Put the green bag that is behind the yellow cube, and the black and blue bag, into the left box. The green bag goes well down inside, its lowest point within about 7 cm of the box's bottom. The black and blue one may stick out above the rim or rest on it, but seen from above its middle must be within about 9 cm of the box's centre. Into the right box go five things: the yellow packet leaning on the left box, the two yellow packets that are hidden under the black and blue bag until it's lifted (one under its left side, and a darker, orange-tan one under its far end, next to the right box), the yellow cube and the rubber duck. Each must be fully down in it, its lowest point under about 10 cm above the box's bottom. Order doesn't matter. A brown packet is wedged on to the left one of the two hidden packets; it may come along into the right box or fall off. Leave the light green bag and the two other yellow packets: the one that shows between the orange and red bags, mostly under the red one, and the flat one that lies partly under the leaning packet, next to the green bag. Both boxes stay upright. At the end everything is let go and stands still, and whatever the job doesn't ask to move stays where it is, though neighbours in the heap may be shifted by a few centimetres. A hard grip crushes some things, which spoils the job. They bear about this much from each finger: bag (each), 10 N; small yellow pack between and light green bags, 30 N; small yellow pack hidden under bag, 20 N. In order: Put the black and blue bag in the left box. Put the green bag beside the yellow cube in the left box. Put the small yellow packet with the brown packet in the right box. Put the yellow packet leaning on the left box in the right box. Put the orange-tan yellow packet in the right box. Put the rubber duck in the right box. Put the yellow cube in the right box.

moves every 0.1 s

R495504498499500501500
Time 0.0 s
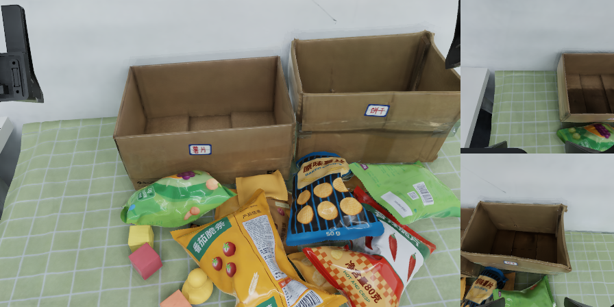C547 R576574357493566575600501509074 L428576346496565576600500506074

R491507495497501502500
R479517489494503505500
R467527482490504508500
R454543473485506511500
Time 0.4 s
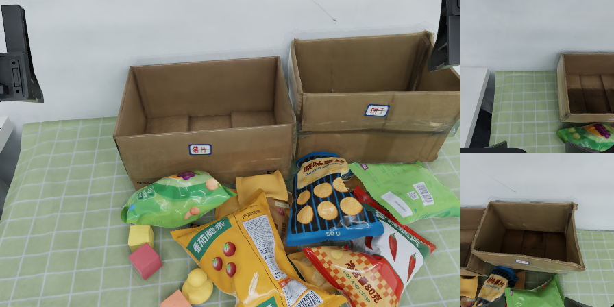C547 R568575355489567573599506510074 L428576346496565576600500506074

R448556465480509513500
R445564463477511514500
R446565465477512514500
R454572475479512511500
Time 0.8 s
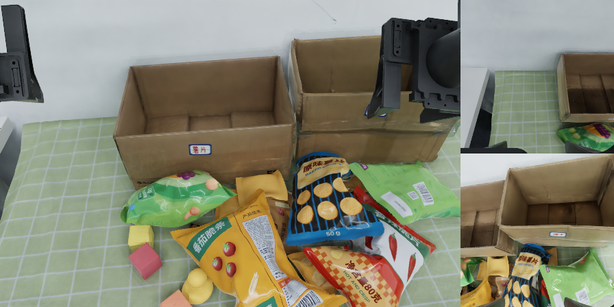C547 R549589346480576562597522504074 L428576346496565576600500506074

R461577484482511508500
R475576492486509503500
R485573496489507500500
R495559496491505498500
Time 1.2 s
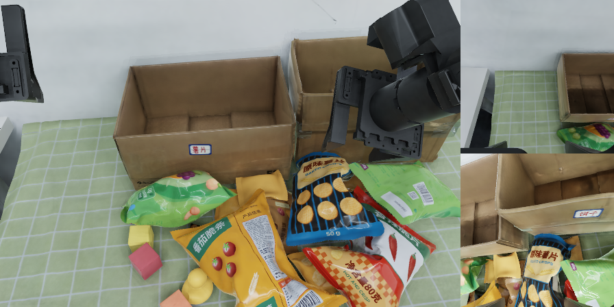C547 R538606347477579557595530497074 L428576346496565576600500506074

R500548492492504496500
R503534490493502496500
R504526489494502496500
R505523488494501496500
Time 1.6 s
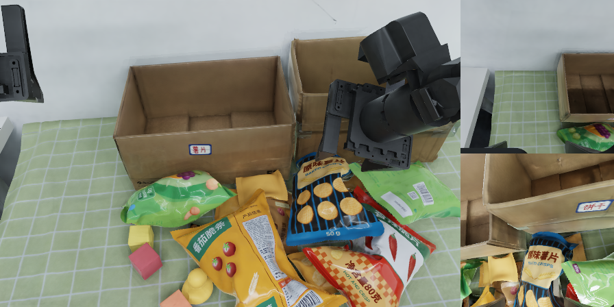C547 R537612348478580556595530494074 L428576346496565576600500506074

R505522488494501496500
R505522488494501496500
R505522488494501496500
R505519490495501497500
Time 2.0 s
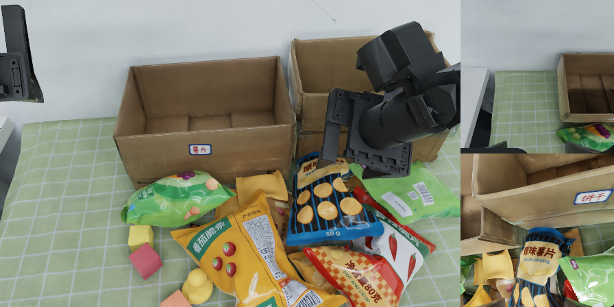C547 R538616346480582554596528493074 L428576346496565576600500506074

R503510494497501498500
R501503498
hold
hold
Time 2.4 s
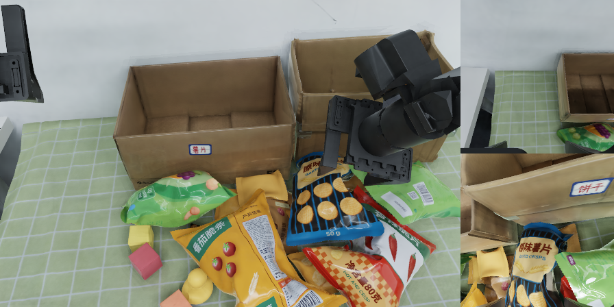C547 R538617345482583553596526492074 L428576346496565576600500506074

hold
R498506501
R496512502
R493521504
R492526504
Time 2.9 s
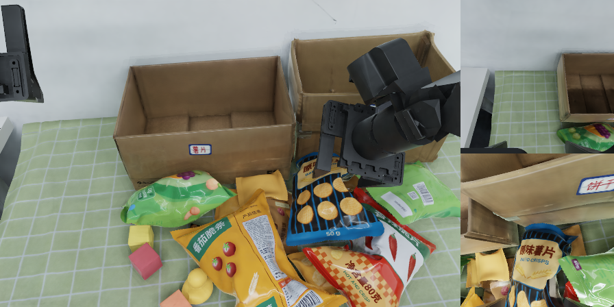C547 R536622347481583553596527492074 L428576346496565576600500506074

R493526503
R495524503
R496520503
R497517503
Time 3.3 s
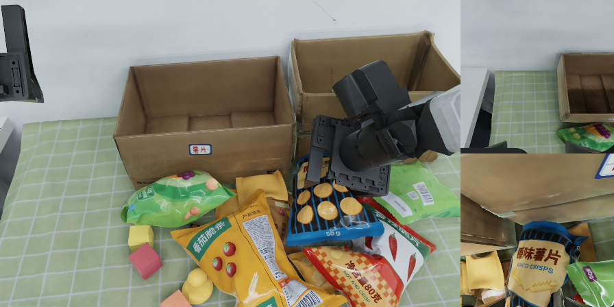C547 R534630348482583553596526492074 L428576346496565576600500506074

R497515502
R497514503
R498509501
R499505499
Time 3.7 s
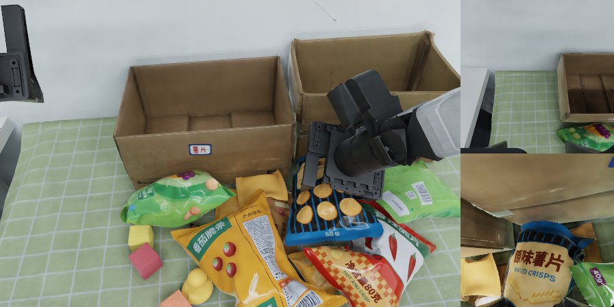C547 R534633349482583553596526492074 L428576346496565576600500506074

R500503499
R500503499
R499502499
R500502499
R500502499
R500502499
R500501499
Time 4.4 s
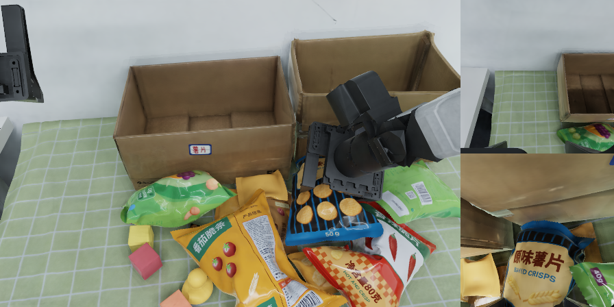C547 R533633349482583553596526492074 L428576346496565576600500506074

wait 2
R500501499500499500495
R500501499500499500495
R500500499500499500493
R500500499500499500493
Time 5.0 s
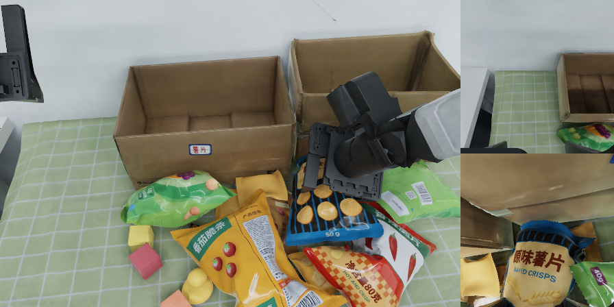C547 R534634349482583553596526492069 L428576346496565576600500506074

R500500499500499500493
R500500499500499500493
R500500500500500500507
hold
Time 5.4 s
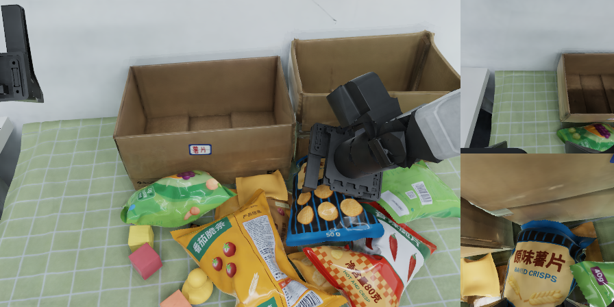C547 R533634349482583553596526492068 L428576346496565576600500506074

hold
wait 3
R500498498499499497500
R500496497498498493500
R499491495497496487500
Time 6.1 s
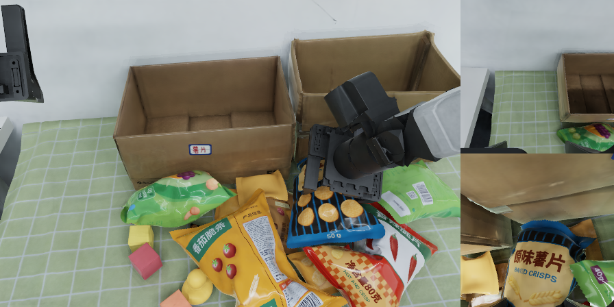C547 R534634348485585550597523492068 L428576346496565576600500506074

R498487496497494483500
R500483500498494479500
R501479506500494476500
R502475510503495477500
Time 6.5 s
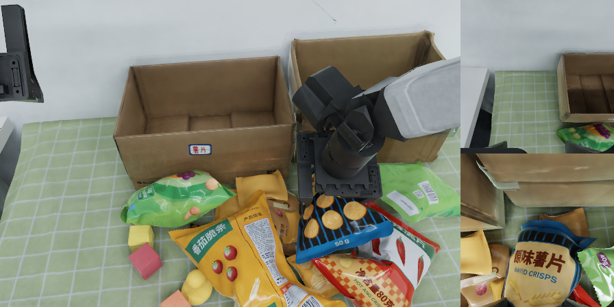C547 R535631342502592540600498498068 L428576346496565576600500506074

R502471514506496479500
R502466517508497484500
R500463518509498488500
R498458516510500494500
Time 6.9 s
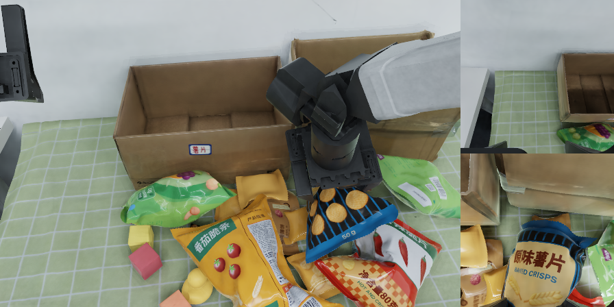C547 R536625342517590540598480503068 L428576346496565576600500506074

R496455514511501499500
R495445511512501504500
R495433510515501508500
R493421510518500511500
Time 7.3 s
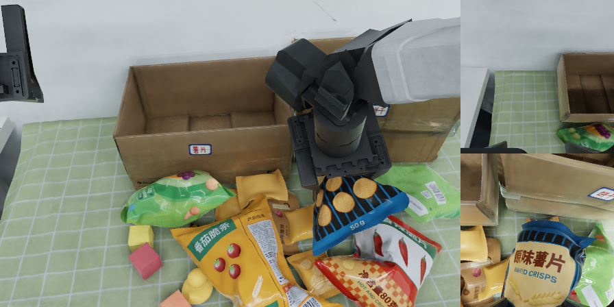C547 R537614341517588544598479503068 L428576346496565576600500506074

R493417508519500512500
R491420508517493511500
R488423509516487510500
R485435510514480507500
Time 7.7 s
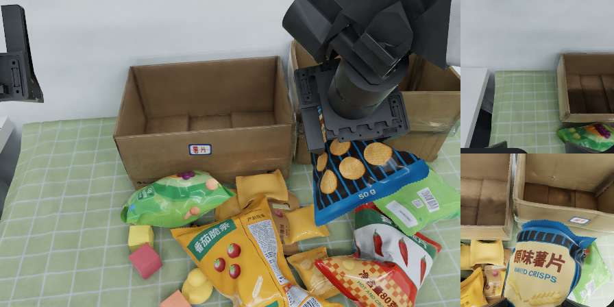C547 R535595342506582557599487508068 L428576346496565576600500506074

R484445508511476505500
R479453510509470504500
R474454514509466505500
R468457522510464506500
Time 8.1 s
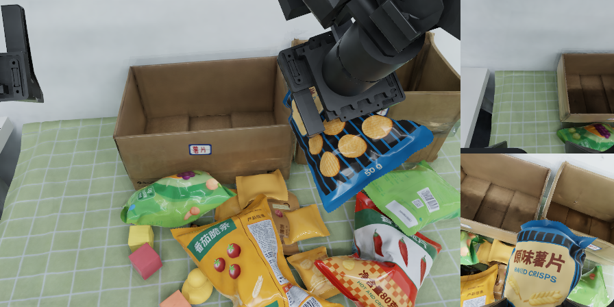C547 R528587344488579560593488535068 L428576346496565576600500506074

R465461529511463505500
R461471539512463504500
R458484546511463502500
R457493548510463501500
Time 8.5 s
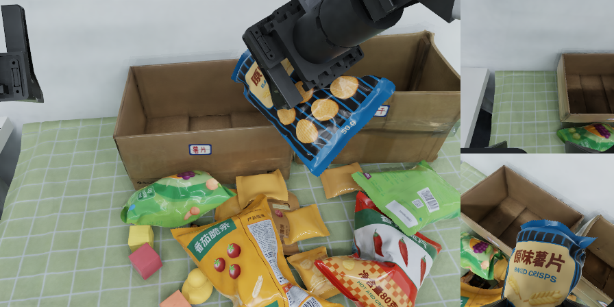C547 R518582354466573559578487561068 L428576346496565576600500506074

R456493548510462501500
R454488549511462503500
R452484551513462504500
R453484551513463505500
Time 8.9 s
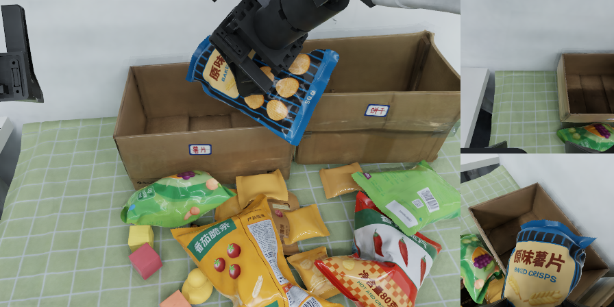C547 R502587371445571545548483586068 L428576346496565576600500506074

R454487550513463505500
R461499542511467504500
R467509537510470504500
R477520526507477502500
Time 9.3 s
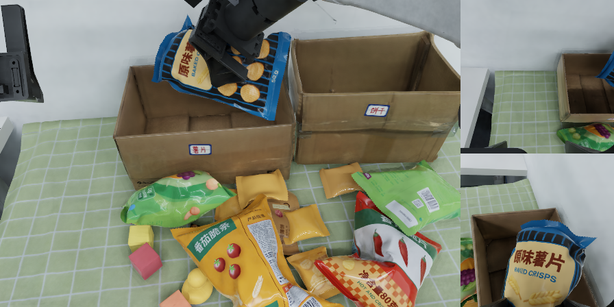C547 R490594384432568529519479596068 L428576346496565576600500506074

R485526520505483502500
R491529515503488502500
R493529516503491502500
R496529517503494501500
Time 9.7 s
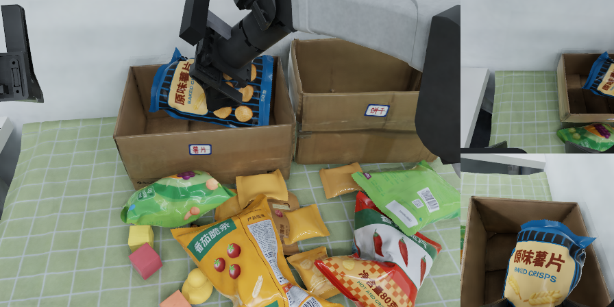C547 R486609386430569519506480598068 L428576346496565576600500506074

R498532516503495500500
R500532516503496499500
R502532515502498499500
R504528514501500499500
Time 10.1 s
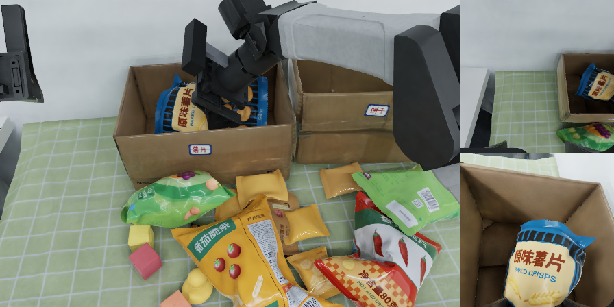C547 R485623388432571515501481598068 L428576346496565576600500506074

R504523513500501499500
R505515511500502500500
R504509512501503500500
R503499513502503501500
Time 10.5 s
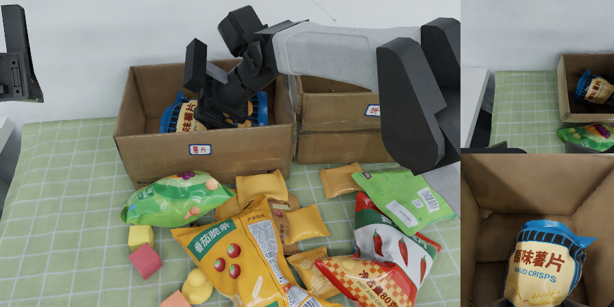C547 R486631387433573513501484599068 L428576346496565576600500506074

R504495512502503501500
R504494513502503501500
R504494513503503501500
R503493513503503502500
R504493513503503501500
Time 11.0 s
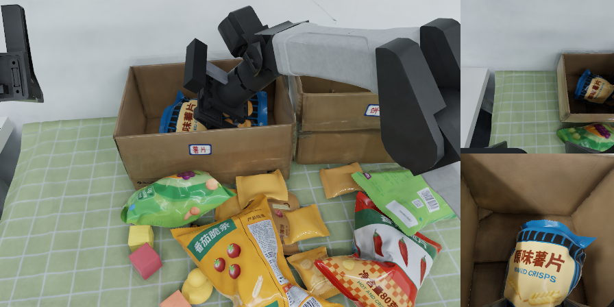C547 R486631388433573513501483599068 L428576346496565576600500506074

R504494511502503501500
R503494508
R500495505
R498496503
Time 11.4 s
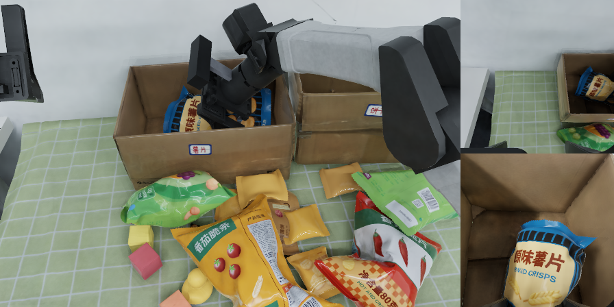C547 R487631390433573516503482598068 L428576346496565576600500506074

R497496501
R498497501
hold
hold
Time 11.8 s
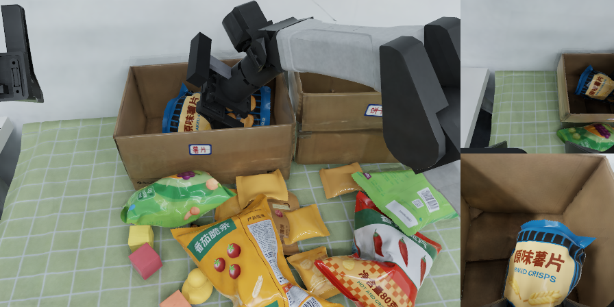C547 R487630391433572516504481598068 L428576346496565576600500506074

hold
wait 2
R499500499500499500514
R500500499500499500506
hold
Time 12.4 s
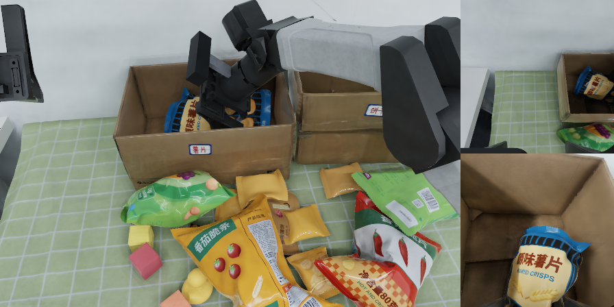C547 R487629391433572517504481598075 L428576346496565576600500506074

R500502498
R500502498
R500502499
R500502499
R500502499
R500502499
hold
R500502499
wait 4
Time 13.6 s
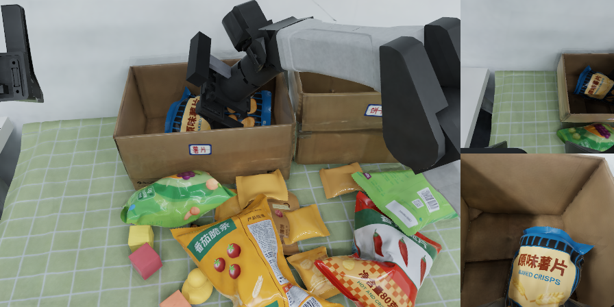C547 R487629391433572517504481598074 L428576346496565576600500506074

hold
R500495500 L504504498501505503500
R500489502 L507509495501509505500
R500478505 L516522487502522512500
R500468507502500502500 L525537480501533518500
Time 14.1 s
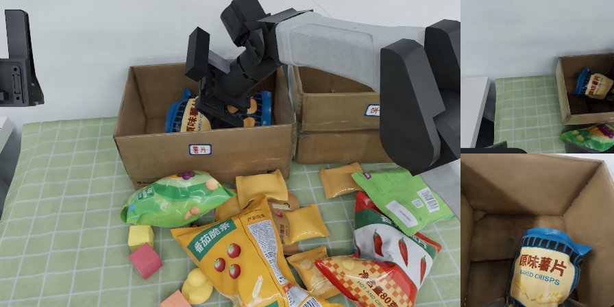C547 R487628390433573514503483599074 L428576346497561579600505501074

R503457506505501504500 L533546475500544524500
R506450504506501505500 L535548475501549527500
R514436495505501503500 L535548475502552529500
R520416488505501503500 L535547475503553530500
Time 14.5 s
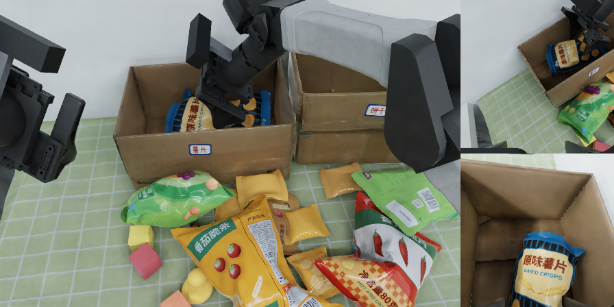C547 R489619389433573514503484599074 L439590337519561577583532454074

R524405483506500503500 L536552477504553530500
R527405480507499503500 L538557480505553529500
R540430473505497499500 L534563487503544524500
R551454467502495495500 L530566494502534518500
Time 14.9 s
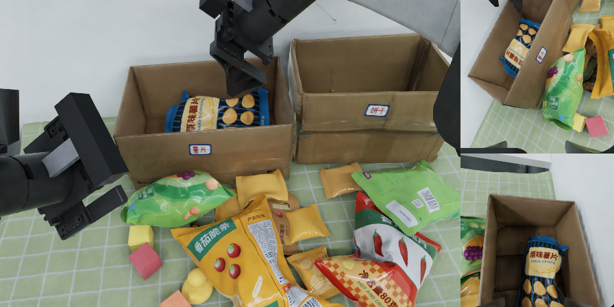C547 R498596382433573514501482598074 L450605334538563568542554427074

R563478461500492491500 L520556498499521512500
R568489460500490489500 L513549494495512508500
R570491459501488488500 L507531493496507504500
R569489459502487488500 L504521492496504502500
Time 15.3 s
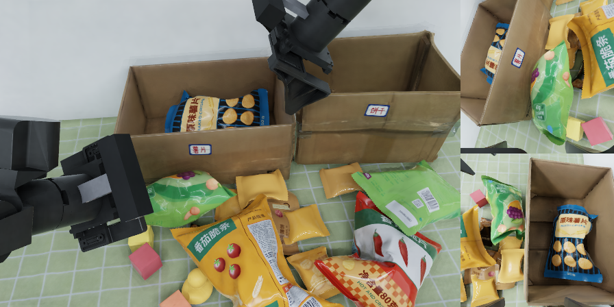C547 R519596367443582501491493599074 L453615335542565564529557423074

R562487464504487490500 L502517490496503502500
R556488469505488491500 L502516490496502501500
R543491479506490492500 L502517490495502501500
R532493485506492493500 L502516490495502501500
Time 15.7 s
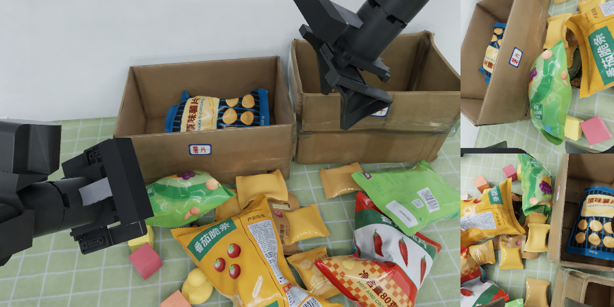C547 R534594357450586493479496598074 L453617335542565563528557423074

R520493491506495495500 L501513492496502501500
R514493494505498497500 L501508495497502501500
R512491495505499498500 L501505497
R511491496504500498500 L501502498
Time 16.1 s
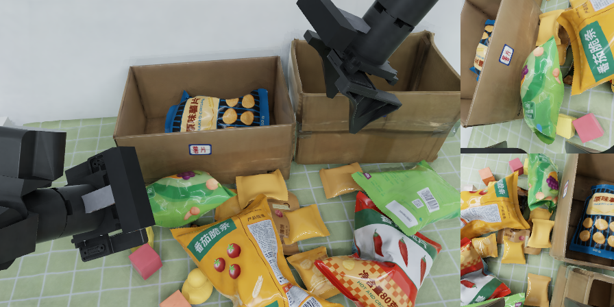C547 R536595356451587492475495597074 L454619333542567561526555421074

R510490496504501498500
R510490496504501498500
R508491497503501498500
R505495499
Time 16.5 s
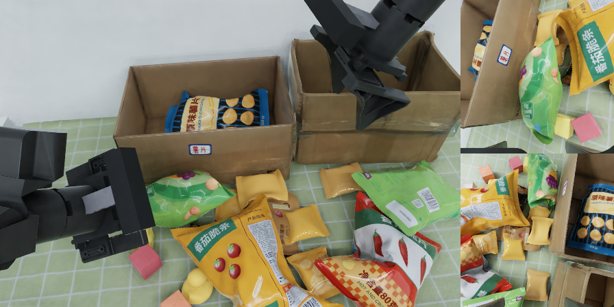C547 R538592356452588495476492597074 L454619333542568560526554420074

R503500499
R502502499
hold
hold
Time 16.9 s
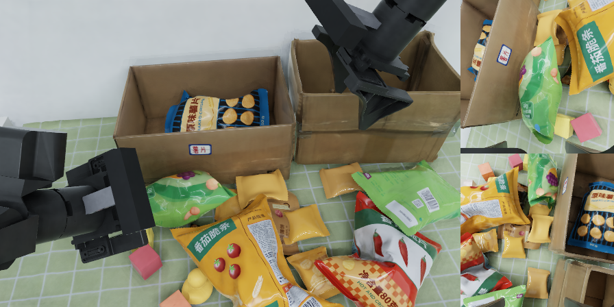C547 R539593355453588495476492597074 L454619333542568560526554420074

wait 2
L503505505
L505510508501499499500
L508520512501499499500
L509528512
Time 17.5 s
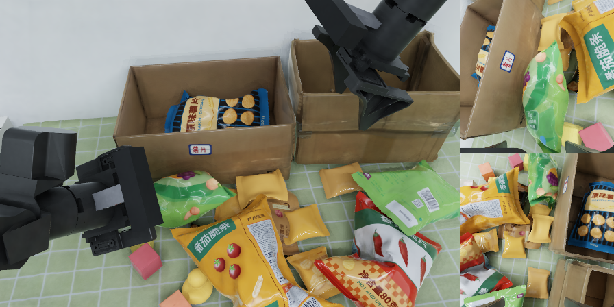C547 R539593355453588495476492597074 L457622337544565562525558422074

L508532510497497500500
L506529509497496500500
L503523508498496500500
L502520508498496501500
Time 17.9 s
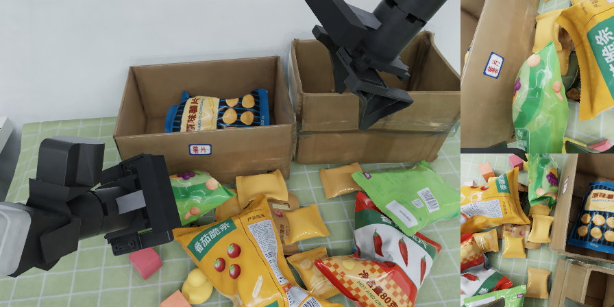C547 R539593355453588495476492597074 L461630341545565561524557421074

L502518507498496501500
L502515508499496500500
L500507508500496500500
L498503506499496500500
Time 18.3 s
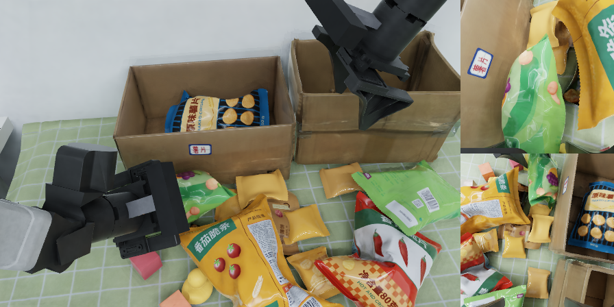C547 R539593355453588495476492597074 L462634342544566560524556421074

L498500505500496500500
L498499505500496499500
L499498505500496499500
L499498505500496499500
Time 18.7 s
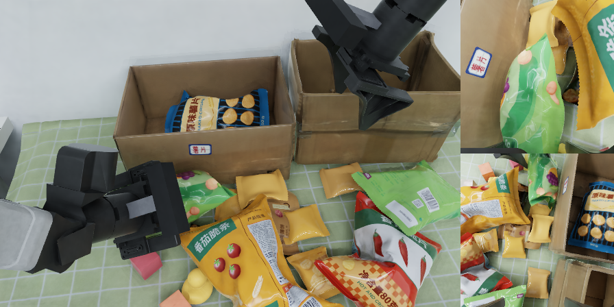C547 R539593355453588495476492597074 L462635342544567560525555421074

L499498505500497499500
L499498505
L500498504
L500498503
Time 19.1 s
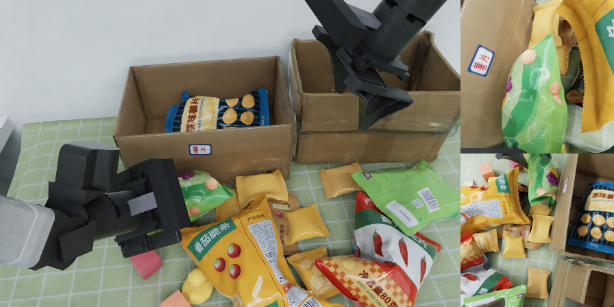C547 R539593355453588495476492597074 L462635343543567561527555421074

L500498502
L500498502
L500498501
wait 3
L499499501501500501495
L499499501501500501495
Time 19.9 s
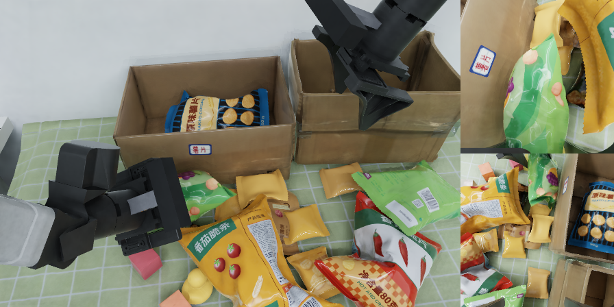C547 R539593355453588495476492597074 L462634343543566561527555421069

L500499500501500500494
L500500500500501500494
L500500499500501500495
L500500499500500500494
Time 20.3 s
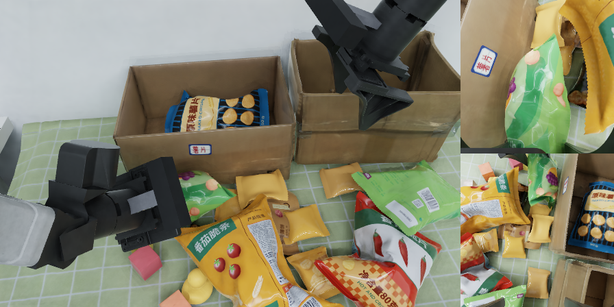C547 R539593355453588495476492597074 L462634343543566561527555421061

L499500500500500501494
L499500500500500501495
L499500500500500500494
L500500499500500500495
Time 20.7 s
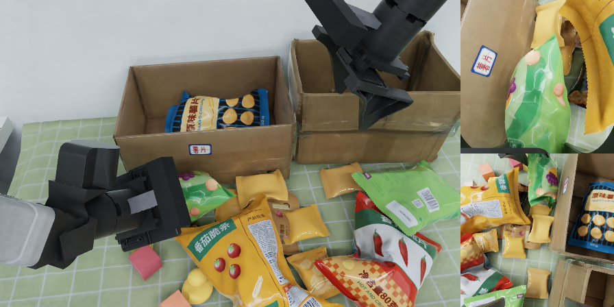C547 R539593355453588495476492597074 L462634343543566561527555421060

L500500499500500500495
L500500499500500500507
hold
hold
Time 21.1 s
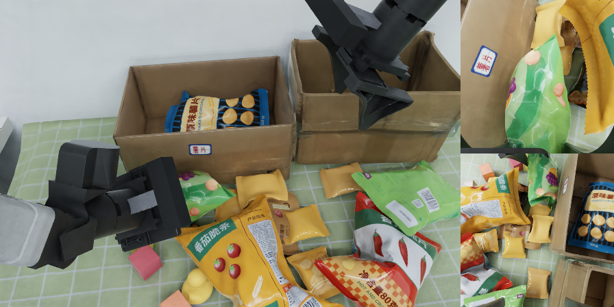C547 R539592355453588495476492597074 L462634343543566561527555421059

hold
L499495501
L498490502
L495479502
L493469504
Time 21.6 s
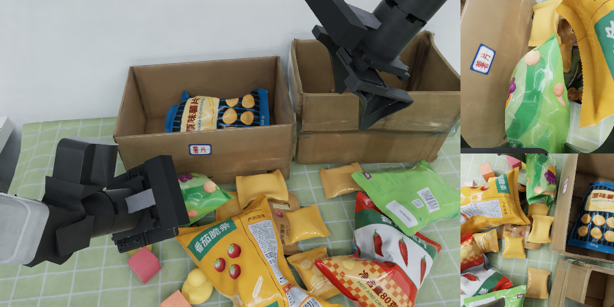C547 R539592355453588495476492597074 L460633341541569559526553419059

L492456505504501499500
L493447507505501498500
L498432507506502498500
L503421506506502497500
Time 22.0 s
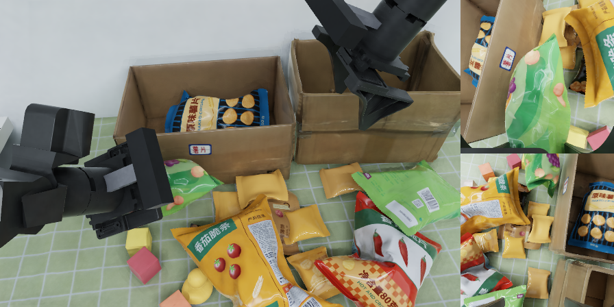C547 R539592355453588495476492597074 L457618339540571558526552418059

L506412506507502497500
L507408506507502497500
L509417510505502497500
L510427514504503497500
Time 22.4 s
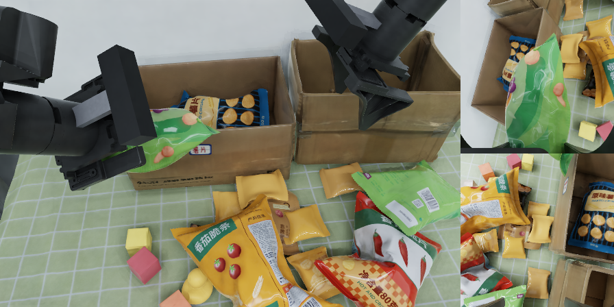C547 R539592355453588495476492597074 L457591340541569560526554420059

L515449530498506497500
L520470545492509497500
L525488562487513498500
L526495570485515497500
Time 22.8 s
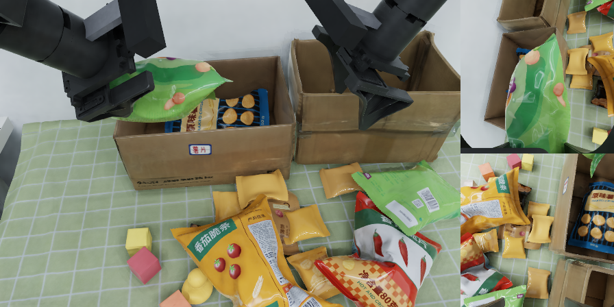C547 R539593355453588495476492597074 L462580351544574550521546414059

L525499570487515496500
L523504565489515495500
L517521546489512496500
L512536534489509496500
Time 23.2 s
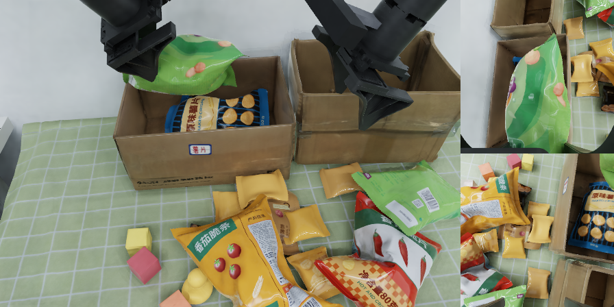C547 R539593355453588495476492597074 L469584373550582528509527404059

L506550518487506497500
L503556512487504497500
L501554508488503497500
L500550506490503498500
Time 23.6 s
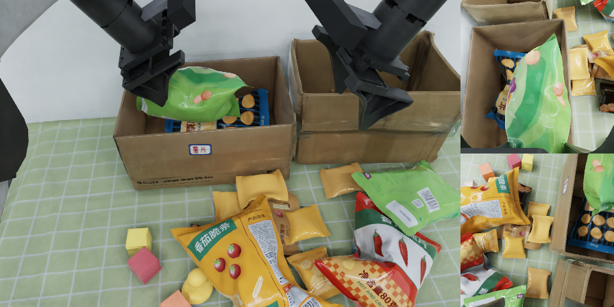C547 R539593355453588495476492597074 L469600376550585515505514401059

L500544506492502497500
L500540505493502497500
L499540503493501497500
L499542502492501498500
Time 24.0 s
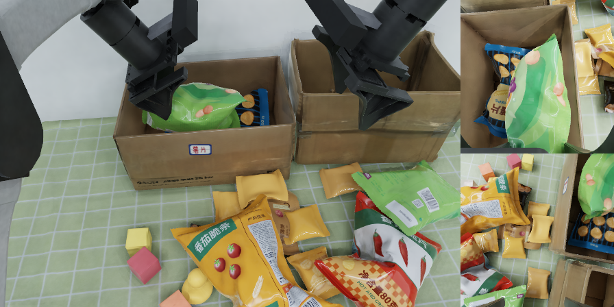C547 R539593355453588495476492597074 L469609378551585511504510401059

L499541500492501498500
L499538499492501498500
L499528499494500498500
L498520499495500497500
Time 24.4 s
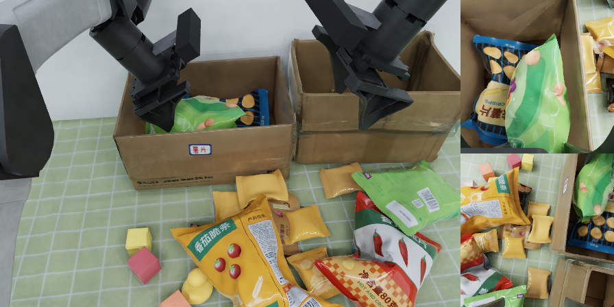C547 R539593355453588495476492597074 L469616378551586507503506400059

L499515499496500497500
L499515499496500498500
L499515499496500498500
L500514499497500498500
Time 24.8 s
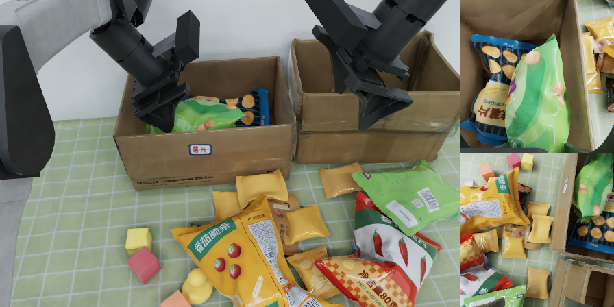C547 R539593355453588495476492597074 L469617378552585505503504400059

L499511499497500498500
L499506499
L500504499
L500502499
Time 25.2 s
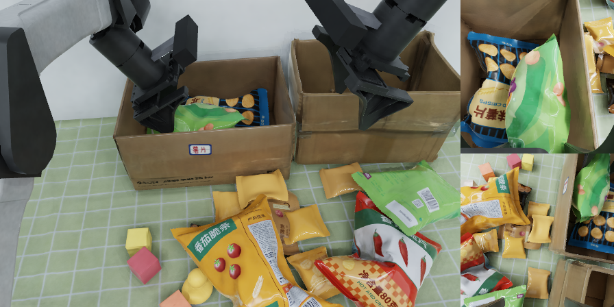C547 R539593355453588495476492597074 L469619378553585504503503400059

hold
hold
hold
L500501499500500501514
L500500500500499501510
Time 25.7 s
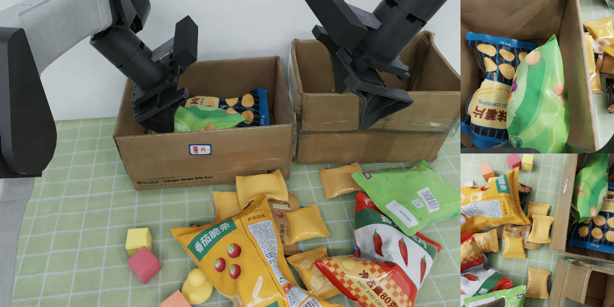C547 R539593355453588495476492597074 L469619378553585504503503400069

hold
hold
hold
hold
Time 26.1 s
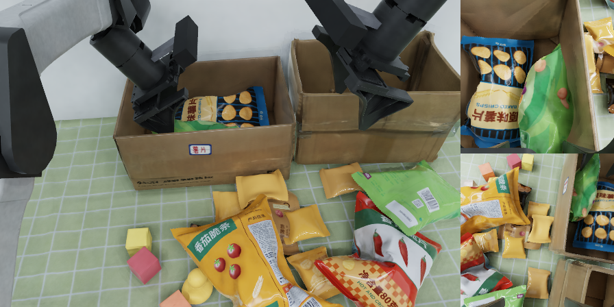C547 R539593355453588495476492597074 L469619378553585504503503400068

hold
hold
hold
hold
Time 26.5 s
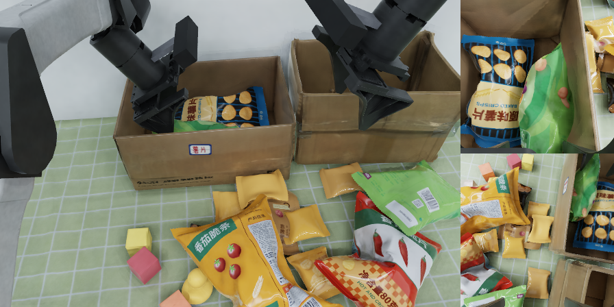C547 R539593355453588495476492597074 L469620378553585504503503400068

hold
hold
hold
hold
R498506496500500499500 L498493502
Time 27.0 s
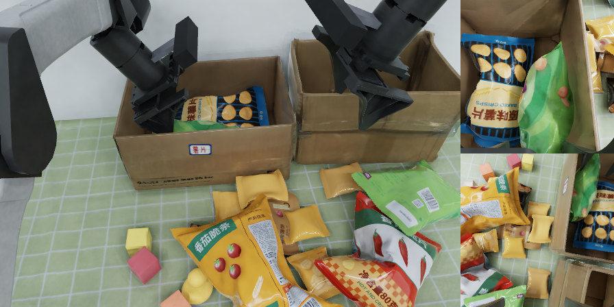C547 R539593355453588495476492597074 L468620378552585504504502400068

R497512492499500497500 L496488504
R494529482498499493500 L491473505504500499500
R491543473497499489500 L486461510509500499500
R488553466497499487500 L480446500514499499500
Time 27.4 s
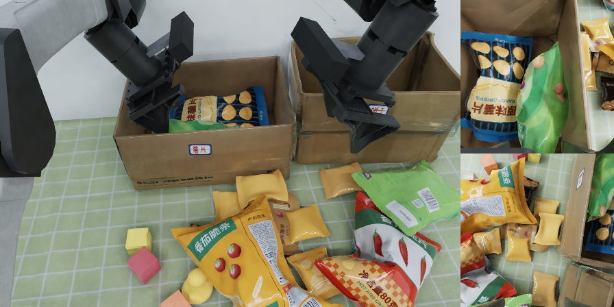C547 R537602352457590492474496596074 L467617377552585502505500400068

R488555467498501488500 L479428495520500499500
R492552473499502491500 L477413480524496498500
R494549478500503493500 L476410471526492497500
R497538484500503495500 L469429463519477494500
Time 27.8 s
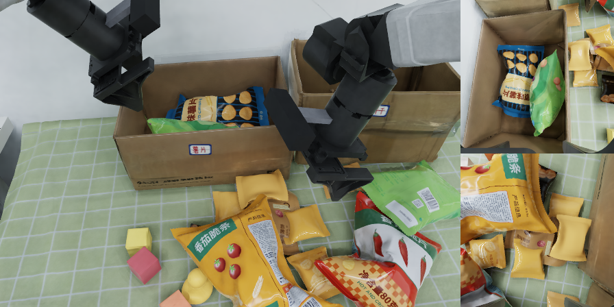C547 R531621344463593491471498596074 L459594372553580528512525404068

R499530486499503495500 L464449461511464490500
R501520490499503495500 L463471462502454486500
R503513492499502496500 L464484464496450483500
R503509494499502496500 L466489467495448481500
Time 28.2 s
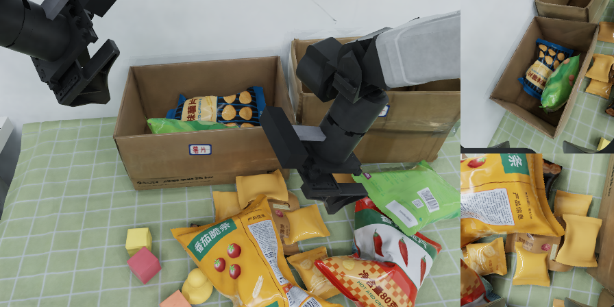C547 R530626342465593491473499596074 L448584362544570556554529421068

R503508495499501497500 L465488468495446480500
R502507495499501497500 L464486468497445480500
R502507495499501497500 L464484469498444481500
R502506496 L464485470499446482500
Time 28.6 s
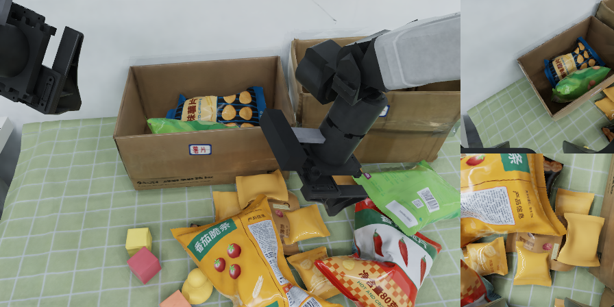C547 R531627342466594490473500596074 L438581353521567572591514460068

R501505497 L464486472500448483500
R501502499 L470489478501459486500
L477491483501468489500
L487494489501481493500
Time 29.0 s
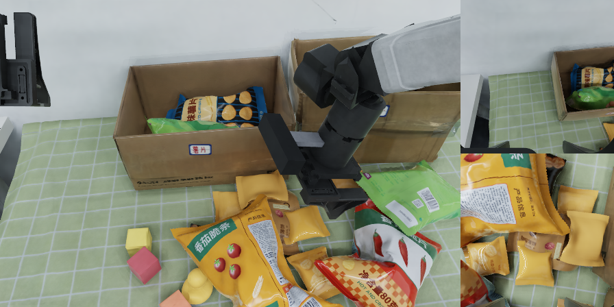C547 R531628341467594490474501597074 L430578348500565576600502499068

L493496492500489496500
L496496494500495498500
L497496495
L498495496
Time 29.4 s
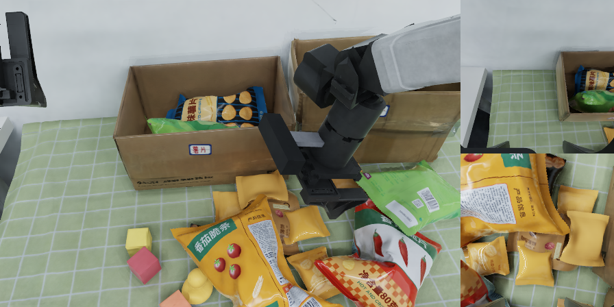C547 R531628341467594490474501597074 L429578347497566575600500505068

L498494496
L499494497
L499495498
L500496500
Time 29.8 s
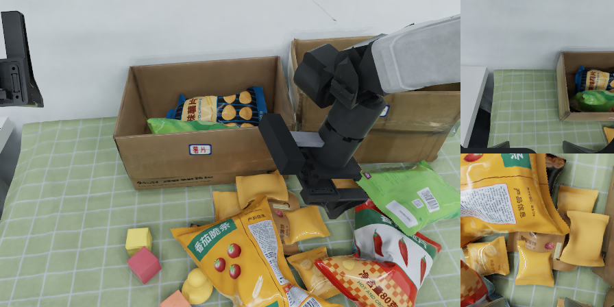C547 R531628341467594490474501597074 L428578346496566575600499506068

L500498500
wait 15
R499507499
R498513499
R497525498500501500500
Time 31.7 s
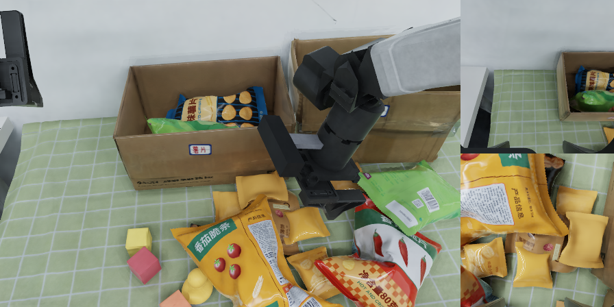C547 R530629342466594492474499596074 L428577346496565576600499506068

R498536496499502499500
R500535494498503498500
R502529493497503498500
R501516497498503499500
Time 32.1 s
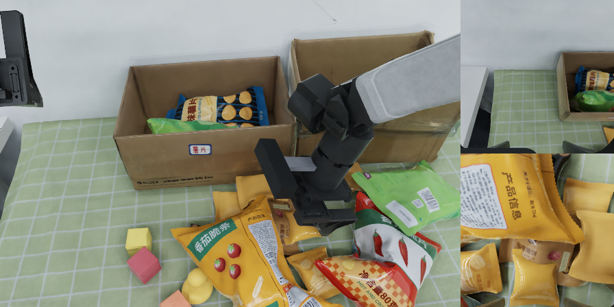C547 R530639340466594491474500597074 L428577346496565576600499506068

R501507500
R501503500
R501503500
R501503500
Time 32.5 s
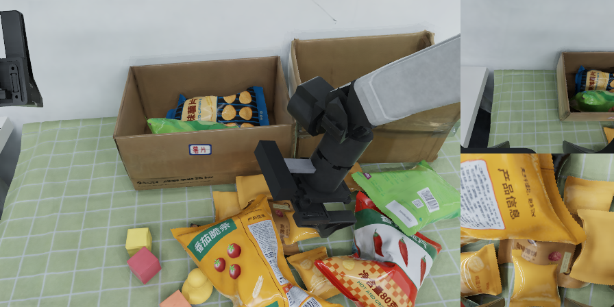C547 R529640340466594491475500597074 L428577346496565576600499506068

R501503500
R501503500
R501502499
R501505500
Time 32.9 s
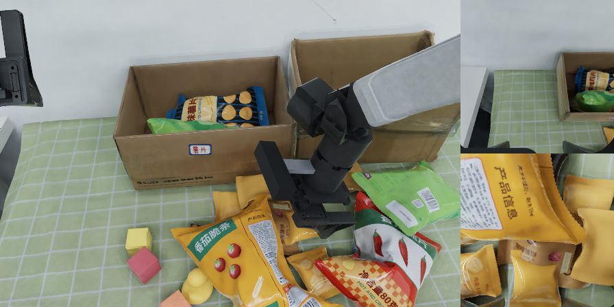C547 R530641340466594491476501597074 L428577346496565576600499506068

R501509500
R501512500
R502513499
R501508500
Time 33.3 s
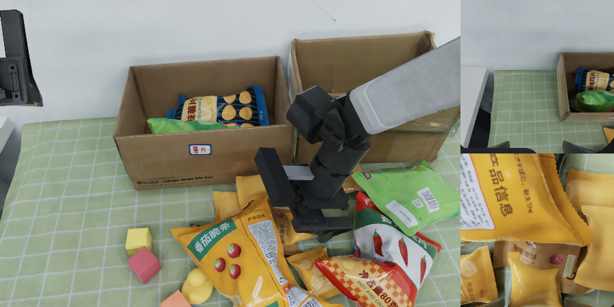C547 R530645340466594491476501597074 L428577346496565576600499506068

R501503500
hold
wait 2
R500499501501500500495
R500499501501500500495
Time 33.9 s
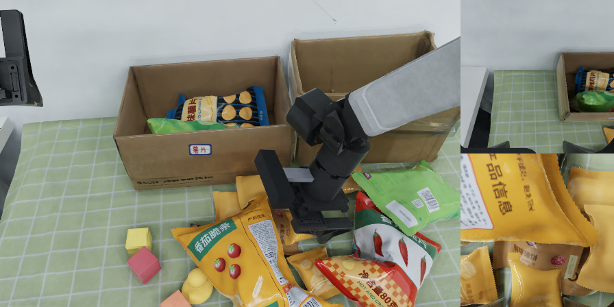C547 R530645340467594491476501597069 L428577346496565576600499506068

R500499501501500500491
R500499501501500500491
R500499501501500500491
R500498501501500500491
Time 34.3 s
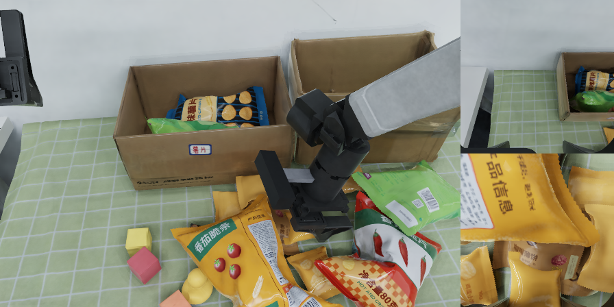C547 R530645340467594491476501597062 L428577346496565576600499506068

R500499501500500500495
R500498501500500500495
R500498502501500500495
R500498502501500500506
R500499501
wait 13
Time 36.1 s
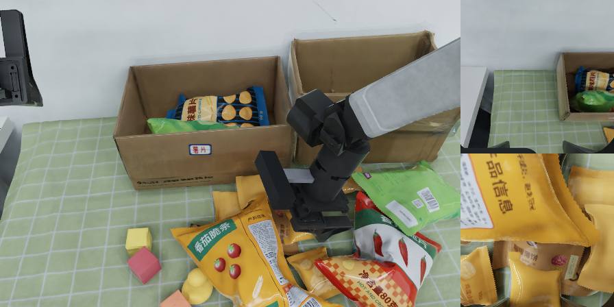C547 R530645340467594491476501597062 L428577346496565576600499506068

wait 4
R501493502
R503488503
R506478505
R507471509
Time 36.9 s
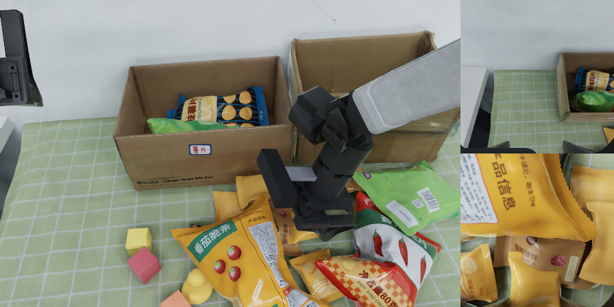C547 R532643338469594490477503597062 L428577346496565576600499506068

R506459515
R506450523503499503500
R506435526505499504500
R507427526505499505500
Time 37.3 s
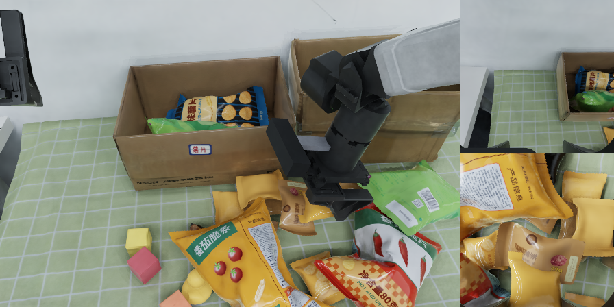C547 R536627341470595488478505597062 L428577346496565576600499506068

R511420527508500506500
R514417529511502508500
R521416531515504509500
R525415532517506510500
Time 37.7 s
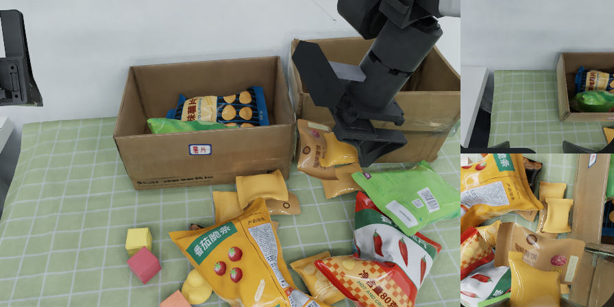C547 R542601348466594499483495598062 L428577346496565576600499506068

R533425543517507510500
R537435552517507510500
R541459565516506508500
R542480572513505506500
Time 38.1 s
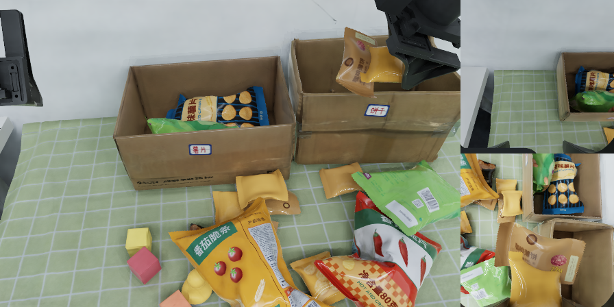C547 R557579365460588524497472596062 L428577346496565576600499506068

R541501577510503504500
R541511581509503503500
R534519573507502503500
R528525564505501502500
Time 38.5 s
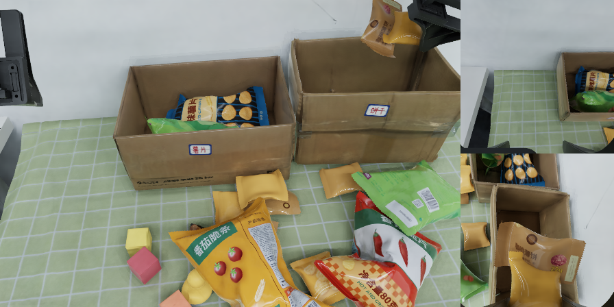C547 R571582388462585536505463593062 L428577346496565576600499506068

R516542545498500501500
R507556532493499500500
R501568520489499499500
R500574516488500498500
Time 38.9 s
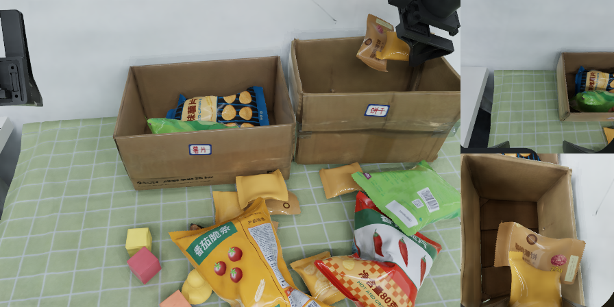C547 R574596397463587531506469595062 L428577346496565576600499506068

R500575512489500497500
R501576508490501497500
R499578502491500498500
R497580497490500499500
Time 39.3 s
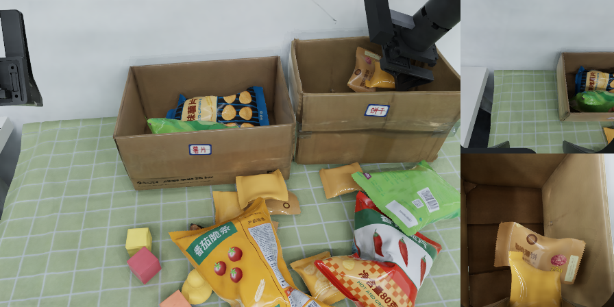C547 R575617402466590527506473596062 L428577346496565576600499506068

R497576494490500500500
R497571494491500500500
R498557494493500501500
R498547495494500501500
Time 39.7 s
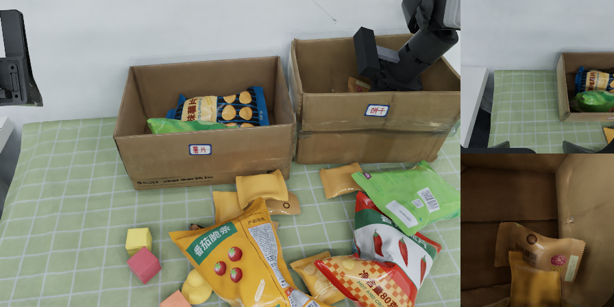C547 R574633402466591524506477597062 L428577346496565576600499506068

R497534494494500501500
R498527494495500501500
R498523494495500501500
R498522494495499501500
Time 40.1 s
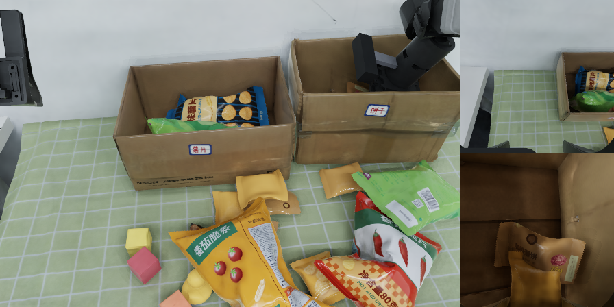C547 R574635402466591524506477597062 L428577346496565576600499506068

R498521494495499501500
R498521494495499501500
R498518495496499501500
R498511497
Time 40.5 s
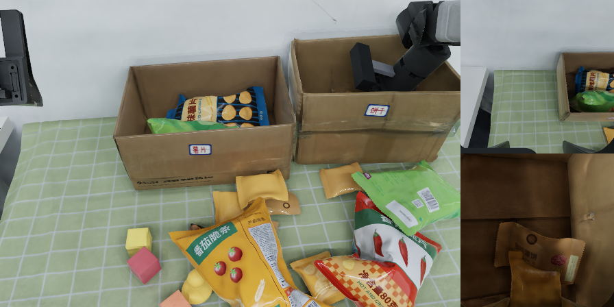C547 R574640401466592520506481598062 L428577346496565576600499506068

R498503499
R498499500
R498498500
R498498500
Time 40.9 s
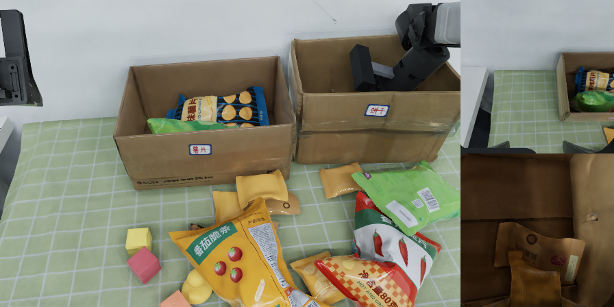C547 R574641400465592519506482598062 L428577346496565576600499506068

R499499500
hold
hold
hold
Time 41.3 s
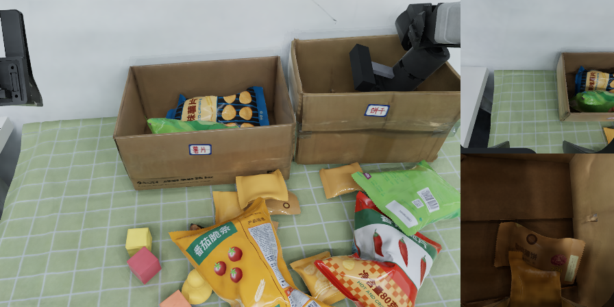C547 R574641400465592519506482598062 L428577346496565576600499506068

R500499500500500499514
R500499500500500499508
hold
hold
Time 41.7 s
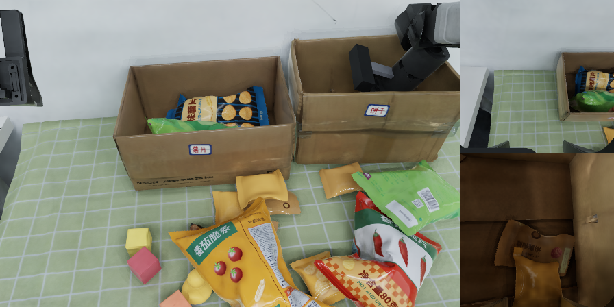C547 R573641400465592519506482598068 L428577346496565576600499506068

hold
hold
hold
hold
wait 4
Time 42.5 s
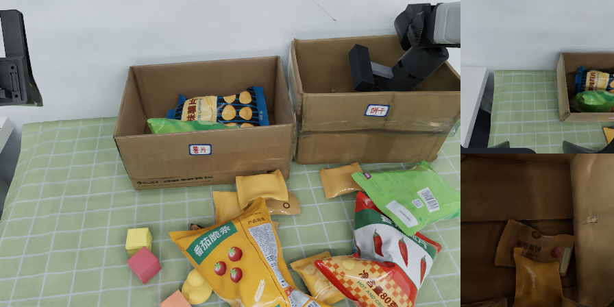C547 R574641400465592519506482598069 L428577346496565576600499506068

R501492503
R500485505
R499464509
R499448513505500501500
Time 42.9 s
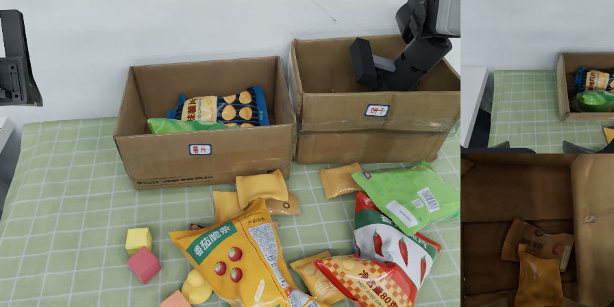C547 R574636399466593516506485599069 L428577346496565576600499506068

R499433511507500501500
R500421510509500501500
R500406508515500503500
R500394508521499504500
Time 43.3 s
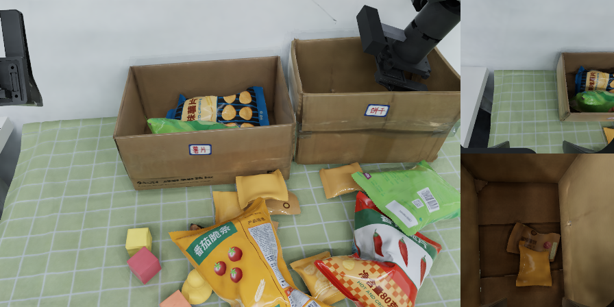C547 R574618399466592518506483598069 L428577346496565576600499506068

R499391500522498506500
R497396494522498508500
R487419482518497511500
R477443469512497513500
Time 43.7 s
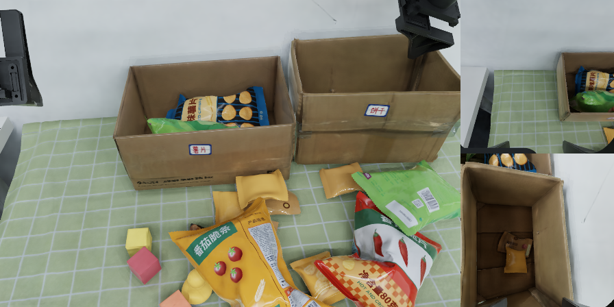C547 R572589396460584536505463593069 L428577346496565576600499506068

R462474453504496517500
R449493443499496520500
R436502433495496522500
R432502429494496524500
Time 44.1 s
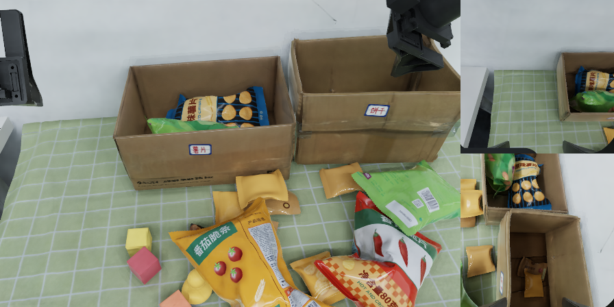C547 R557588379446577535506462592069 L428577346496565576600499506068

R434499428494497525500
R436499428493498525500
R440506432492498523500
R443515435490499522500
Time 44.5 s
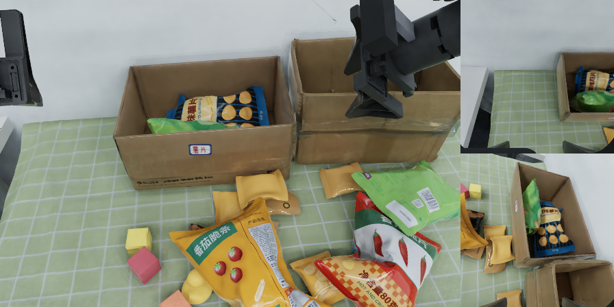C547 R536590358429563532509463593069 L428577346496565576600499506068

R456533452489500517500
R467548466489501513500
R480559484490502507500
R487566492490502504500
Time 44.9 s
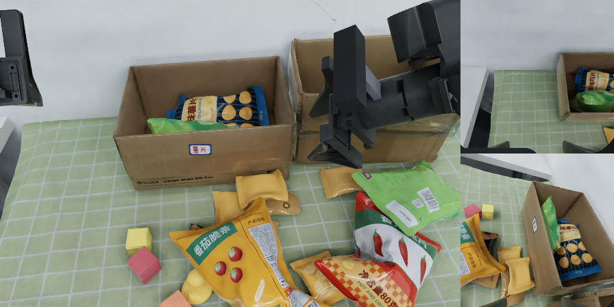C547 R524604351421554530513467593069 L428577346496565576600499506068

R492569498491501501500
R494567498492501500500
R495551498494500500500
R497537497495500500500
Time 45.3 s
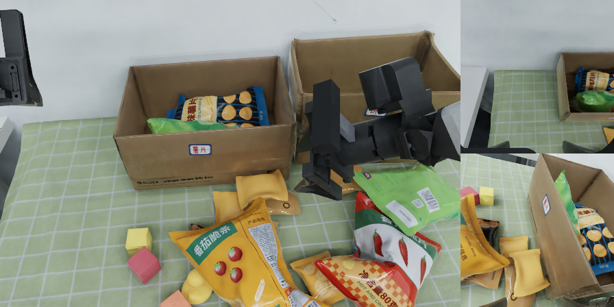C547 R522623352421555527513471595069 L428577346496565576600499506068

R499519497497501501500
R499509496
R500506495
R500505496
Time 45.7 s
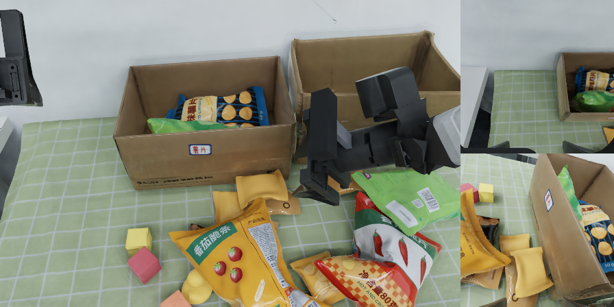C547 R521625352421555527513472595069 L428577346496565576600499506068

R501505497
R501505497
R501505497
R500504497
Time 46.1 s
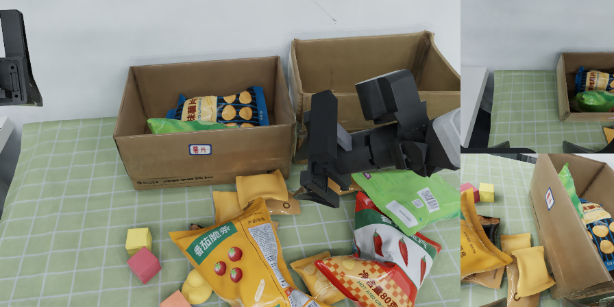C547 R522626351421555527514473595069 L428577346496565576600499506068

R500502499
hold
hold
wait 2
R493502502500500500493
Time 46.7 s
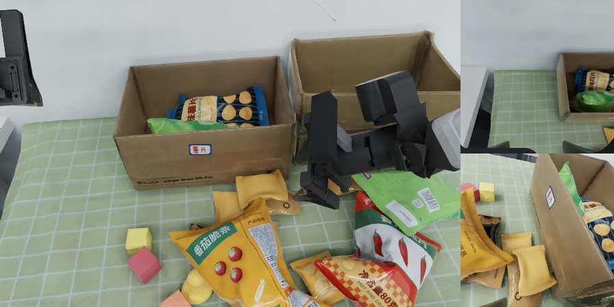C547 R522627351421555527514474595067 L428577346496565576600499506068

R487506503500500499493
R478511506
R471511512500502497500
R471506518502503498500
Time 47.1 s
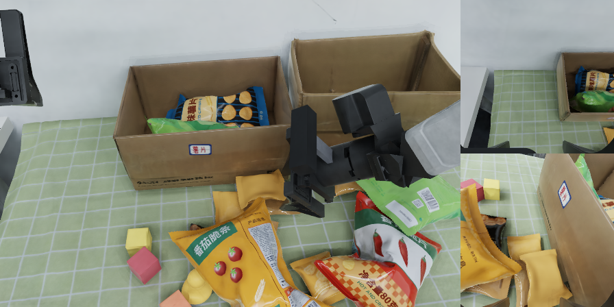C547 R515633350422558523511477597063 L428577346496565576600499506068

R475501519503504498500
R486497517503504499500
R493494515503503500500
R496492513503503500500
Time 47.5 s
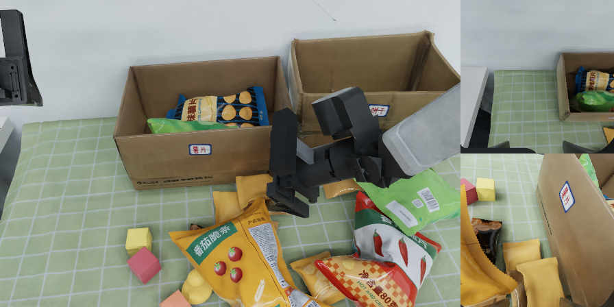C547 R511635351423559524512477597063 L428577346496565576600499506068

R496491513504502501500
R495491513504502501500
R496491512504502501500
R497493509
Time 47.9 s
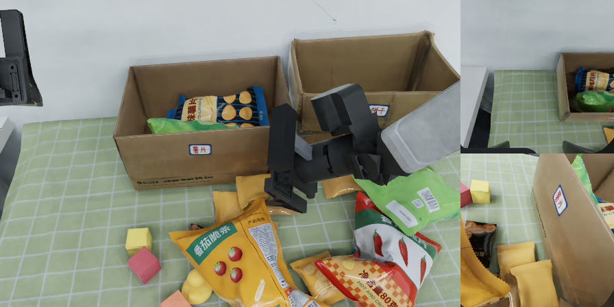C547 R510634354423558526514475596063 L428577346496565576600499506068

R498496505
R496501503
R494505502
R493510502
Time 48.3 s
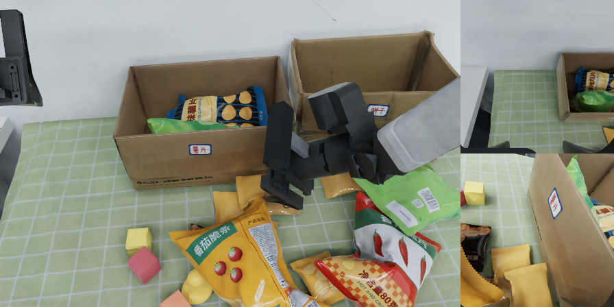C547 R509634355423557528515473595063 L428577346496565576600499506068

R493513501
R493512501
R493511501
R495507500
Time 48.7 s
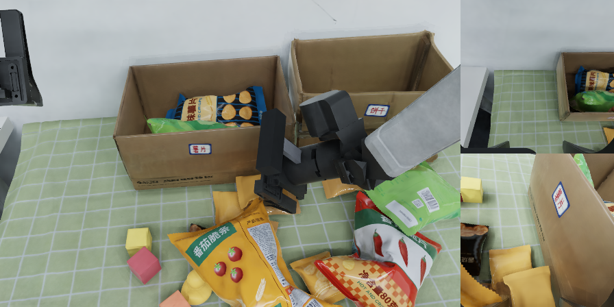C547 R507638356423558528515473595063 L428577346496565576600499506068

R498504499
R500502499
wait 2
R499501499499499500495
R499501499499499500495
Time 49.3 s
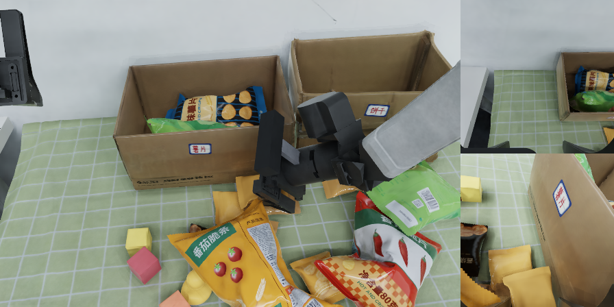C547 R507638356423558528515473595057 L428577346496565576600499506068

R499501499499499500494
R500501498499499500494
R500501498499499500495
R500501498499499500494
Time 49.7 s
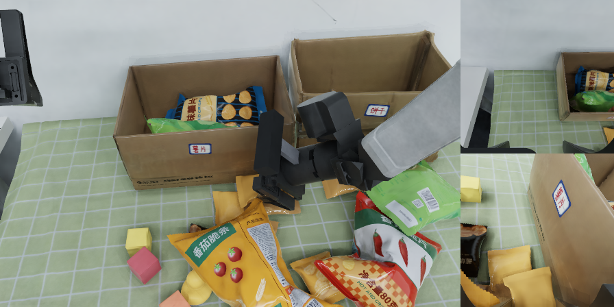C547 R506638356423558528515473595050 L428577346496565576600499506068

R500500498499499500495
R500500498500499500494
R500500499500499500494
R500500499500500500495
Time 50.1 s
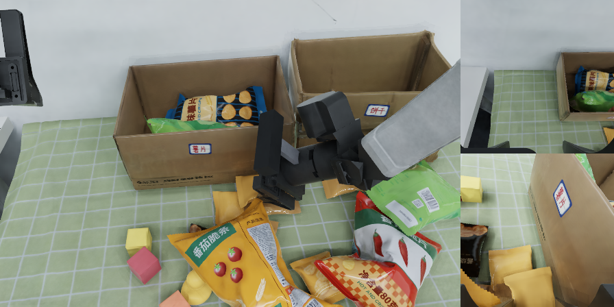C547 R506638356423558527514474595047 L428577346496565576600499506068

R500500499500500500507
hold
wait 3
R504496498
R507492497
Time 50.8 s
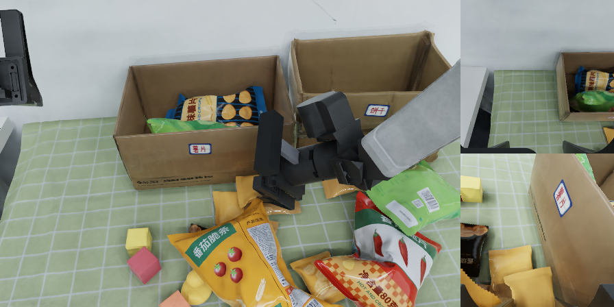C547 R506638356423558527514474595047 L428577346496565576600499506068

R515485494
R522477493
R527466492
R531459496504500501500
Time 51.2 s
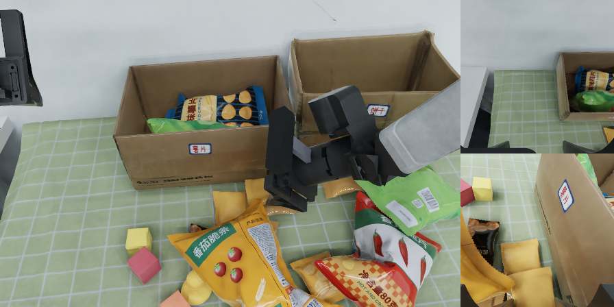C547 R512634352424560525514478597047 L428577346496565576600499506068

R531443498505499501500
R529431499505498501500
R525418502507497502500
R520408510510497504500
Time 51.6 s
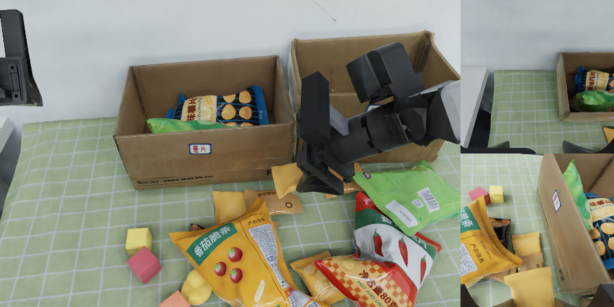C547 R522617347426564521512482598047 L428577346496565576600499506068

R519402517512497505500
R522404519512497504500
R526417534512497503500
R528429547513497502500
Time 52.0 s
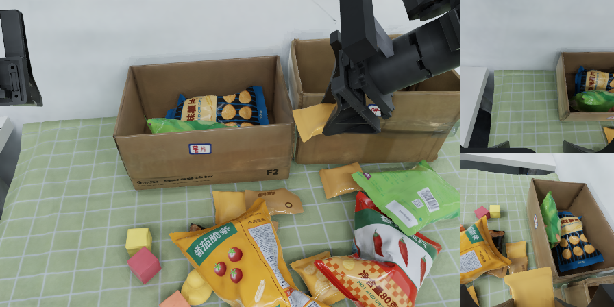C547 R530589354425562523512478597047 L428577346496565576600499506068

R529452565513498500500
R528476574511498499500
R528495579509498497500
R529500580509498497500
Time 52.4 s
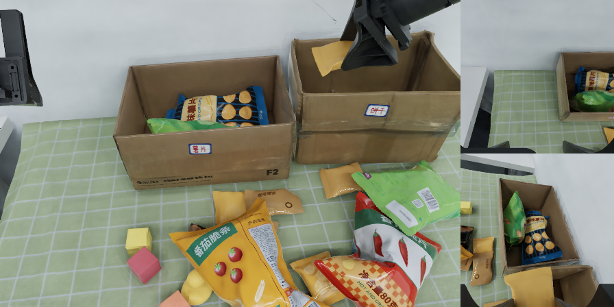C547 R539582377426561528512472595047 L428577346496565576600499506068

R524508571507498497500
R521517561505498497500
R513534540499499497500
R507547526495499496500
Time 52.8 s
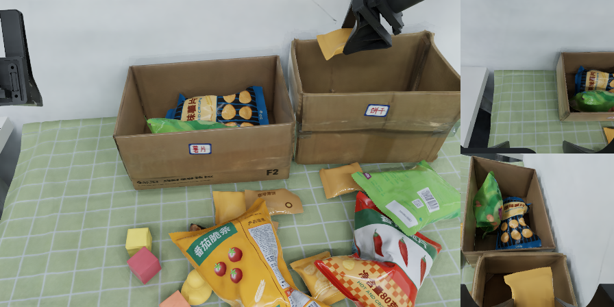C547 R544588395427563528511470595047 L428577346496565576600499506068

R504558515491500496500
R503563512490501496500
R504564510492502496500
R505562510495502496500
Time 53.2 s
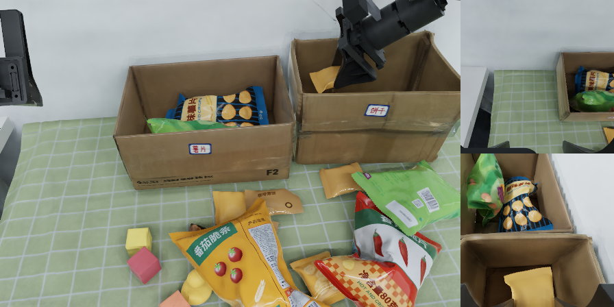C547 R544611399429567520510482598047 L428577346496565576600499506068

R505560506496502497500
R505565500494502497500
R505564497494502497500
R505560496494502497500
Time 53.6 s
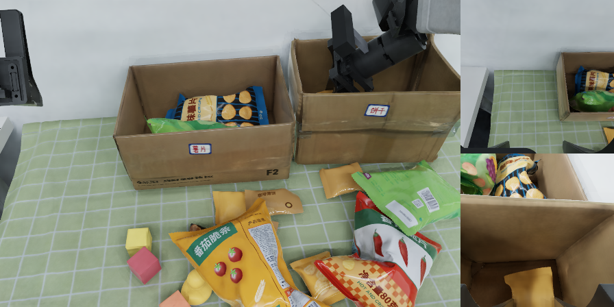C547 R544626401429568519510483598047 L428577346496565576600499506068

R505546496495502497500
R504535497497502498500
R504523497498502498500
R504517496497502498500
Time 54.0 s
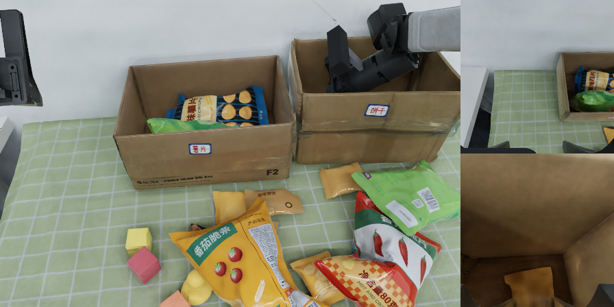C547 R544636401429568518510484598046 L428577346496565576600499506068

R504514495497502498500
R504513496497502498500
R504513496497501498500
R504513496497501498500
R504511496498501498500
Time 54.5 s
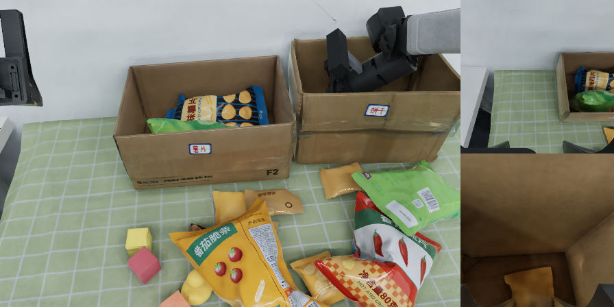C547 R544638400430569517510486598046 L428577346496565576600499506068

R504507497
R502503499
hold
hold
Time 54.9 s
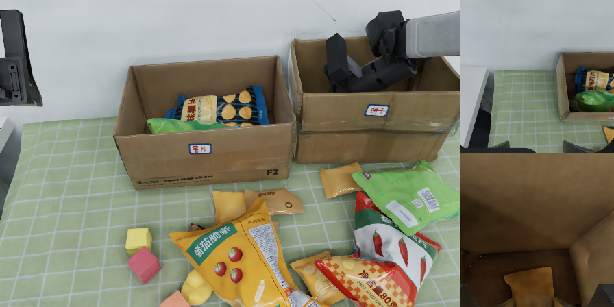C547 R545639400431570517511487599046 L428577346496565576600499506068

hold
hold
R500499500500500500514
R500499500500500500513
R500499500500500500506
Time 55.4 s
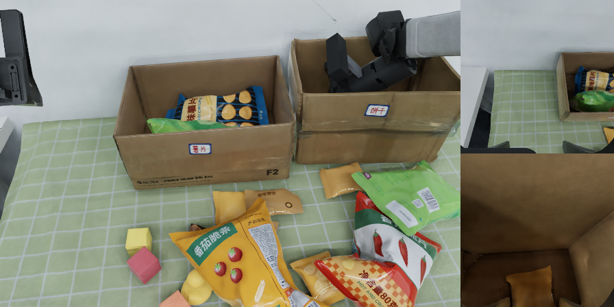C547 R545639400431570517511487599060 L428577346496565576600499506068

hold
hold
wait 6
R500492502
R500486504
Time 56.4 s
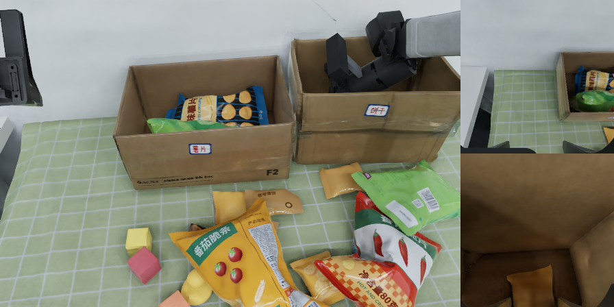C547 R545639400431570517511487599058 L428577346496565576600499506068

R500464507
R499443513505500500500
R499424514509500501500
R499411511512500501500
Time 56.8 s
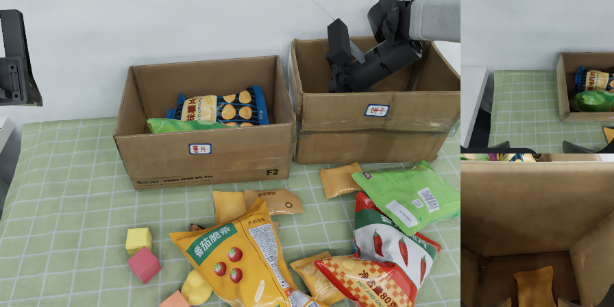C547 R545630398432572512511493599058 L428577346496565576600499506068

R499394507517499503500
R499383506522499504500
R499383497524498504500
R500390489524497503500
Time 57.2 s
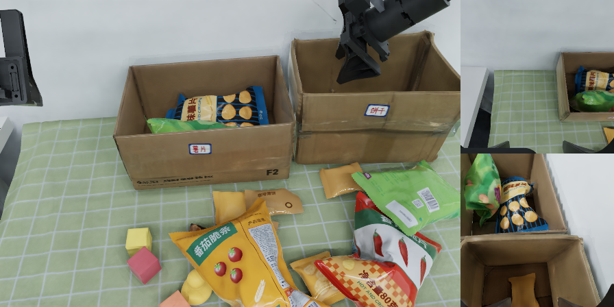C547 R545601398430567524511477597058 L428577346496565576600499506068

R499417468518493495500
R498445451513489486500
R495475433508485472500
R494491424507482463500
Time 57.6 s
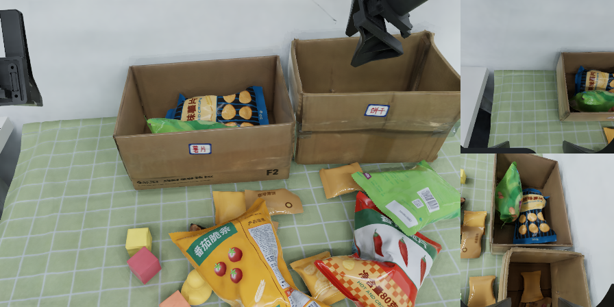C547 R543586380438576521496470595058 L428577346496565576600499506068

R498501427508481458500
R505505435510482457500
R512522458510484461500
R516538475509486465500
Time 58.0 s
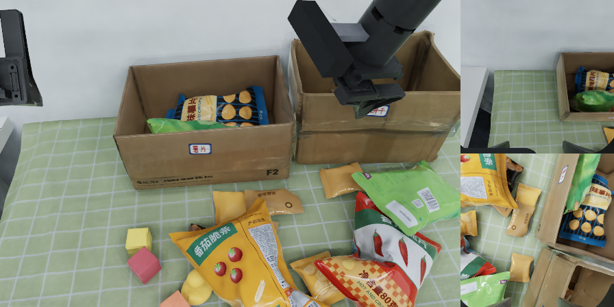C547 R538591358465593513467475591058 L428577346496565576600499506068

R517547494509489471500
R516549503508490475500
R512535506506491481500
R509528505504493485500
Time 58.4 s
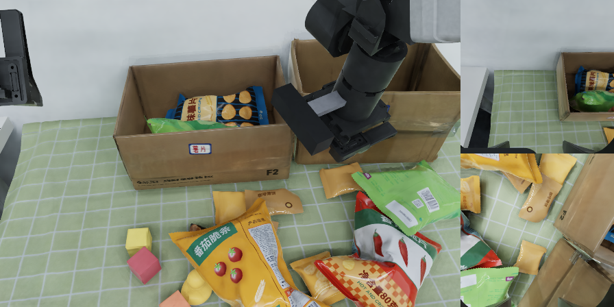C547 R542609356490598516452481585058 L428577346496565576600499506068

R505515504503494491500
R502505503502496495500
R501500502501496497500
R499500502501497499500
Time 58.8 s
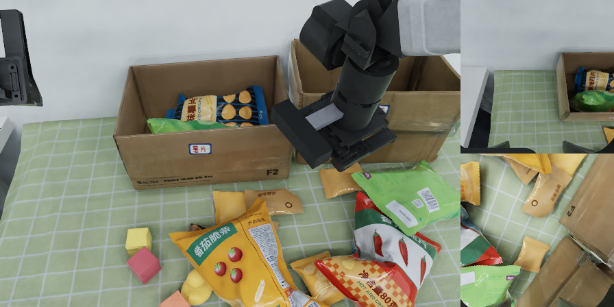C547 R544611357495598518449482584058 L428577346496565576600499506068

R498501502501497499500
R498501501
hold
hold
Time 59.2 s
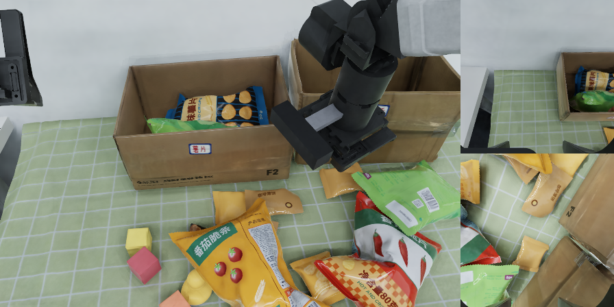C547 R543611357495598518447482583058 L428577346496565576600499506068

hold
hold
hold
hold
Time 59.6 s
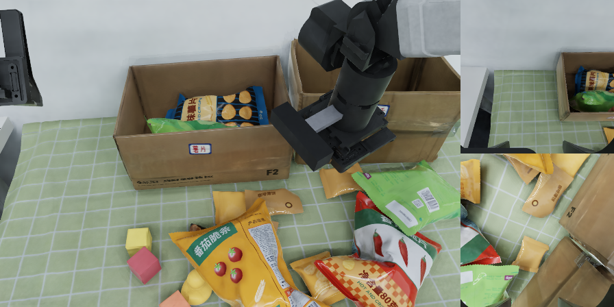C547 R543611357496598518447482583058 L428577346496565576600499506068

R501507502500499498460
R502513504501498496460
R506528508502496490462
R509539511504494486484
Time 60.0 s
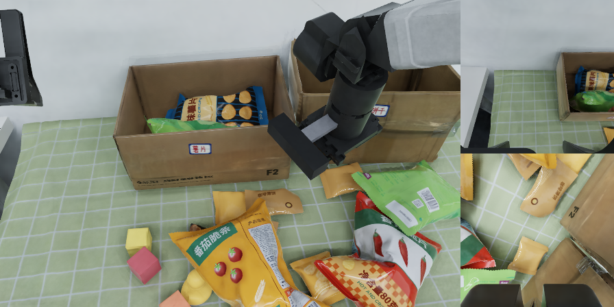C547 R543617359499598521444482581001 L428577346496565576600499506068

R512543514504494486505
R514542514502494487500
R514535516502496491500
R514532518501498495500
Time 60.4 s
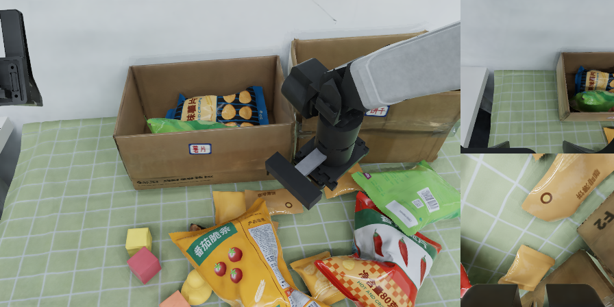C547 R545632363508597524436487576003 L428577346496565576600499506068

R513525513500499497500
R513521511
R510511506
R507504505
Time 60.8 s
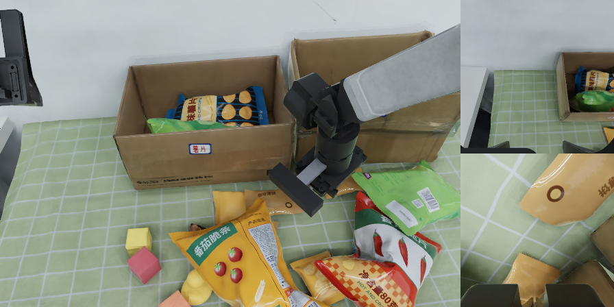C547 R547639366510597524435488575003 L428577346496565576600499506068

R506500503
R506499504
R506499504
R506499503
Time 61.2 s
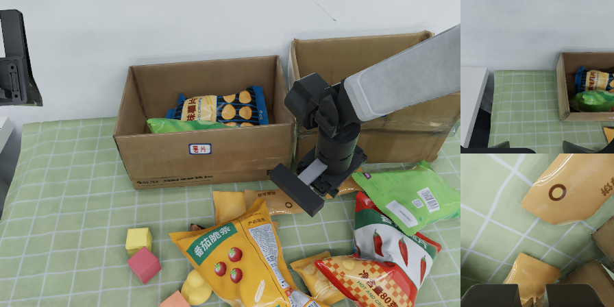C547 R547639366510597524435489575003 L428577346496565576600499506068

R505499503
R502499502
R501504502
R500509503
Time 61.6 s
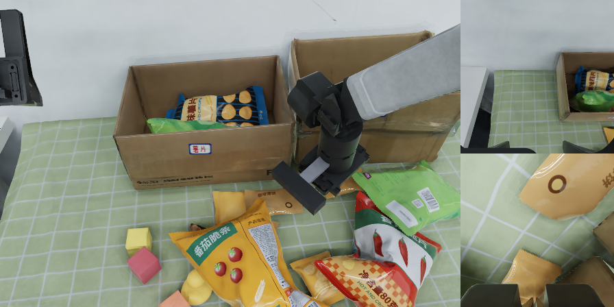C547 R548640367510596524436488576003 L428577346496565576600499506068

R501514502
R502516500
R502512499
R502510497
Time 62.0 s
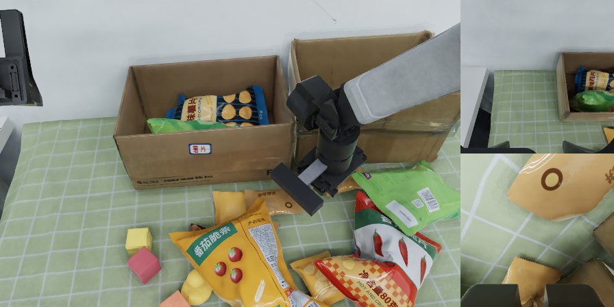C547 R548642369510596526436486576003 L428577346496565576600499506068

R502510495
R502509495
R502509495
R502509495
R502509495
R502509495
R496508493496500502500
R490508490495500503500
R481507488493500506500
R473506485491500508500
R466505482490501511500
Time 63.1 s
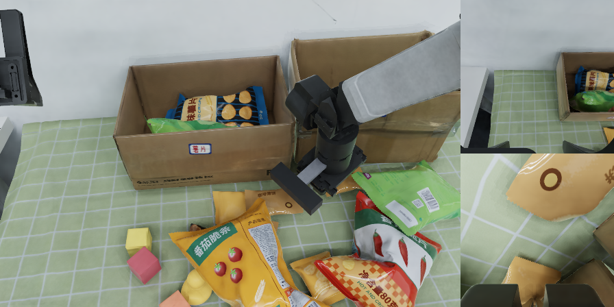C547 R548642368511596524437488576003 L428577346496565576600499506068

R458504477489500514500
R460505468488500515500
R465505462489500515500
R472505455488500515500
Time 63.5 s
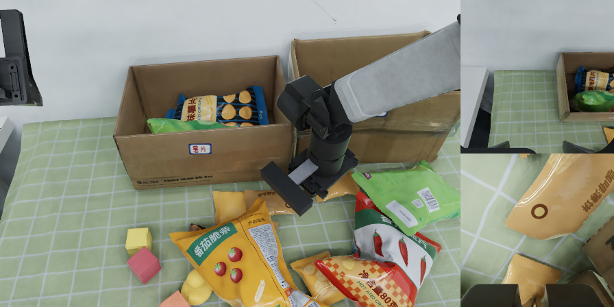C547 R543642364505598520438487578003 L428577346496565576600499506068

R475506447487500515500
R478506446487501514500
R481506446488502513500
R483506450488502512500
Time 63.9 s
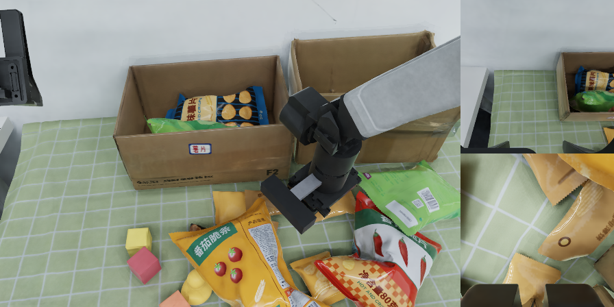C547 R540642355499599516439486578002 L428577346496565576600499506068

R484506454488502511500
R486506464490501509500
R487505471491501508500
R485498478493500508500
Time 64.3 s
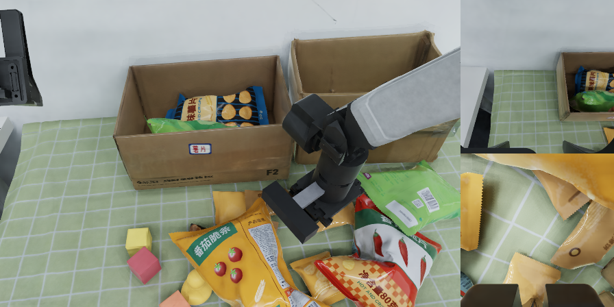C547 R539642349494599514441486580002 L428577346496565576600499506068

R484491482495500509500
R482483485497499510500
R480475490500499511500
R483474492500503509500
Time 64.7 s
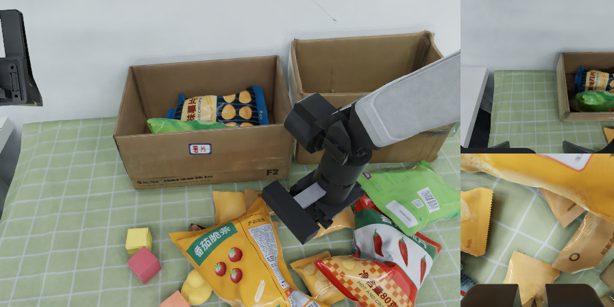C547 R538641347489599511442485580002 L428577346496565576600499506068

R487474495499507507500
R492472495495517506500
R493467498493526506500
R491462504493532508500
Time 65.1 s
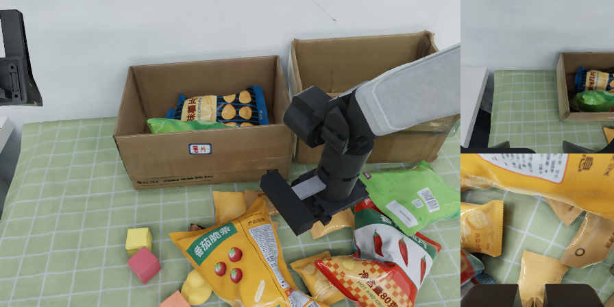C547 R539638342492600503451493587002 L428577346496565576600499506068

R491464504493535507500
R494471503494531506500
R494479502495525505500
R493486501497516505500
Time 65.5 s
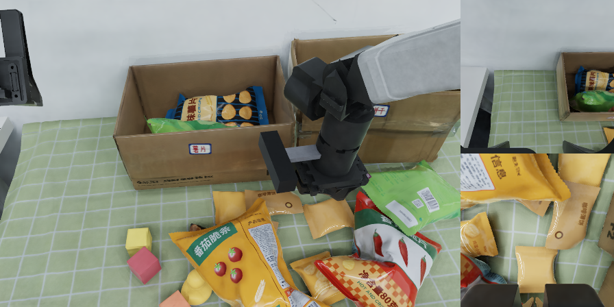C547 R539631343489599499480499598002 L428577346496565576600499506068

R492488502499510504500
R492488502500506504500
R491488503501504504500
R492489504501503503500
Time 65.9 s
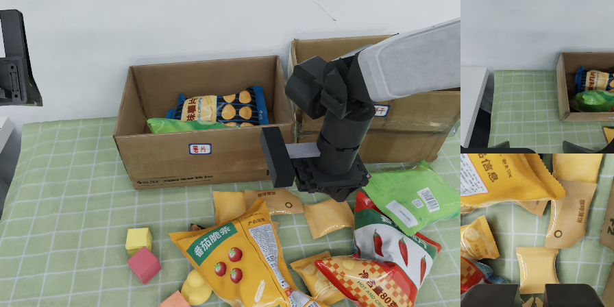C547 R539630343488599498485500599002 L428577346496565576600499506068

R492489504501502503500
R493490504502502503500
R495493502
R497495500
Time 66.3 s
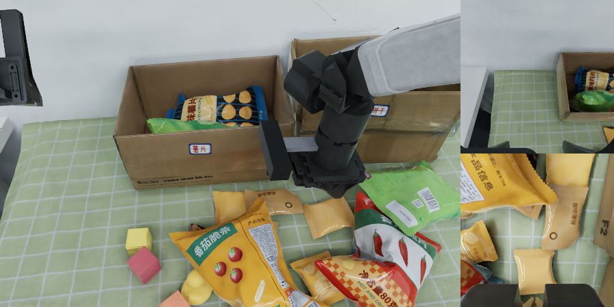C547 R538629343486599499487500599002 L428577346496565576600499506068

R498495501
R498495501
R498495502
R499495502
R499496502
R499496501
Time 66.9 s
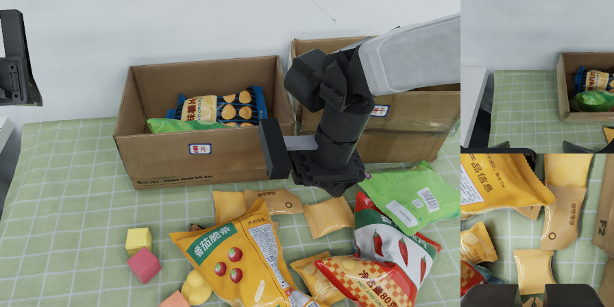C547 R537629344486599499488499599002 L428577346496565576600499506068

R500497501
hold
hold
hold
hold
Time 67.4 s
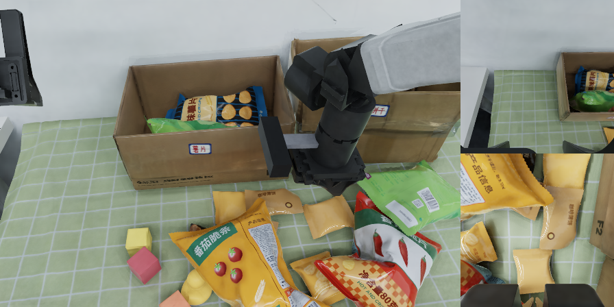C547 R537628344485599500488498599002 L428577346496565576600499506068

R500507500500497500540
R500513500500496500540
R501524498499493499540
R503536496499490499533
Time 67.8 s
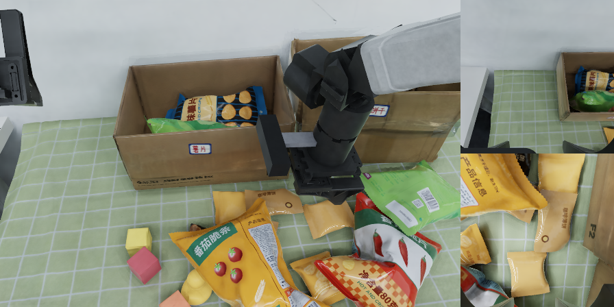C547 R536629346483598504485494599059 L428577346496565576600499506068

R507542491496490497520
R510544486494490496505
R509535487494493496500
R508527487494495496500
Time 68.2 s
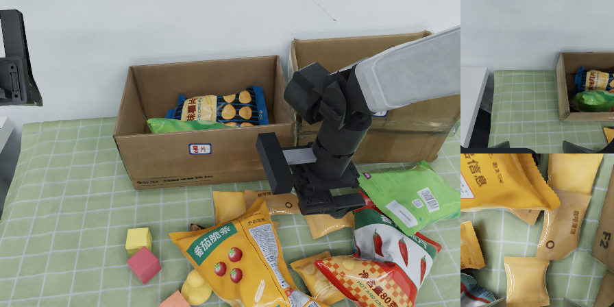C547 R536635346483599503478494597071 L428577346496565576600499506068

R507521489495497497500
R507521489495498497500
R507521489495498497500
R507521488495498496500
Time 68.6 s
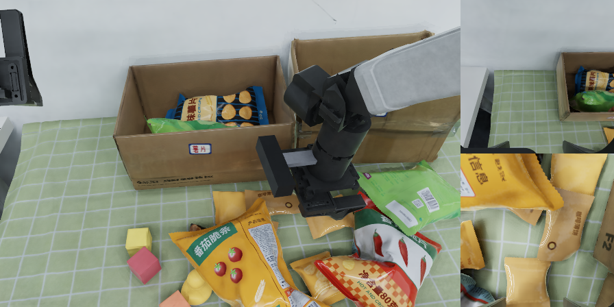C547 R537636345484599501476495597071 L428577346496565576600499506068

R506517489495499497500
R504510494497499498500
R501508499
R499511500
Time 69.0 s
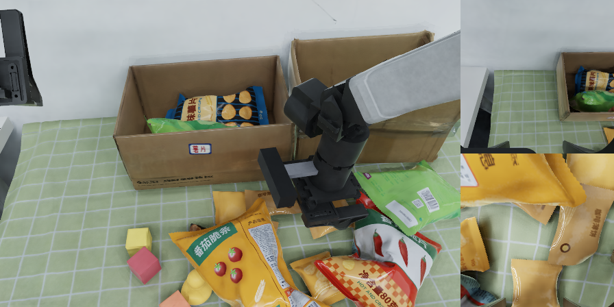C547 R538640344486599498475498597071 L428577346496565576600499506068

R499515499
R501516497
R501510498
R501505499
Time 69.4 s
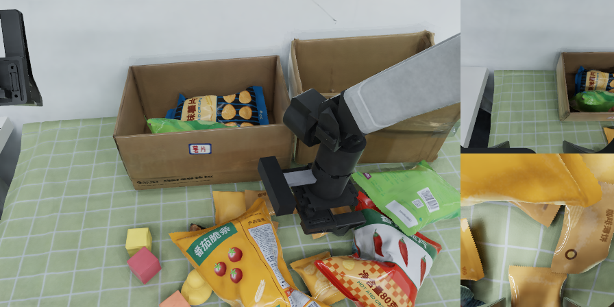C547 R538645343486599498475499597071 L428577346496565576600499506068

hold
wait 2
R500500500500501500495
R500500500500501500495
R499500500500501500491
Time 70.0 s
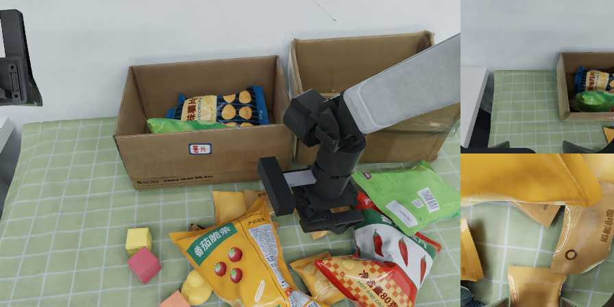C547 R538645343486599498475499597064 L428577346496565576600499506068

R500500500500501500491
R500500500500501500491
R500500500500500500491
R500500500500500500495
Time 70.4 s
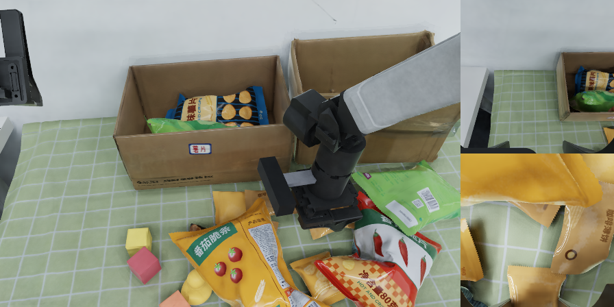C547 R538645343486599498475499597052 L428577346496565576600499506068

R500500500500500500491
R500500500500500500495
R500500500500500500495
R500500500500500500495
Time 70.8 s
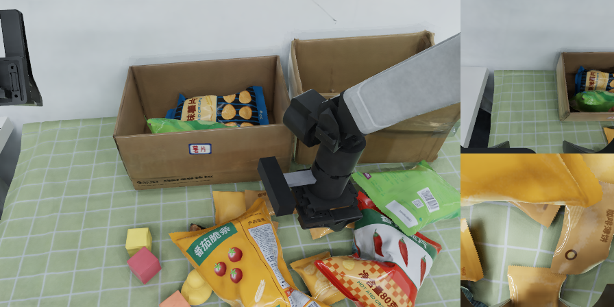C547 R538645343486599498475499597052 L428577346496565576600499506068

R500500500500500500505
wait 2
R500496501500505500500
R501493501500510500500
R497486503500515500500
R493480505500517500500
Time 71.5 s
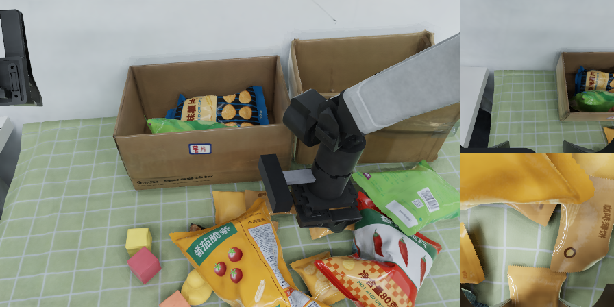C547 R538644343486599497483500599052 L428577346496565576600499506068

R484469508502513501500
R476462510503509501500
R479447509504505501500
R483434509505503502500
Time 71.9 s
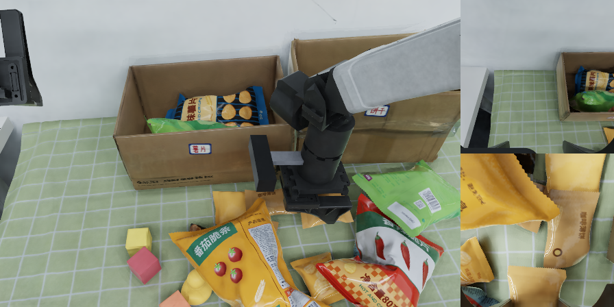C547 R534636342488599494492505600052 L428577346496565576600499506068

R489422512507502503500
R490412516509501505500
R497409524513501508500
R506410528515501510500
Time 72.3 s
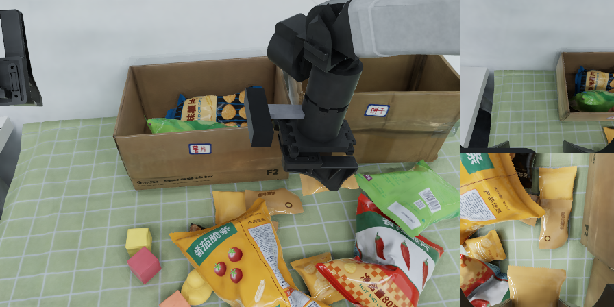C547 R533614345486599497493502600052 L428577346496565576600499506068

R518416534517501511500
R528419540518500512500
R536425546519499513500
R540429550520498512500
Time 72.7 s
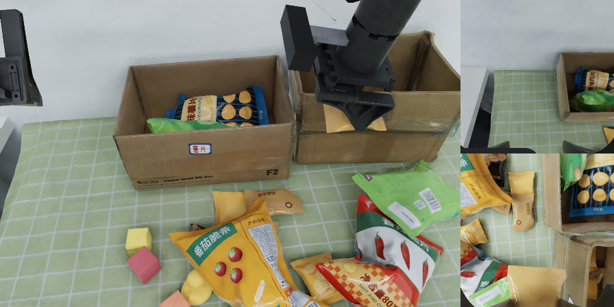C547 R543594358477597511499488599052 L428577346496565576600499506068

R545442556520498510500
R548454560519498508500
R549472563517498505500
R548489566514498503500
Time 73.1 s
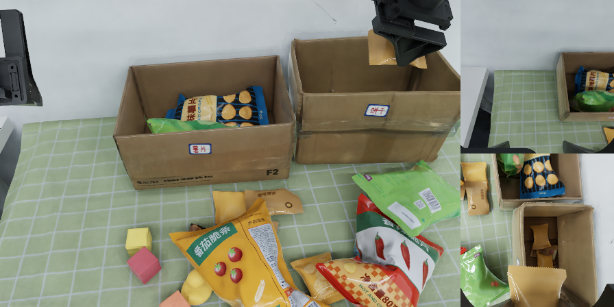C547 R561582378470590530505470595052 L428577346496565576600499506068

R543504562510498501500
R538509558508498500500
R525521544504498499500
R515532533500498498500
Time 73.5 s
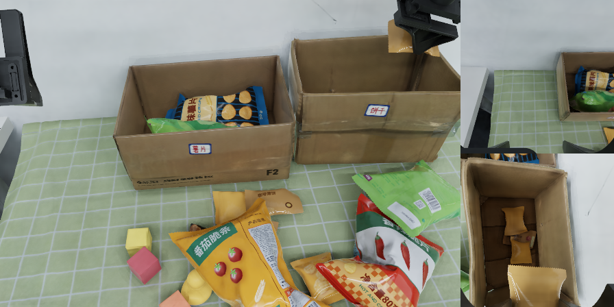C547 R574591395470589534508467594052 L428577346496565576600499506068

R505545520495498496500
R500552515492499495500
R499553511492500495500
R500552510494500495500
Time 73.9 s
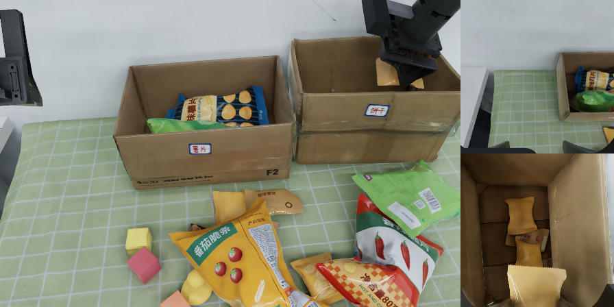C547 R574611399472593523507478597052 L428577346496565576600499506068

R499549508497500496500
R497550503497500496500
R497549498496500497500
R497547496495500497500
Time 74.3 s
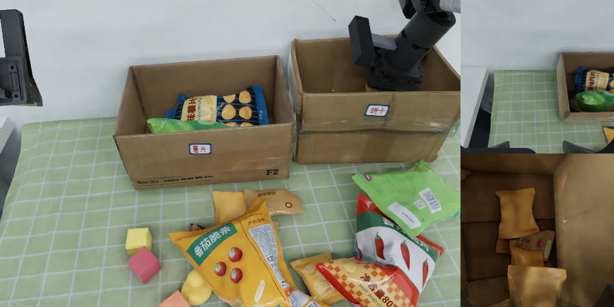C547 R574627401473594521506479598052 L428577346496565576600499506068

R499536496496500497500
R500525498498500497500
R500513499
R499506499
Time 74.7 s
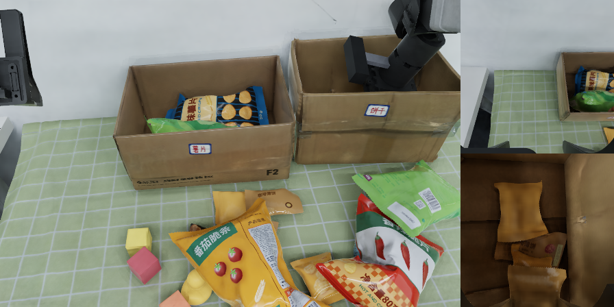C547 R574635401473594520506481598052 L428577346496565576600499506068

R499503498
R499503498
R499503498
R499503498
R499502498
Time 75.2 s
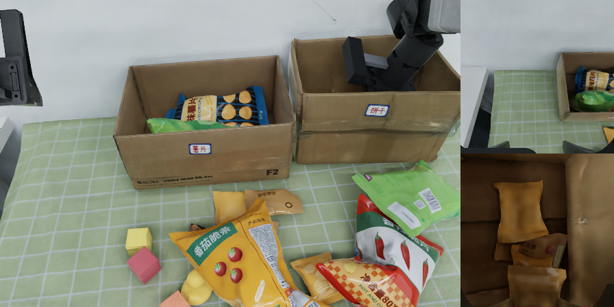C547 R573635401474595520505481598052 L428577346496565576600499506068

R500502498
R501502499
hold
hold
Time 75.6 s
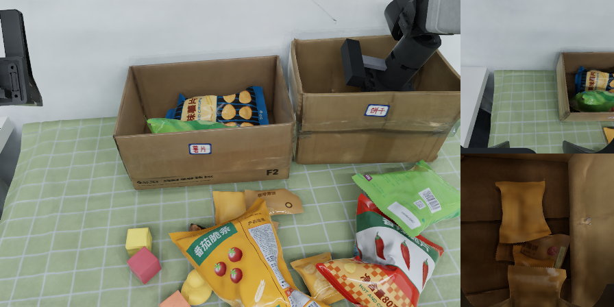C547 R573636400475595519505482598052 L428577346496565576600499506068

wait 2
R500500500500500501514
R500500500500500501511
R500500500500500500506
hold
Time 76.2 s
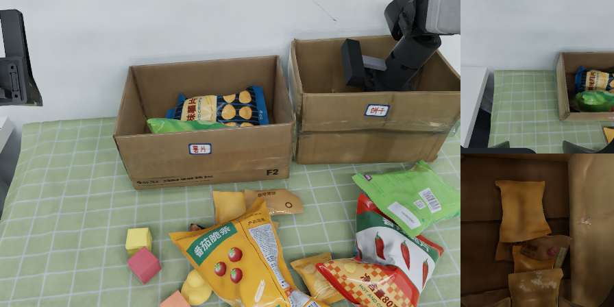C547 R573636400475595519506482598061 L428577346496565576600499506068

hold
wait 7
R500493502
R500487504
R500467506
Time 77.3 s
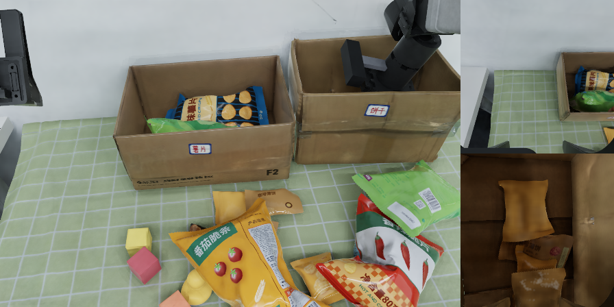C547 R573635399475596516505485599061 L428577346496565576600499506068

R500447510504500501500
R500427512509500501500
R500416509512500501500
R501403503516499503500
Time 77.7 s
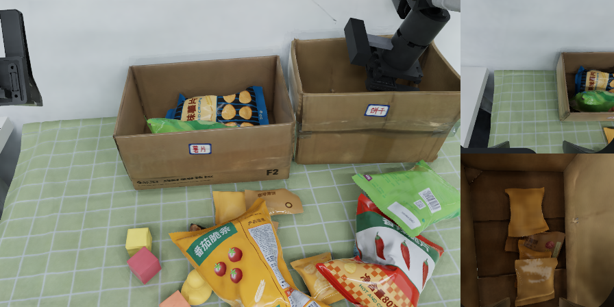C547 R573624399475596515505486599061 L428577346496565576600499506068

R500387503522499505500
R497382497524497506500
R493389488522496507500
R479419471514493506500
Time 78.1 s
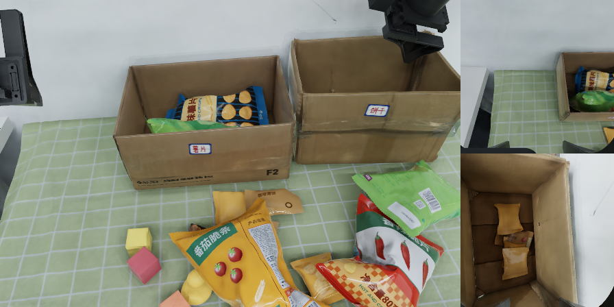C547 R573596400473590534506466594061 L428577346496565576600499506068

R467448458506490504500
R452473446499487502500
R437483439497485501500
R433484434496485501500
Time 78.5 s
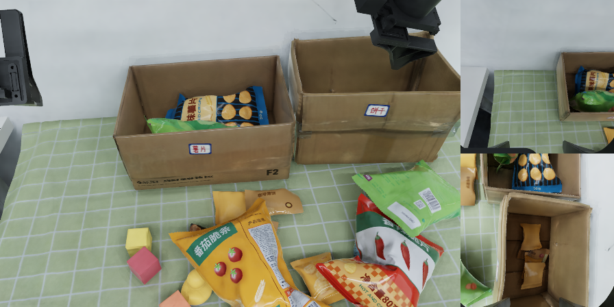C547 R557589382468590527493469595061 L428577346496565576600499506068

R437481434497487501500
R442480435497489500500
R445482434496490500500
R446486434496490499500
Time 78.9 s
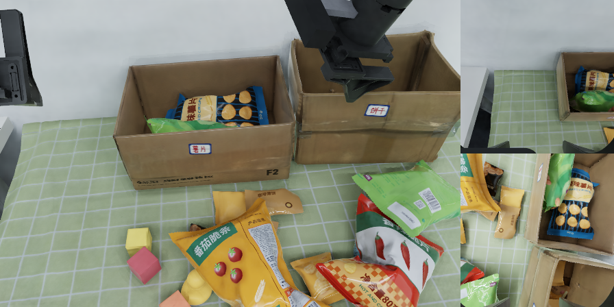C547 R534588362464592515476476594061 L428577346496565576600499506068

R447490434496490498500
R447495436497489496500
R447498438498488495500
R448503440499487494500
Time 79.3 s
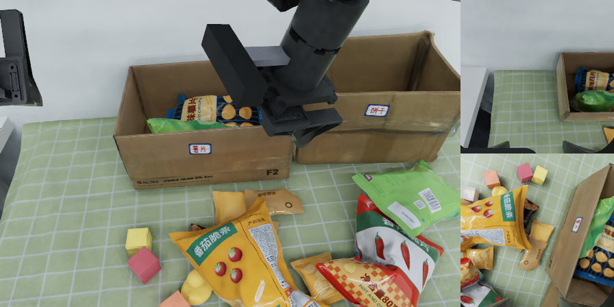C547 R513590341467594504459482589061 L428577346496565576600499506068

R448511443499486492500
R447519447499486490500
R445521450500485489500
R445520454502486491500
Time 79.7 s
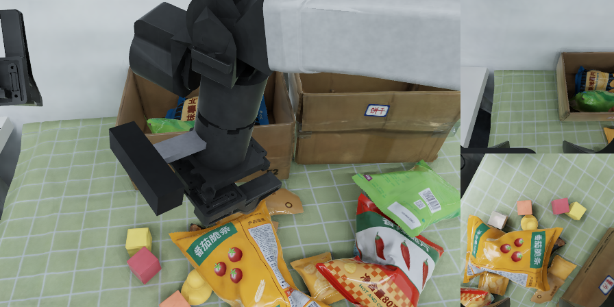C547 R494599321481598495440492579061 L428577346496565576600499506068

R446519457502486492500
R458530469502489493500
R468541479501492494500
R484546492501497496500
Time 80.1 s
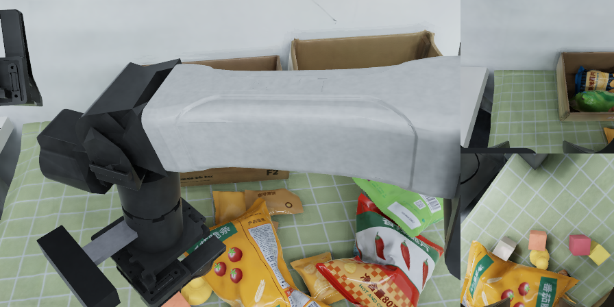C547 R481614309492599492429499570061 L428577346496565576600499506068

R490545501501499498500
R499532502
R503524500499500497500
R503512500
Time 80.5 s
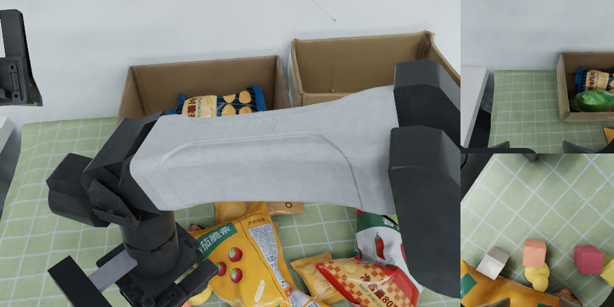C547 R479626309494600492428501570061 L428577346496565576600499506068

R500503501
hold
R499498501
R499498501
R499498501
R499498501
R499498501
R499498501
R499498501
R499498500
R499498500
R499498500
R499498500
hold
R499498500
R499498500
R499498501
R499498501
R499498500
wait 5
R499505502
R499511503
R500523504
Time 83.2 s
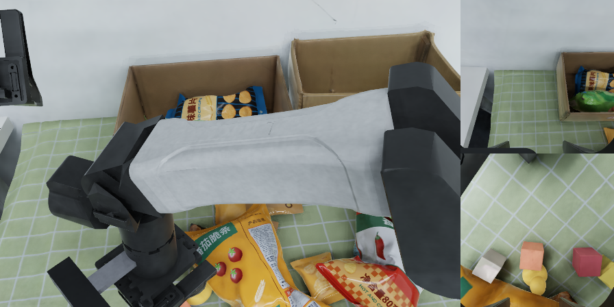C547 R477627309491599493428498570061 L428577346496565576600499506068

R503534504
R510541503499500496500
R514544502498500494500
R516540501498500493500
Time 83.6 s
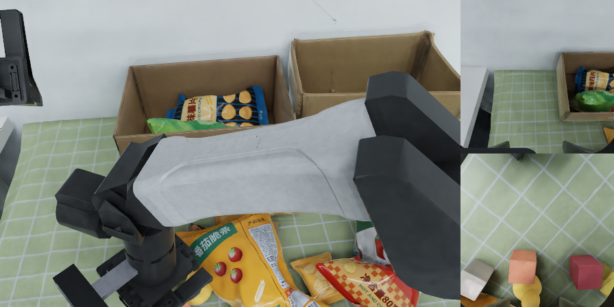C547 R476635311489599494429497570061 L428577346496565576600499506068

R515536501499500494500
R514532501499499495500
R514530500499499495500
R514525500498499495500
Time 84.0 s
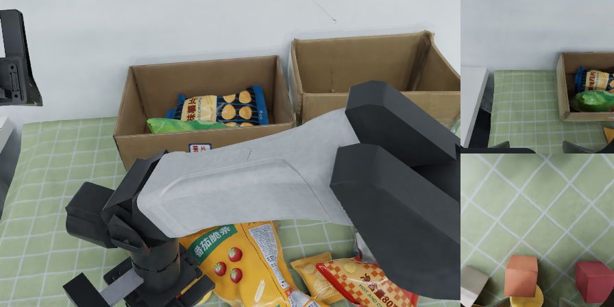C547 R476640311489599494429497570061 L428577346496565576600499506068

R514520500498500495500
R513517500499500495500
R512516500499500495500
R512516499499500495500
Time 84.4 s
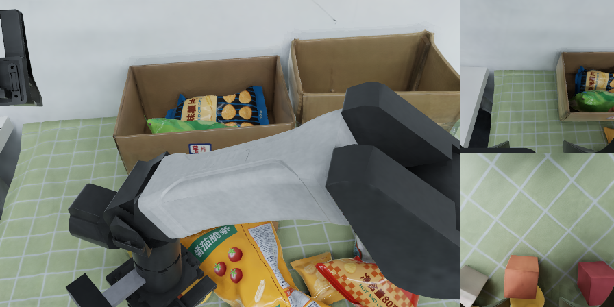C547 R477641311490599494429497570061 L428577346496565576600499506068

R512515499499500496500
R510513499499500496500
R507508500
R502503501
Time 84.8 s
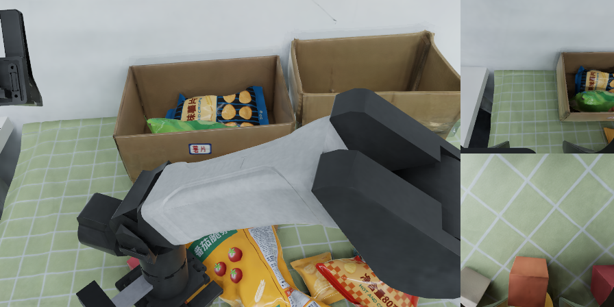C547 R479645311494600493429501570061 L428577346496565576600499506068

hold
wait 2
R501499500500500500495
R500499500500500500495
R500499500500500500490
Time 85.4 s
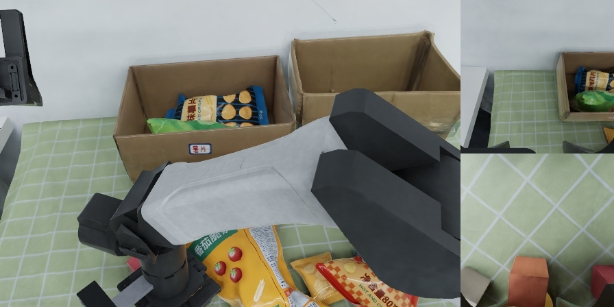C547 R480645311494600493429501570054 L428577346496565576600499506068

R500499500500500500490
R500499500500500500495
R500499500500500500490
R500499500500500500490
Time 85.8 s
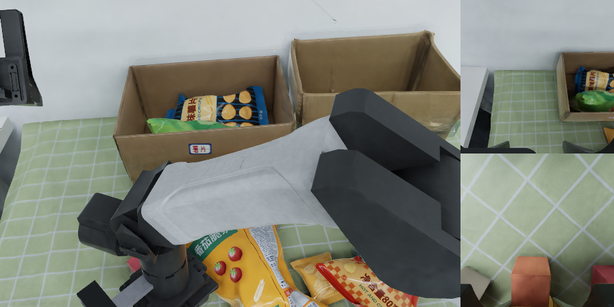C547 R480645311494600493429501570042 L428577346496565576600499506068

R500499500500500500490
R500499500500500500495
R500499500500500500495
R499499500500500501495
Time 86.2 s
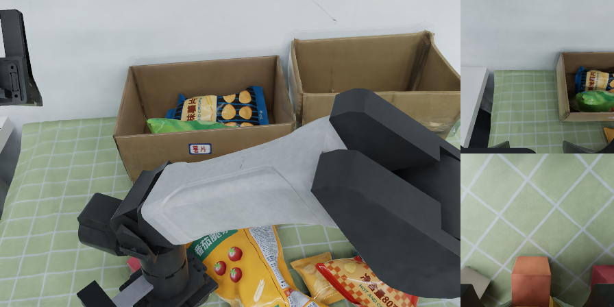C547 R480645311494600493429501570041 L428577346496565576600499506068

R499499500500500501505
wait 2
R499494499
R498489498
R494479495
R490470493
R482452494502500505500
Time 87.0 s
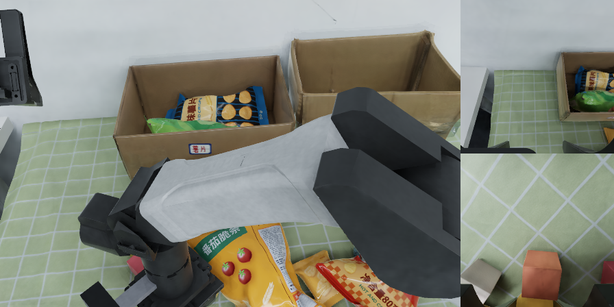C547 R482643310499600491429506570041 L428577346496565576600499506068

R477438495503500509500
R479418495504500512500
R479401496505501514500
R488393505505503517500
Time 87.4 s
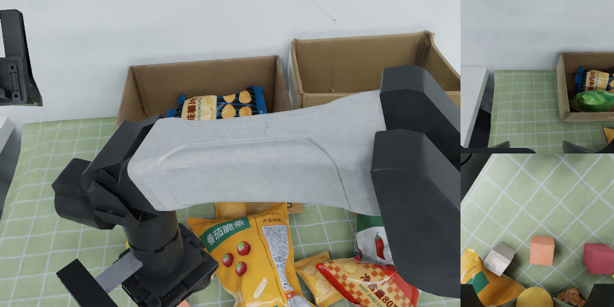C547 R481623309497600491428504570041 L428577346496565576600499506068

R497396513506506519500
R521415527505511518500
R538433541504516517500
R556451551502519514500
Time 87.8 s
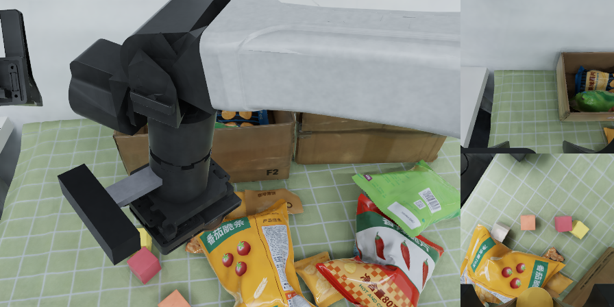C547 R490598319482598499437490577041 L428577346496565576600499506068

R559463552501520513500
R558470548500518513500
R555470546500516514500
R553471549501514515500
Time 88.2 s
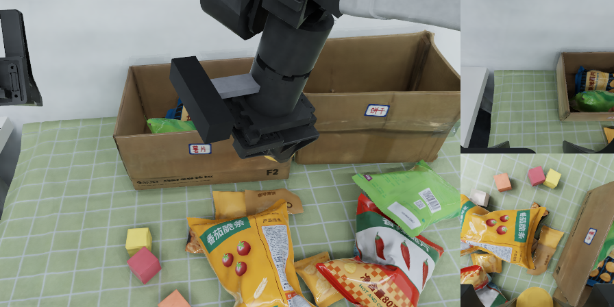C547 R513591338473596505460484590041 L428577346496565576600499506068

R551472552503513515500
R548477555505511515500
R545480557507509515500
R542482560508508515500
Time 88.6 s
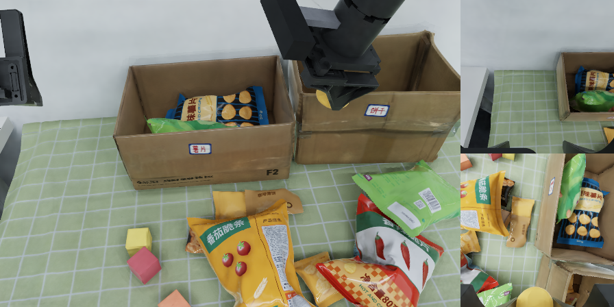C547 R534587358465592515481477596041 L428577346496565576600499506068

R540482563510508515500
R538482569511507515500
R537487571510507514500
R534495567508507513500
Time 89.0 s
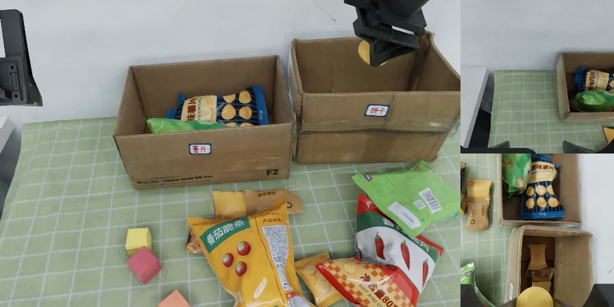C547 R552584381458586529499467594041 L428577346496565576600499506068

R530499563507506512500
R517516548502504509500
R506530537498503506500
R495547523492501503500
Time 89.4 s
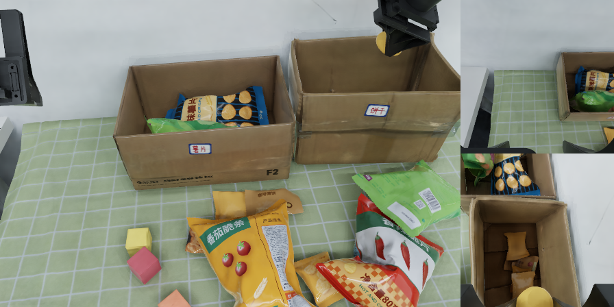C547 R562593395456584532509468594041 L428577346496565576600499506068

R490556517490500501500
R488558513491500501500
R487557511493501500500
R487555509495501501500
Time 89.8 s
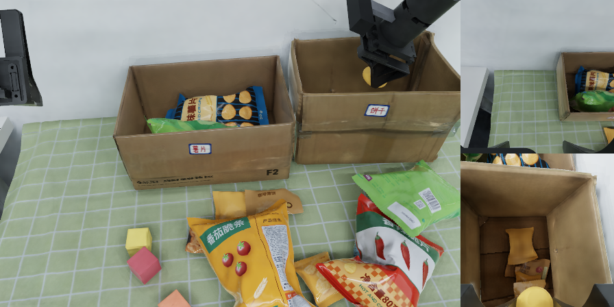C547 R562613399457587524509477597041 L428577346496565576600499506068

R487558502494501501500
R488558498494500501500
R489555496494500501500
R489542497496500501500
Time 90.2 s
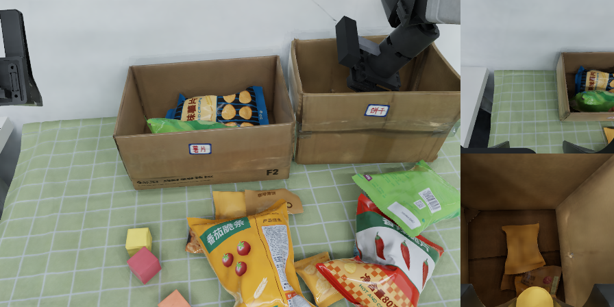C547 R561630400457588521509481598041 L428577346496565576600499506068

R489531498497500501500
R489518498
R489511498
R489509498
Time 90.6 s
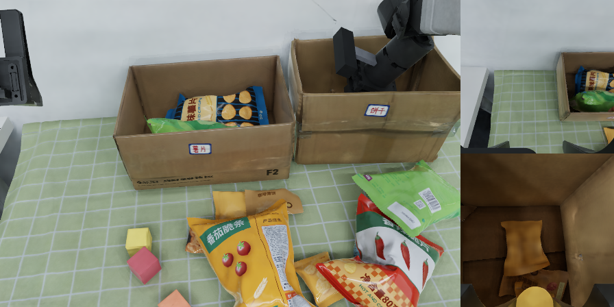C547 R561634400457588520509482598041 L428577346496565576600499506068

R489509498
R489509498
R491508497
R494506497
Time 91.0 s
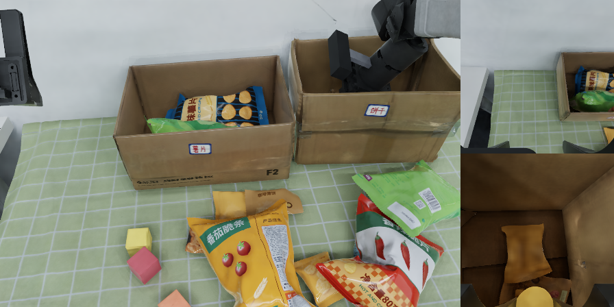C547 R559635400457588520509482598041 L428577346496565576600499506068

R498504498
R500502499
R501502499
R500502499
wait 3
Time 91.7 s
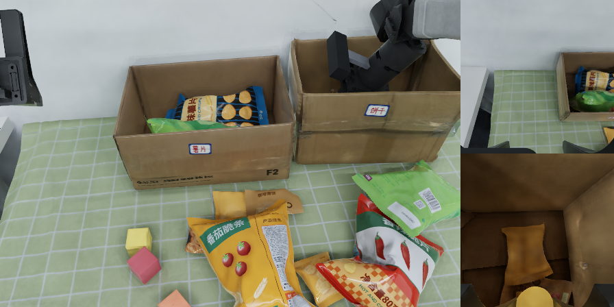C547 R558636400457588520509483598041 L428577346496565576600499506068

R500501499500500500515
R500501499500500500515
R501501500500500500510
R500496503
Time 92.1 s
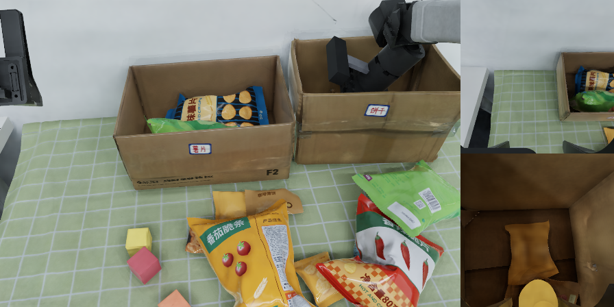C547 R558638399457588518509485598056 L428577346496565576600499506068

R500492504
R500492504
R500492504
R500492504
R500493503
R500493503
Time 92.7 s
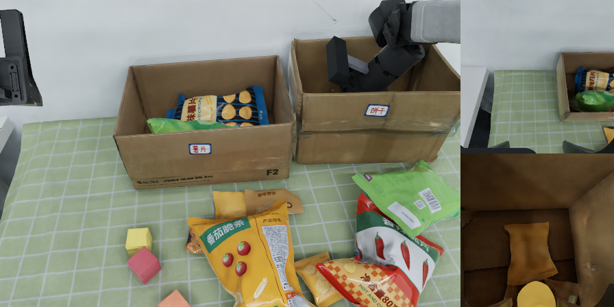C547 R558638399457588518509485598056 L428577346496565576600499506068

R500493503
R500493502
R500493502
R500493502
R500493502
R500494502
R500494502
R500494502
R500495502
R500497501
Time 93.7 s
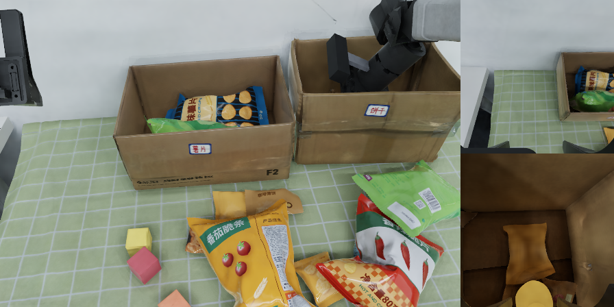C547 R558637400456588519509483598056 L428577346496565576600499506068

hold
hold
hold
R500493502
R500486504
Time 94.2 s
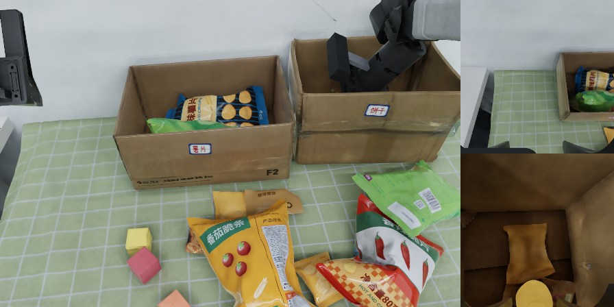C547 R558636399456588519509484598056 L428577346496565576600499506068

R500466506
R500451508503500500500
R500437506506500501500
R500427503509500501500
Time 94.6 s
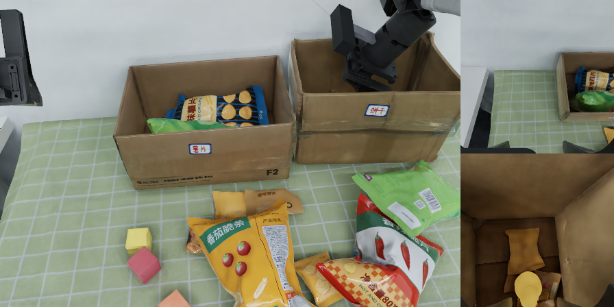C547 R558621400456588519509483598056 L428577346496565576600499506068

R500418498513499503500
R500414495516498504500
R496422487515500505500
R493435479511501505500
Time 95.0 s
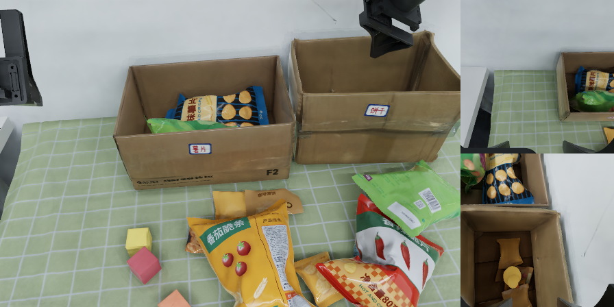C547 R558589399453580537510464593056 L428577346496565576600499506068

R479466465503508507500
R466491456496514508500
R449513441488521511500
R443522434484527512500
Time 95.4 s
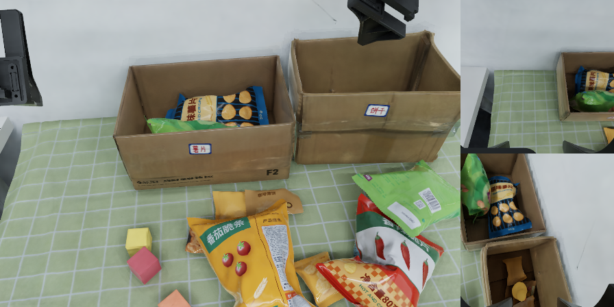C547 R544579385448572546522460589056 L428577346496565576600499506068

R445524430482533512500
R450523431482537512500
R451522434483539512500
R453523437484540512500
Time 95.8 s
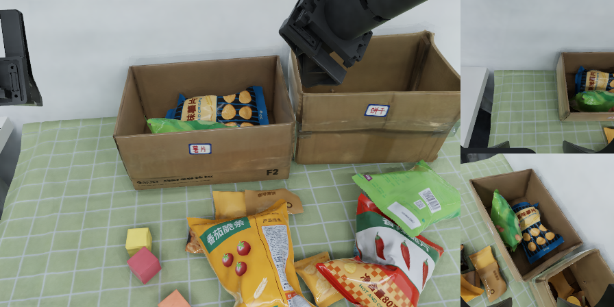C547 R522581362450571549549477584056 L428577346496565576600499506068

R451528441485540511500
R450531445487541510500
R447538452490541508500
R446543458493541507500
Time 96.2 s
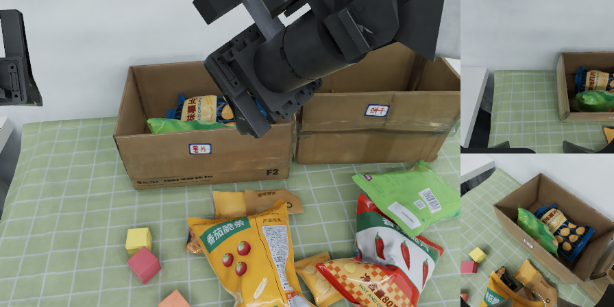C547 R501584341456571555573492568056 L428577346496565576600499506068

R443554465494540504500
R441558470496539503500
R438551473499538504500
R436545473502537505500
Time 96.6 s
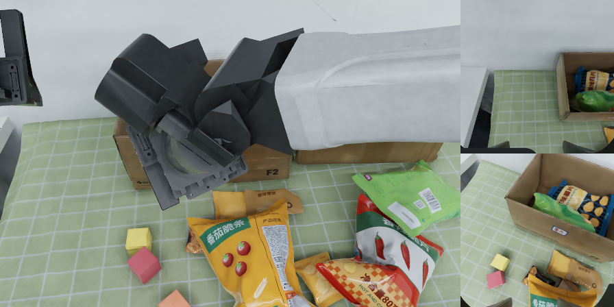C547 R483598328471574560588496546056 L428577346496565576600499506068

R439548480503533506500
R443554485504529507500
R457561495503522505500
R467564501503516502500
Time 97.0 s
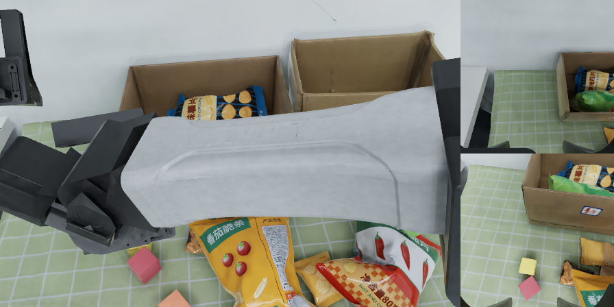C547 R461613320484572567598502521056 L428577346496565576600499506068

R480555503503510500500
R487545503503506498500
R493531502502503498500
R495522501502502498500
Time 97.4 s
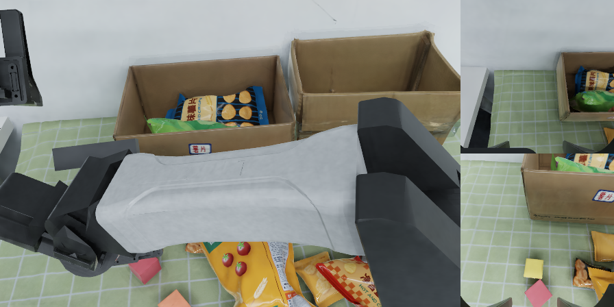C547 R457621321487572568599503516056 L428577346496565576600499506068

R498519500502502498500
R499520500502502497500
R499521500502501497500
R499521499502501497500
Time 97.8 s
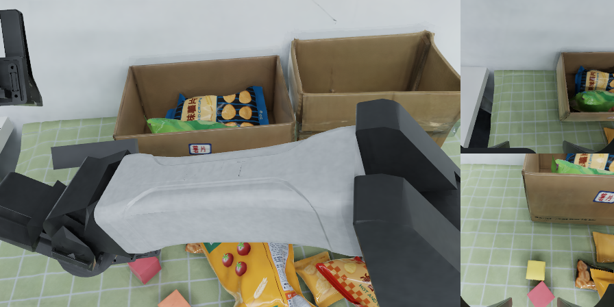C547 R457622322487571569599504515056 L428577346496565576600499506068

R501520499501501496500
R502514499500501497500
R501506500
hold
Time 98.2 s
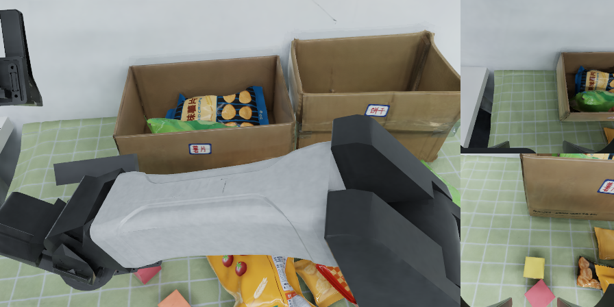C547 R457627321489571570599501514056 L428577346496565576600499506068

R500497501
R501498500
hold
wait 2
R500504506500501499506
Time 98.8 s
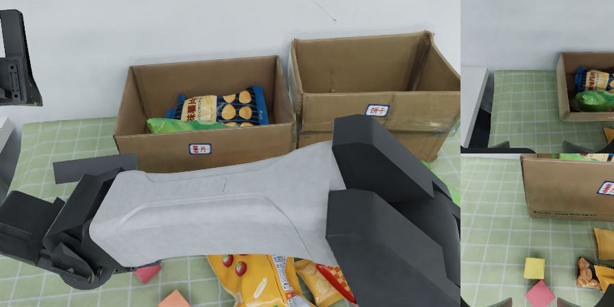C547 R457626321489571570599501514057 L428577346496565576600499506068

R498509511500503500506
R495517519500505500500
R496526525500507499500
R499530527500507499500
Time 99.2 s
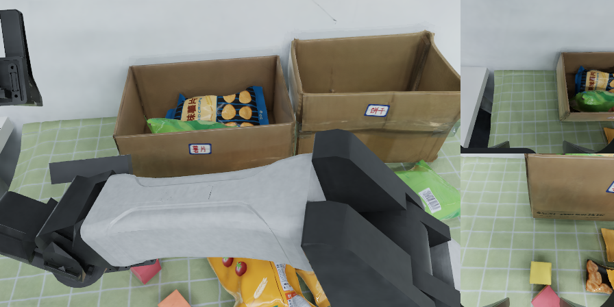C547 R454630324491571570599502511063 L428577346496565576600499506068

R502529528500507499500
R502523523500505499500
R500519519
R501517516
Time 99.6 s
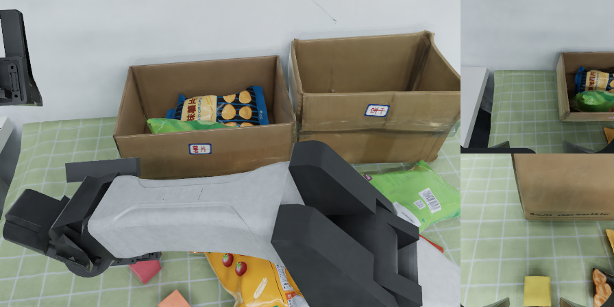C547 R454638330495571570600500507063 L428577346496565576600499506068

R500517515
R501513513
R501509510
R501506508
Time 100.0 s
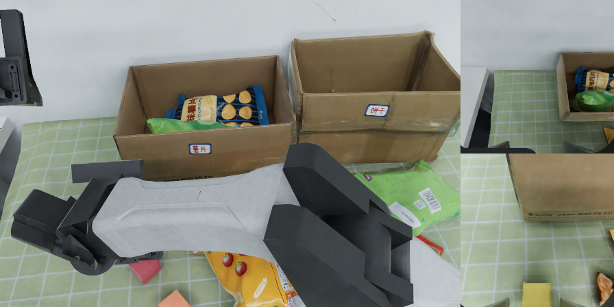C547 R454640332496571570600501505063 L428577346496565576600499506068

R500505507
R500505507
R501505507
R502505506
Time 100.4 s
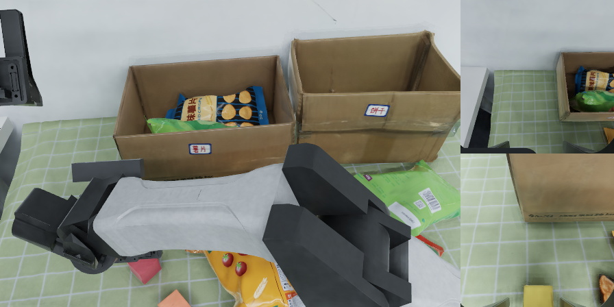C547 R454641333495571571600501505063 L428577346496565576600499506068

R502504504
R501503501
R500502499
hold
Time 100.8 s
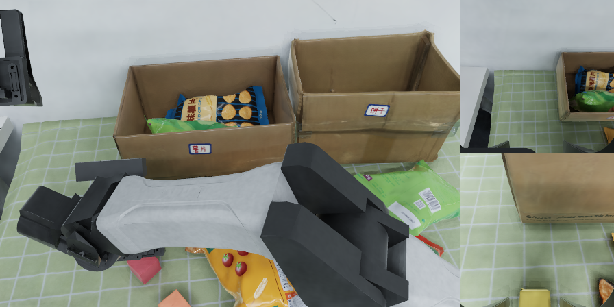C547 R455642334496571571600500505063 L428577346496565576600499506068

R499499498
R499499498
R499499498
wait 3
R500499499500499501495
R500499500500500501495
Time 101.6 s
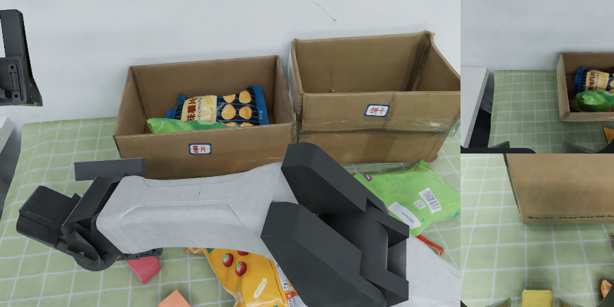C547 R454642334495570571600501505057 L428577346496565576600499506068

R502500499500500500490
R504500498499500499490
R504500498499500499490
R503499499499500499490
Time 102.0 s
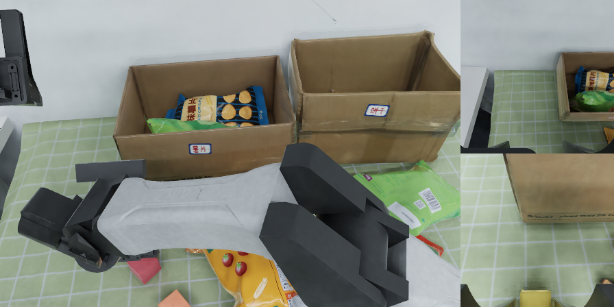C547 R454643334496571571600501505039 L428577346496565576600499506068

R501497499500500500490
R499496500500500501490
R499496500500500501495
R499495500500500501490
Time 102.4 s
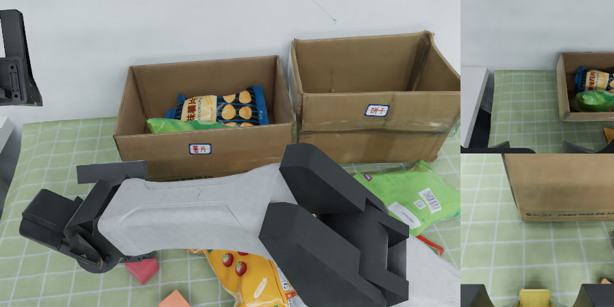C547 R455643333496571570600500505031 L428577346496565576600499506068

R499495500500500501495
R498495500500500501495
R498495500500500501495
R498495500500500501505
R498495501
R499495501
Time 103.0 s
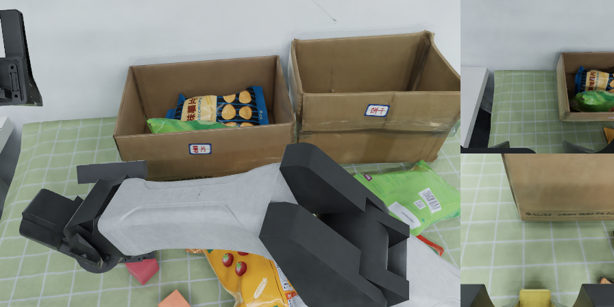C547 R455643333496571570600500506031 L428577346496565576600499506068

R498496501
R498496501
R499497501
R499497501
R498497501
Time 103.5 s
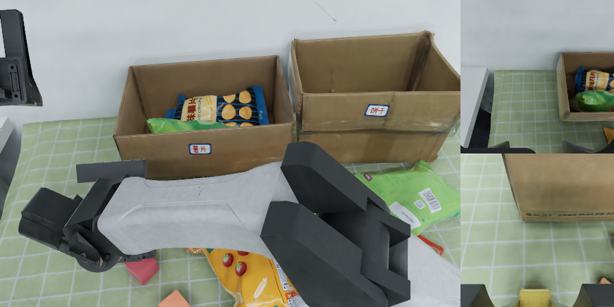C547 R455642333496571570600500506031 L428577346496565576600499506068

R498498501
R499499501
R499499501
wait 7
R499494503
R499488506
R499474508
R501463509
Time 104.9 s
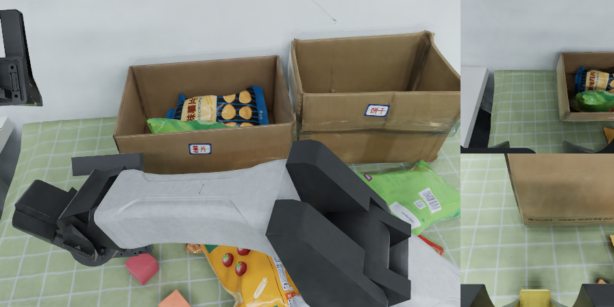C547 R454638334496571570600500506031 L428577346496565576600499506068

R507449504
R512438498
R524430493501497501500
R533428490501495500500
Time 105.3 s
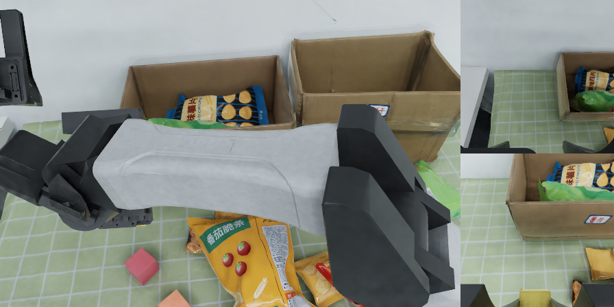C547 R459616333494570571600503506031 L428577346496565576600499506068

R553443498500487496500
R566460508499479493500
R581478518498473487500
R587486523498468483500
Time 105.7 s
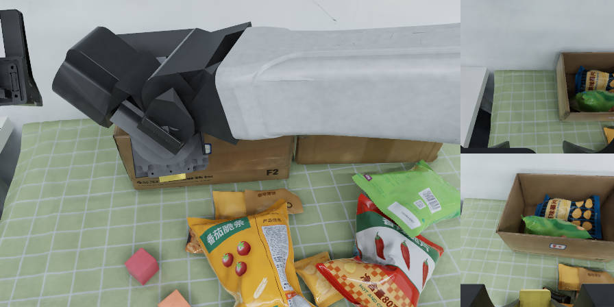C547 R479594337480567571597506522031 L428577346496565576600499506068

R584489524498464482500
R579490521499460483500
R571494529501458484500
R566497535503456485500
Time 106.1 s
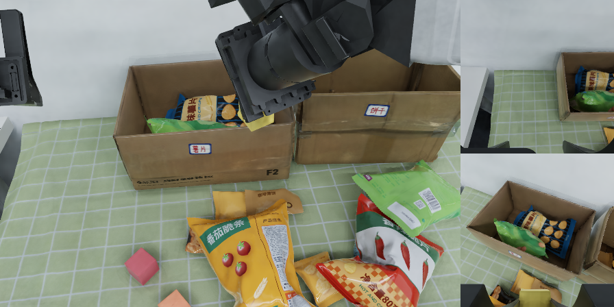C547 R504584347468568566589497546031 L428577346496565576600499506068

R557505546506455486500
R550511551508453487500
R542514555510452489500
R536513559512451491500
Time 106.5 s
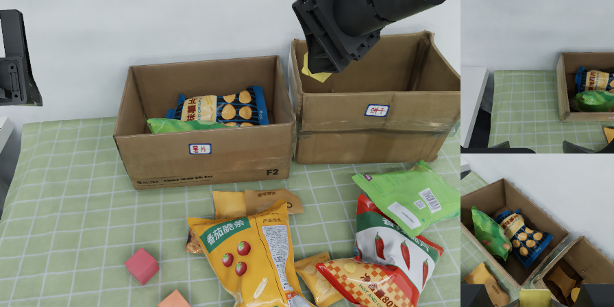C547 R529579369451565559564481574031 L428577346496565576600499506068

R531512566513451493500
R531513566513452494500
R523524558510457496500
R515533551507463498500
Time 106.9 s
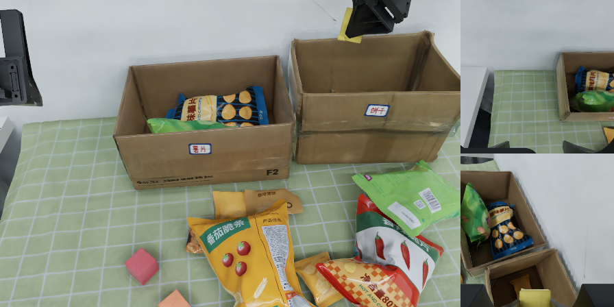C547 R544579390436564544531470590031 L428577346496565576600499506068

R502555535499473499500
R495572525494481499500
R492586513488489498500
R492593508484494498500
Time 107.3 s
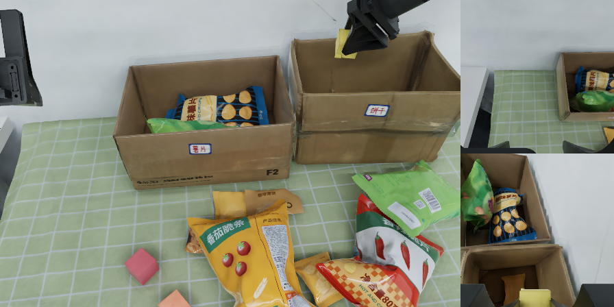C547 R546596399431566530515473595031 L428577346496565576600499506068

R493591504485497498500
R493587503487498499500
R493579500490498500500
R493579494489498500500
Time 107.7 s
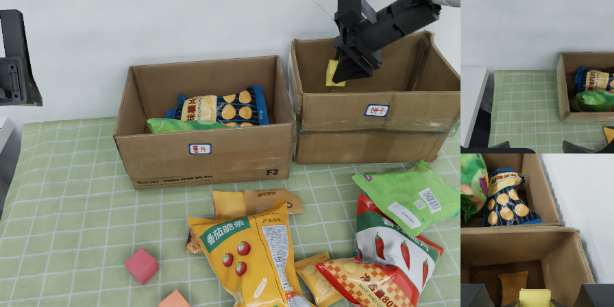C547 R545613403432568526514477596031 L428577346496565576600499506068

R494573488489498500500
R494567486489498500500
R495553485490498500500
R495543486490498500500
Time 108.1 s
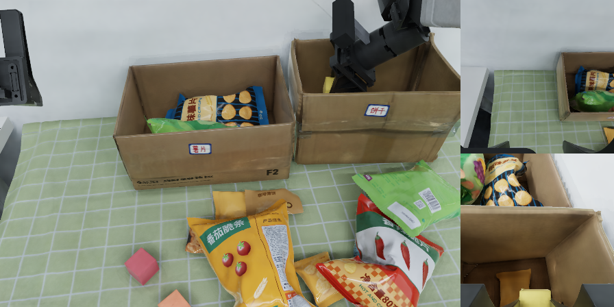C547 R545622404432568525514479597031 L428577346496565576600499506068

R495539486491498500500
R495538486491498500500
R495538486491498500500
R495538486491498500500
R495535487492499500500
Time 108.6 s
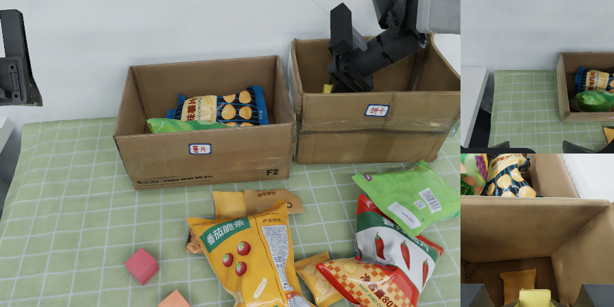C547 R544627402431569521514483598031 L428577346496565576600499506068

R497524490494499499500
R498509496
hold
R501496502
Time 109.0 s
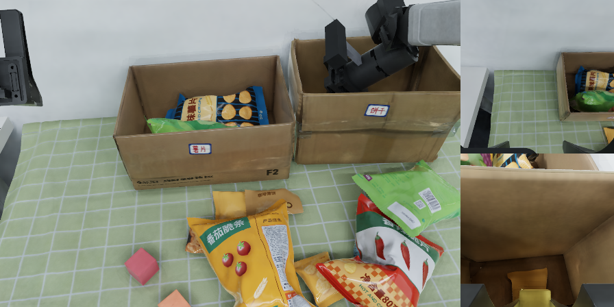C547 R543633400431570518513487598031 L428577346496565576600499506068

R501496502
R501496502
R500495503
R500495503
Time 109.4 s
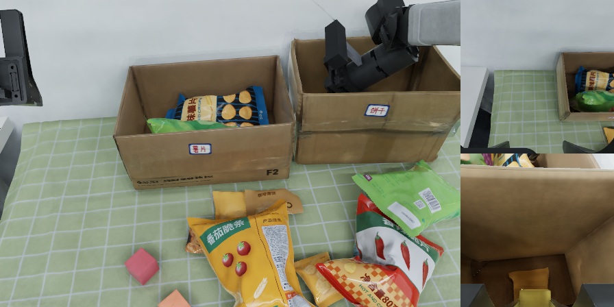C547 R543633399431571517513488598031 L428577346496565576600499506068

R500495503
R500496503
R500496503
R500497502
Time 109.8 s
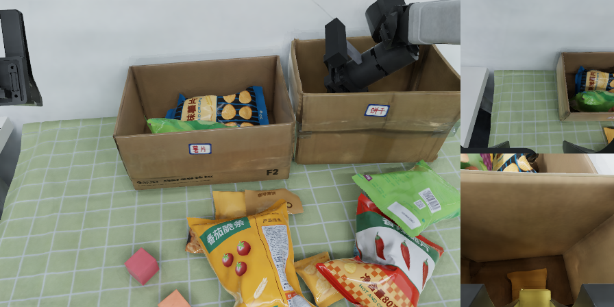C547 R543632400431570518513487598031 L428577346496565576600499506068

R501498501
hold
hold
R501500500500500500514
R501500500500500500514
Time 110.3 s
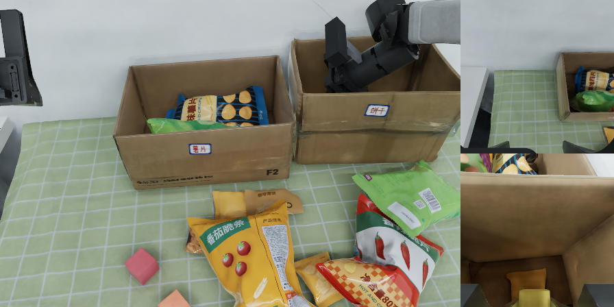C547 R543632400431570518513487598041 L428577346496565576600499506068

R501500500500500500509
hold
hold
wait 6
R500494502
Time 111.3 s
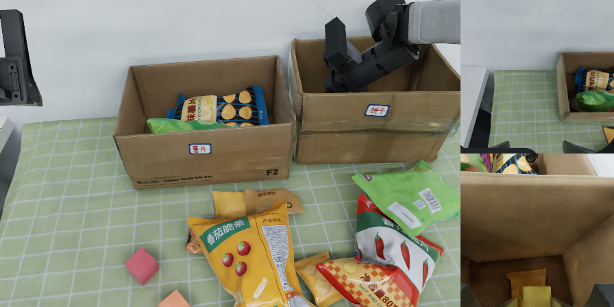C547 R543632400431570518513487598044 L428577346496565576600499506068

R499488503
R499471506502500500500
R499459507503500500500
R500443505507500501500
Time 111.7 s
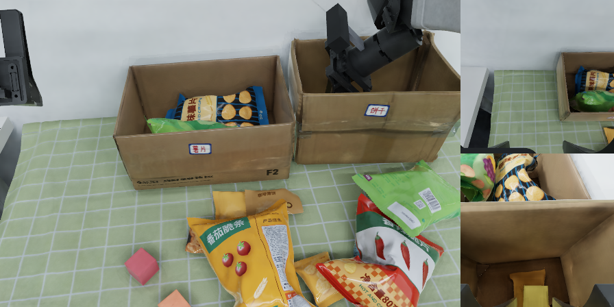C547 R543625400432571516512489599044 L428577346496565576600499506068

R500429504510500501500
R500415497515500502500
R500402496520499504500
R503404487519502503500
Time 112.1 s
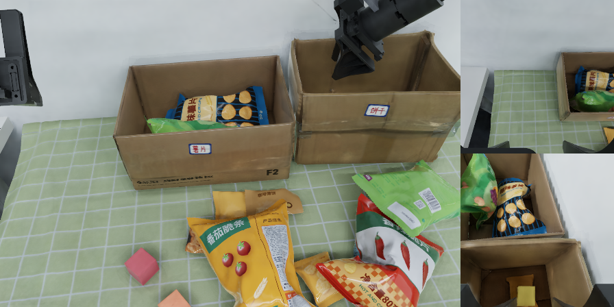C547 R543601399430567525513476596044 L428577346496565576600499506068

R505417478515504503500
R513447464503516498500
R522469453492527495500
R529487446483538492500
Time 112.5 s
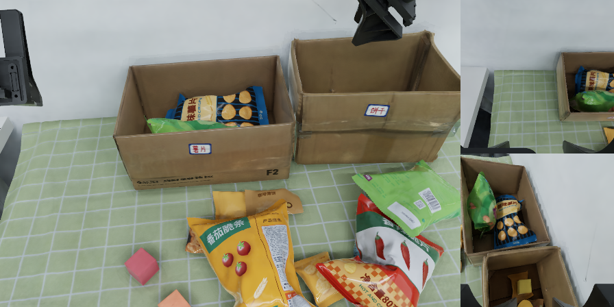C547 R547581389436566539525470592044 L428577346496565576600499506068

R531494443479544490500
R532500444478546490500
R533502448479546490500
R528503461484537492500
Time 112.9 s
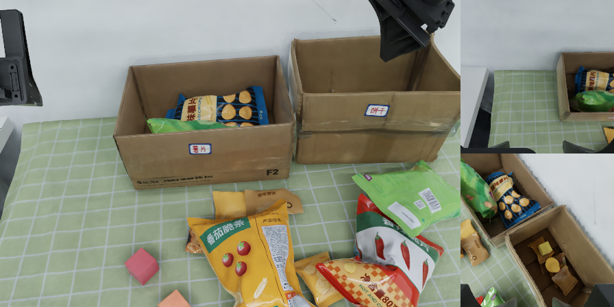C547 R555579372460581543557485581044 L428577346496565576600499506068

R521502472489529493500
R513502484495519496500
R507502490497512497500
R504500492499507499500
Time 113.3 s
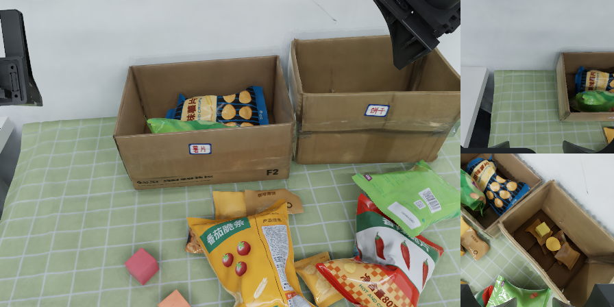C547 R559579368471585543569487571044 L428577346496565576600499506068

R502500493500504499500
R500500493500503500500
R500500492
R500499495
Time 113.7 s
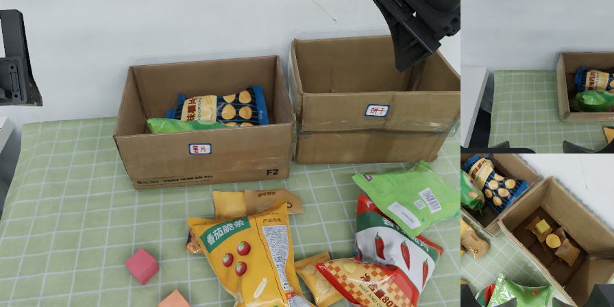C547 R559579366473586544571487569044 L428577346496565576600499506068

R500499498
hold
hold
hold
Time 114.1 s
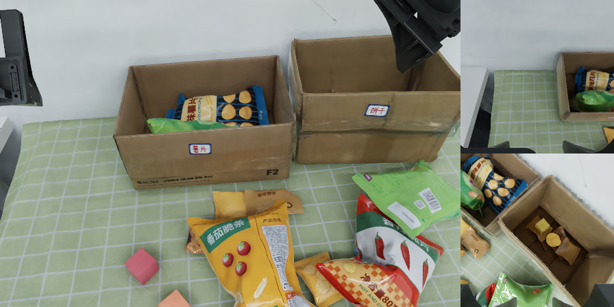C547 R559579366473586544572487568044 L428577346496565576600499506068

hold
hold
hold
hold
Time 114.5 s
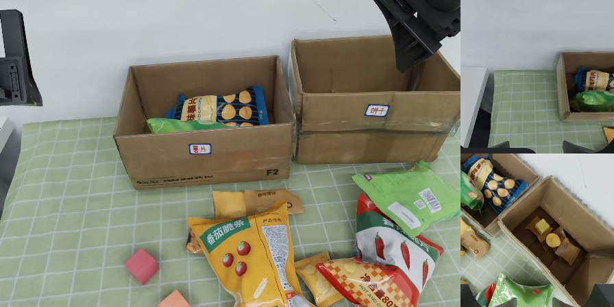C547 R559579366473586544572487568044 L428577346496565576600499506068

hold
hold
hold
hold
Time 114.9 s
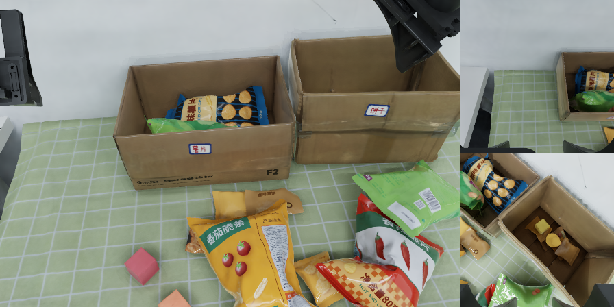C547 R559579366473586544572487568044 L428577346496565576600499506068

hold
hold
hold
hold
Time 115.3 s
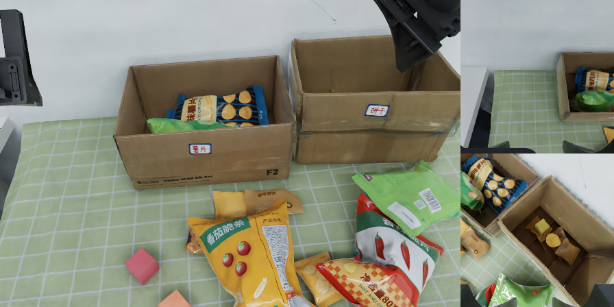C547 R559579366473586544572487568044 L428577346496565576600499506068

done
